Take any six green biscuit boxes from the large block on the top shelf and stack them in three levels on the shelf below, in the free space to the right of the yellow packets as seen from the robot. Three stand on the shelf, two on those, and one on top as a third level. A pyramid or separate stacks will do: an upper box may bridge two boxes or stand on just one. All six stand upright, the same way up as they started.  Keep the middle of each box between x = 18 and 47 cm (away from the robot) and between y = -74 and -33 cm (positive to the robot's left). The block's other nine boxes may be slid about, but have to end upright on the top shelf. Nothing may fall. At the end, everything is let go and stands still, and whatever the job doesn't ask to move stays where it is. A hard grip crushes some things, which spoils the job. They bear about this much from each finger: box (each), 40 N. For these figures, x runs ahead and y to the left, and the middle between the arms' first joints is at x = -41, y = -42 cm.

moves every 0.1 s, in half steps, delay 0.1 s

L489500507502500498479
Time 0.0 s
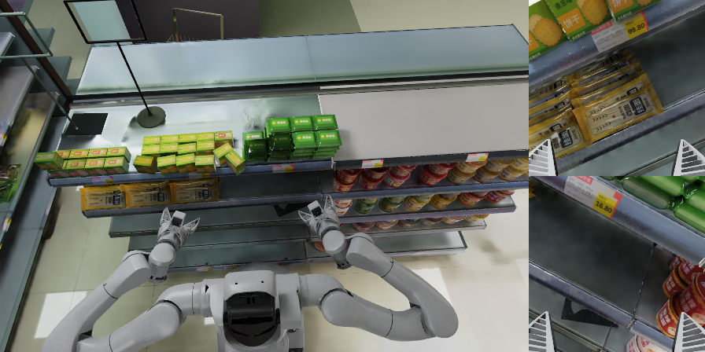C557 R543782395493562578586464536119e614751292 L412788392498566575592530476118e363731262

L481498515504500496479
L471496518506500496490
L471496518506500496500
L471496518506498496500e516526467
L471496518506498496500e516522469
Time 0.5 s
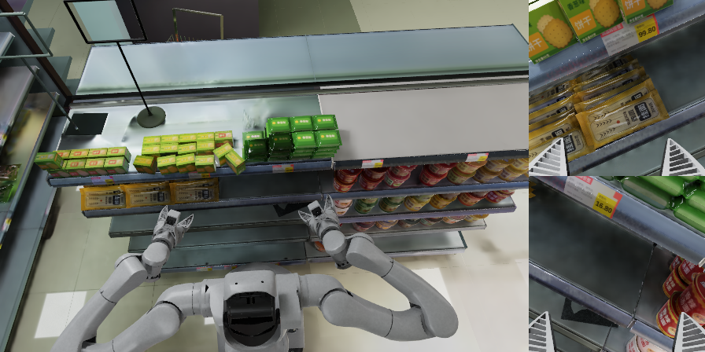C557 R543782395493562578586464536119e614751292 L407787396501563578593528476095e366737257

L481500511
L479498511506500496500
L477494514508502495500e525530464
L471492516511500493500e527528462
L473494516511500493500
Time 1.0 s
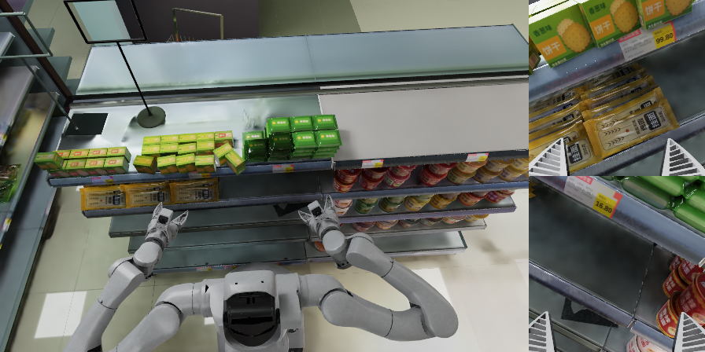C557 R543782395493562578586464536119e614751292 L403786399504559581594527477095e369742251

L473496514509498493500
L475496514509498493500
L462478525517500487500
L449462535527502482500
L437456536532502478500
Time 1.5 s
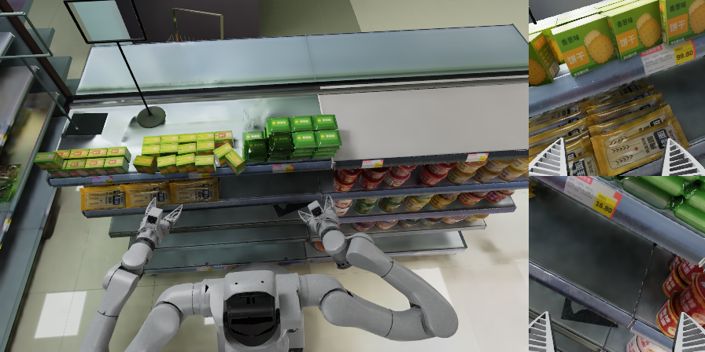C557 R543782395493562578586464536119e614751292 L395782405510546588595520478095e376750244

L437456536532502476500
L435454538532500478500
L435450538534500478500
L437448538531502480500
L435448540529502482500e491540535
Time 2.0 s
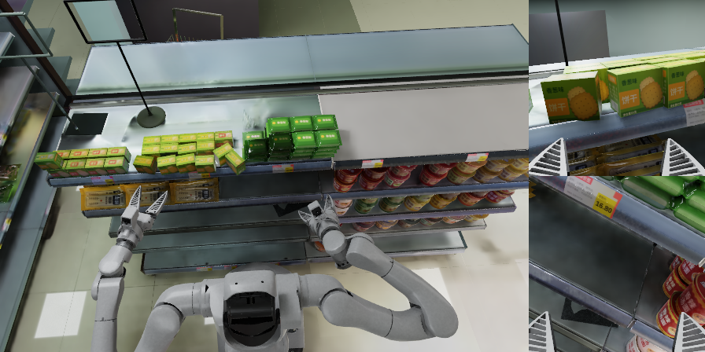C557 R543782395493562578586464536119e614751292 L381771414519518596598506479095e382760243

L437448540525500486500
L441448540523500488500
L468466524515502493500
L489482509
L502492502
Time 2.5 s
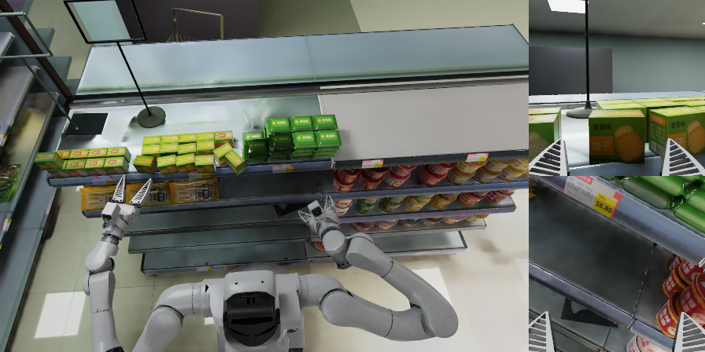C557 R543782395493562578586464536119e614751292 L370762420521502598598501479095e379767250

L502496502
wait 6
L501506510
L503512520500498500500
L500512526
L498512526500496502500
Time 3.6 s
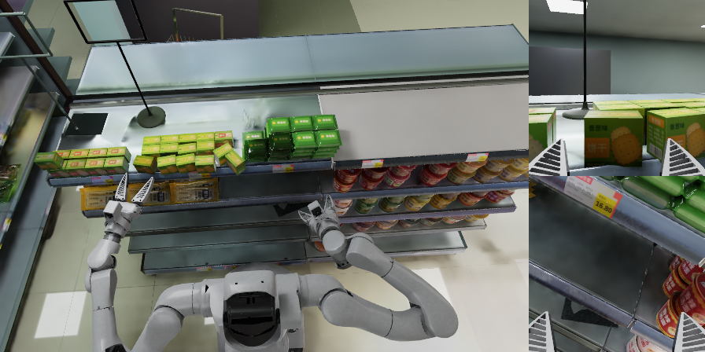C557 R543782395493562578586464536119e614751292 L371764424521502598598500479095e378768253

L496512526
L498512526500496502500
L495506516
L497500516
L497500520
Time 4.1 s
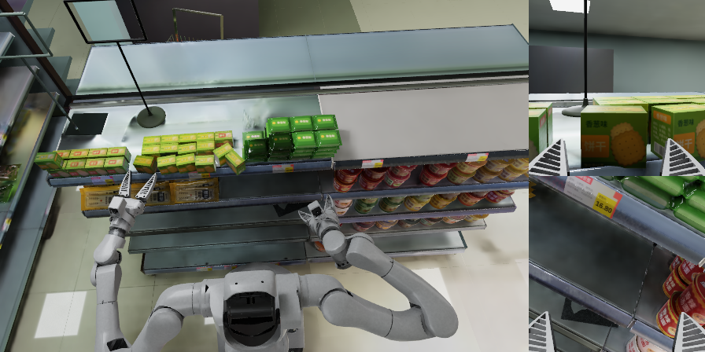C557 R543782395493562578586464536119e614751292 L372766428520502598598500480095e377770257

L498500522
L496502522
L497504520
L497504518
L497504514
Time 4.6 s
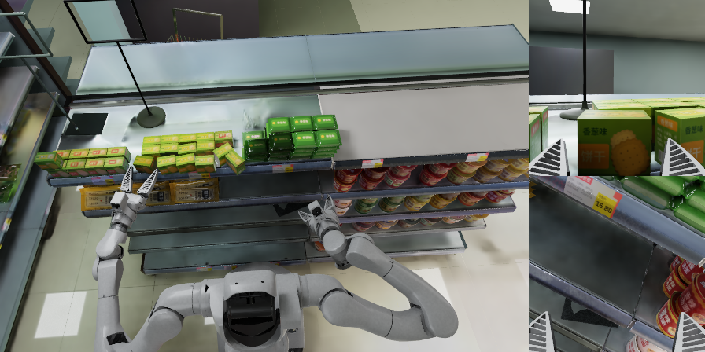C557 R543782395493562578586464536119e614751292 L372766433520501598598500480095e375770261

L495504514
L495504510
L496504504498498502495
L494504502498498502495
L496504502500498502493
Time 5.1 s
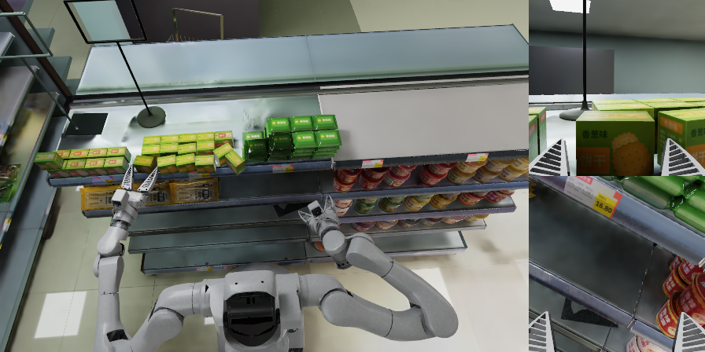C557 R543782395493562578586464536119e614751292 L372766435519502598598500481092e374771263

L496502500500498502493
L496502500500498502493
L498502500500500502493
L498502500500500500493
L498500500500500500493
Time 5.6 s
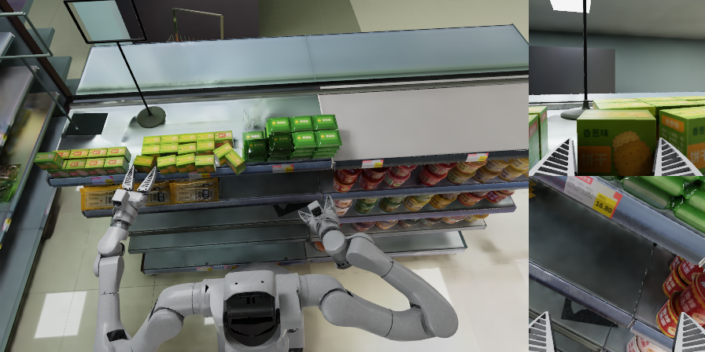C557 R543782395493562578586464536119e614751292 L372766435519502598598501481076e374771263

L500500500500500500493
L500500500500500500493
L500500500500500500495
L500500500500500500495
L499482490500500500507
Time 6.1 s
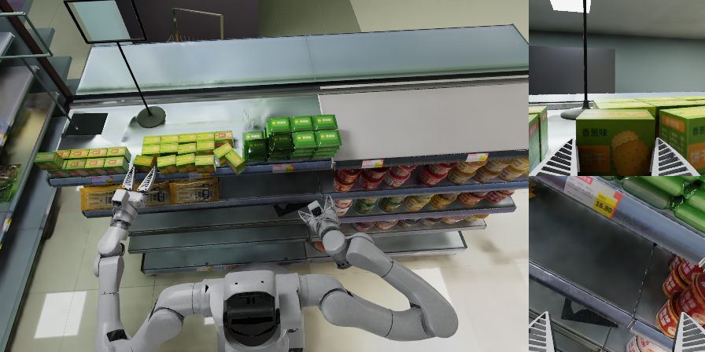C557 R543782395493562578586464536119e614751292 L372766435519502598598501481074e374770262

L497462482
L503476486
L506498496
L504504498
L504502498
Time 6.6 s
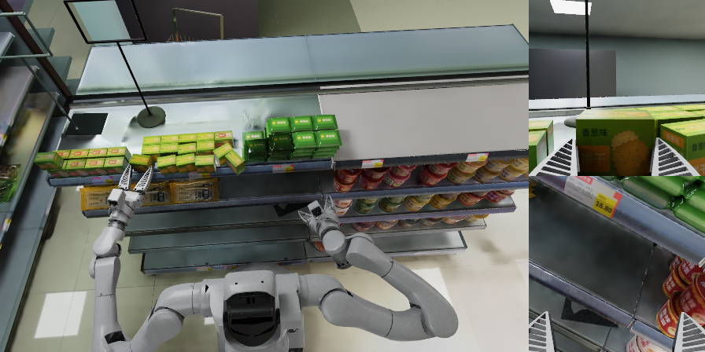C557 R543782395493562578586464536119e614751292 L371761433518502598598502482074e374769261

L504502500
L506502500
hold
hold
hold
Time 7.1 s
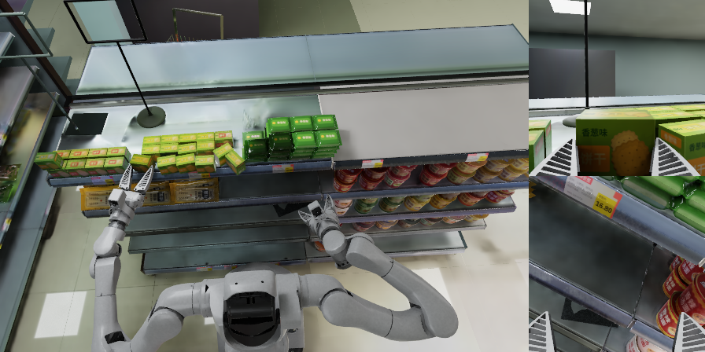C557 R543782395493562578586464536119e614751292 L371761433519502598598501481074e374769260

hold
L497500488
L496498476
L496498470
L498500470
L498500470
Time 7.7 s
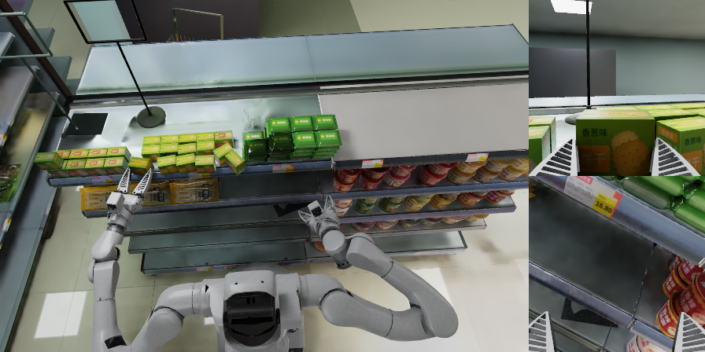C557 R543782395493562578586464536119e614751292 L370761428518502598598501482074e376768256

L496498468
L496496468
L498496474
L511498481
L523498486
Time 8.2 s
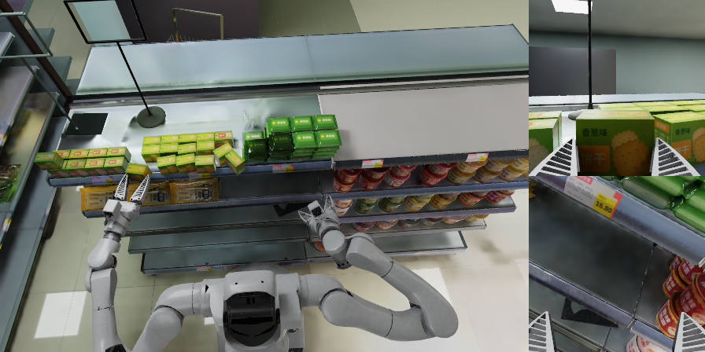C557 R543782395493562578586464536119e614751292 L371762422518502598598501482074e380768251

L527498488
L525500488
L525500488
L525500488
L525500490500498502500
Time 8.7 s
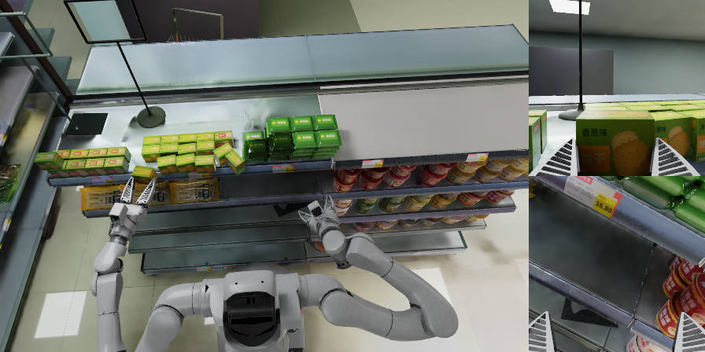C557 R543782395493562578586464536119e614751292 L378761419519502598598500481074e382768247

L523502490
L525504492
L525506492
L527506492500498502500
L525504492
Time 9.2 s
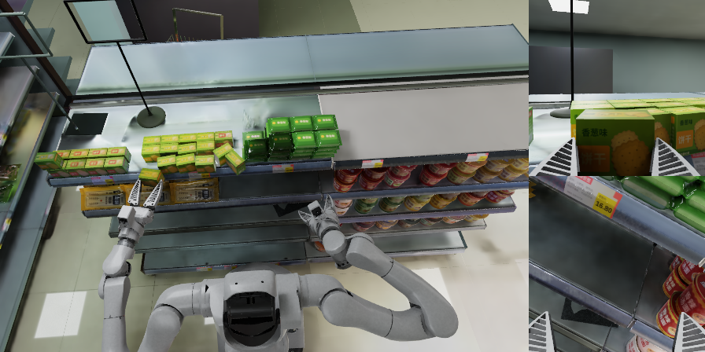C557 R543782395493562578586464536119e614751292 L384763417518503598598500482074e385768244

L525504492
L525504492502498502500
L525504492
L521502493
L520504495
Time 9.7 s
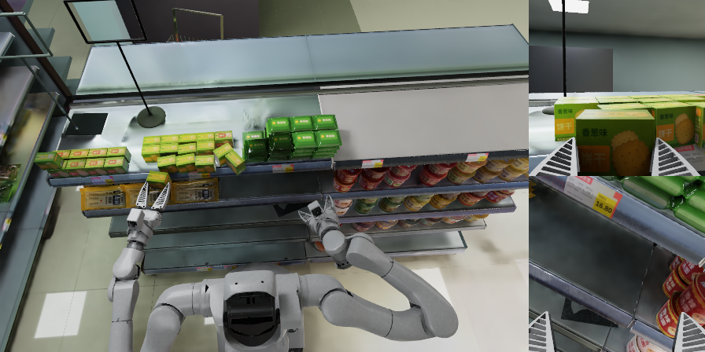C557 R543782395493562578586464536119e614751292 L391765415517503598599500483074e388768241

L524506498502498502500
L524508498
L524508496500498500500e502494494
L522508496e500494494
L526508498502498502500
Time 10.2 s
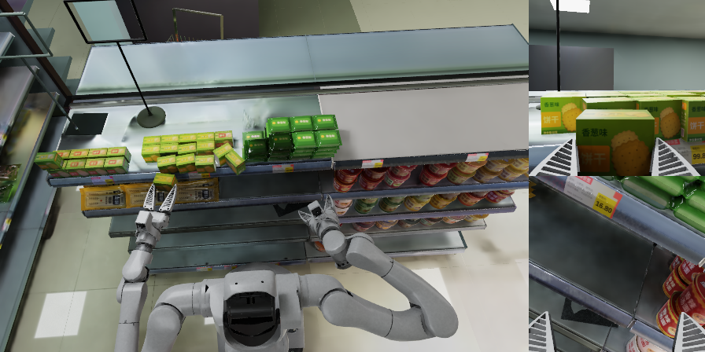C557 R543782395493562578586464536119e614751292 L398768414516503599599500484074e390769240

L526508498
L522506498
L520506497
L522508500500498502500
L524510500
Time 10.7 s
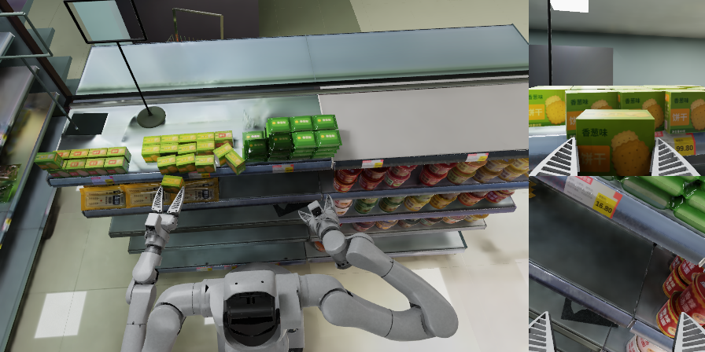C557 R543782395493562578586464536119e614751292 L404770414515502599599500485074e391769240

L524510500
L522510502502498502500
L522508502
L522508500
L524508500502498502500
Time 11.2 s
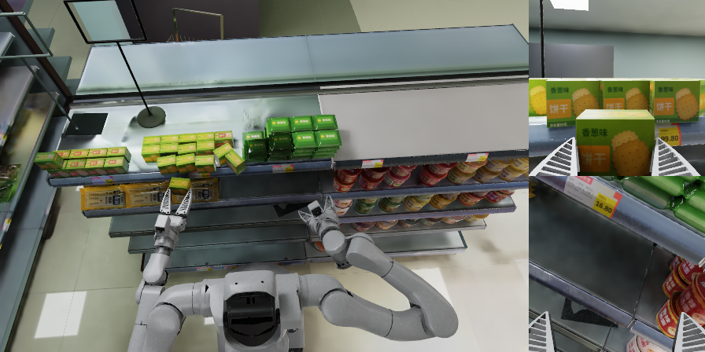C557 R543782395493562578586464536119e614751292 L410774414514503599599500486074e392771241

L514502501
L512502503
L518506503
L522508504502498500500
L522508504
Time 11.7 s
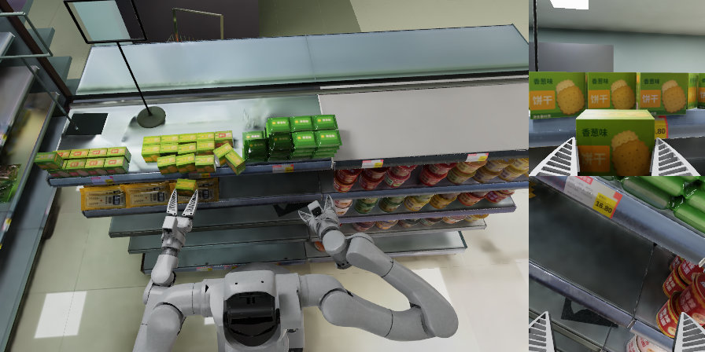C557 R543782395493562578586464536119e614751292 L416778414513503599599500487074e393773242

L520508505e493508514
L520510505502498502500e491508515
L524510506
L522508506502498502500
L512502503
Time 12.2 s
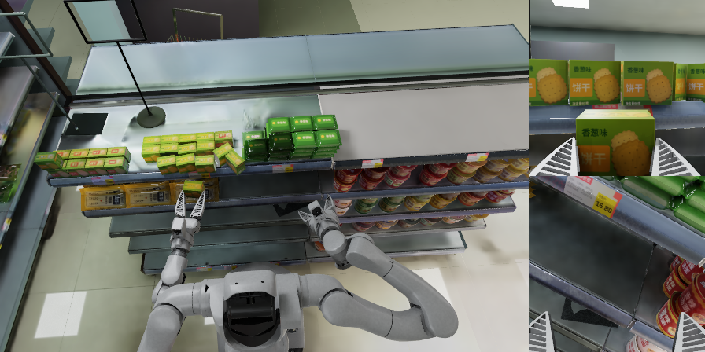C557 R543782395493562578586464536119e614751292 L422782415512503599599500488074e393776244

L512502505
L518508505
L520510507502498502500
L520510507
L522508508504498502500
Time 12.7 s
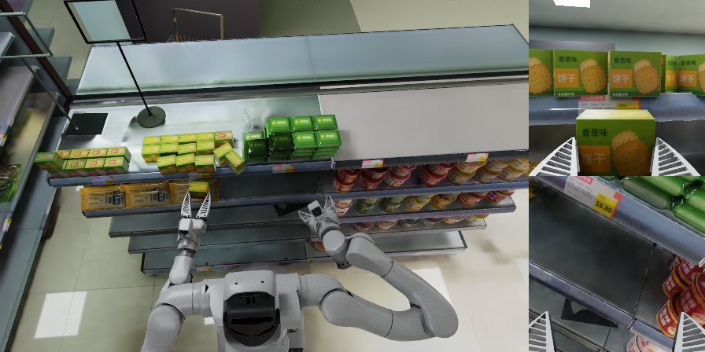C557 R543782395493562578586464536119e614751292 L427785415511503599599500489074e394779246

L522508508
L520508507502498502500
L520510507
L512506507
L511506509502498502500
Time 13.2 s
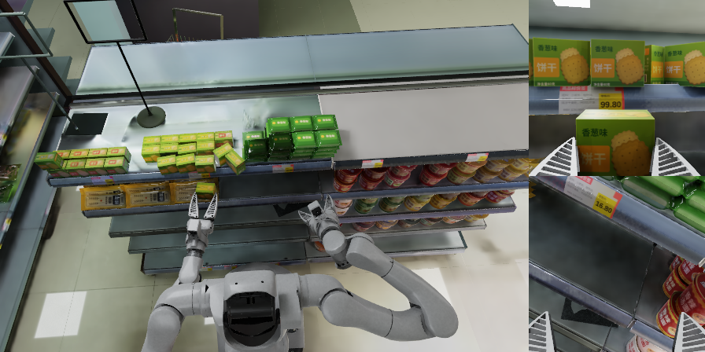C557 R543782395493562578586464536119e614751292 L433788416510503599599500490074e396783249

L517510509
L519512509502496502500
L519510511
L519508511e502518522
L519510511e500516522
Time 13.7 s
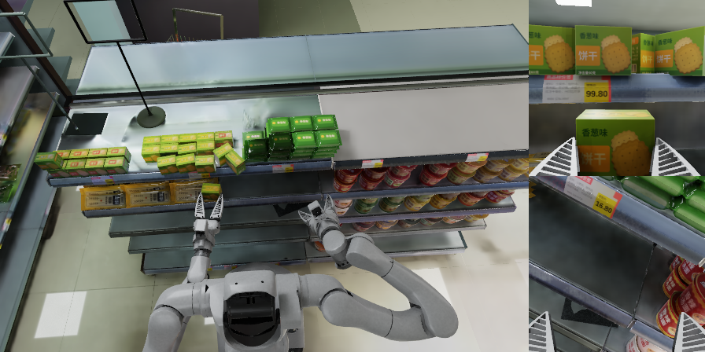C557 R543782395493562578586464536119e614751292 L438792418508503600600500492074e398787252

L521508510
L519508509
L511502509
L511502511502496502500
L517506511
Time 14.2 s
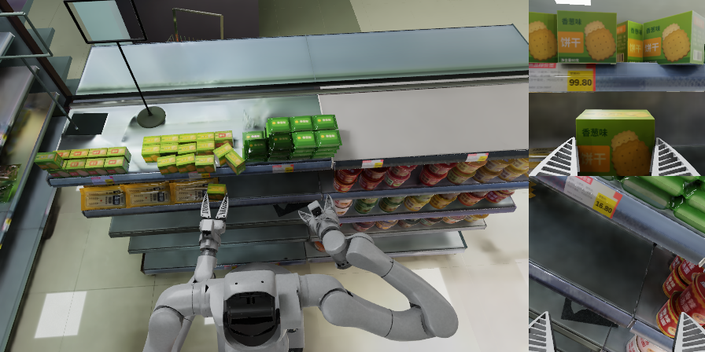C557 R543782395493562578586464536119e614751292 L443795419508503600600500492074e400790256

L519510513
L519510513
L521510514
L521512514502498502500
L519510513
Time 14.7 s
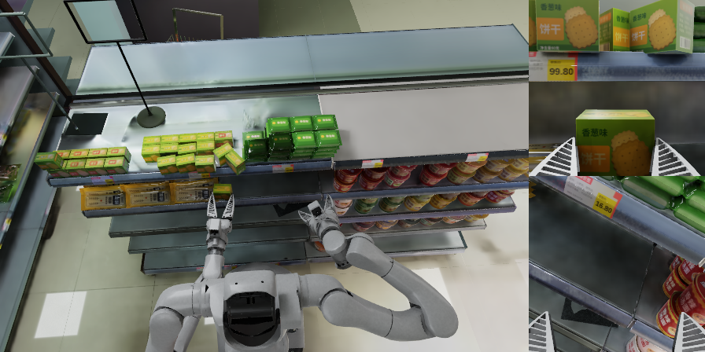C557 R543782395493562578586464536119e614751292 L449800422507504600600501493074e404795260

L519508513504496500500
L511500511
L511502511
L517504513
L521508514
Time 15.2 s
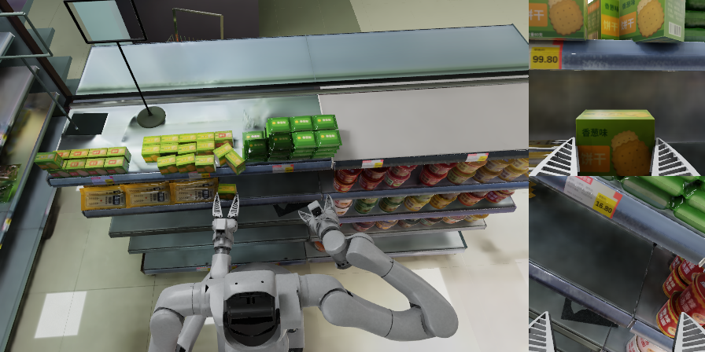C557 R543782395493562578586464536119e614751292 L453803424505503600600500495074e407798263

L521506516
L521506516502498502500
L521506516
L521508516
L521510516
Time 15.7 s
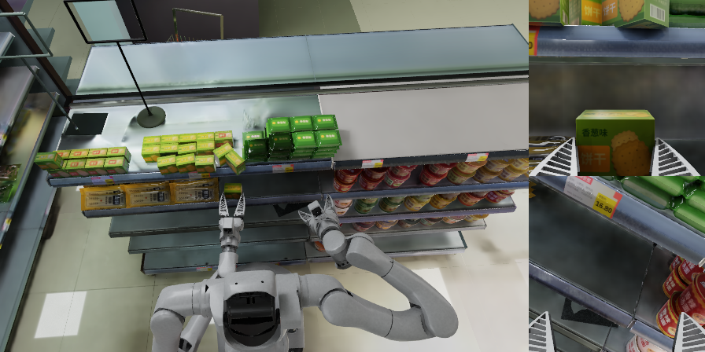C557 R543782395493562578586464536119e614751292 L459806427504503600600500496074e412801268

L511502511502498502500
L511500511
L519506513e508510525
L523510516502498500500e512512529
L521508516
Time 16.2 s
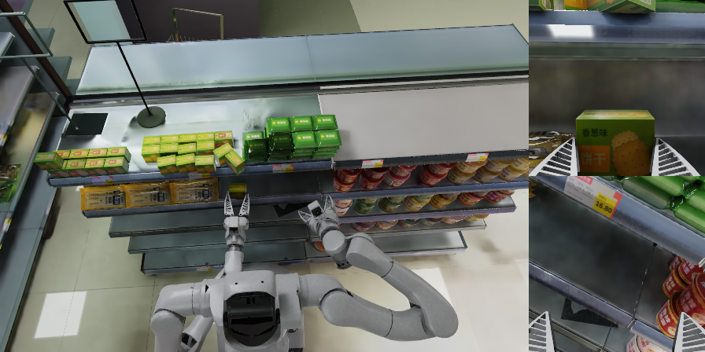C557 R543782395493562578586464536119e614751292 L463810429503504600600500497074e415803272

L521506516
L521506516504498502500
L521506516
L523506516
L513500513
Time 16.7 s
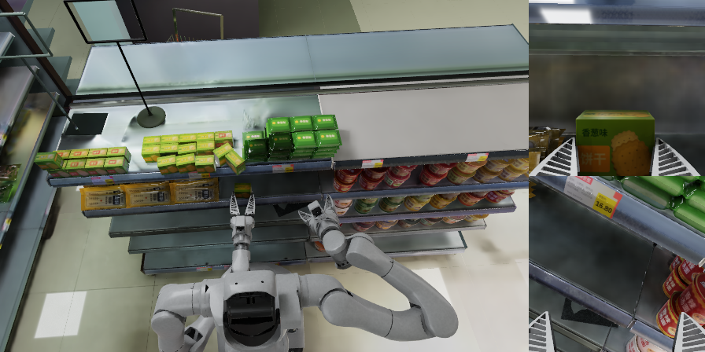C557 R543782395493562578586464536119e614751292 L469814432502503600600500498074e419805277

L515500513
L519502513502502502500
L523506514502504500500
L523506516502506500500
L527508516502506500500
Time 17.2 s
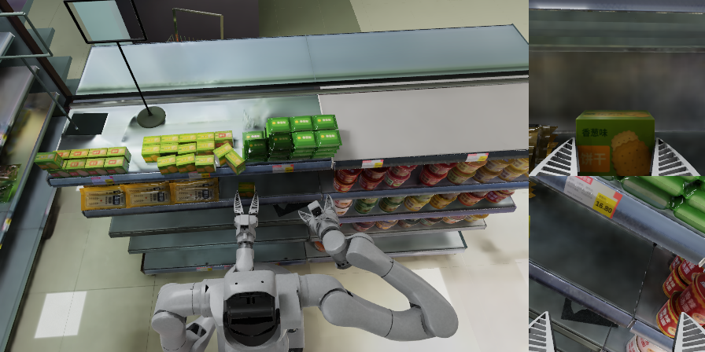C557 R543782395493562578586464536119e614751292 L474817435504503600600501496074e421807281

L527508516502506500500
L527510514502506500500
L525510514502506500500
L519504511
L519502511
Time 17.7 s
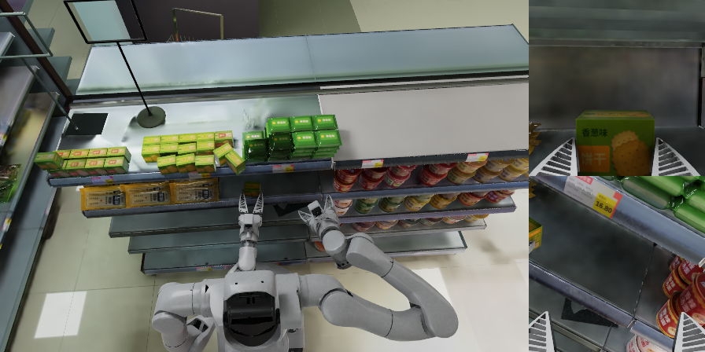C557 R543782395493562578586464536119e614751292 L479821437508503600600501492074e422808285

L523506514502504500500
L523508516
L525508516502504500500
L527508516
L525508516502504500500
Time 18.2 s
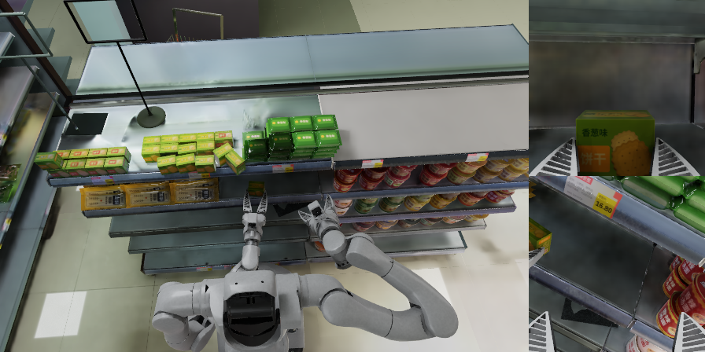C557 R543782395493562578586464536119e614751292 L485824440510503599599501490074e424808290

L525508516
L525508516502504500500
L519502513
L517502513
L523506514502500498500
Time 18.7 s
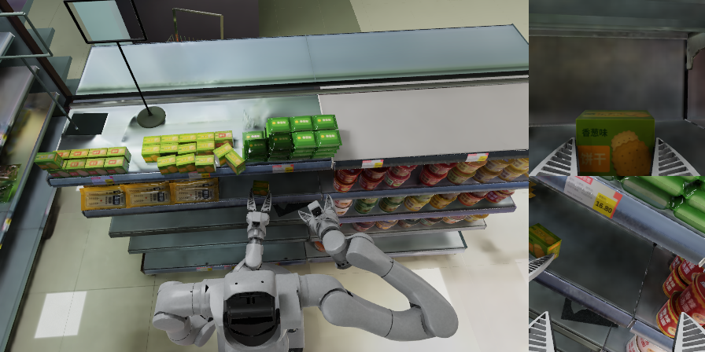C557 R543782395493562578586464536119e614751292 L489827443512503599599501488074e427809295

L525508516502498500500
L523506516502496500500
L525504516
L525504518502498500500
L525504518502496500500
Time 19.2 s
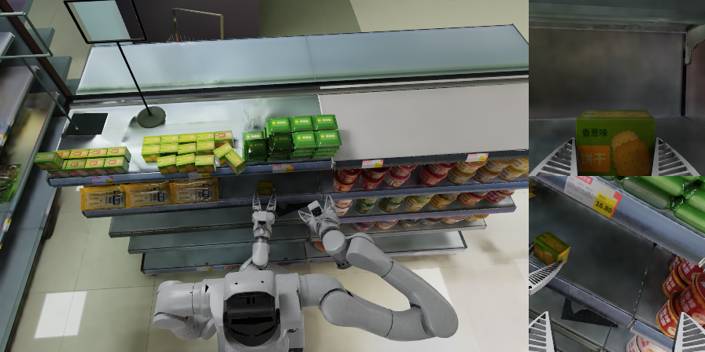C557 R543782395493562578586464536119e614751292 L494832445510504599600500490074e432808300

L525504516
L519498511
L517498513504496502500
L519502513504494502500e525490546
L525502516504494500500e527488550
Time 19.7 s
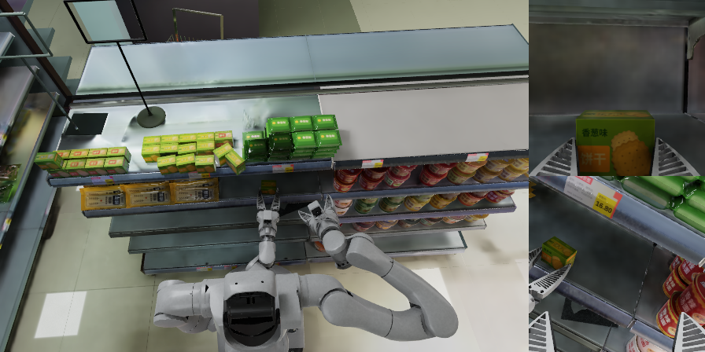C557 R543782395493562578586464536119e614751292 L499835448506503600600501494074e439807307

L517502517502494500500
L519500515502496500500
L517498511502496500500
L517496511502496500500
L517494511
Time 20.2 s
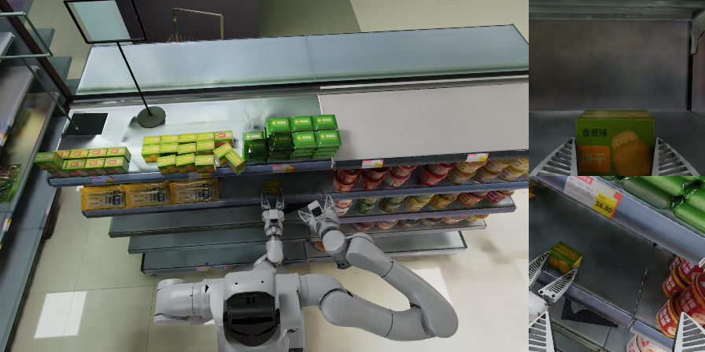C557 R543782395493562578586464536119e614751292 L502838450500504600600501500074e445804316

L515494511504498500500
L513494509e523480542
L515494509504498500500
L507496511
L509494511502498500500
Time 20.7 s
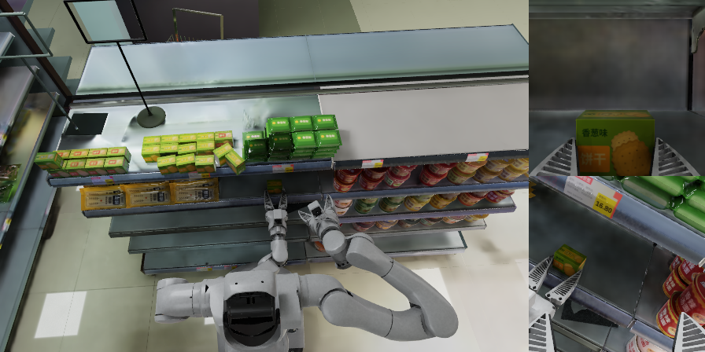C557 R543782395493562578586464536119e614751292 L505839451498503600600501502074e450801323

L507494509
L508494507502498500500
L508496507
L510494507
L506494506
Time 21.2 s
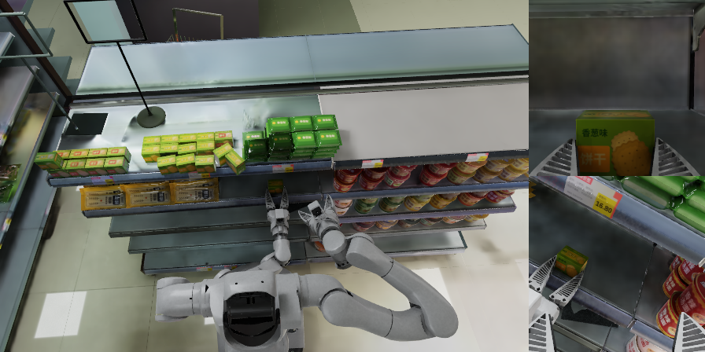C557 R543782395493562578586464536119e614751292 L506840452497503600600502503074e455796329

L502496504
L502498504
L502498504e520474527
L502500506e518476525
L489500513
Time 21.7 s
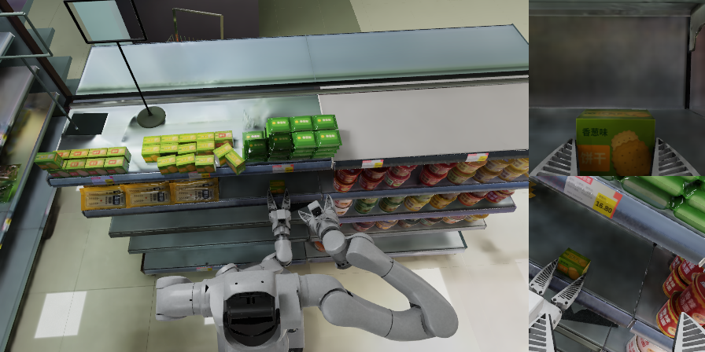C557 R543782395493562578586464536119e614751292 L507841452497503600600501503074e459792334

L495502508
L500504504
L500504504
L500504504
L500504504
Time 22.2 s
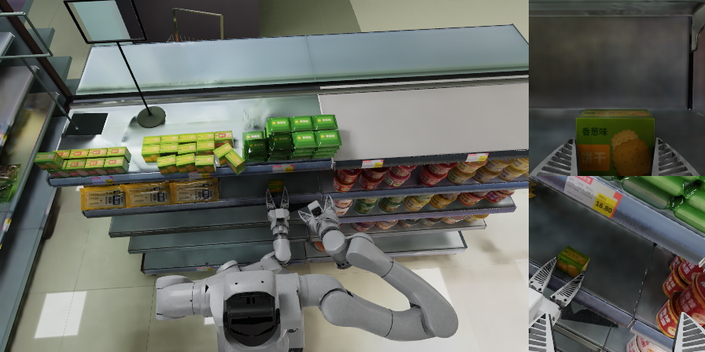C557 R543782395493562578586464536119e614751292 L507841453497503600600501503073e460790336

L500504504
L500504504
L500504504
L500504502
L500504502
L500504502
L500502502500500500517
L500502502500500500517
L502500502500502502511
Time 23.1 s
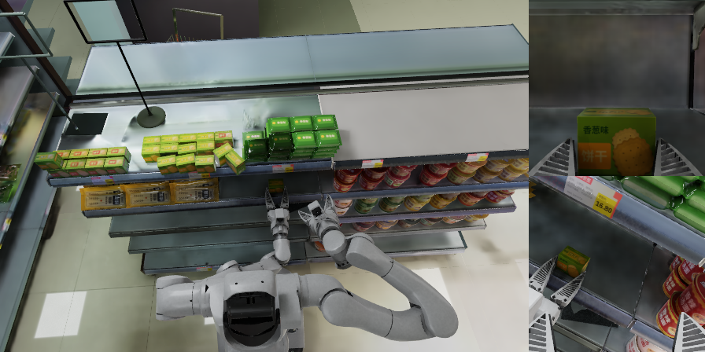C557 R543782395493562578586464536119e614751292 L506841453497503600600501503087e460790336

hold
hold
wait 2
L502478466
L505456432
L466444435496516498532e306630324
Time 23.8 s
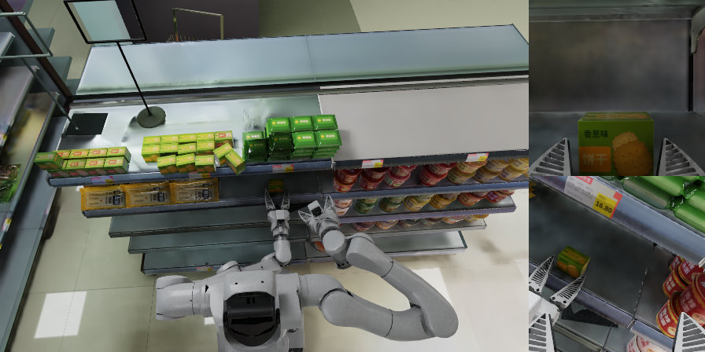C557 R543782395493562578586464536119e614751292 L509838449497500600600501503088e455793332

L412430440494530500532e243618303
L370408433496530502518e235584307
L386412436498526504500e285554338
L377398431498524504500e296522349
L371394431498506502500e351506367
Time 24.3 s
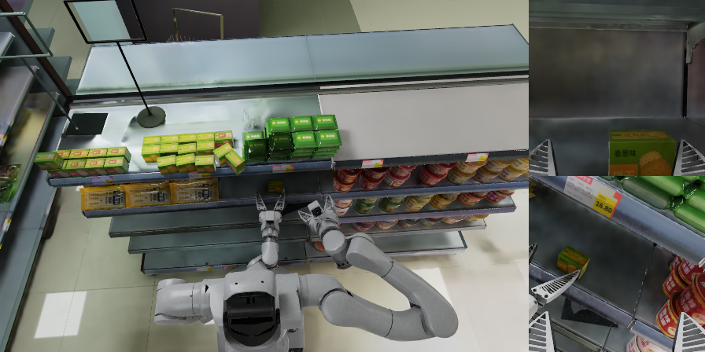C557 R543782395493562578586464536119e614751292 L497831446506502600600501494118e432806312

L366398434500486502500e410498385
L380418443498476500500e462496407
L395436456498474500500
L402440465498484500500
L402438467500492500500
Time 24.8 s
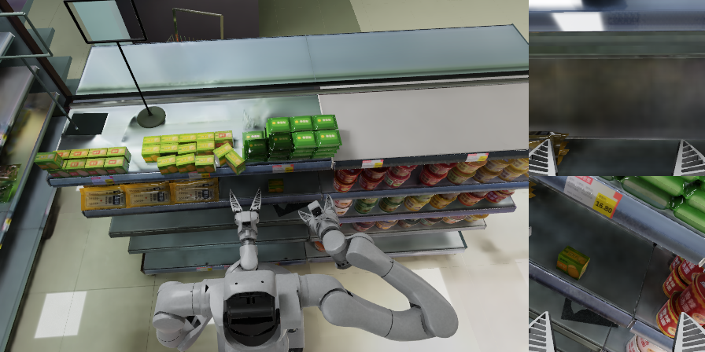C557 R543782395493562578586464536119e614751292 L465807434493503600600501507118e412806289

L402440467500496500500e459476425
L406442467498496500500e463474425
L408444463
L408442467498496500500
L408440469
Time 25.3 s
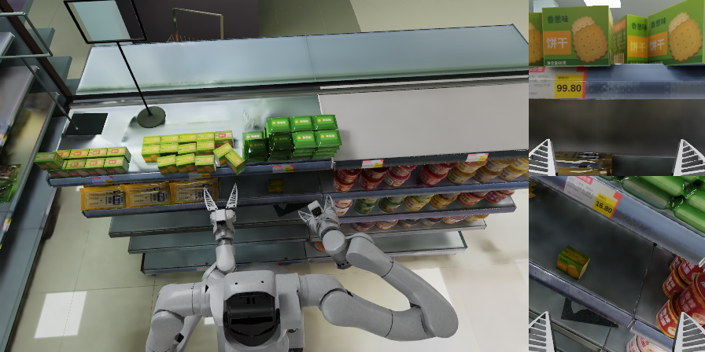C557 R543782395493562578586464536119e614751292 L440791427488502599599501512118e401799274

L410440472498496500500
L412440474
L411440478500498500500
L411440480
L411442482498498500500
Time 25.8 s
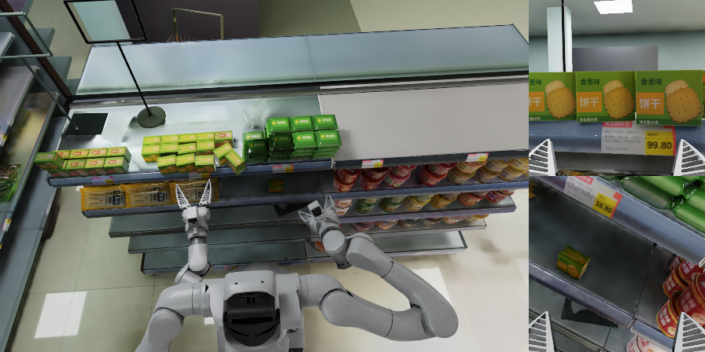C557 R543782395493562578586464536119e614751292 L417776423486502599599502514118e391789264

L411442482
L409442484498498498500e483458461
L449468488e487474479
L492494495
L504502498
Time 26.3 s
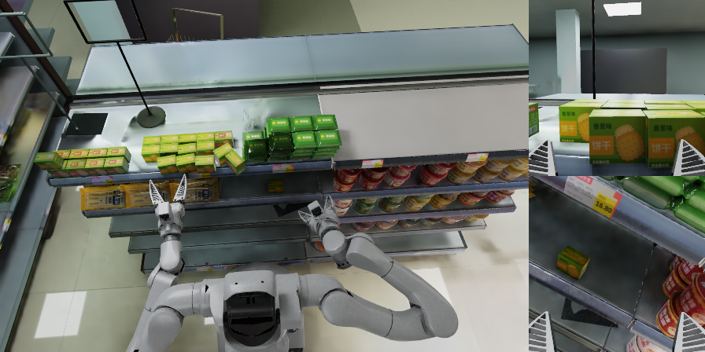C557 R543782395493562578586464536119e614751292 L398763420484502599599502516118e388781255

hold
hold
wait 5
L497506510
L495512520
L494514528500498500500
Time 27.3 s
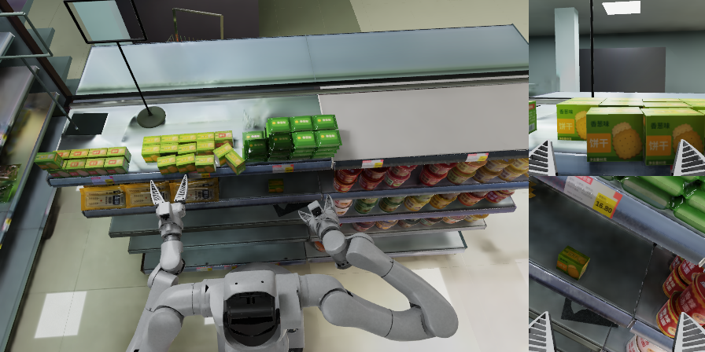C557 R543782395493562578586464536119e614751292 L398765421484503599599501516119e387782256

L494508524
L490500525
L488498527
L488496527e481504537
L490496525e482502533
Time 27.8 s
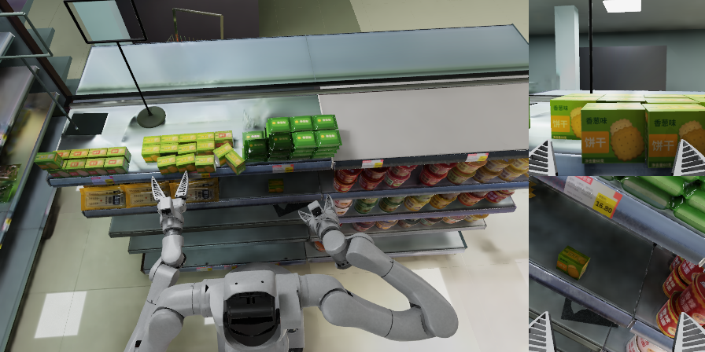C557 R543782395493562578586464536119e614751292 L398767427484504599599501516119e386785262

L492494524
L492494522
L493496520
L493498520
L493498518
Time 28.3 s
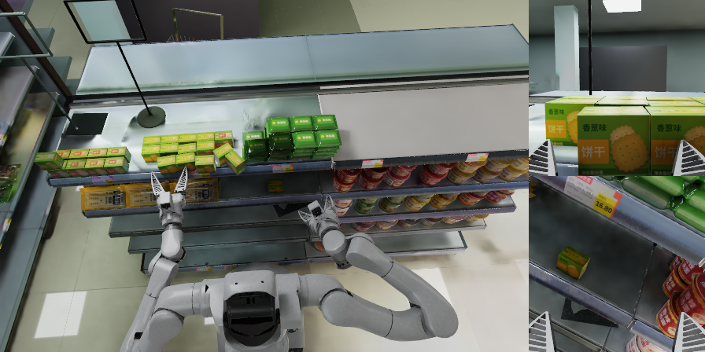C557 R543782395493562578586464536119e614751292 L396766432484503599599501516119e384786268

L493498514
L493498510
L496498506500498500495
L498500502500498500495
L498498502502498500493
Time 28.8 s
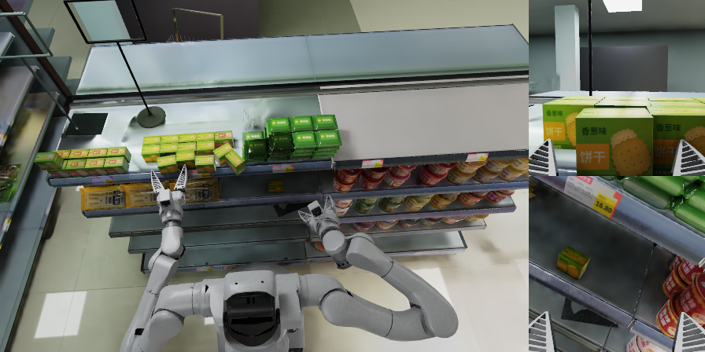C557 R543782395493562578586464536119e614751292 L396767434484504599599501516114e383786271

L496496502502498502493
L492494501502498502493
L496496500500500500493
L496498500500500500493
L502500500500500500493
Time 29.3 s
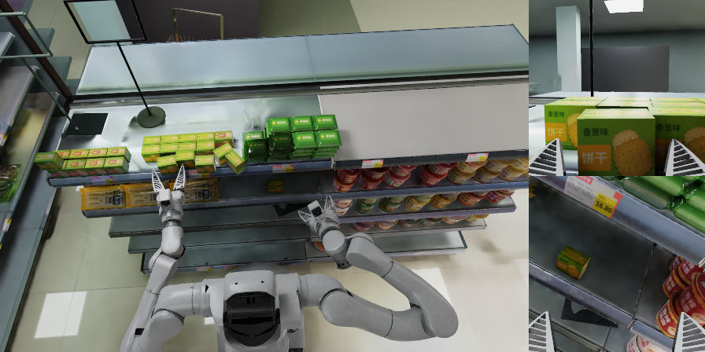C557 R543782395493562578586464536119e614751292 L395766434483503598599501517101e383786271

L504500500500500500493
L500498500500500500493
L498500500500500500493
L500500500500500500493
L500500500500500500493
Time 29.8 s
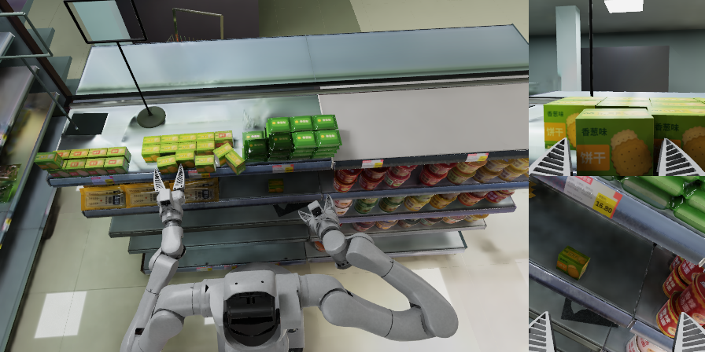C557 R543782395493562578586464536119e614751292 L395766434483503599599501517087e383787271

L500500500500500500493
L500502500500500500493
L500502500500500500493
L500500500500500500493
L500500500500500500493
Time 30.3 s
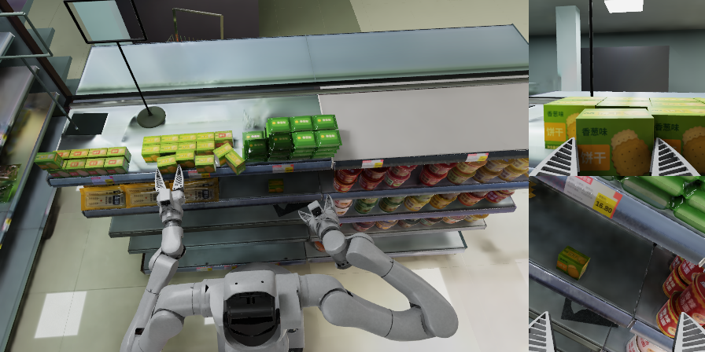C557 R543782395493562578586464536119e614751292 L395766434483503598599501517073e383787271

L500500500500500500493
L500500500500500500495
L500500500500500500507
L503480490
L505462482
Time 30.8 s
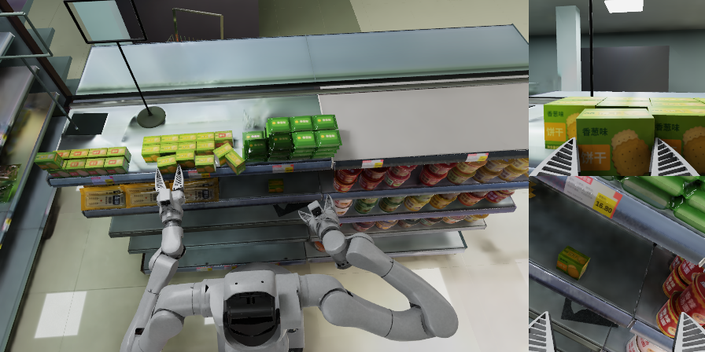C557 R543782395493562578586464536119e614751292 L395766434483503598599501517073e383786271

L505472486
L502490496e492492501
Le492492501
hold
hold
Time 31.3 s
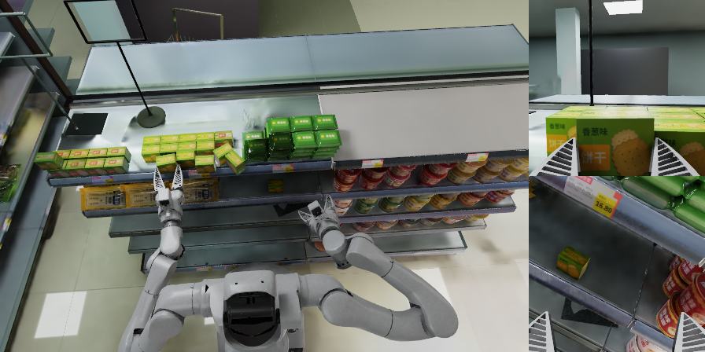C557 R543782395493562578586464536119e614751292 L396761432483503599599502517073e382785270

hold
L503500488
L506500476
L508498470
L506498470
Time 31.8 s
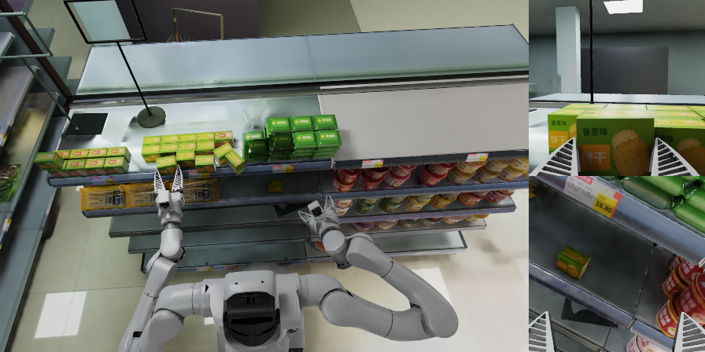C557 R543782395493562578586464536119e614751292 L397762428483503599599501517073e383784267

L506498470
L506498468e496474466
L508498469e494472466
L508498472
L516502479
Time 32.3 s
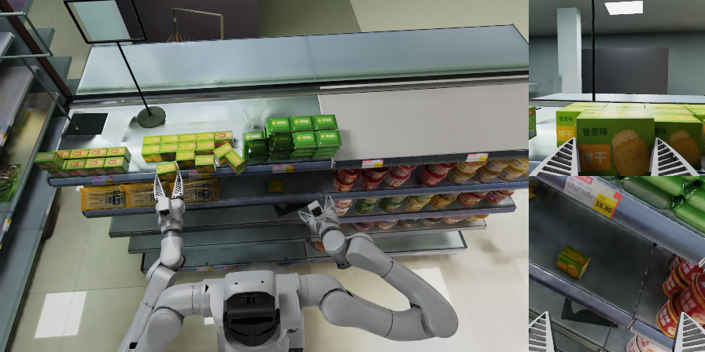C557 R543782395493562578586464536119e614751292 L398761422483503599599501517073e383780260

L521504483
L527506486
L525504486e488484497
L525504486e484482499
L529504488502502502500
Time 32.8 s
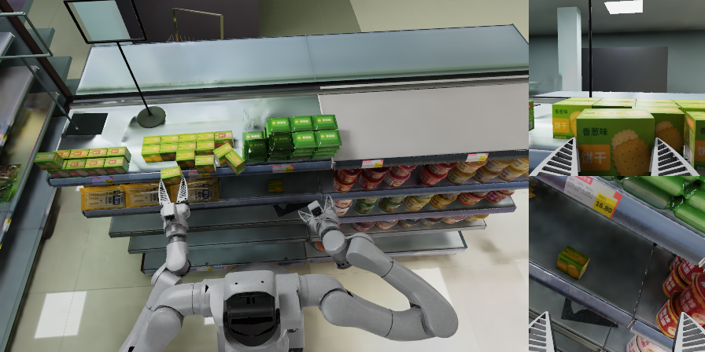C557 R543782395493562578586464536119e614751292 L404763418483503598599501517073e382778258

L521502491
L517506493
L521510493500502500500
L525512494
L525514494
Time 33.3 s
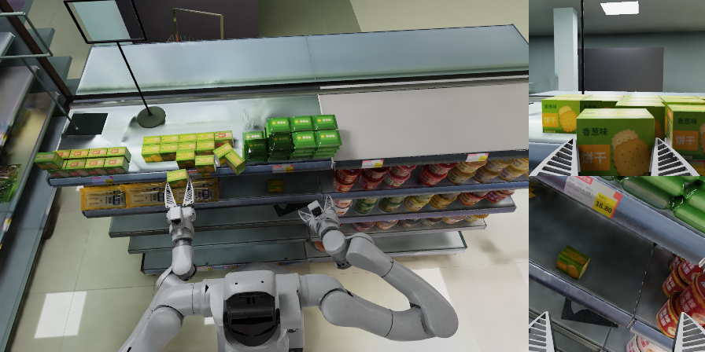C557 R543782395493562578586464536119e614751292 L410765416485503599599501515073e382777259

L523516494
L520514495
L516508497
L516508499502502502500
L520512501
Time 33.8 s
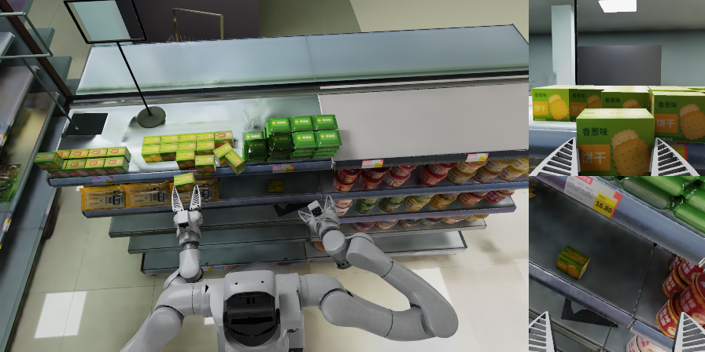C557 R543782395493562578586464536119e614751292 L415770414485503599599501515073e382779260

L522516502e514516501
L520514501e518520499
L520514501
L522516504500502500500
L520512503
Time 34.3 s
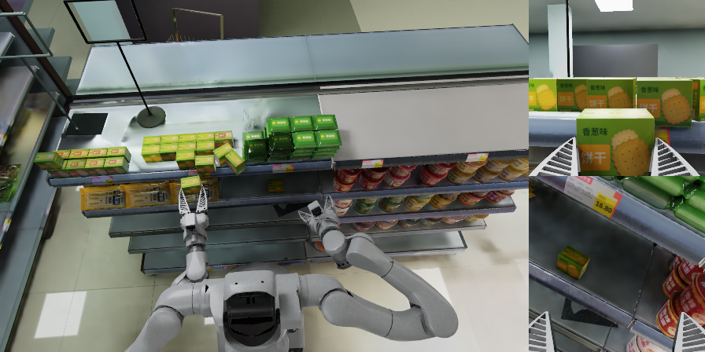C557 R543782395493562578586464536119e614751292 L421775414486504599599501514073e385782261

L518514503e518516499
L518514503502502502500e522518496
L520516505
L522518504
L522516506
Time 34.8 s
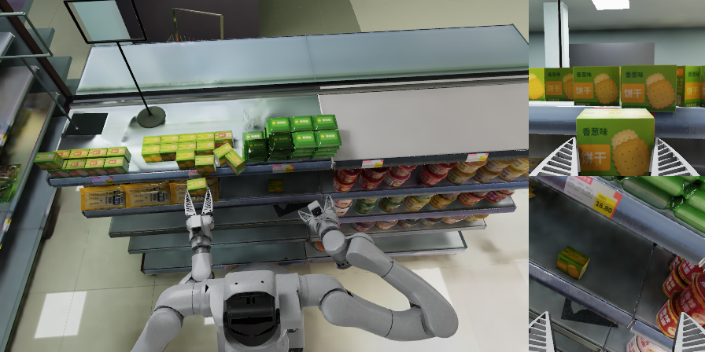C557 R543782395493562578586464536119e614751292 L427780415488504599599501512073e388786262

L518514505
L518514505
L512508505502502500500e518512495
L512508507e521512493
L516516505
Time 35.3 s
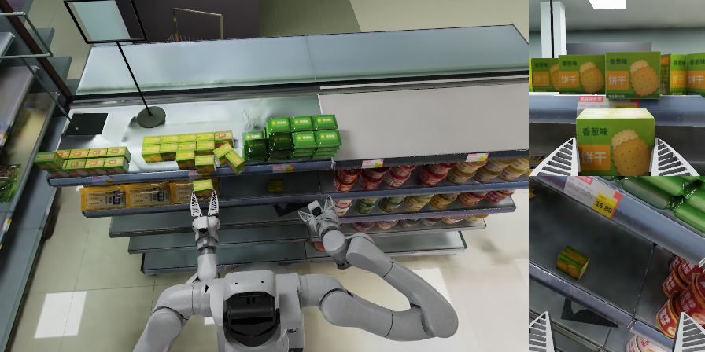C557 R543782395493562578586464536119e614751292 L430784416488503599599501512073e391789263

L522520508
L519514509
L519514509502502502500
L519514509
L520514507
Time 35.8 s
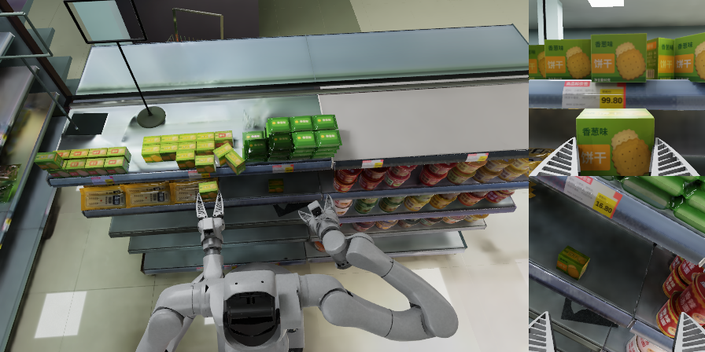C557 R543782395493562578586464536119e614751292 L436790417490504599599501510073e395792265

L516510507e518512501
L513510509e518512503
L519514511502502500500
L521514514
L521514514
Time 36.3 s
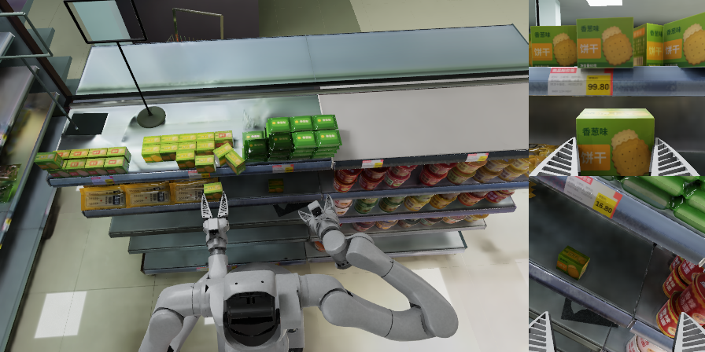C557 R543782395493562578586464536119e614751292 L440795419490504599599501510073e398795267

L521514514
L521514514502502500500
L519514513
L517512513
L517512513502502502500
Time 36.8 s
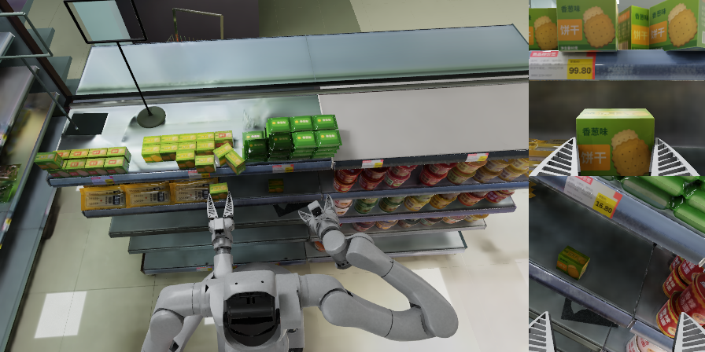C557 R543782395493562578586464536119e614751292 L445800422491504600600501509073e401798270

L519512515
L521512516
L521512516
L519512515502502500500
L517512515
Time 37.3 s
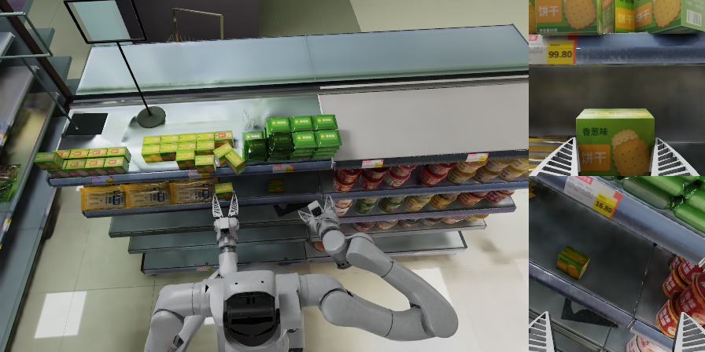C557 R543782395493562578586464536119e614751292 L449805425492504600600501508073e404801274

L519514515e517510511
L523514516
L515506511
L515504511502504500500
L517508513
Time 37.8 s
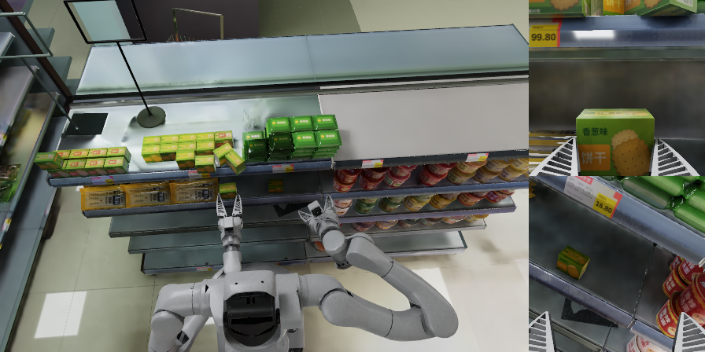C557 R543782395493562578586464536119e614751292 L453809427493504600600501507073e407803277

L521514516
L523516518
L521514518
L521510518
L521510518502502502500
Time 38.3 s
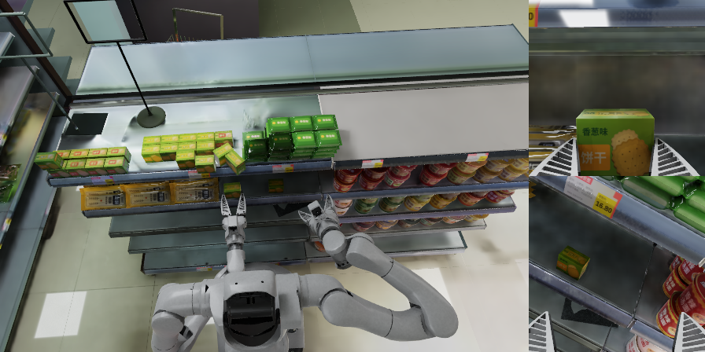C557 R543782395493562578586464536119e614751292 L458814431494504600600501506073e410804281

L519512517
L513506511
L515504511
L517508513
L519512515502502500500
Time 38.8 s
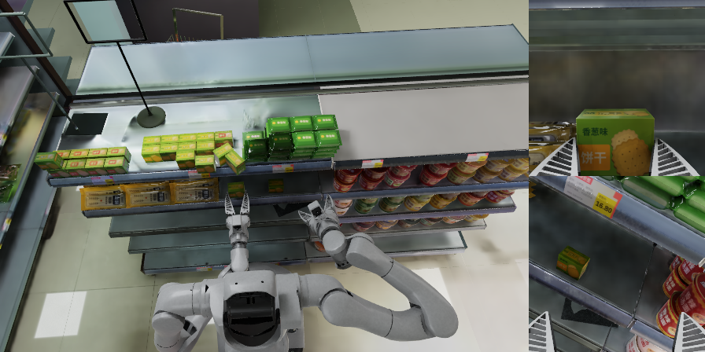C557 R543782395493562578586464536119e614751292 L461818434495504600600501505073e413806285

L519512517
L521512518
L523512518
L521512518
L519512517502502502500
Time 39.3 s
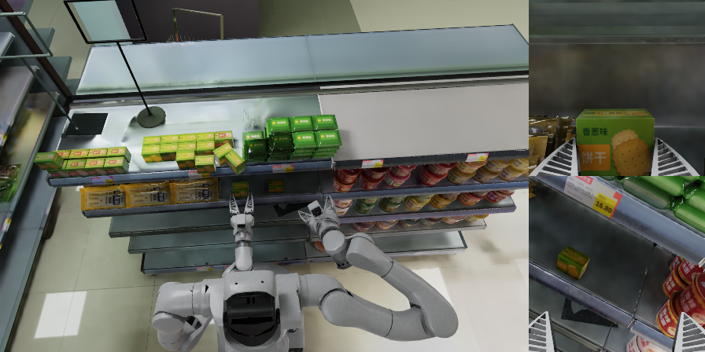C557 R543782395493562578586464536119e614751292 L465822437496504600600501504073e416807289

L513504511
L515502511
L521508516502504500500
L521512518
L523512518
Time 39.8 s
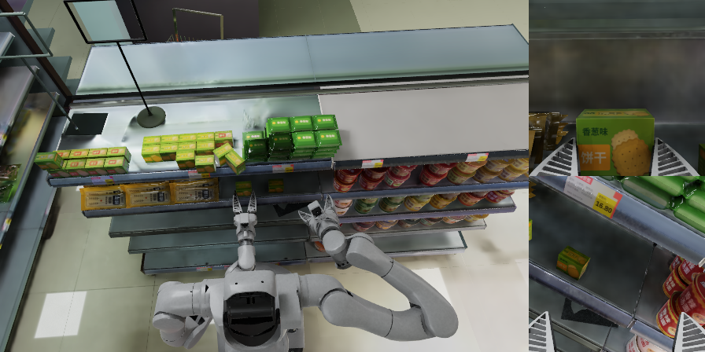C557 R543782395493562578586464536119e614751292 L469826440497503600600502503073e419808293

L525514518500504500500
L523512518
L523514518
L523514518502504500500
L515506513
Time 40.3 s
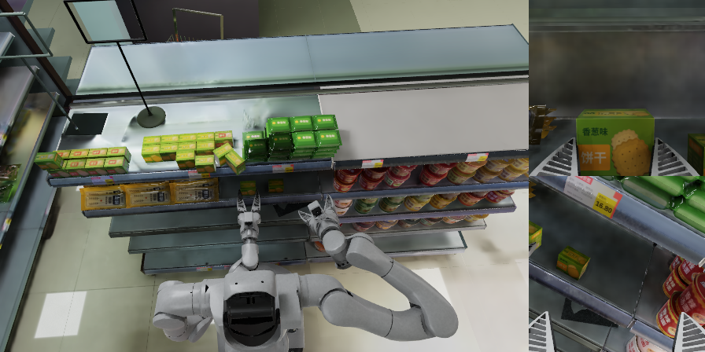C557 R543782395493562578586464536119e614751292 L474831444499503600600502501073e422808298

L515506511
L519512513
L519512515
L517508515
L517506513
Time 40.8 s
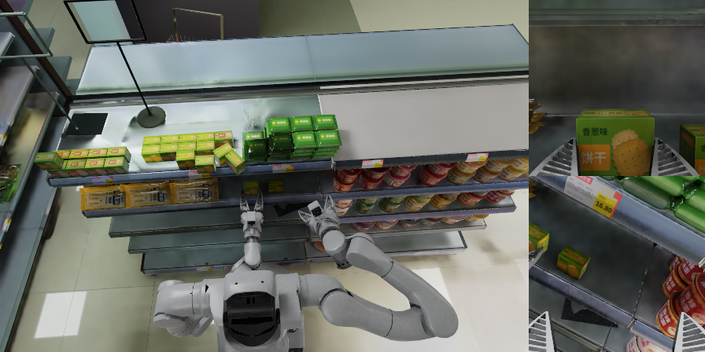C557 R543782395493562578586464536119e614751292 L477835447500503600600502500073e425808303

L515506513
L513504511
L511502511
L511502509502498500500
L511502509e519500509
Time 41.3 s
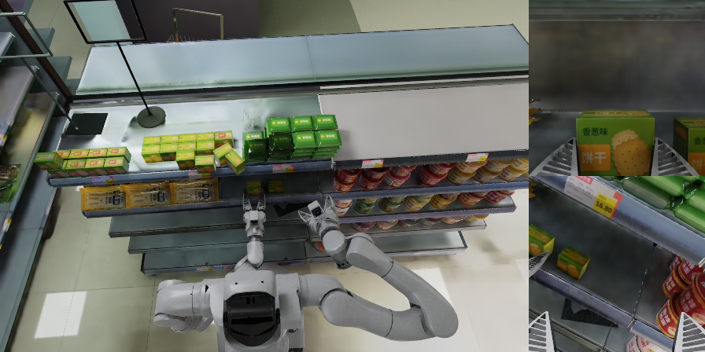C557 R543782395493562578586464536119e614751292 L479838449499504600600501501073e428808307

L511498509
L510498507
L512498507
L510498507
L510498507
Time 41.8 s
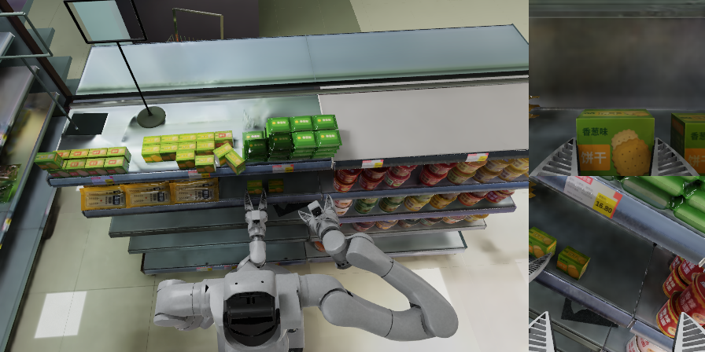C557 R543782395493562578586464536119e614751292 L481839450498504600600501502073e431808308

L510496507
L508496507
L506496504
L506498502
L504498502
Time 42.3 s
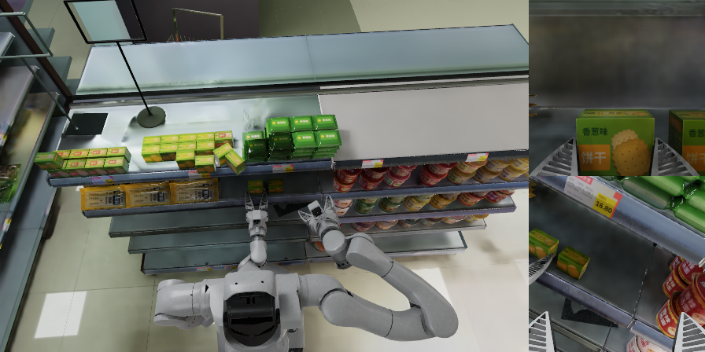C557 R543782395493562578586464536119e614751292 L482840450498503600600501502073e432807310

L504498504
L504498504
L504500504
L504502502
L504504502
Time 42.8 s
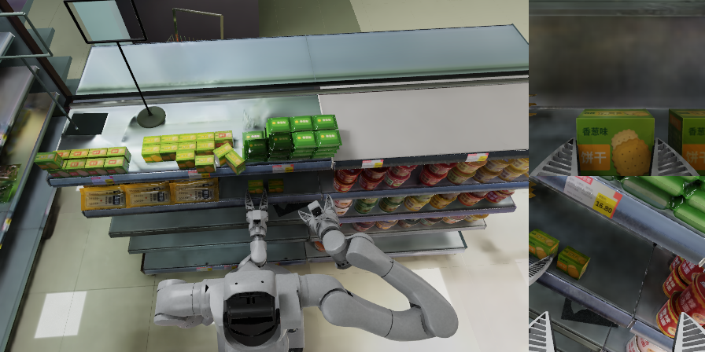C557 R543782395493562578586464536119e614751292 L482841451498503600600501502073e432807311

L502506502
L502504502
L502504500e507502492
L504504500e507502492
L508504499
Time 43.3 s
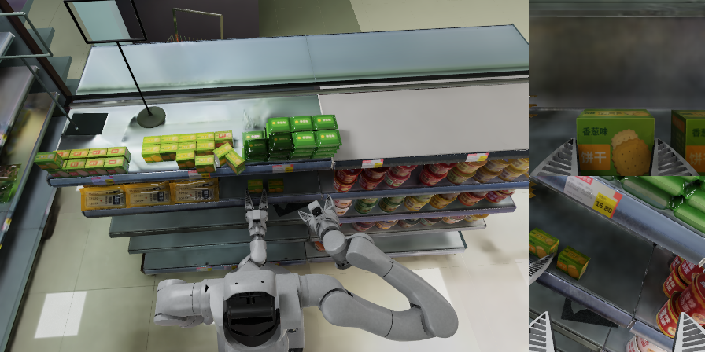C557 R543782395493562578586464536119e614751292 L481841451498502600600501502073e433807311

L506504498
hold
hold
hold
L502502500498500500518
L502502500498500500518
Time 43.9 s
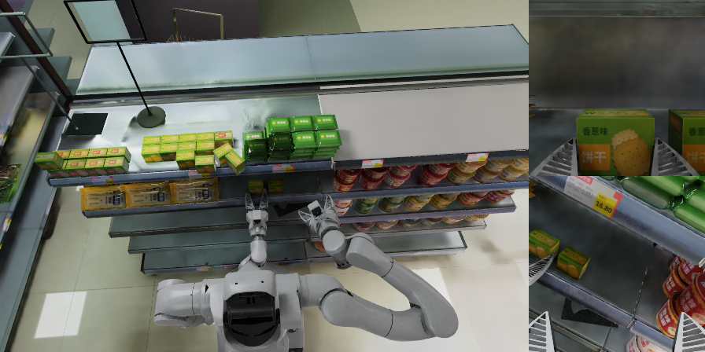C557 R543782395493562578586464536119e614751292 L482841451498502600600501502075e433807311

L502502500500500500512
hold
hold
L500492502
L500494502
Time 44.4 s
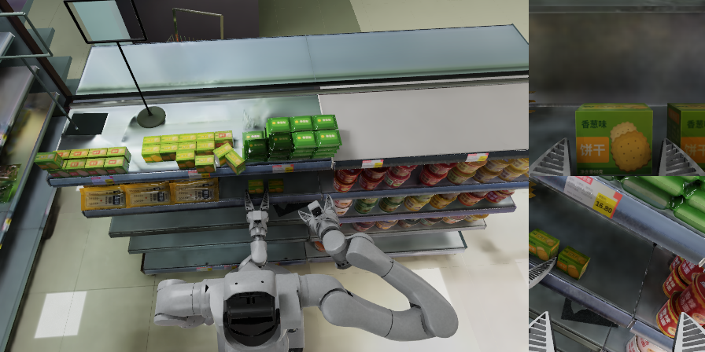C557 R543782395493562578586464536119e614751292 L482842451498503600600501502089e433807309

L502476466
L505458432
L479442430498504500509
L451430450498508500509
L437422461498502502505
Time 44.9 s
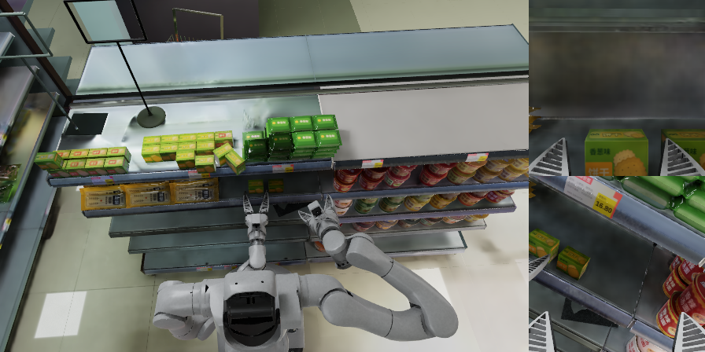C557 R543782395493562578586464536119e614751292 L479827442501501600600501499095e426808296

L439424460496496502500
L441422462
L440420464
L442422464
L444422464
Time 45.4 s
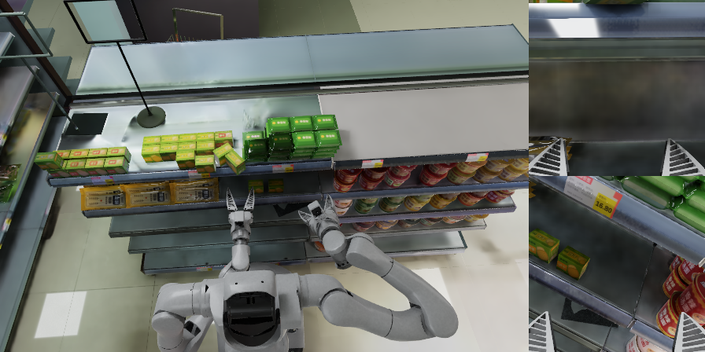C557 R543782395493562578586464536119e614751292 L462805434499502600600502501096e414805280

L444420466
L446420466498504498500
L446420468e448470468
L448420470e450470474
L448418474
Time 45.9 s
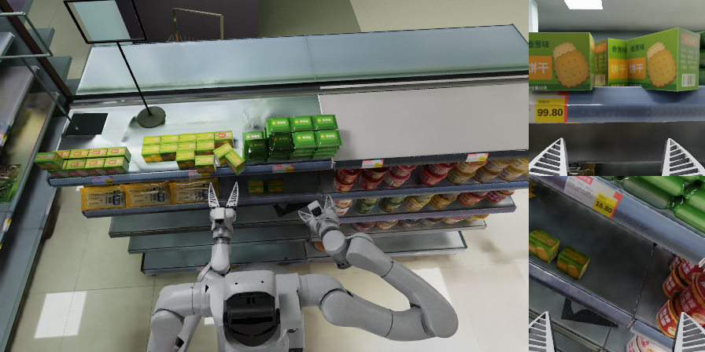C557 R543782395493562578586464536119e614751292 L447783427500502600600501500096e404799270

L447418478
L449418480
L449418480
L473452488
L496488494e490494499
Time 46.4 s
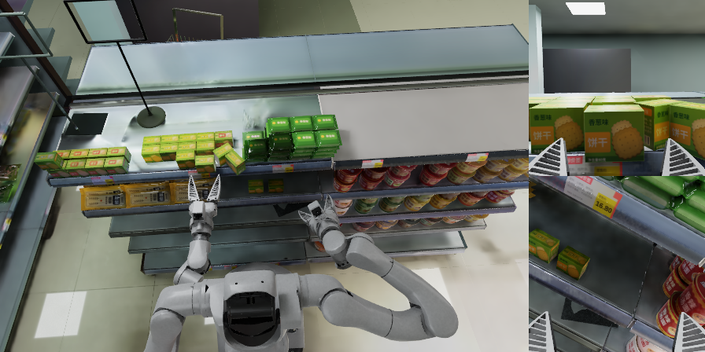C557 R543782395493562578586464536119e614751292 L433763423500502600600502500096e398795266

L506504498e490494499
hold
hold
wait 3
L501506512
L500510522500498500500
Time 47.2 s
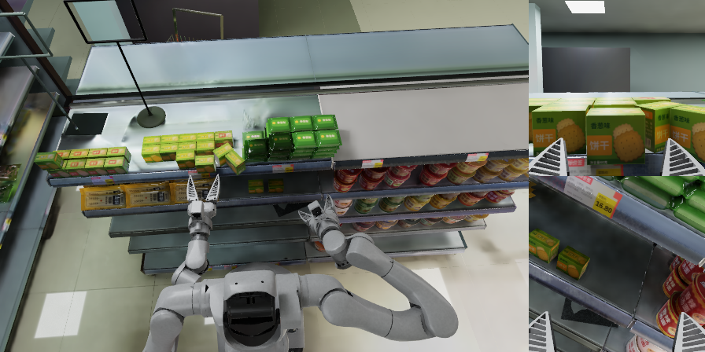C557 R543782395493562578586464536119e614751292 L434764423501503600600501499096e398795267

L500514528500496500500
L496512528500494502500
L492508528
L492502526
L494502524
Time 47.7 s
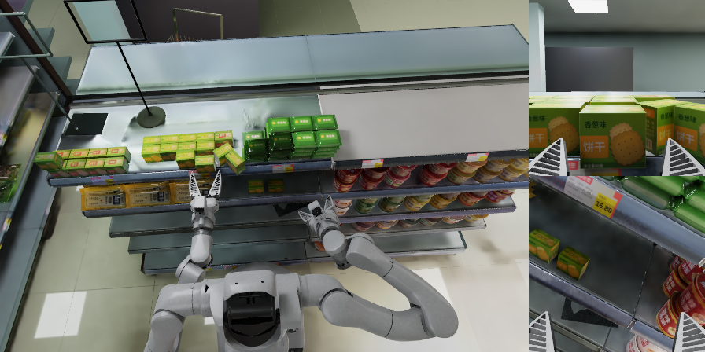C557 R543782395493562578586464536119e614751292 L434766429498503600600501502096e399799275

L496502522
L499504520
L501504518e492502522
L499504516e491500519
L495502516
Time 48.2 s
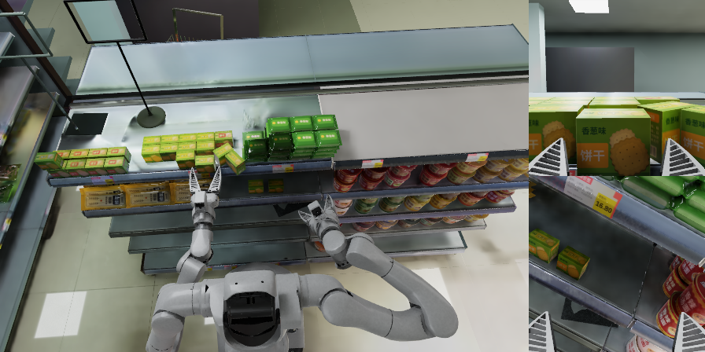C557 R543782395493562578586464536119e614751292 L434765434498503600600501502096e400800279

L495504510
L498504504500500500495
L498504502500500500495
L498502502500500500493
L500504502498500500493
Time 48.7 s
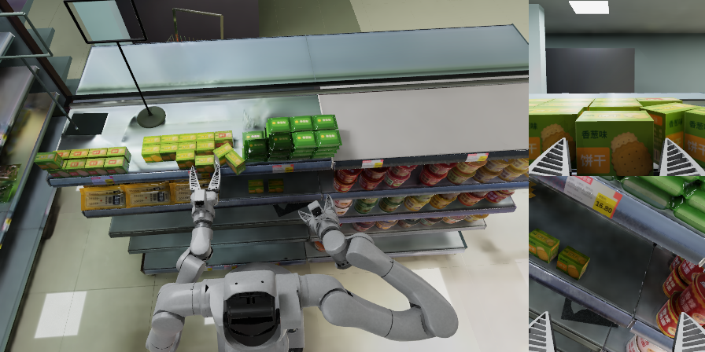C557 R543782395493562578586464536119e614751292 L433765435498502600600501502089e399800281

L500504500498500500493
L500502500500500500493
L500500500500500500493
L500500500500500500493
L500502500500500500493
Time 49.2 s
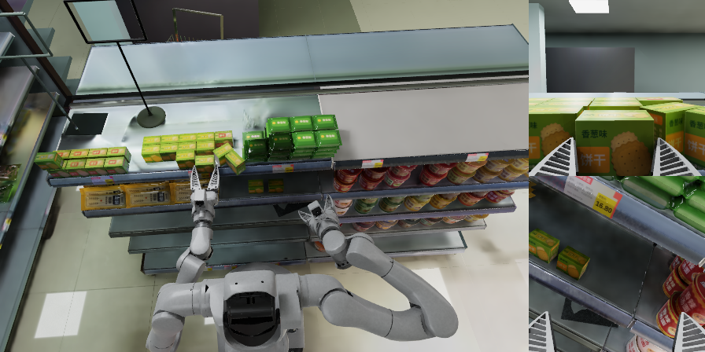C557 R543782395493562578586464536119e614751292 L434766435498503600600501502075e399800281

L500502500500500500493
L500502500500500500495
L500502500500500500495
L501482492500500500507
L501462482
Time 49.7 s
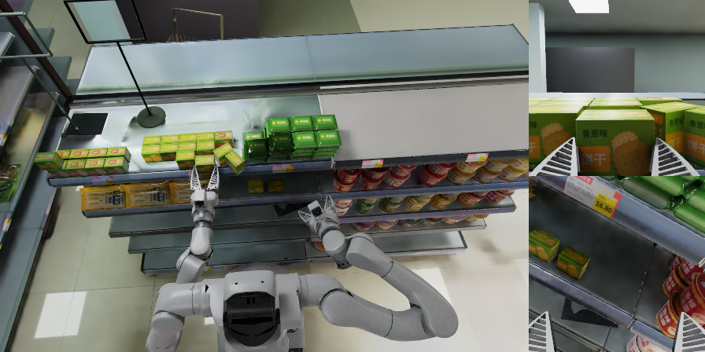C557 R543782395493562578586464536119e614751292 L434766435498503600600501502073e399800281

L501468486
L498484496
L498494500
L498494500
L498494500
L498494500
hold
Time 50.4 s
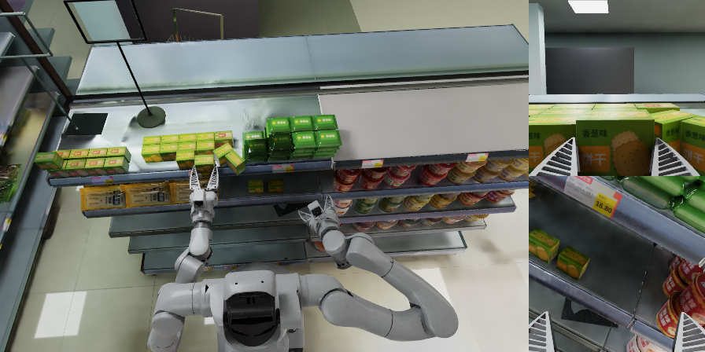C557 R543782395493562578586464536119e614751292 L434762433498503600600501502073e400801282

hold
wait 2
L501500488
L502500476
L502502470
L500500468
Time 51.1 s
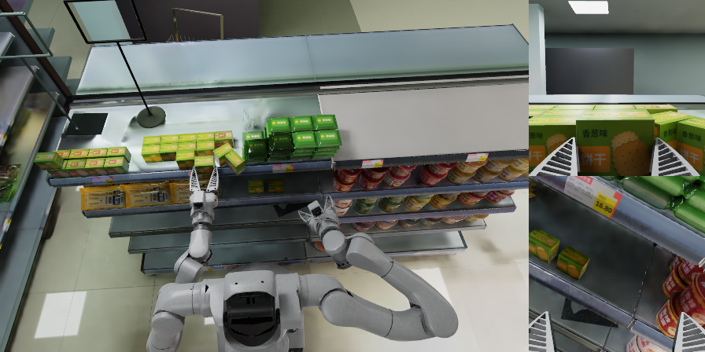C557 R543782395493562578586464536119e614751292 L434761430498503600600501502073e399800280

L500500468
L502500468
L502502468
L502502472e480480475
L503512480e477480480
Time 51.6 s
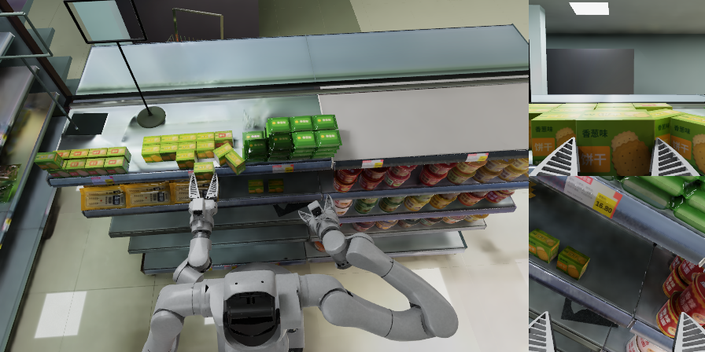C557 R543782395493562578586464536119e614751292 L434761422497503600600501502073e397796271

L513522485
L513530487
L509532489
L509532489
L509530487
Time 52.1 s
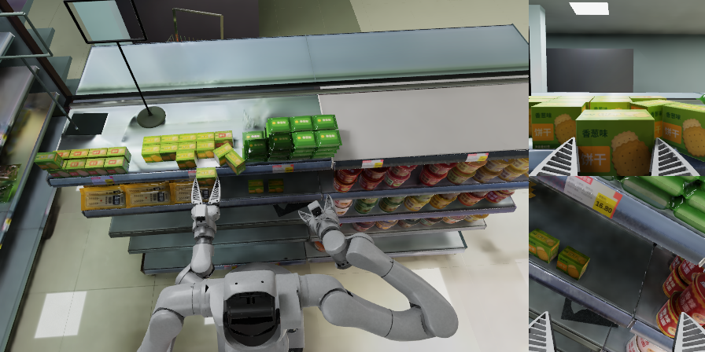C557 R543782395493562578586464536119e614751292 L437766419498502600600501502073e394793267

L507524490
L506526494
L506528496
L508532497
L508532499
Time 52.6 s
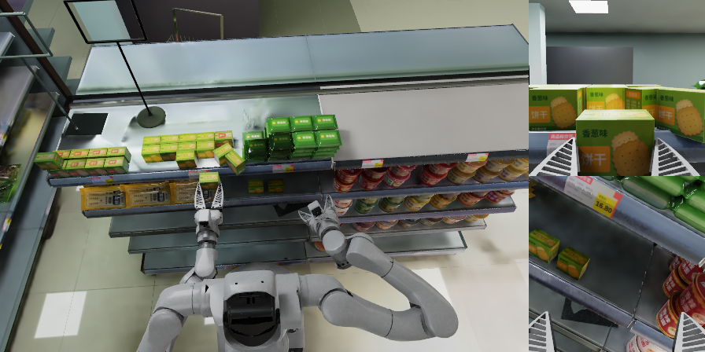C557 R543782395493562578586464536119e614751292 L439772418498503600600501502073e393791265

L508532499
L508532499
L508532499e492496503
L504522498e492496503
L506520500
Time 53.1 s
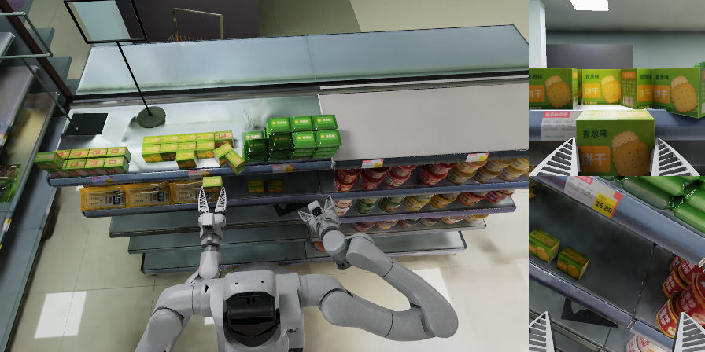C557 R543782395493562578586464536119e614751292 L441779418498503600600501502073e393791265

L508524503
L508528505
L508526505
L508526505
L508526507
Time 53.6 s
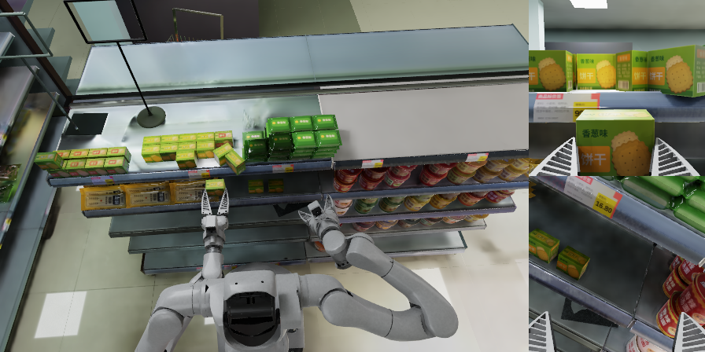C557 R543782395493562578586464536119e614751292 L443786418498503600600501502073e393792266

L508526507
L506520504
L506520506
L507522509
L507524511
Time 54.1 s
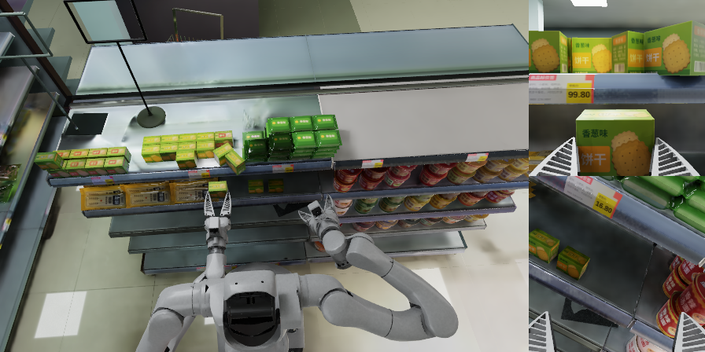C557 R543782395493562578586464536119e614751292 L445793420498504600600501502073e395793267

L507524511
L509524511
L509524511
L509524511
L509520511
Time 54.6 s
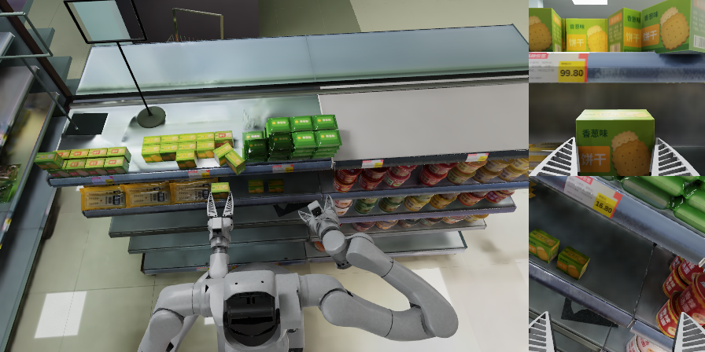C557 R543782395493562578586464536119e614751292 L446800423498504600600501502073e397796270

L509518513
L509520513
L511522513
L513522515
L513520515
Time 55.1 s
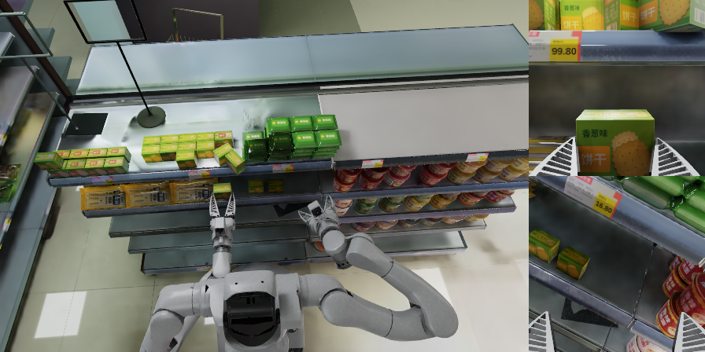C557 R543782395493562578586464536119e614751292 L447805426497504600600501503073e398798273

L513520515e501506520
L513522515e501506520
L507520515
L507520515
L509522515
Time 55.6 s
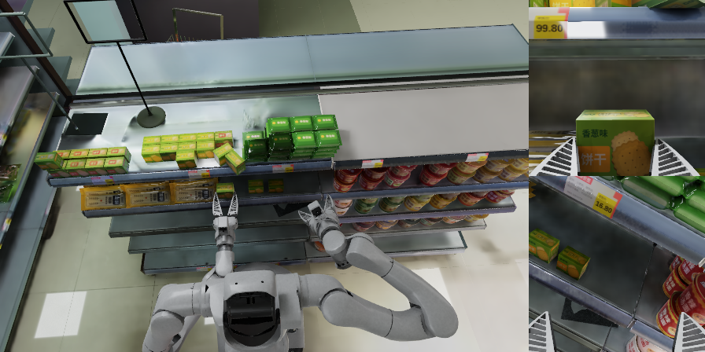C557 R543782395493562578586464536119e614751292 L449811429498503600600501502073e400800278

L511524515
L511522515
L513522517500504500500
L513522517
L513524517
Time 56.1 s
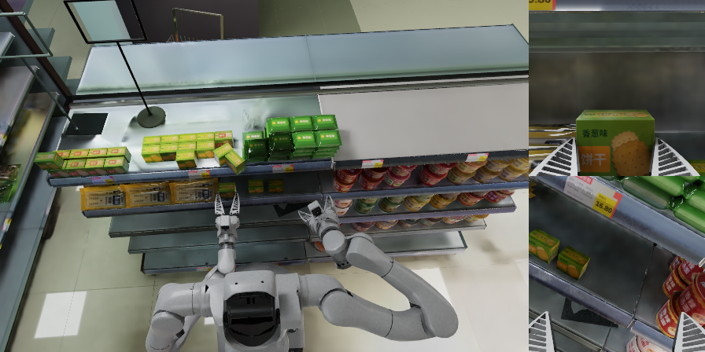C557 R543782395493562578586464536119e614751292 L450817434498503600600502502073e402802282

L513522515
L511520515
L513522515
L513524517
L513522517
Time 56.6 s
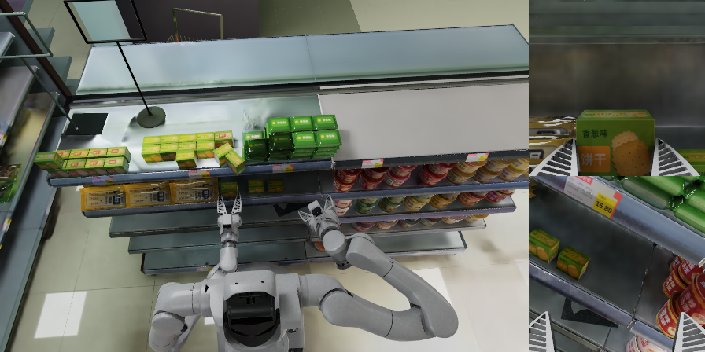C557 R543782395493562578586464536119e614751292 L452823438498504600600501502073e405804286

L513520517
L515522517
L513522517
L513520517
L513520517
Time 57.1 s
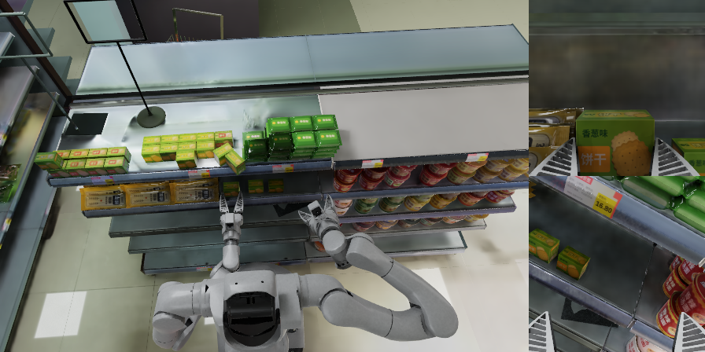C557 R543782395493562578586464536119e614751292 L454829442498504600600501502073e408805291

L513518515
L513516515
L513516513
L511514511
L511512511
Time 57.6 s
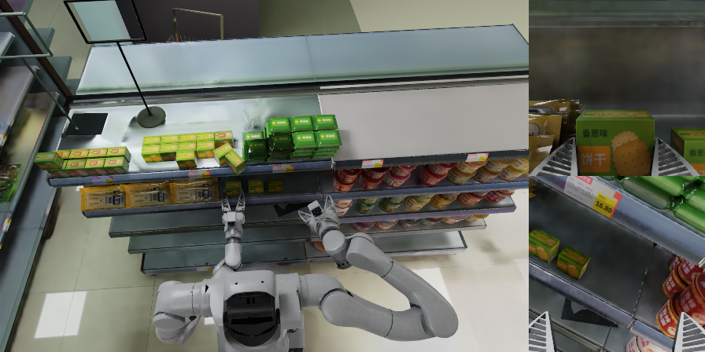C557 R543782395493562578586464536119e614751292 L455834445498504600600501502073e411806295

L511512509
L511510509
L512508507
L512508507
L510508505
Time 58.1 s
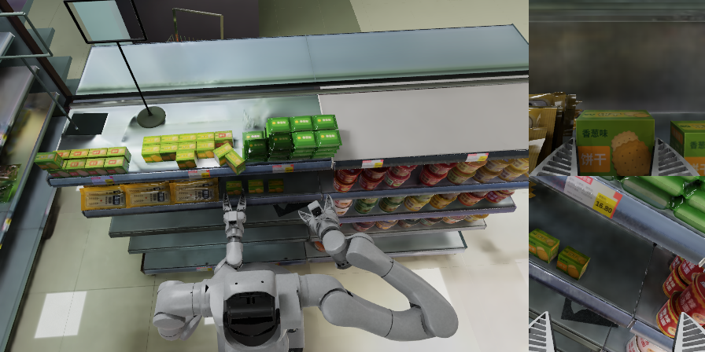C557 R543782395493562578586464536119e614751292 L456837447498504600600501502073e412806298

L510506505
L510504505
L510504505
L510504503
L510504503
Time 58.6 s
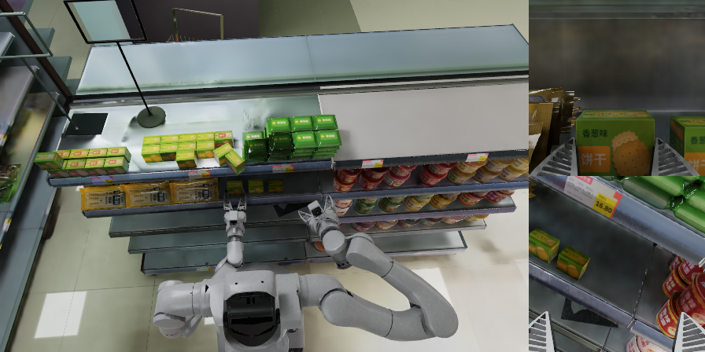C557 R543782395493562578586464536119e614751292 L456838449498504600600501502073e414807300

L510502501
L508502501
L508504501
L508506501
L508506501
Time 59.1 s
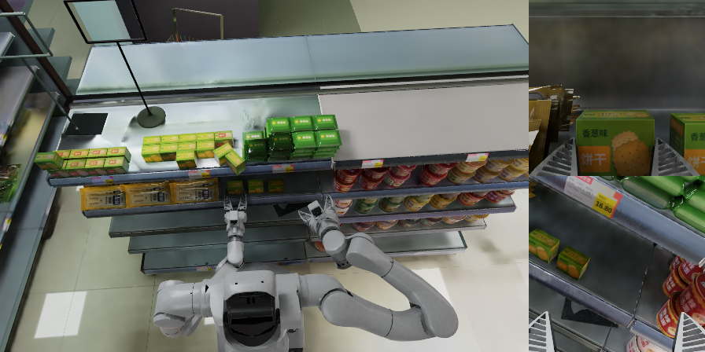C557 R543782395493562578586464536119e614751292 L456840449498504600600501502073e414807301

L508504499
L508504499
L508506501
L508506501
L508506499
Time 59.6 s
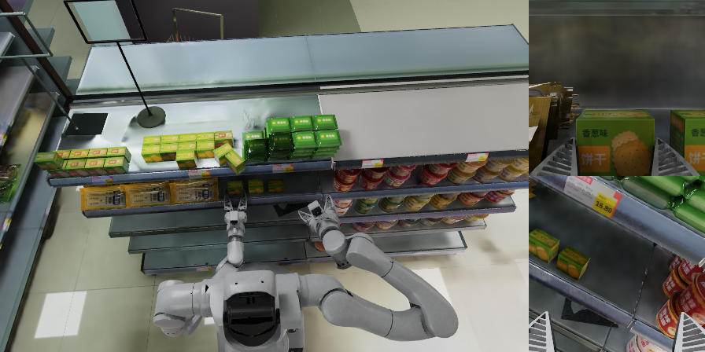C557 R543782395493562578586464536119e614751292 L456840450498503600600501502073e415807302

L508506499
L508506499
L508504497
L508504497
L508506497
L506506496
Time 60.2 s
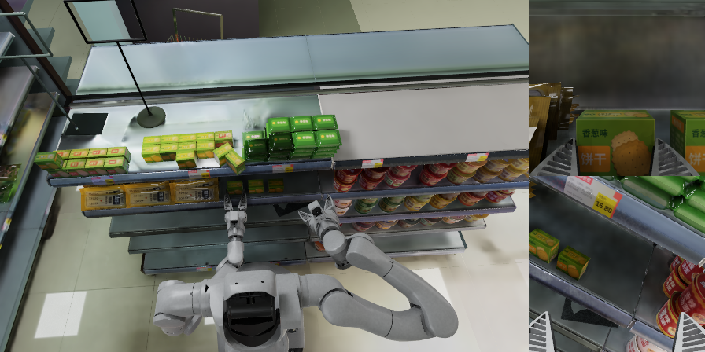C557 R543782395493562578586464536119e614751292 L457840450498503600600501502073e415807303

L504504498
L504504498
L504504498500502502517
L502504498500502502517
L500500498500500500512
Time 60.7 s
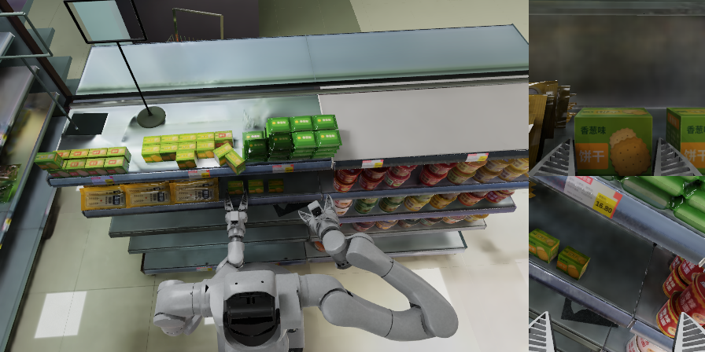C557 R543782395493562578586464536119e614751292 L457841450499503600600501501083e415807302

hold
hold
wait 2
L502478466
L503456432
L479434432500500500508
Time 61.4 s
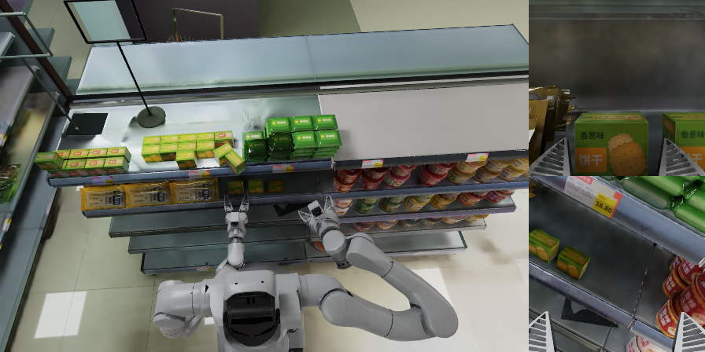C557 R543782395493562578586464536119e614751292 L458836444499502600600501501089e412806297

L457418451498498502508
L445406462498498500505
L447408460
L451410460
L455410463498500500500
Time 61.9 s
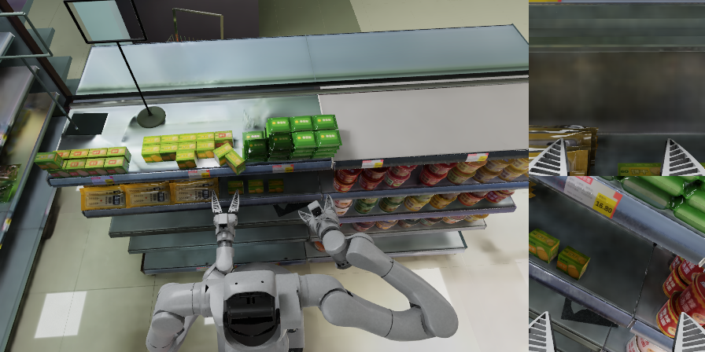C557 R543782395493562578586464536119e614751292 L445812434498502600600501502095e399800281

L454410465
L452410465498498500500
L454412467
L454414471
L454416475498500500500
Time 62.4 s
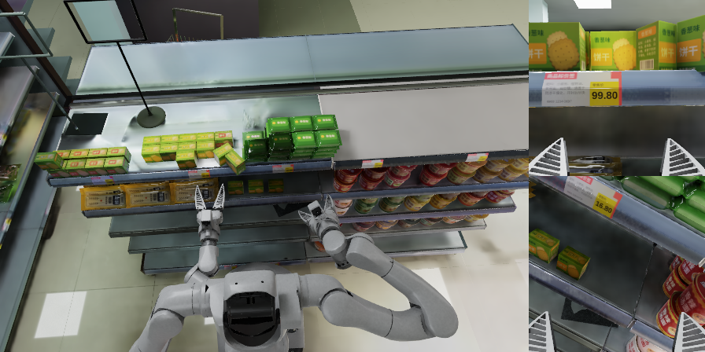C557 R543782395493562578586464536119e614751292 L431787427496502600600502504095e389791271

L457418479498500500500
L459422489
L456426497498500498500
L455436513e479484509
L454442525e478490523
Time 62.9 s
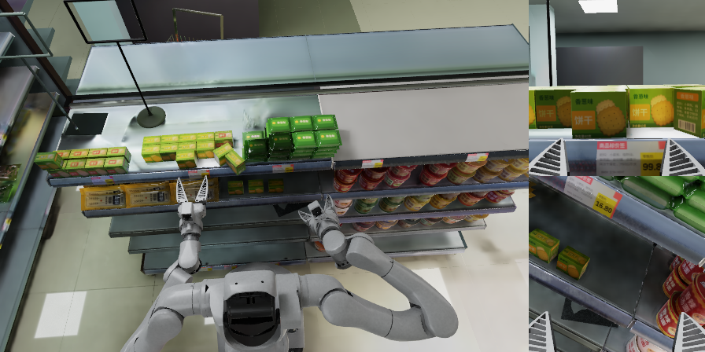C557 R543782395493562578586464536119e614751292 L419769425494503600600502505095e383784266

L473462520
L497484508
L506498502
L504498500
L504500500
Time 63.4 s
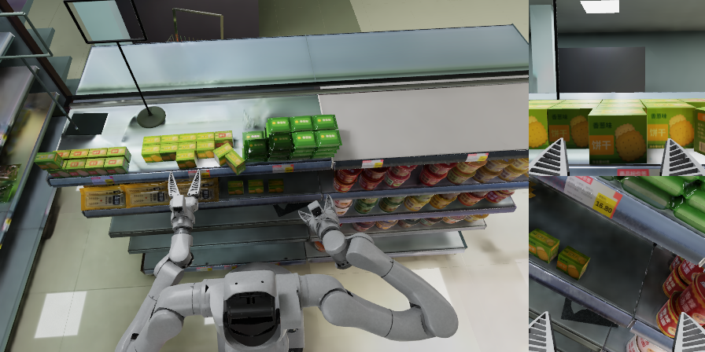C557 R543782395493562578586464536119e614751292 L414764428494503600600502505095e381783269

L506500500
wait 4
L499504512
L498508522502498500500
L496512528
L490506529
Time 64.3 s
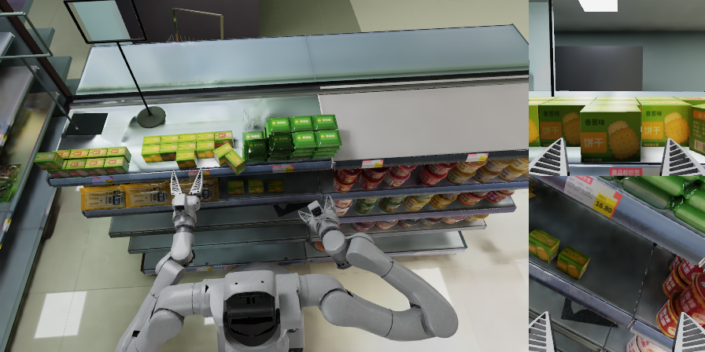C557 R543782395493562578586464536119e614751292 L416766431495503600600501505095e381784272

L488502521
L489498519
L490498521
L490498521
L490500521
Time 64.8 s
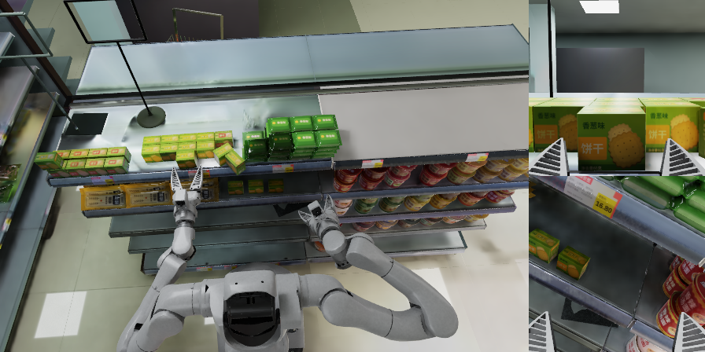C557 R543782395493562578586464536119e614751292 L415765436494502600600501505095e381786277

L495502520e492500526
L495502518e492500526
L493500516
L493500514
L493502510
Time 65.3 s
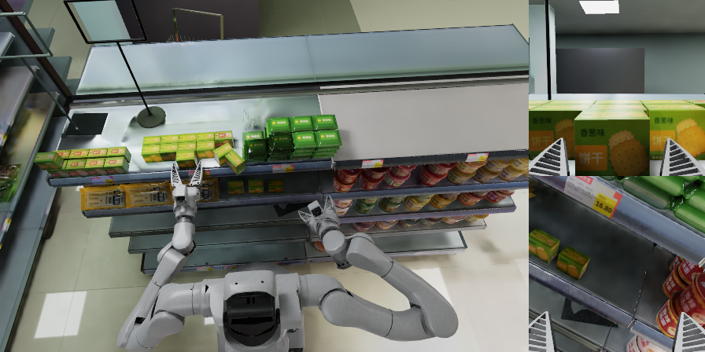C557 R543782395493562578586464536119e614751292 L414765440495502600600501505095e380787281

L496504504498498500495
L496506502498498500495
L496504502500498500493
L496502500500498500493
L494498500500498500493
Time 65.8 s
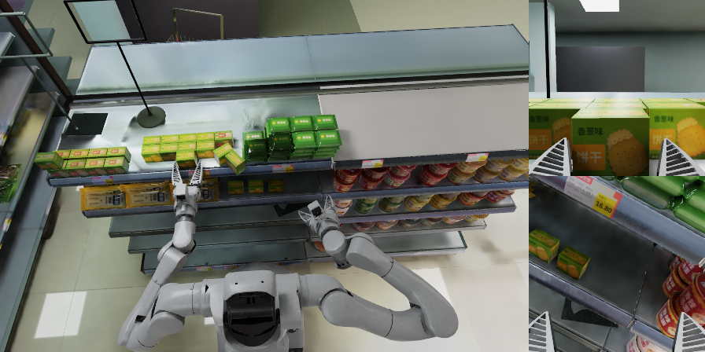C557 R543782395493562578586464536119e614751292 L414766441494503600600501506085e380787282

L494498500500498502493
L496500500500500502493
L500500500500500500493
L502500500500500500493
L502502500500500500493
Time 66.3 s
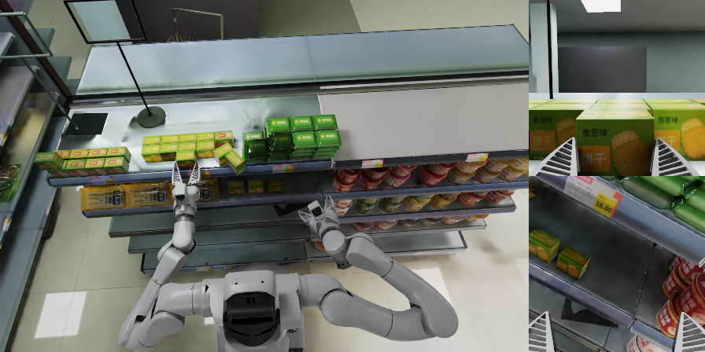C557 R543782395493562578586464536119e614751292 L413766441494503600600501506074e380787282

L500502500500500500495
L500502500500500500495
L503480490500500500507
L503462482
L503470486
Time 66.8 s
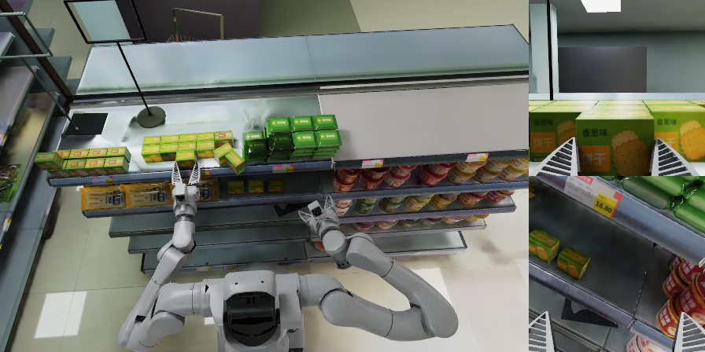C557 R543782395493562578586464536119e614751292 L414764439493503600600502507073e380787282

L500490496
hold
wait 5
L503498488
L504498476
L504500470
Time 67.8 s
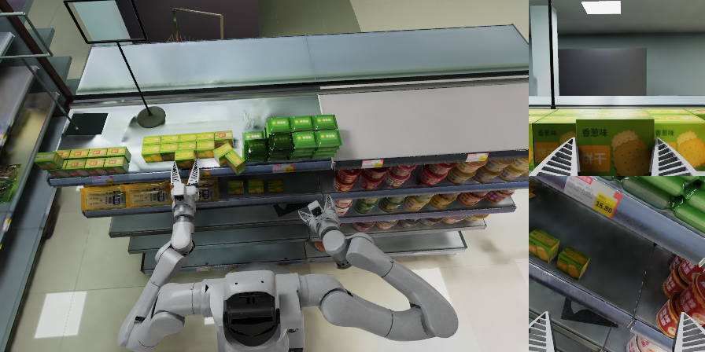C557 R543782395493562578586464536119e614751292 L414761436494503600600502506073e380786280

L502502468
L502500468
L502498468
L504498468
L504498472e490478475
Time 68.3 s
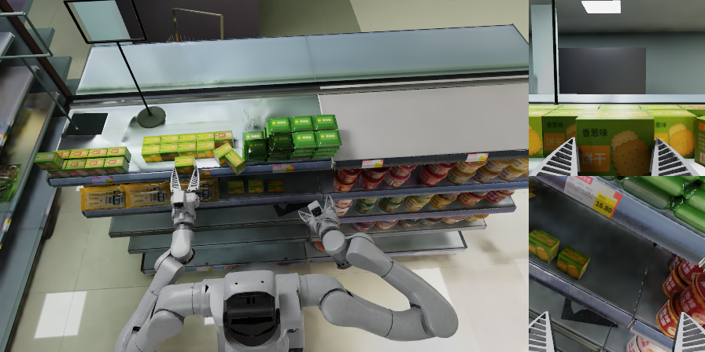C557 R543782395493562578586464536119e614751292 L415761430494503600600501506073e380784274

L510500477e489480485
L520504479
L523504480
L522502479
L522502479
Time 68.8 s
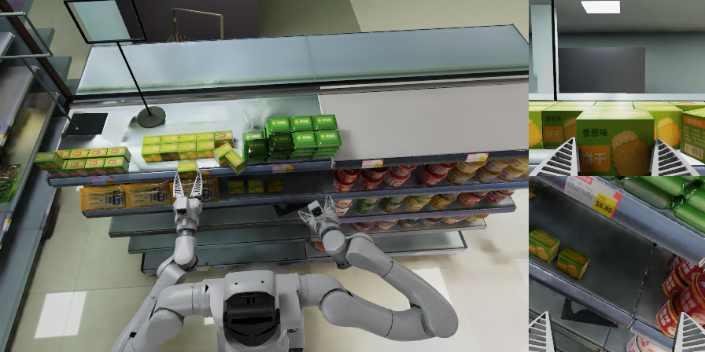C557 R543782395493562578586464536119e614751292 L419762424494503600600501506073e379781270

L522502479
L520500479
L517500481
L519504485
L521510487
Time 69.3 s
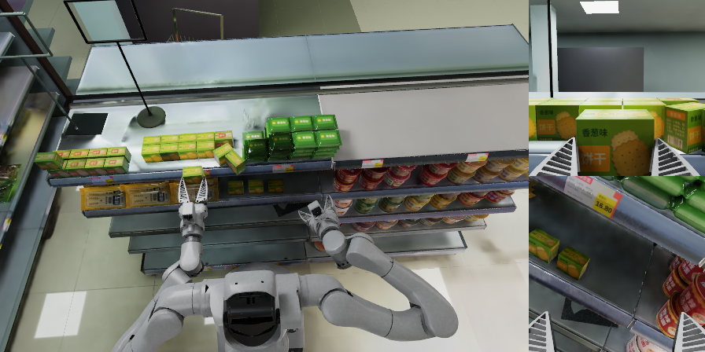C557 R543782395493562578586464536119e614751292 L425764419494504600600501506073e380782269

L521510489
L521510489e517514493
L521512489e521516489
L521514491
L521516491
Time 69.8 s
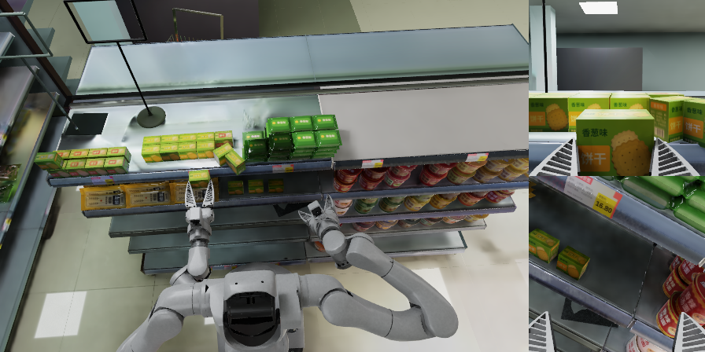C557 R543782395493562578586464536119e614751292 L430767417494503600600501506073e382784269

L508504495
L510504499e519512487
L514510499e525518488
L520520501500502500500
L520518501
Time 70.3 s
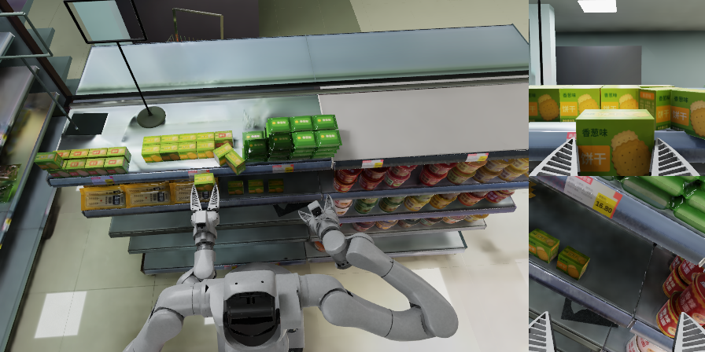C557 R543782395493562578586464536119e614751292 L435771416494504600600501506073e386787268

L522514500
L520514499e526520494
L518514501e531520490
L514512501
L514512503
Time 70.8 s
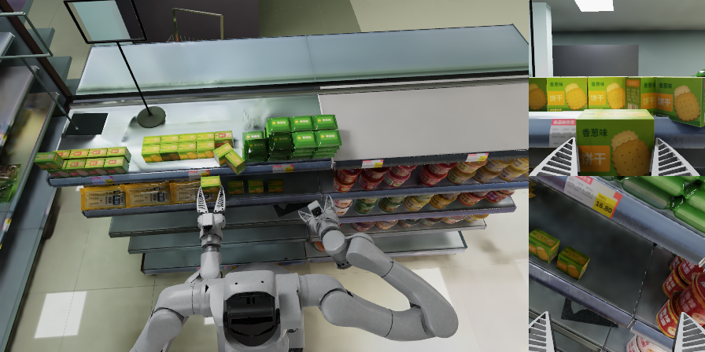C557 R543782395493562578586464536119e614751292 L440776416495504600600501505073e391791268

L518512503
L518516505e524514498
L516516505e526516494
L520518505
L522516506
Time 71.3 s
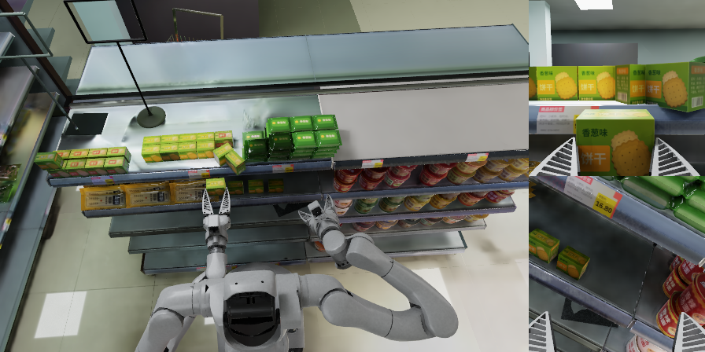C557 R543782395493562578586464536119e614751292 L444780416495504600600501505073e395794268

L520514505
L514512505
L514512507e518510497
L516512507e522510498
L522516508
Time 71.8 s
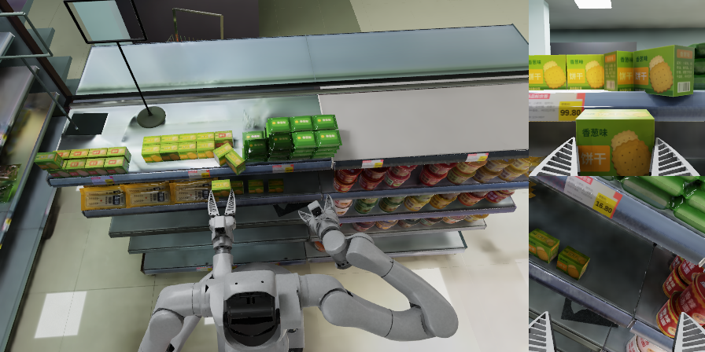C557 R543782395493562578586464536119e614751292 L450786418494504600600501505073e399797270

L521514510502502500500
L519514509
L521514510
L521514510
L517512509e522510500
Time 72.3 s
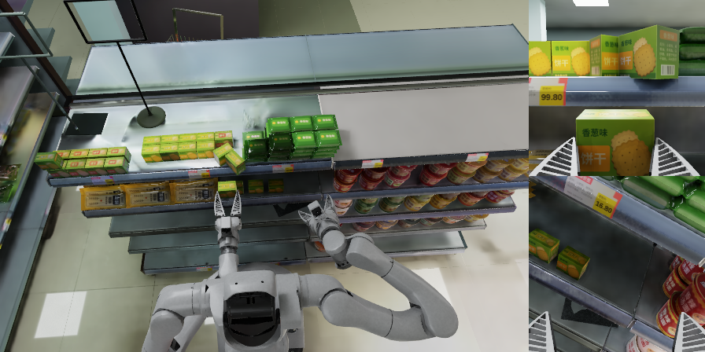C557 R543782395493562578586464536119e614751292 L455791420496504600600501504073e403799272

L515512511e524510500
L519514511
L521512512
L521510514
L521512514
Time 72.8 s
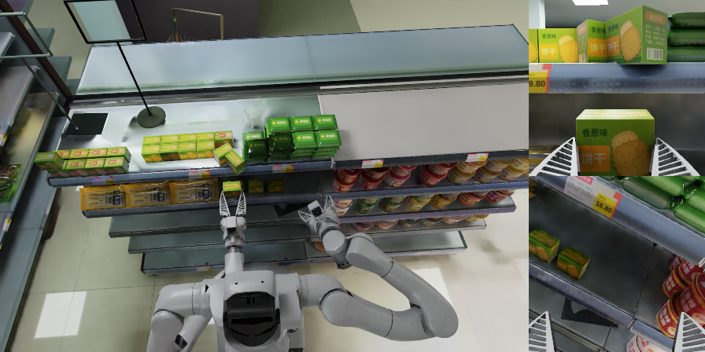C557 R543782395493562578586464536119e614751292 L460796422496504600600501504073e408802274

L519512513
L519510513502502502500
L517508513
L519508515e522508508
L521510516e526508508
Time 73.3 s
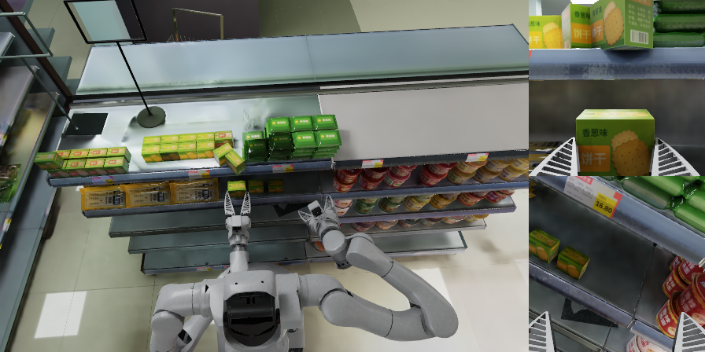C557 R543782395493562578586464536119e614751292 L464800425497504600600502503073e411804278

L521510516
L521510518
L521508518
L521508518502502500500
L519508517
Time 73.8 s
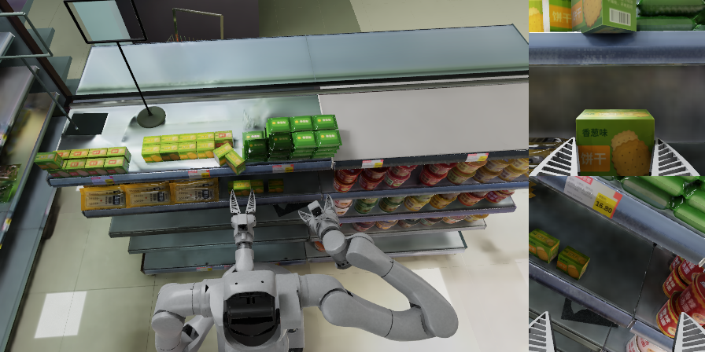C557 R543782395493562578586464536119e614751292 L469804429497504600600502503073e416806281

L519508515
L523510516502504500500
L523510516
L523510518502506500500
L525510518500506500500
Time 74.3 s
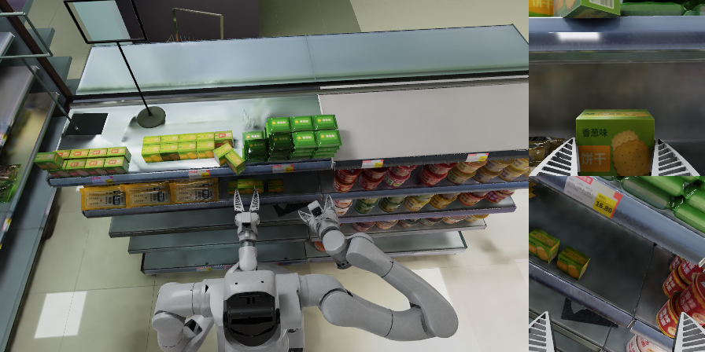C557 R543782395493562578586464536119e614751292 L474808433499503600600502501073e418807285

L523512518500506500500
L523512518500506500500
L523512518502506498500
L523510518
L523510518
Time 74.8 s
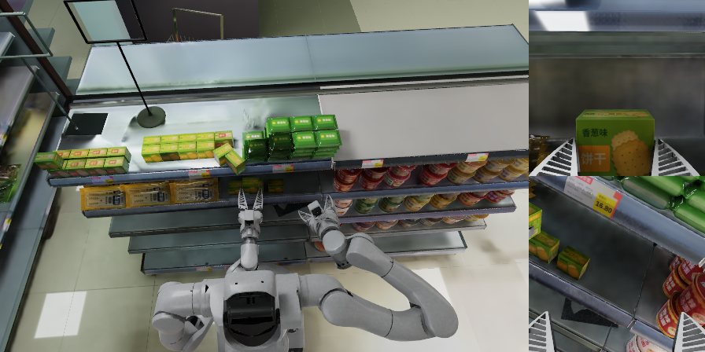C557 R543782395493562578586464536119e614751292 L478811437503503600600502497073e419807289

L523510518
L523510518
L523510518
L521508520
L521508520
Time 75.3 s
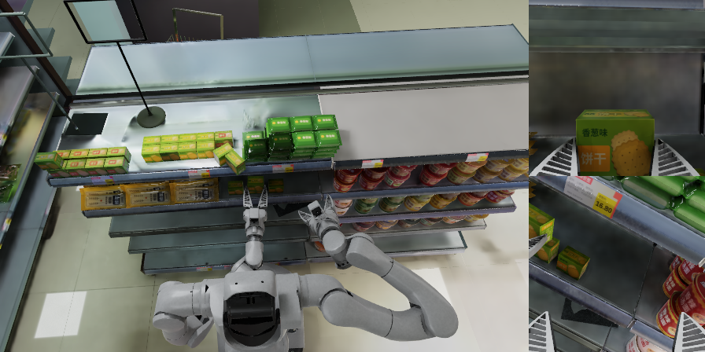C557 R543782395493562578586464536119e614751292 L483815441504503600600501496073e422808294

L521508518
L519506517
L519506517
L519506517502498502500
L519506515
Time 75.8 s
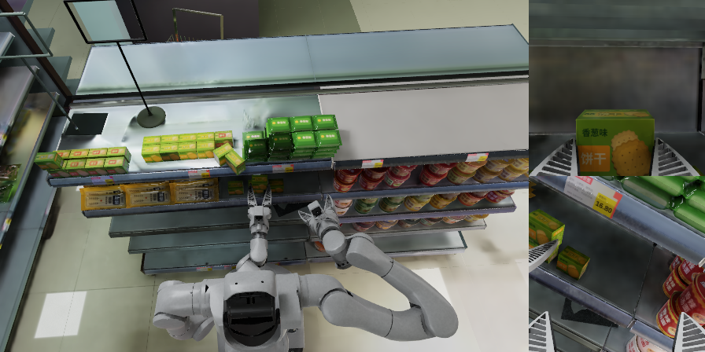C557 R543782395493562578586464536119e614751292 L488819446503504600600501497073e427808300

L517502515502496500500
L515502513
L515500511
L513498511502498502500
L511498511
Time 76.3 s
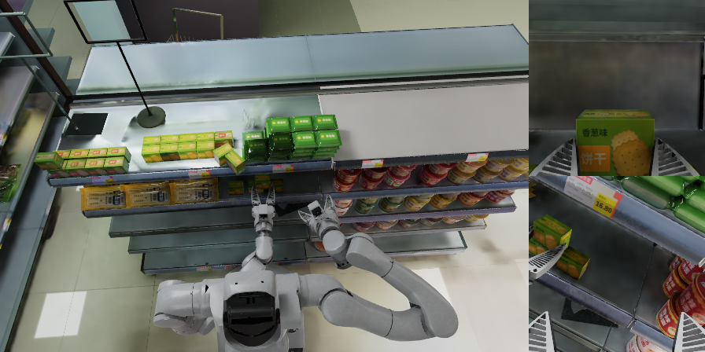C557 R543782395493562578586464536119e614751292 L491822449501504600600501499073e432808304

L511498509502498500500
L510498507e524498504
L512496507e524498502
L512502505502498500500
L510502503
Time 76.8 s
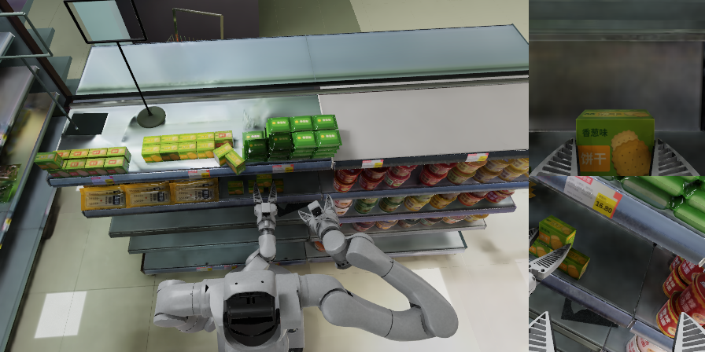C557 R543782395493562578586464536119e614751292 L493823450499504600600501501073e436808306

L506498504
L506494504
L506496504
L506494504
L504496502
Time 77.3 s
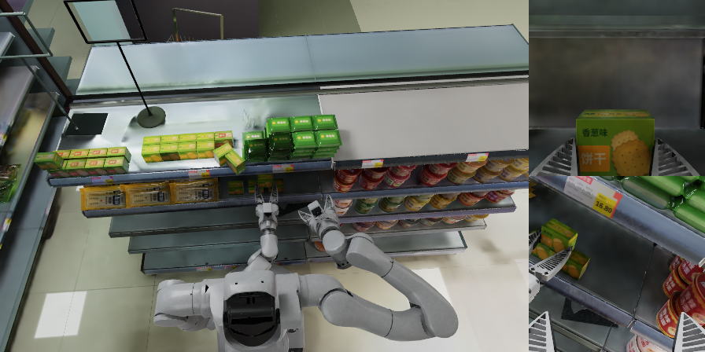C557 R543782395493562578586464536119e614751292 L494824451499504600600501501073e437807308

L504496502
L502498502
L502498502
L502500502
L502502500
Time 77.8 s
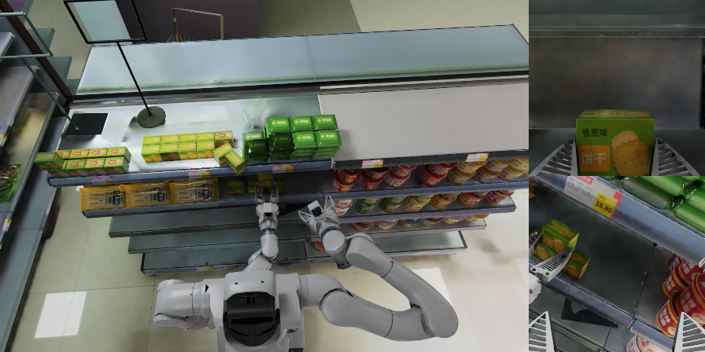C557 R543782395493562578586464536119e614751292 L494825452499503600600501501073e438807309

L502504500
L502506500
L502506500
L500504500
L500504500
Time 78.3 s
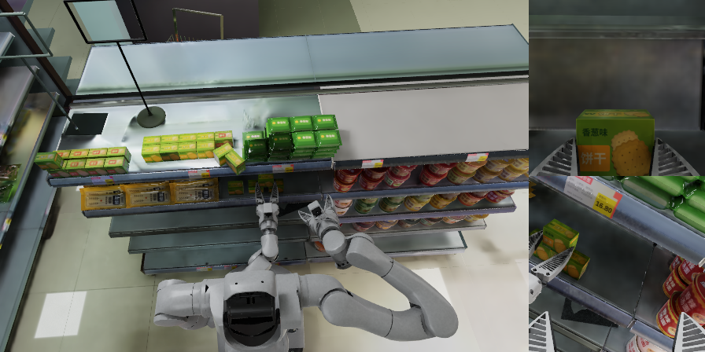C557 R543782395493562578586464536119e614751292 L494825452499502600600501501073e438807309

L502504500
L502504500
L500504500
L500504500
L502504500
L502504500
L500504498498498502518
L500504498498498502518
L502500498500500500511
hold
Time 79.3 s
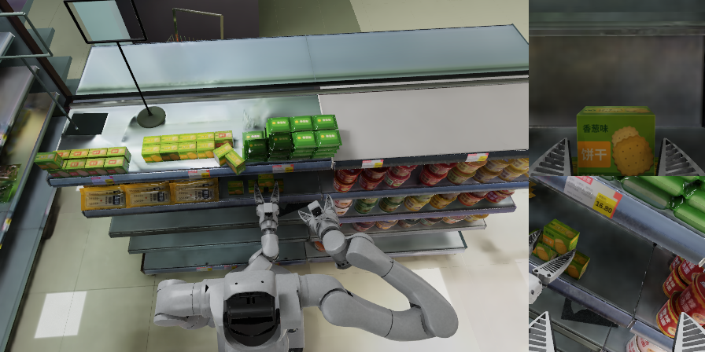C557 R543782395493562578586464536119e614751292 L494826452498503600600501502088e438807309

hold
hold
hold
L502476466
L505456432
L466450435500508500532
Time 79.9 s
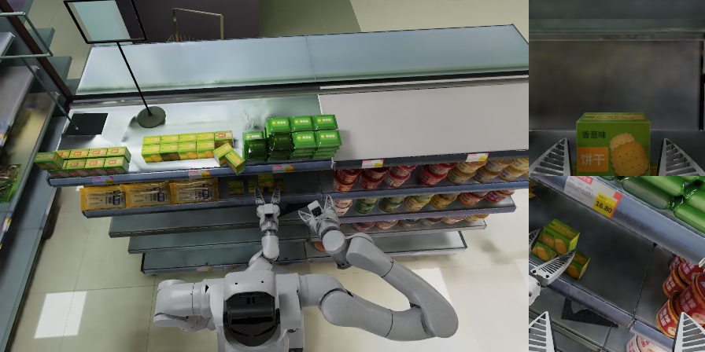C557 R543782395493562578586464536119e614751292 L495820446499502600600501501088e435807304

L429450455498516500532
L408448463498510502518
L414448462
L416448464498492500500
L414446464498484500500
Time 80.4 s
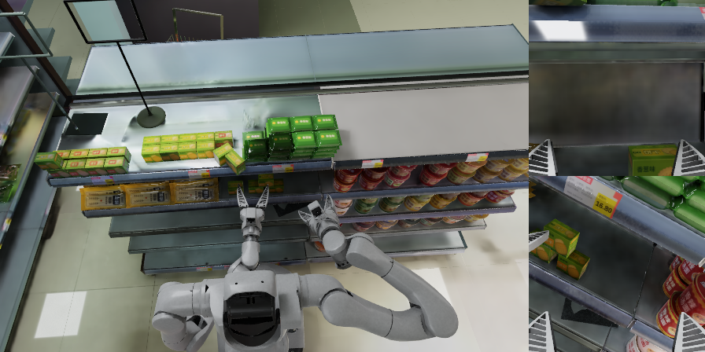C557 R543782395493562578586464536119e614751292 L476805437503502600600502497118e419807286

L412444466498488500500
L410442468
L416444468
L420444470
L420444474
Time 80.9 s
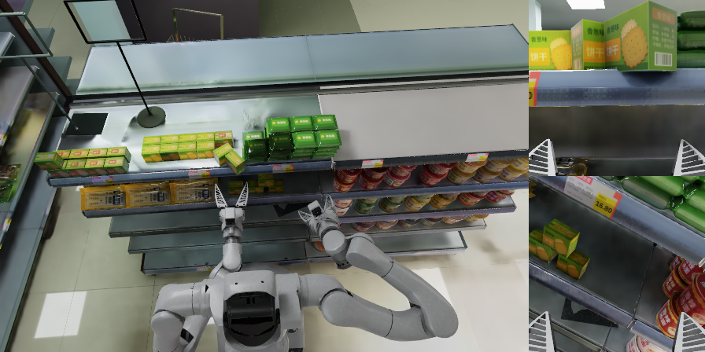C557 R543782395493562578586464536119e614751292 L453789429497502600600502503119e409802274

L419442476
L421442480
L423442485e454466471
L422442491e457470479
L424440497
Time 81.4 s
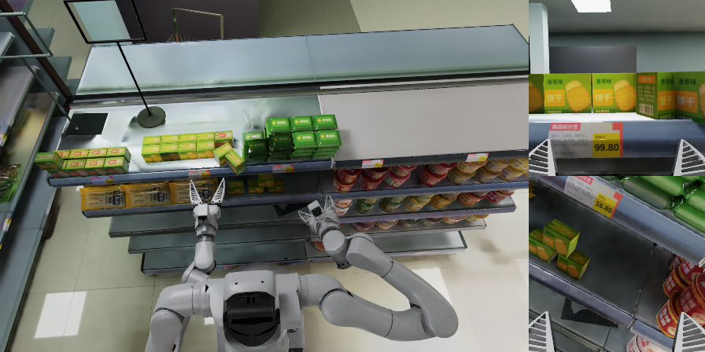C557 R543782395493562578586464536119e614751292 L432775426497502600600502503119e400796266

L421442506
L421444514
L455464511
L492484503e491500511
L506496500e491498507
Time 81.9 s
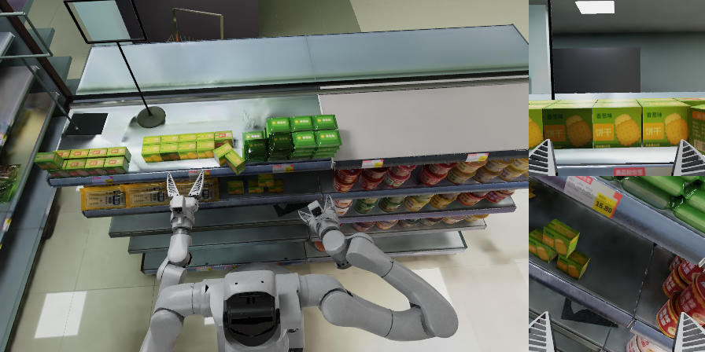C557 R543782395493562578586464536119e614751292 L416764428498503600600502502119e396793264

L502496500
hold
hold
hold
hold
hold
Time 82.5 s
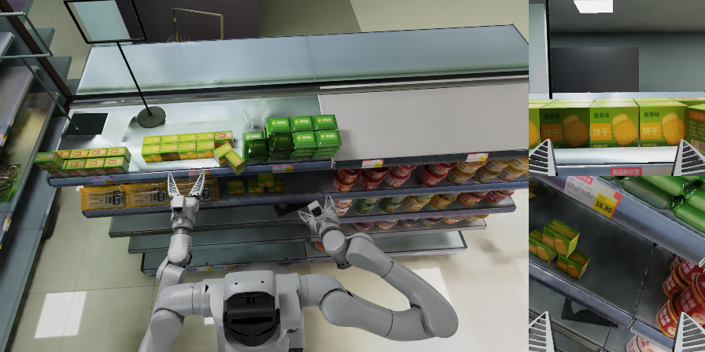C557 R543782395493562578586464536119e614751292 L416764428498503600600502502119e395793265

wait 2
L499500512500498500500
L498504524
L498508532
L496510532
L498510532498498500500
L498510524
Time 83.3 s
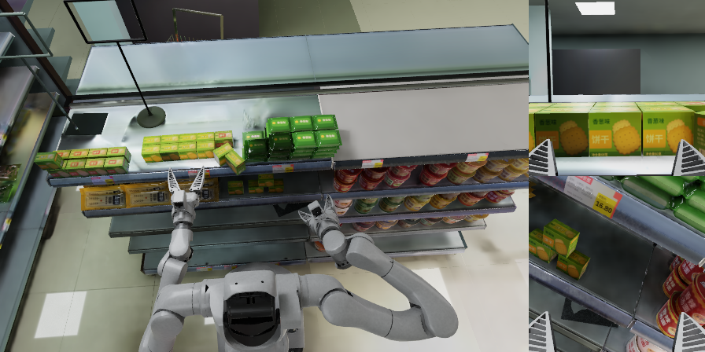C557 R543782395493562578586464536119e614751292 L415764434496503600600502504119e394795272

L498508524e490502527
L498510528e488502529
L498508532
L498506532
L498508530500498500500
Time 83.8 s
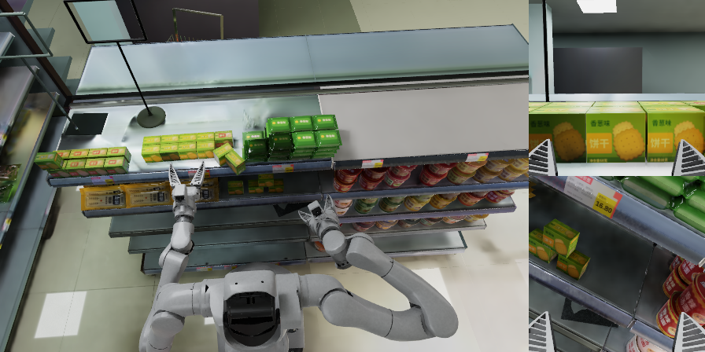C557 R543782395493562578586464536119e614751292 L415764440496503600600502504119e393797279

L498510524
L494506524
L494502526
L496502524
L496502522
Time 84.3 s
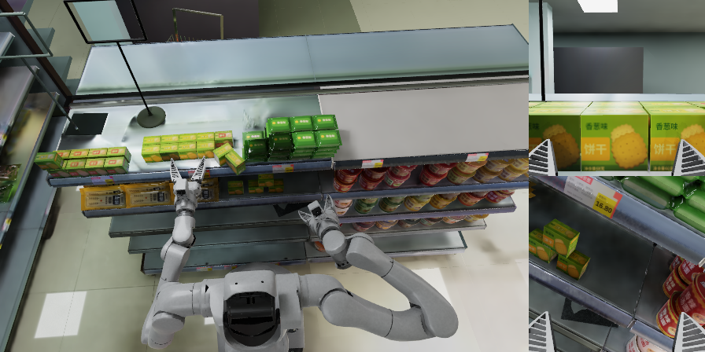C557 R543782395493562578586464536119e614751292 L414765446496502600600501504119e393798285

L497504520
L497506518
L497506516
L499506516
L501506512
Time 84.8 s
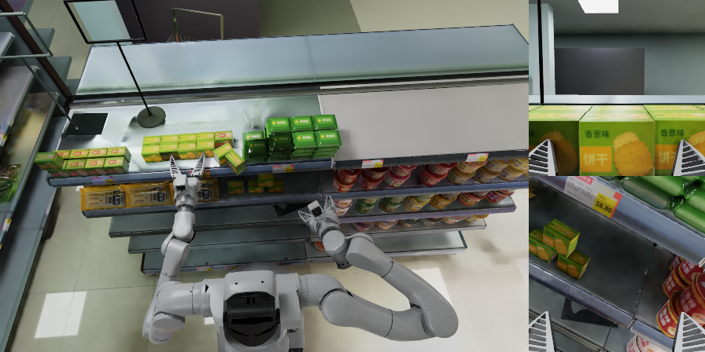C557 R543782395493562578586464536119e614751292 L413765450495502600600501505119e393798290

L502508506498500500495
L502508502498500500495
L502508502498500500493e492496501
L500508502498500502493e492496501
L500506502498500502493
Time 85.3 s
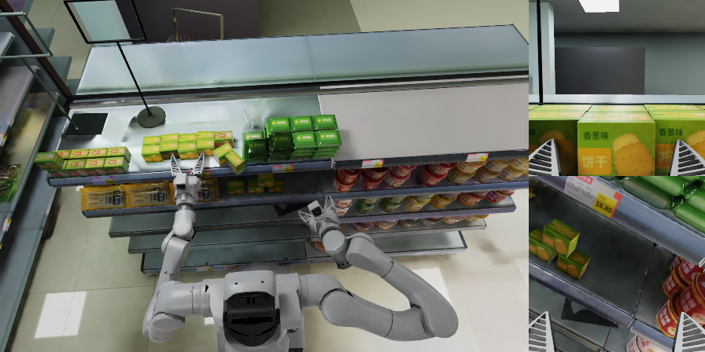C557 R543782395493562578586464536119e614751292 L413765452495503600600501505108e393798291

L500504500500500500493
L500502500500500500493
L500502500500500500493
L500504500500500500493
L500502500500500500493
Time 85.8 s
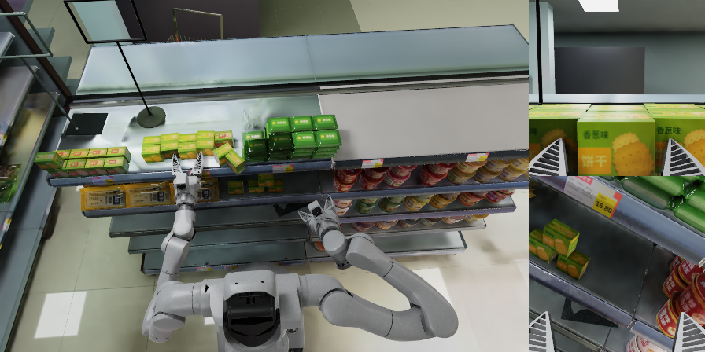C557 R543782395493562578586464536119e614751292 L414765452495503600600501505094e393798291

L500502500500500500493
L500500500500500500493
L500500500500500500493
L500500500500500500493
L500500500500500500493
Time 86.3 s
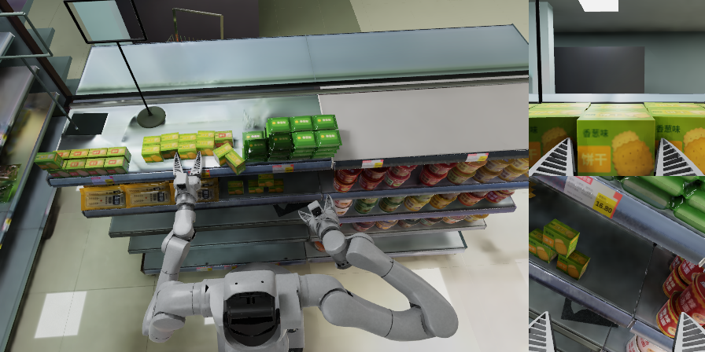C557 R543782395493562578586464536119e614751292 L414766452495503600600501505080e393798291

L500500500500500500493
L500500500500500500493
L500500500500500500493
L500500500500500500493
L500500500500500500495
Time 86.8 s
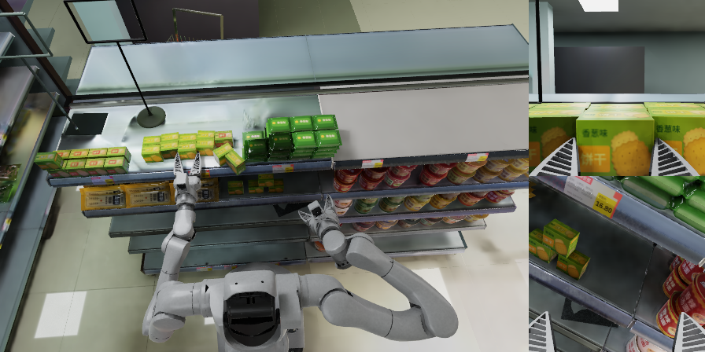C557 R543782395493562578586464536119e614751292 L414766452495503600600501505073e393798291

L500500500500500500495
L501482490500500500507
L501462482
L501468486
L502484496
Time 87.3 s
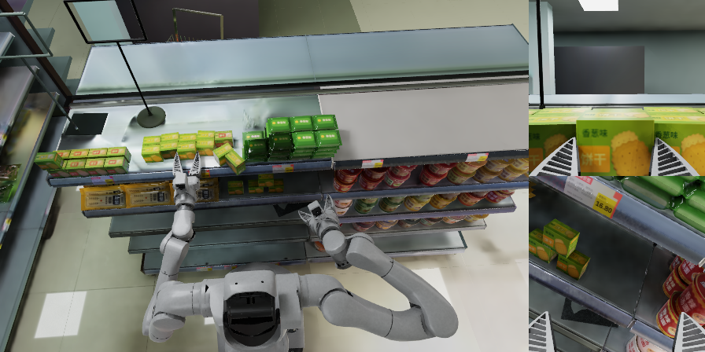C557 R543782395493562578586464536119e614751292 L414763450495503600600502505072e393798291

L500494500
L500494500
L502496500
L500496500
L500496500
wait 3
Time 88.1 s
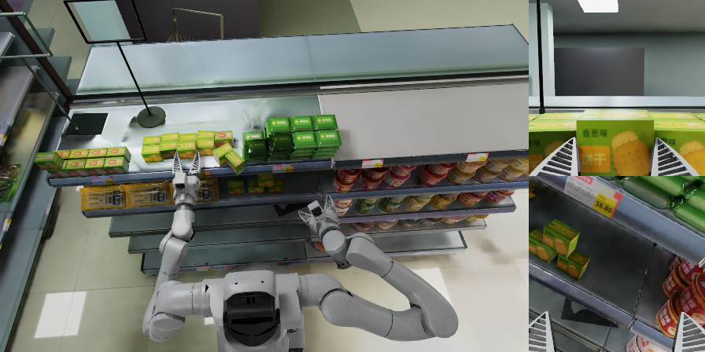C557 R543782395493562578586464536119e614751292 L414761450495503600600501505072e393798291

hold
L501500488
L502498476
L504504468
L504506468
L504506468
L504504468
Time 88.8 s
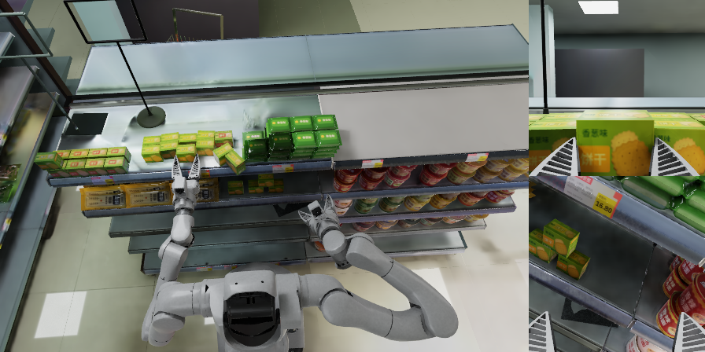C557 R543782395493562578586464536119e614751292 L414760443495503600600501505072e393798286

L504504468
L502502474
L508502474
L514502475e490488477
L516502475e489488479
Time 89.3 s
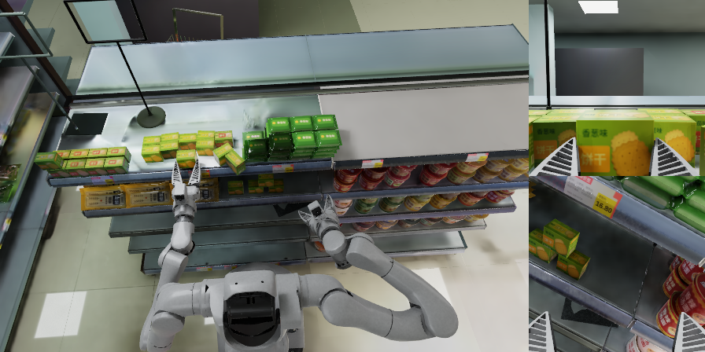C557 R543782395493562578586464536119e614751292 L416760436494503600600501506072e393797279

L520502475
L520502473
L518500473
L516500473
L516500475
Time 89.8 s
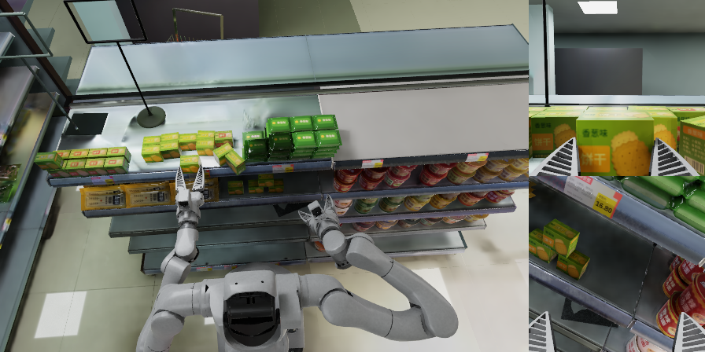C557 R543782395493562578586464536119e614751292 L420760431495503600600501505073e392795275

L509502483e487488487
L511504483e485484487
L520508479
L522508477
L518506477
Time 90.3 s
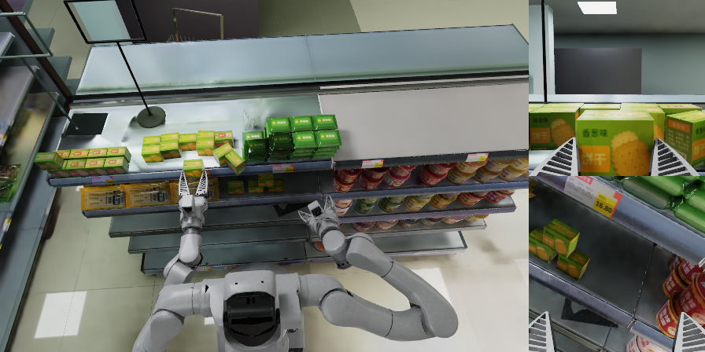C557 R543782395493562578586464536119e614751292 L425761425495503600600501505073e390792271

L518506477
L518508475
L518508475e483480481
L514506479e483480487
L515512485500502502500
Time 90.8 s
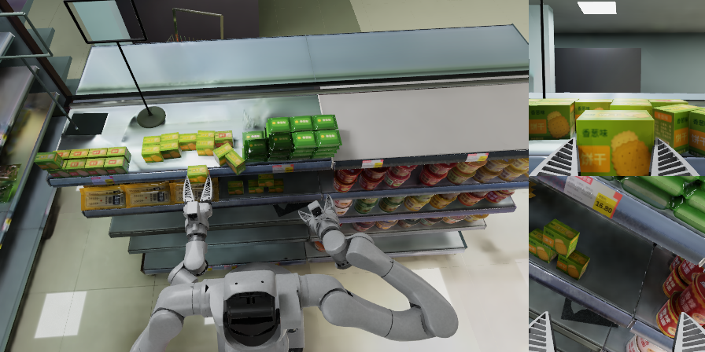C557 R543782395493562578586464536119e614751292 L429763420495503600600501505073e389790268

L517518489
L519524489
L517524491
L515524491
L515524489
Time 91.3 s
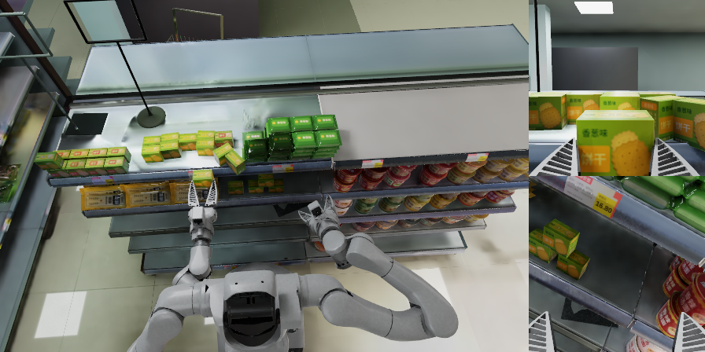C557 R543782395493562578586464536119e614751292 L433767418496503600600501504073e388788267

L517526489
L513520493
L510520497
L512522499
L514526501
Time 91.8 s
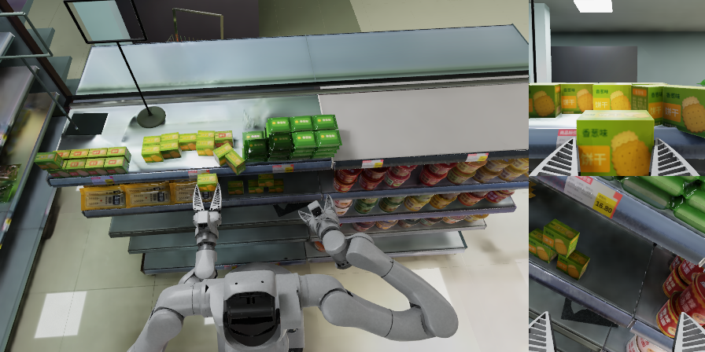C557 R543782395493562578586464536119e614751292 L437773416496504600600501504073e388789267

L514524501
L514522501
L514522503502502500500
L514522503e515508493
L518524501e519512491
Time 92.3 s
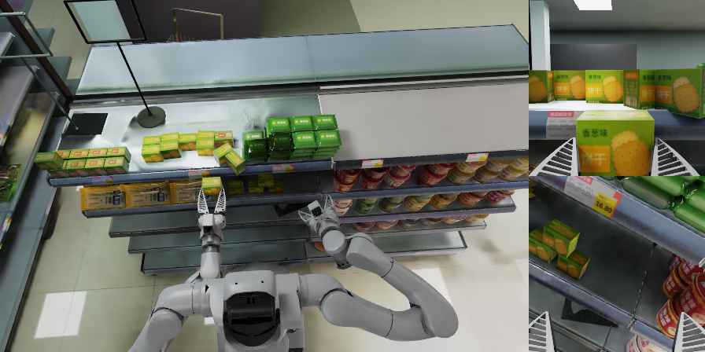C557 R543782395493562578586464536119e614751292 L440778417496503600600501504073e389790268

L512518499
L512516503
L516518505
L516522507
L515522509
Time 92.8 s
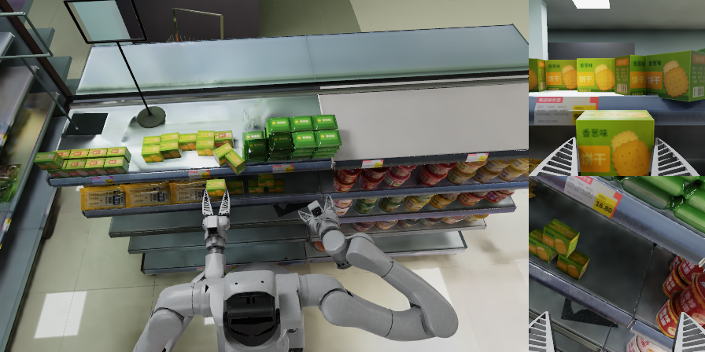C557 R543782395493562578586464536119e614751292 L444784417497503600600501503073e393792268

L513522509
L513520509
L514520507
L514522507
L510514505
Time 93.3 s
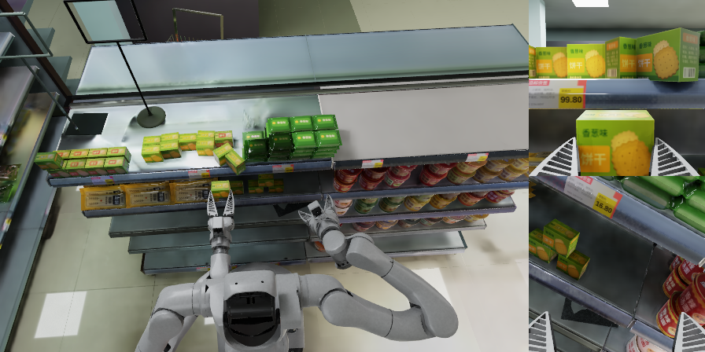C557 R543782395493562578586464536119e614751292 L448790419497503600600501503073e395795270

L509512509
L511514513e518510503
L513518515e518512505
L517520515500502502500
L517518515
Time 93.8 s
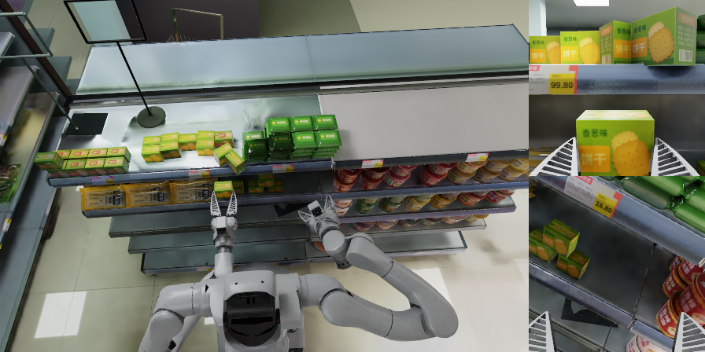C557 R543782395493562578586464536119e614751292 L450796422496504600600501504073e399798273

L517518515
L519518515
L519518515
L513510511
L511508511
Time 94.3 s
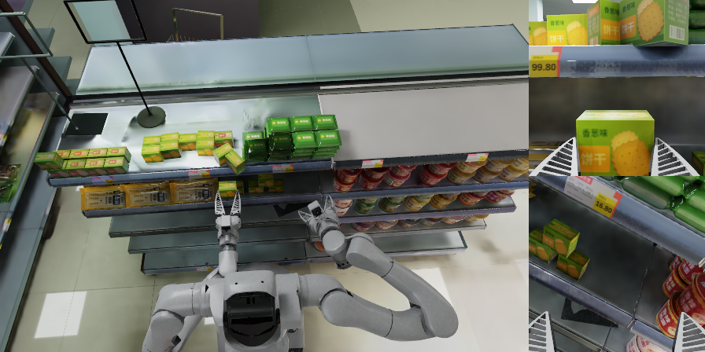C557 R543782395493562578586464536119e614751292 L453801426497504600600501503072e401800276

L515512515
L519516519
L519516519502502500500
L517514519
L517516519
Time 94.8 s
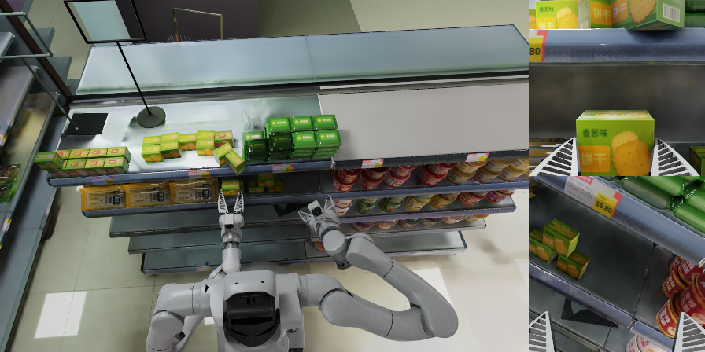C557 R543782395493562578586464536119e614751292 L456805429497504600600501503073e404802280

L519516519
L519516517
L515508511
L515508513
L517510517
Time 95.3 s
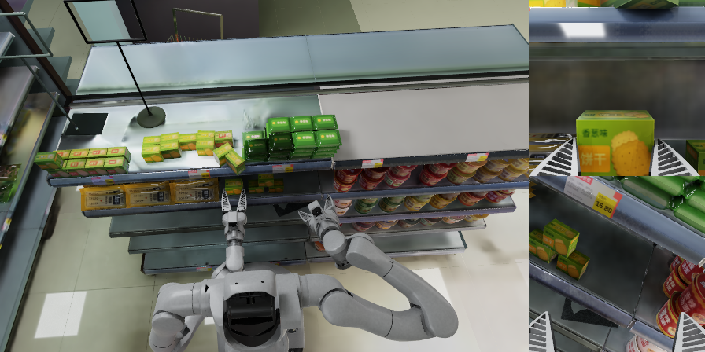C557 R543782395493562578586464536119e614751292 L459809434497504600600501503073e407804284

L517514519
L519514521
L519514521502504500500
L519512521
L517514519
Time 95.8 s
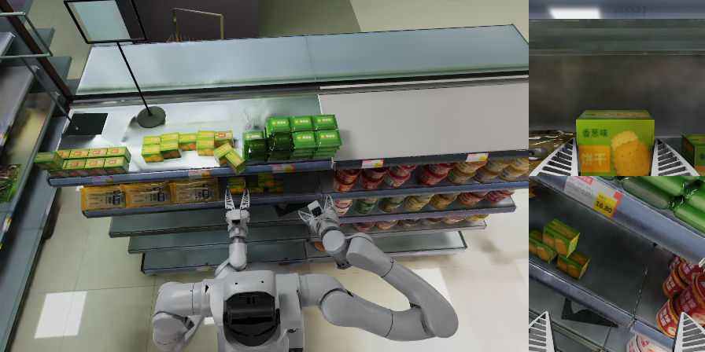C557 R543782395493562578586464536119e614751292 L461813438498503600600501502073e410805289

L521516520
L515510513
L515510513
L517514515
L519514517
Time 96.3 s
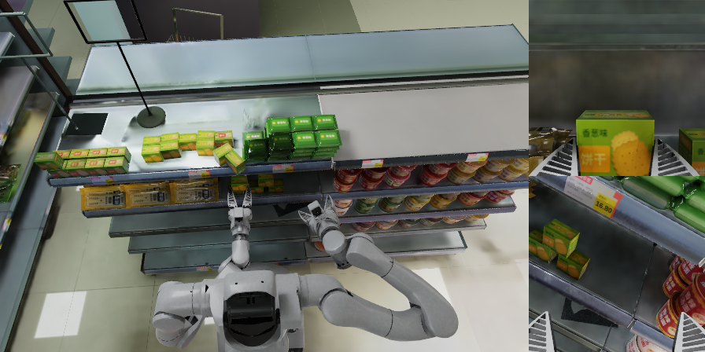C557 R543782395493562578586464536119e614751292 L464817442498503600600501502073e412806293

L517512517
L515510515
L515508513
L515508511
L513508511
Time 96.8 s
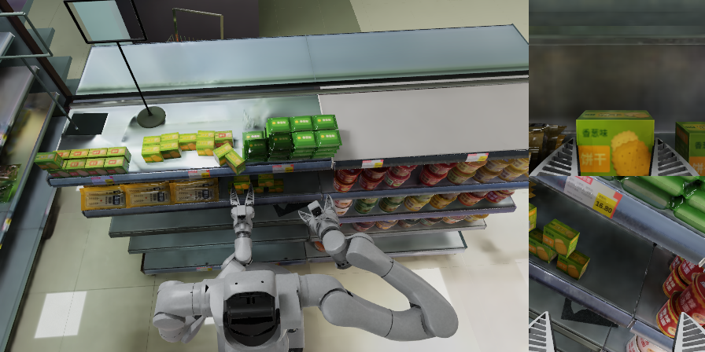C557 R543782395493562578586464536119e614751292 L466820446498503600600501502072e415807297

L511506509
L512506507
L514506507
L514504507
L512504505
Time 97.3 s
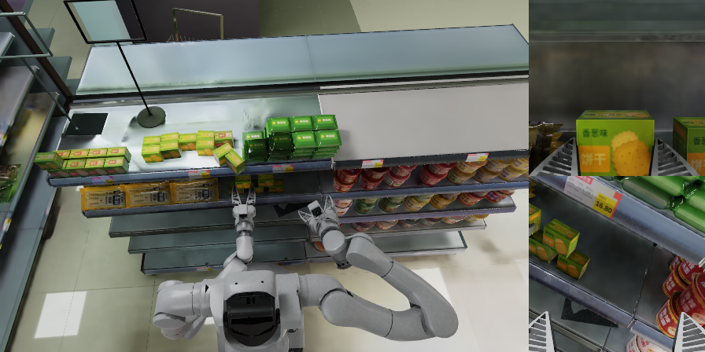C557 R543782395493562578586464536119e614751292 L468822449498503600600501502072e417807300

L510504505
L510504505
L510502505
L510502503
L510502501
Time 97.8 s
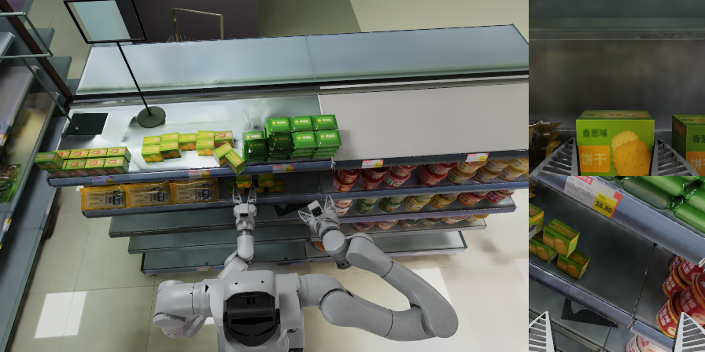C557 R543782395493562578586464536119e614751292 L468823450498503600600501502072e417807301

L508504501
L506506500
L506506500
L508506501
L508504501
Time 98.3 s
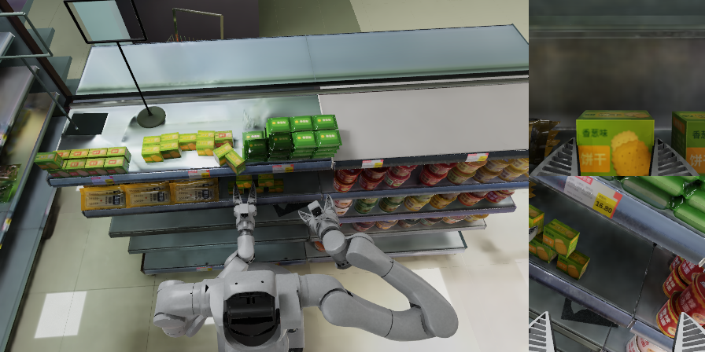C557 R543782395493562578586464536119e614751292 L468824450498503600600501502072e418807302

L508504499
L506506498
L506508498
L508506499
L508506499
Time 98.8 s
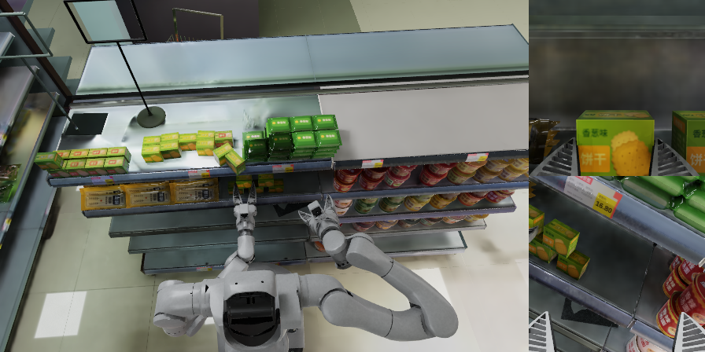C557 R543782395493562578586464536119e614751292 L468825450498503600600501502072e418807302

L506506498
L506506498
L506506498
L506506498
L506506498
L506506498
L506506498500502502518
L506506498500502502518
L504502498500502502512
hold
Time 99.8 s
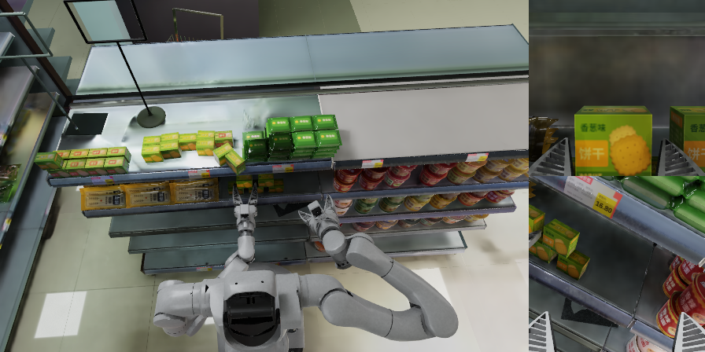C557 R543782395493562578586464536119e614751292 L469826450498503600600501502088e418807302

hold
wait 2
L504478466
L505456432
L465446429498498498532
L426442445498496500532
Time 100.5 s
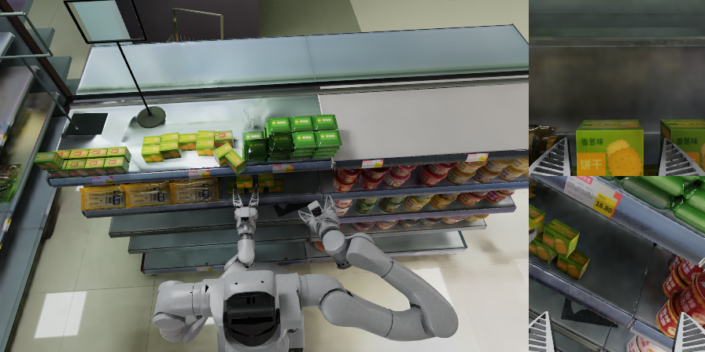C557 R543782395493562578586464536119e614751292 L469818443499502600600502501095e415807296

L409438453498496500518
L415438454
L417438456498498500500
L419438456498496500500
L419436458
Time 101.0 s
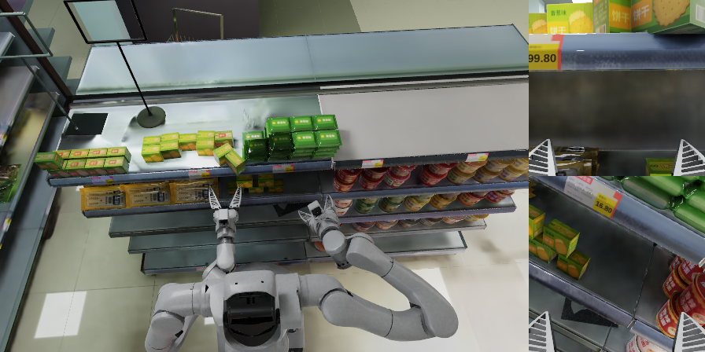C557 R543782395493562578586464536119e614751292 L447800433495502600600502505118e400800280

L419436460498498500500
L418436462498496500500
L420438466
L422438474496498498500
L423440479496498498500
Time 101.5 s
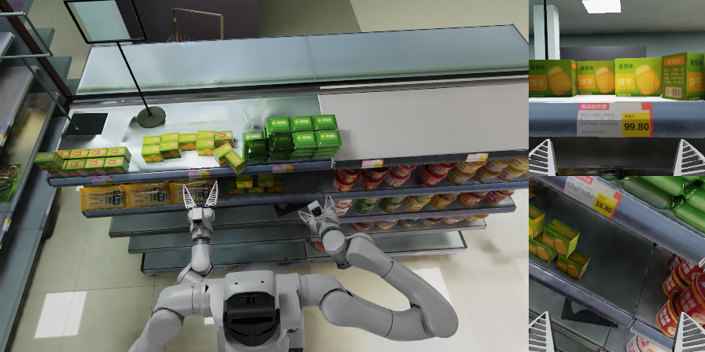C557 R543782395493562578586464536119e614751292 L422780425491502600600502509119e387787267

L423440489498496500500e470452468
L422444494e474458476
L425448511
L428454525498498498500
L459472519
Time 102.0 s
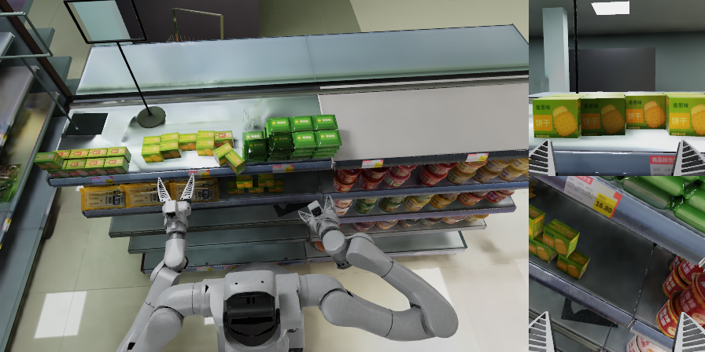C557 R543782395493562578586464536119e614751292 L401765426489503599599502511119e381779261

L487488507
hold
hold
L497504512
L494504524
L494504530
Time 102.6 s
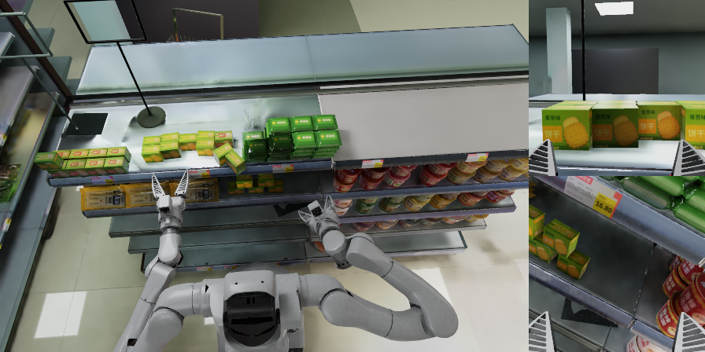C557 R543782395493562578586464536119e614751292 L399764428488503599599501512119e381780264

L494504532
L492504531
L490502527500502500500e488500527
L492502528e488498525
L494502528
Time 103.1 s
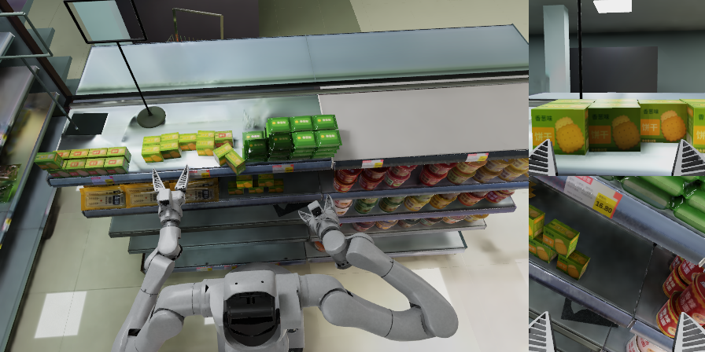C557 R543782395493562578586464536119e614751292 L398765436489503599599502511119e379782271

L494502530
L494502530
L494500532
L494500528
L496500528
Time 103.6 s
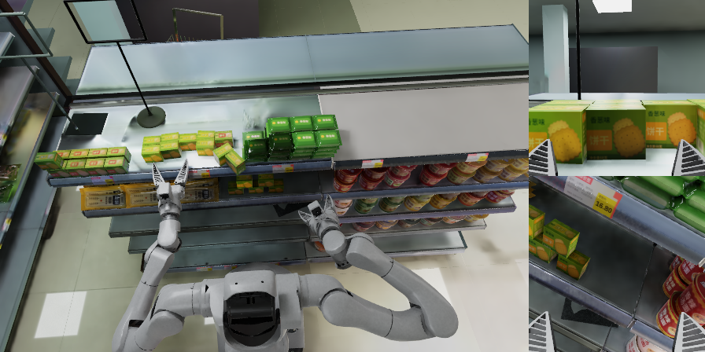C557 R543782395493562578586464536119e614751292 L396766442489503599599502511119e377783278

L496500528
L496498528
L496500526
L496500524
L496500522
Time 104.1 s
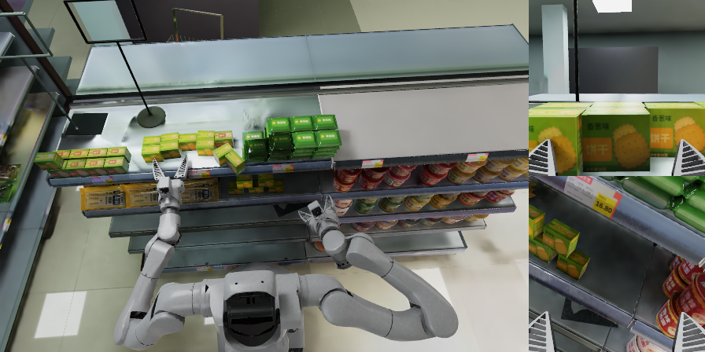C557 R543782395493562578586464536119e614751292 L395766449489502599599502511119e377784284

L499500518
L499500516
L499500516
L499500514
L499502508500500500495
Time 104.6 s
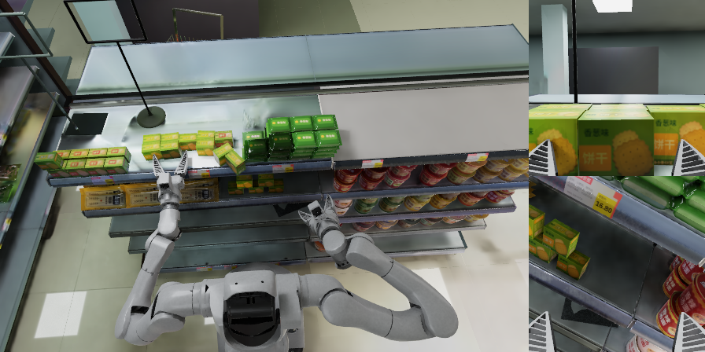C557 R543782395493562578586464536119e614751292 L395765452489502599599502511119e377784288

L500502504500500500495
L500500502500500500493
L500498500500500500493
L500500500500500500493
L498500500500500500493
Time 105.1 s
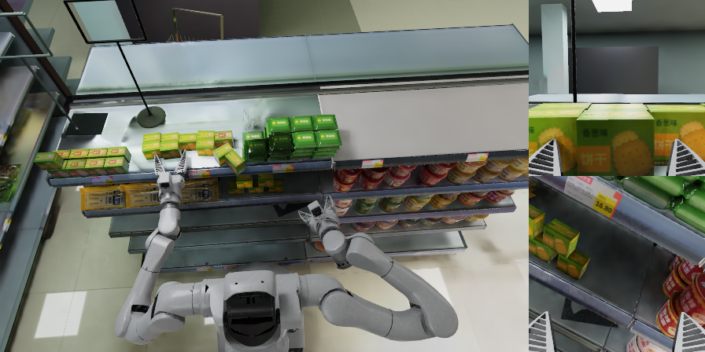C557 R543782395493562578586464536119e614751292 L395766453489503599599502511106e377784288

L500500500500500500493
L500500500500500500493
L500500500500500500493
L500500500500500500493
L500500500500500500493
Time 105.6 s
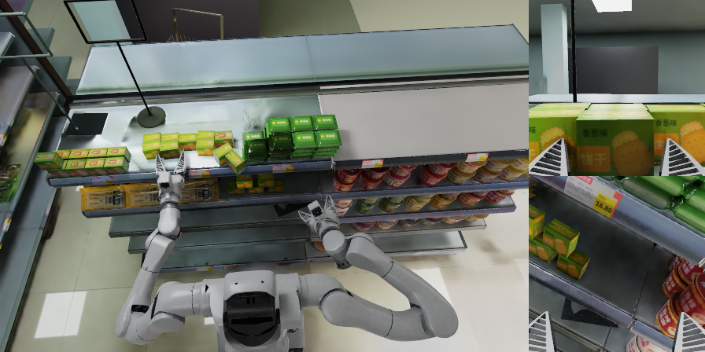C557 R543782395493562578586464536119e614751292 L395766453489503599599502511093e377784288

L500500500500500500493
L500500500500500500493
L500500500500500500493
L500500500500500500493
L500500500500500500493
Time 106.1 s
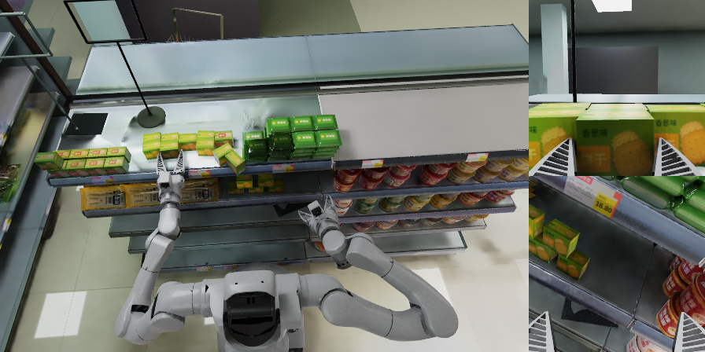C557 R543782395493562578586464536119e614751292 L395766453489503599599502511078e377784288

L500500500500500500493
L500500500500500500493
L500500500500500500495
L500500500500500500495
L501482492500500500507
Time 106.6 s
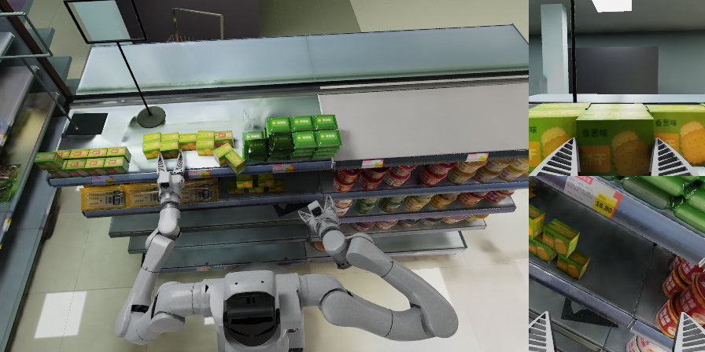C557 R543782395493562578586464536119e614751292 L395766453489503599599502511073e376784288

L501462482
L503470486
L504492494
hold
hold
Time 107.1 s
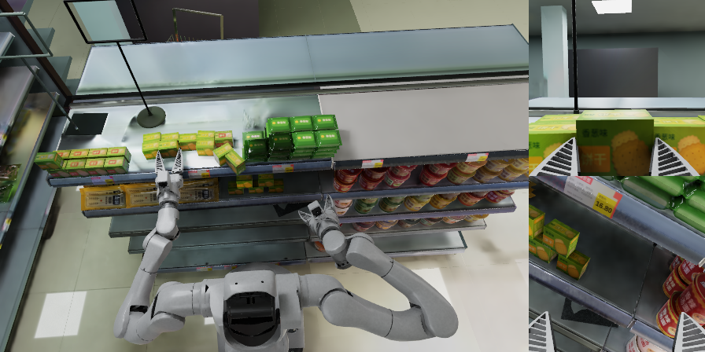C557 R543782395493562578586464536119e614751292 L395761451489502599599502511073e376784287

L503500486
L504500474
L504502470
L504504470
L504502468
L506502468
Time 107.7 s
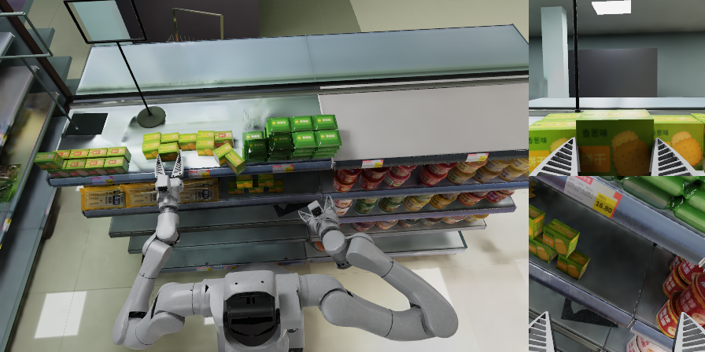C557 R543782395493562578586464536119e614751292 L396760444490502599599502510073e376783282

L506502468
L504502472
L510500477
L516498477
L518496477
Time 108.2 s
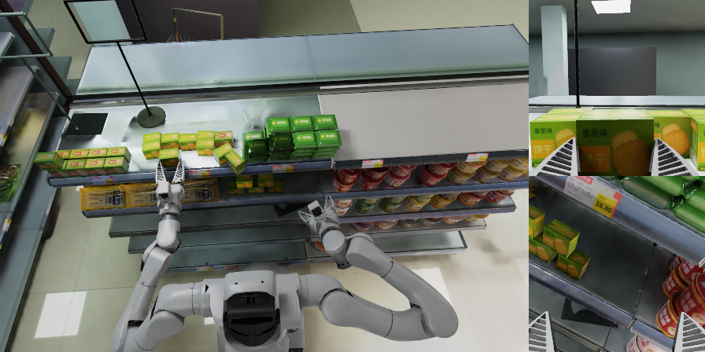C557 R543782395493562578586464536119e614751292 L399761439490503599599502510073e377782276

L520498477
L520498477
L518500477
L518500477500502500500
L520500477e495488486
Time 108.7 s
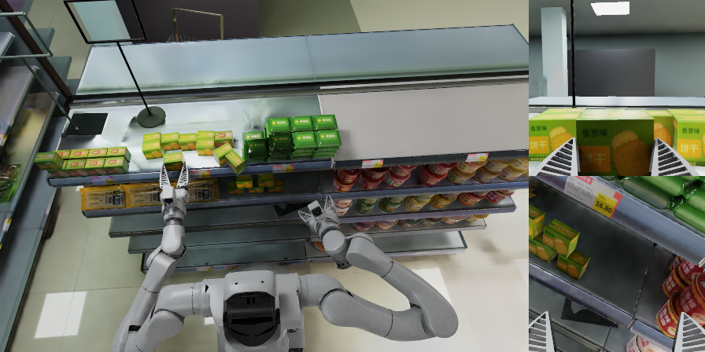C557 R543782395493562578586464536119e614751292 L404760433490503599600501510073e378782273

L513498485e492488493
L515498485
L519500481
L522498479
L520498479
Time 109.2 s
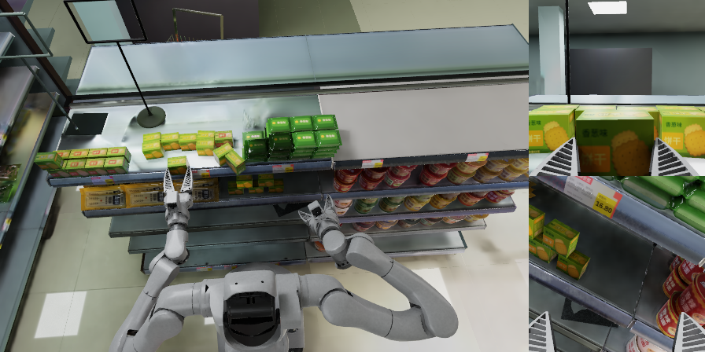C557 R543782395493562578586464536119e614751292 L409761429491503600600501509073e378780270

L520498479
L520498479e494488494
L520498479e492488493
L522498477
L513496485
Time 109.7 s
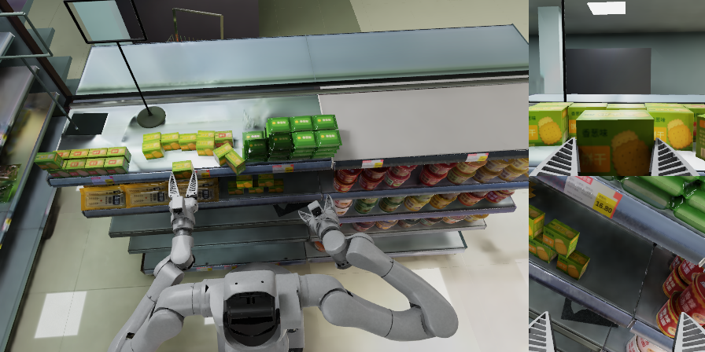C557 R543782395493562578586464536119e614751292 L414761424491503600600501509073e377779269

L513500487
L519504487500502500500
L523506486
L523506484
L521506483
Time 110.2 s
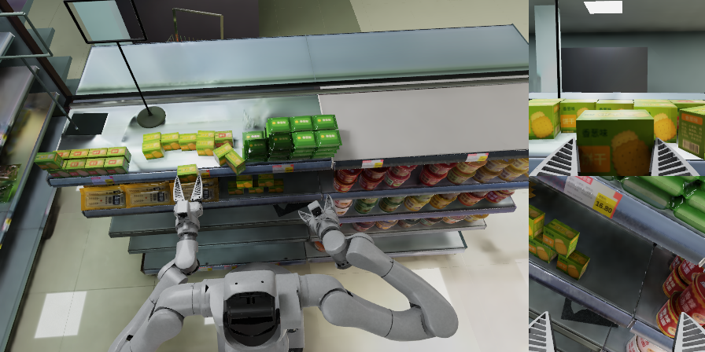C557 R543782395493562578586464536119e614751292 L420763420492504600600501508073e378779268

L521504483
L521504483e515512491
L519504485e519514487
L519512489
L521516493
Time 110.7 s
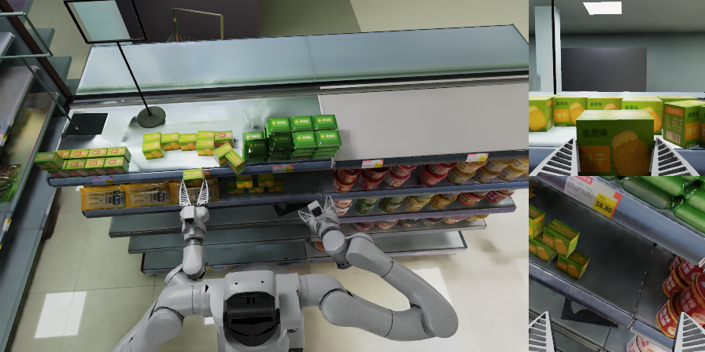C557 R543782395493562578586464536119e614751292 L425765417492503600600501508073e380781267

L518514495502500500500
L516512497e519514491
L516514497502500502500e523518488
L518518495
L520518495
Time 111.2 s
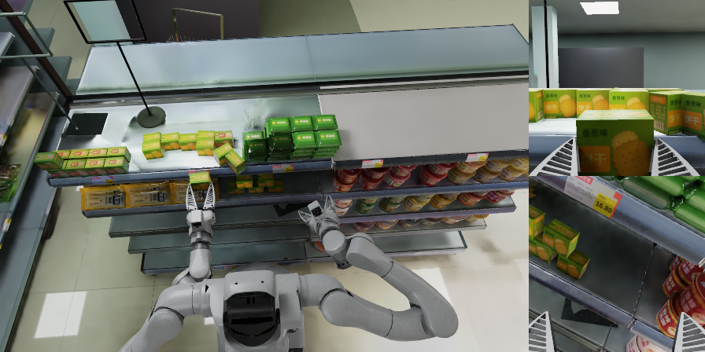C557 R543782395493562578586464536119e614751292 L431770415493503600600502507073e384785267

L518514495500500500500
L508504499e519510485
L508506501e523514484
L514520501
L518524501500502500500
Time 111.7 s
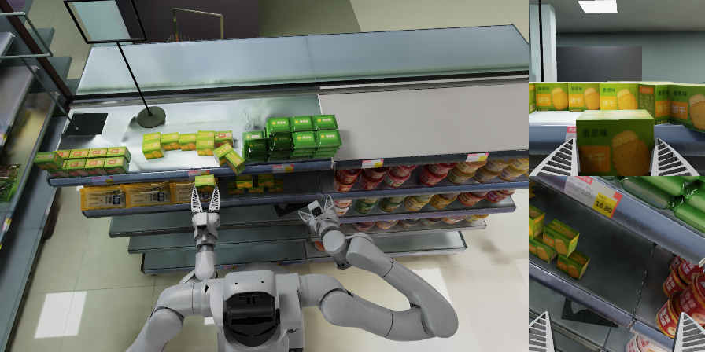C557 R543782395493562578586464536119e614751292 L436774415494504600600501506073e388788266

L516516503
L520518501e523514494
L520516503e526518494
L518518503
L518516503
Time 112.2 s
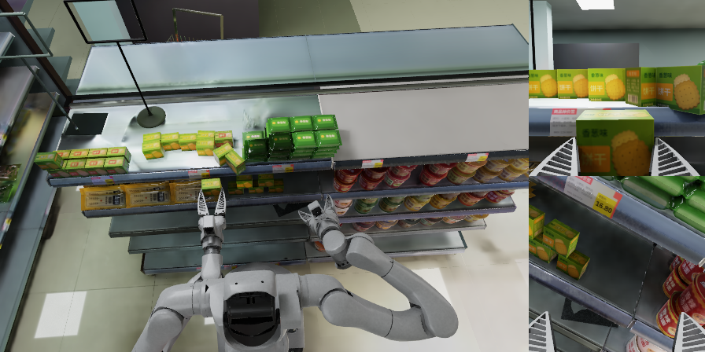C557 R543782395493562578586464536119e614751292 L441780415495504600600501505073e391791266

L510508503
L508508505
L514512507502500500500e520512497
L515514509e522514498
L520516507
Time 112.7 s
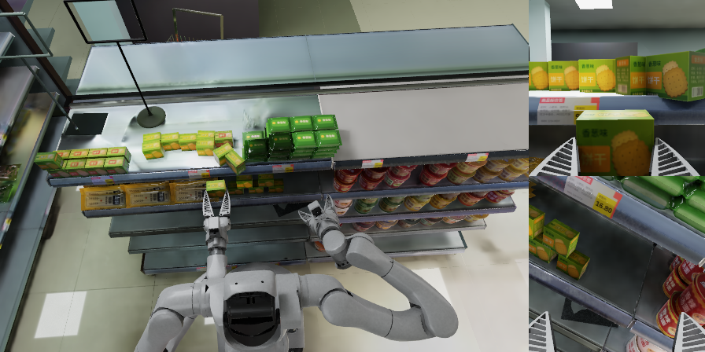C557 R543782395493562578586464536119e614751292 L445784416495504600600501505073e394793267

L520516507
L517514509502502500500
L515514509
L520516507
L514508507e518510499
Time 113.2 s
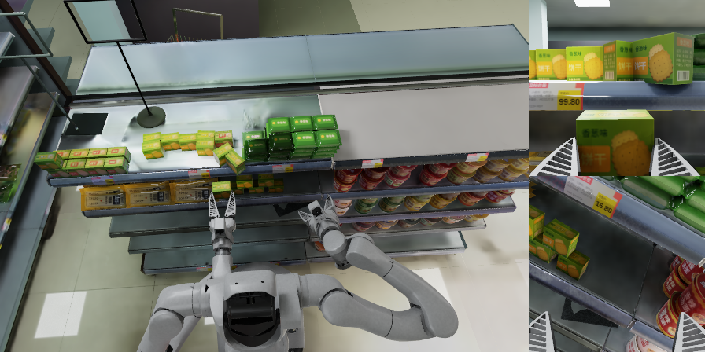C557 R543782395493562578586464536119e614751292 L450790418496504600600501504073e398796269

L509506511e520510501
L515510513
L521512516
L521510516
L519510515502502502500
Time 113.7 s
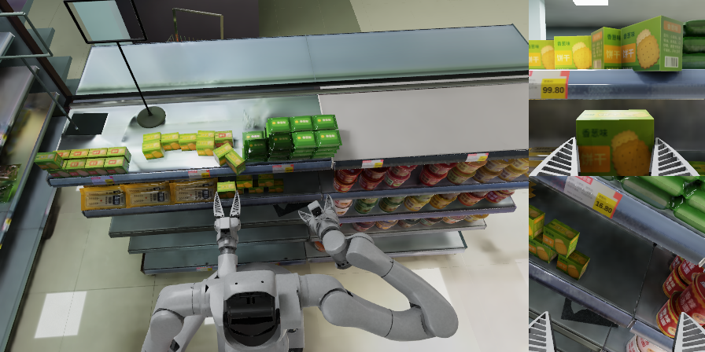C557 R543782395493562578586464536119e614751292 L454794420496504600600501504073e402799271

L517510517
L519510517
L521508516
L513502511
L511502515
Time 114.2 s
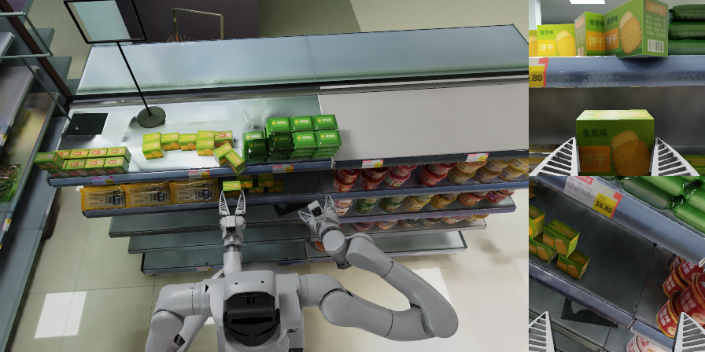C557 R543782395493562578586464536119e614751292 L459797424497504600600502503073e405802276

L515504519
L517504521
L516502523502500500500
L516502523
L518504523
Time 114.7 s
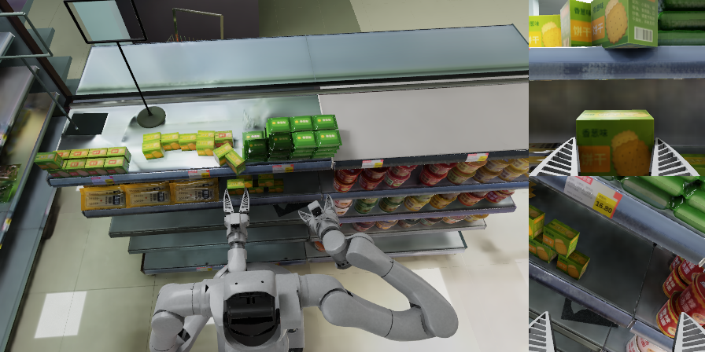C557 R543782395493562578586464536119e614751292 L463800428497504600600502502073e409804280

L518504523502502500500
L516502523
L513500515e518506507
L515500515e520506507
L515502519
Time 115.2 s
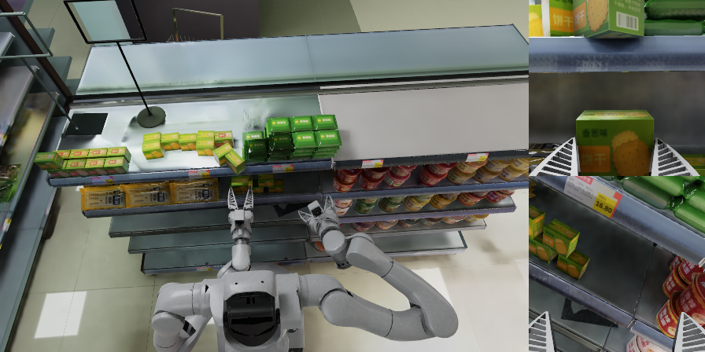C557 R543782395493562578586464536119e614751292 L467802432498504600600502502073e412806284

L518502523502502500500
L520500525
L520500525
L522502526502502500500
L522502524
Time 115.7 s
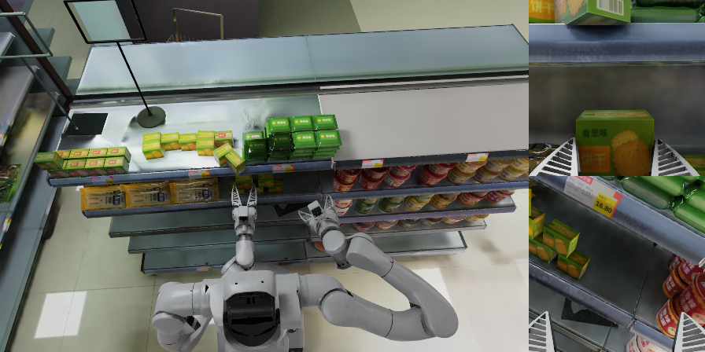C557 R543782395493562578586464536119e614751292 L471804438499504600600502501073e416807289

L520502523502504500500
L515498517
L515500519
L517502521
L519502521
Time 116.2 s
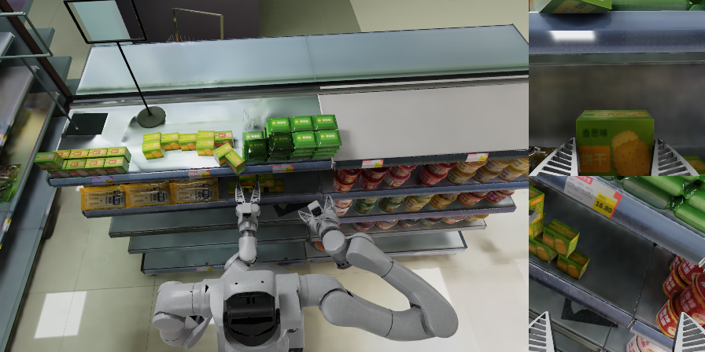C557 R543782395493562578586464536119e614751292 L474805442501503600600503499073e418808293

L517500519
L515500517
L515500517500498498500
L513500515
L511498513
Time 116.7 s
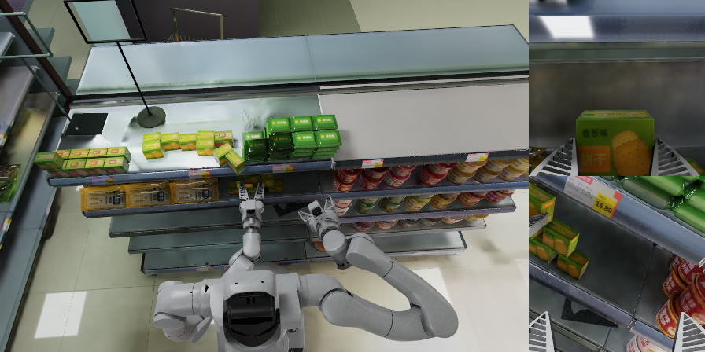C557 R543782395493562578586464536119e614751292 L478807447500504600600502500073e422808298

L507498513
L507498511
L507498511
L507498509
L505498508
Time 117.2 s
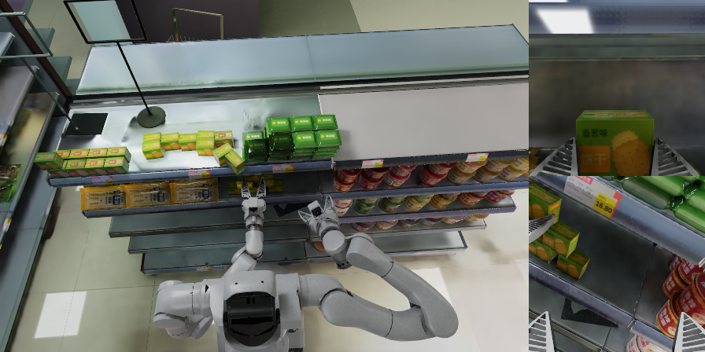C557 R543782395493562578586464536119e614751292 L480808449500504600600502500073e424808301

L505498508
L504496506
L504496506
L504496504
L502498504
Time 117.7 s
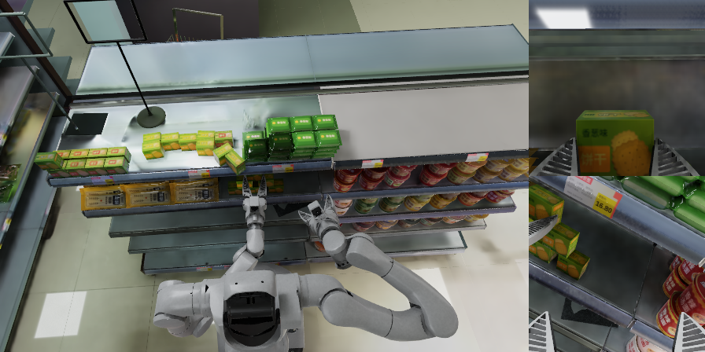C557 R543782395493562578586464536119e614751292 L481808451500504600600502500073e425808302

L502502502
L500502502
L500502502
L500502502
L500504502
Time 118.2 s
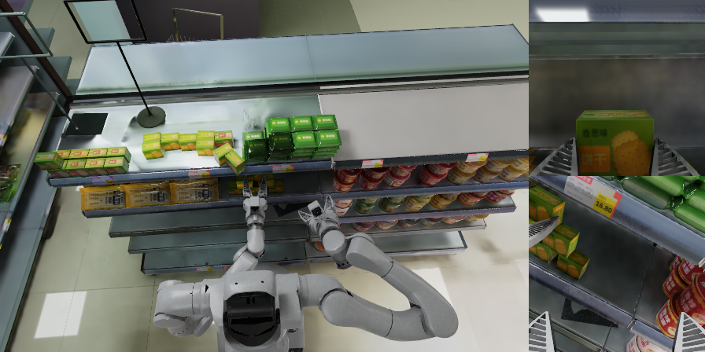C557 R543782395493562578586464536119e614751292 L481809451500503600600502500073e425808302

L500504502
L500506502
L500506502
L500506502
L500506502
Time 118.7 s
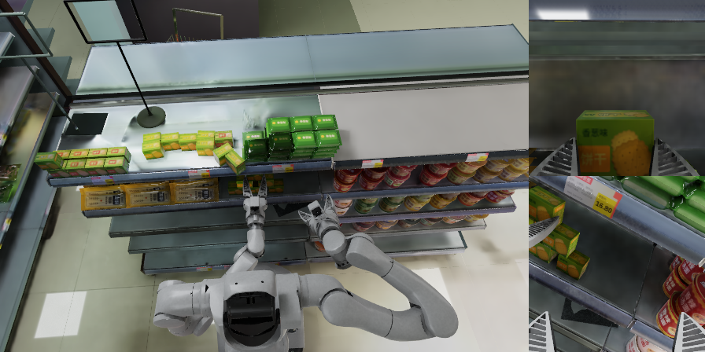C557 R543782395493562578586464536119e614751292 L481809451500502600600501500073e425808303

L500506500
L500506500
L500506500
L500506500
L500506500
L500506500
L500506500500500500518
L500506500500500500518
L500500500500500500512
hold
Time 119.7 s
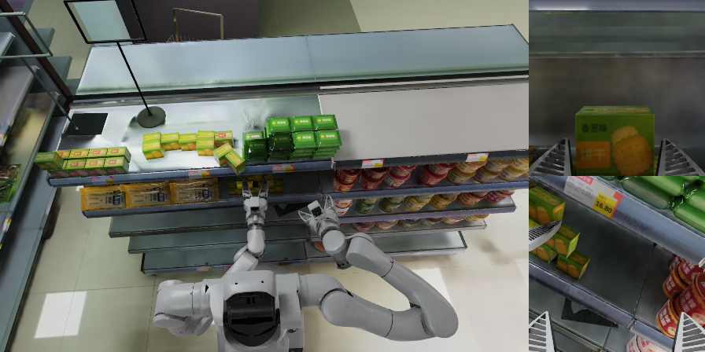C557 R543782395493562578586464536119e614751292 L481810451500503600600502500089e425808302

hold
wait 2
L500478466
L503456432
L474448418
L439446422498504502500
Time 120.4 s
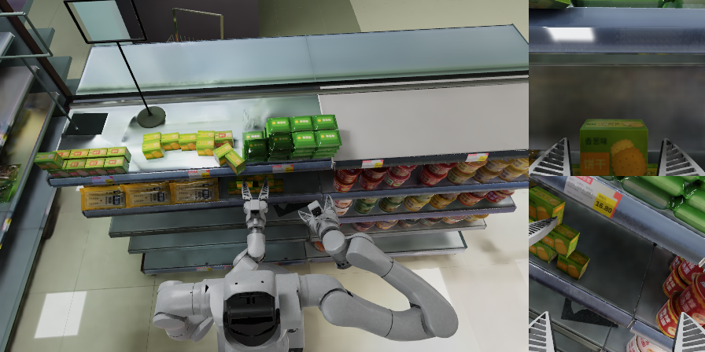C557 R543782395493562578586464536119e614751292 L480802441500502600600500500089e421808295

L425444423500502502500
L430446419498498502500
L431448421
L427444421
L429446421
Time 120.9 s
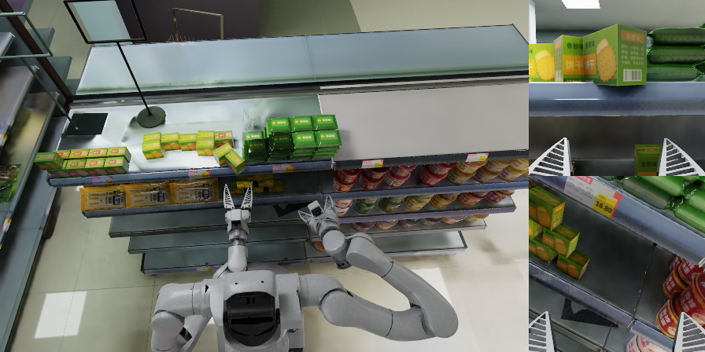C557 R543782395493562578586464536119e614751292 L461785423499502600600501501089e408802276

L434448419
L465474449
L495500480
L504506496
L502504498
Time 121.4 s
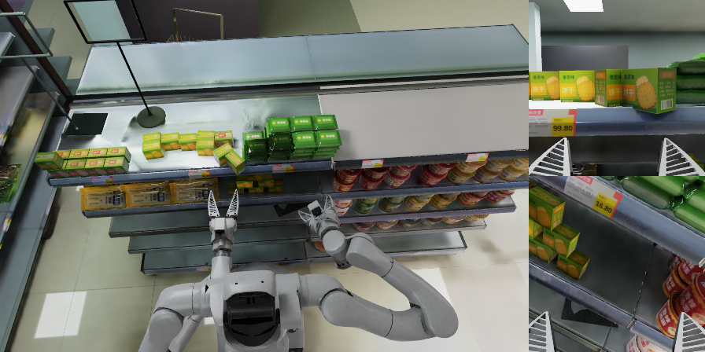C557 R543782395493562578586464536119e614751292 L452778413499503600600502501089e399795265

hold
hold
hold
hold
hold
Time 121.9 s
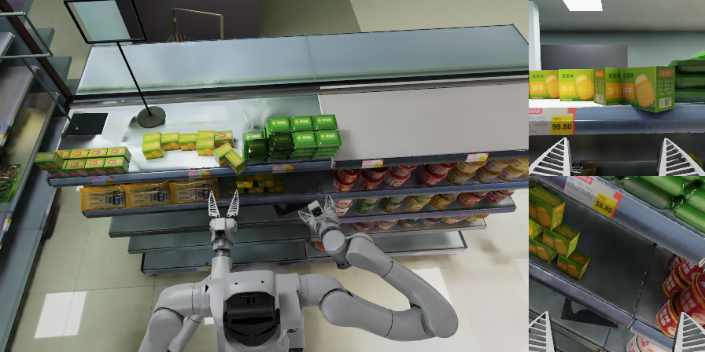C557 R543782395493562578586464536119e614751292 L452779413500503600600502500089e399795265

hold
hold
hold
hold
hold
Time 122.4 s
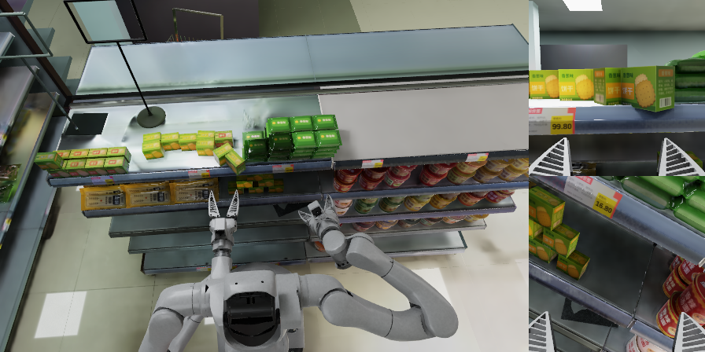C557 R543782395493562578586464536119e614751292 L452779413500503600600502500089e399795265

hold
hold
hold
hold
hold
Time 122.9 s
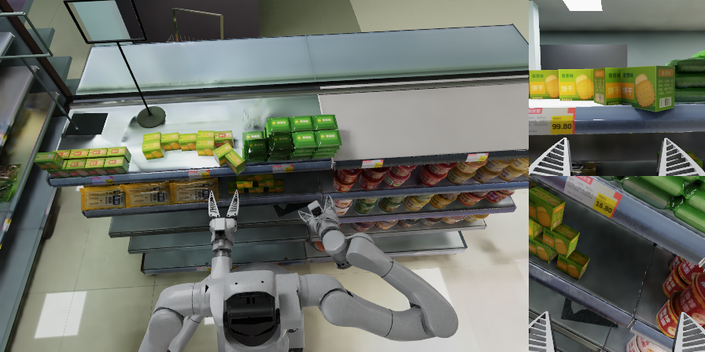C557 R543782395493562578586464536119e614751292 L452779413500503600600502500089e399795265

done
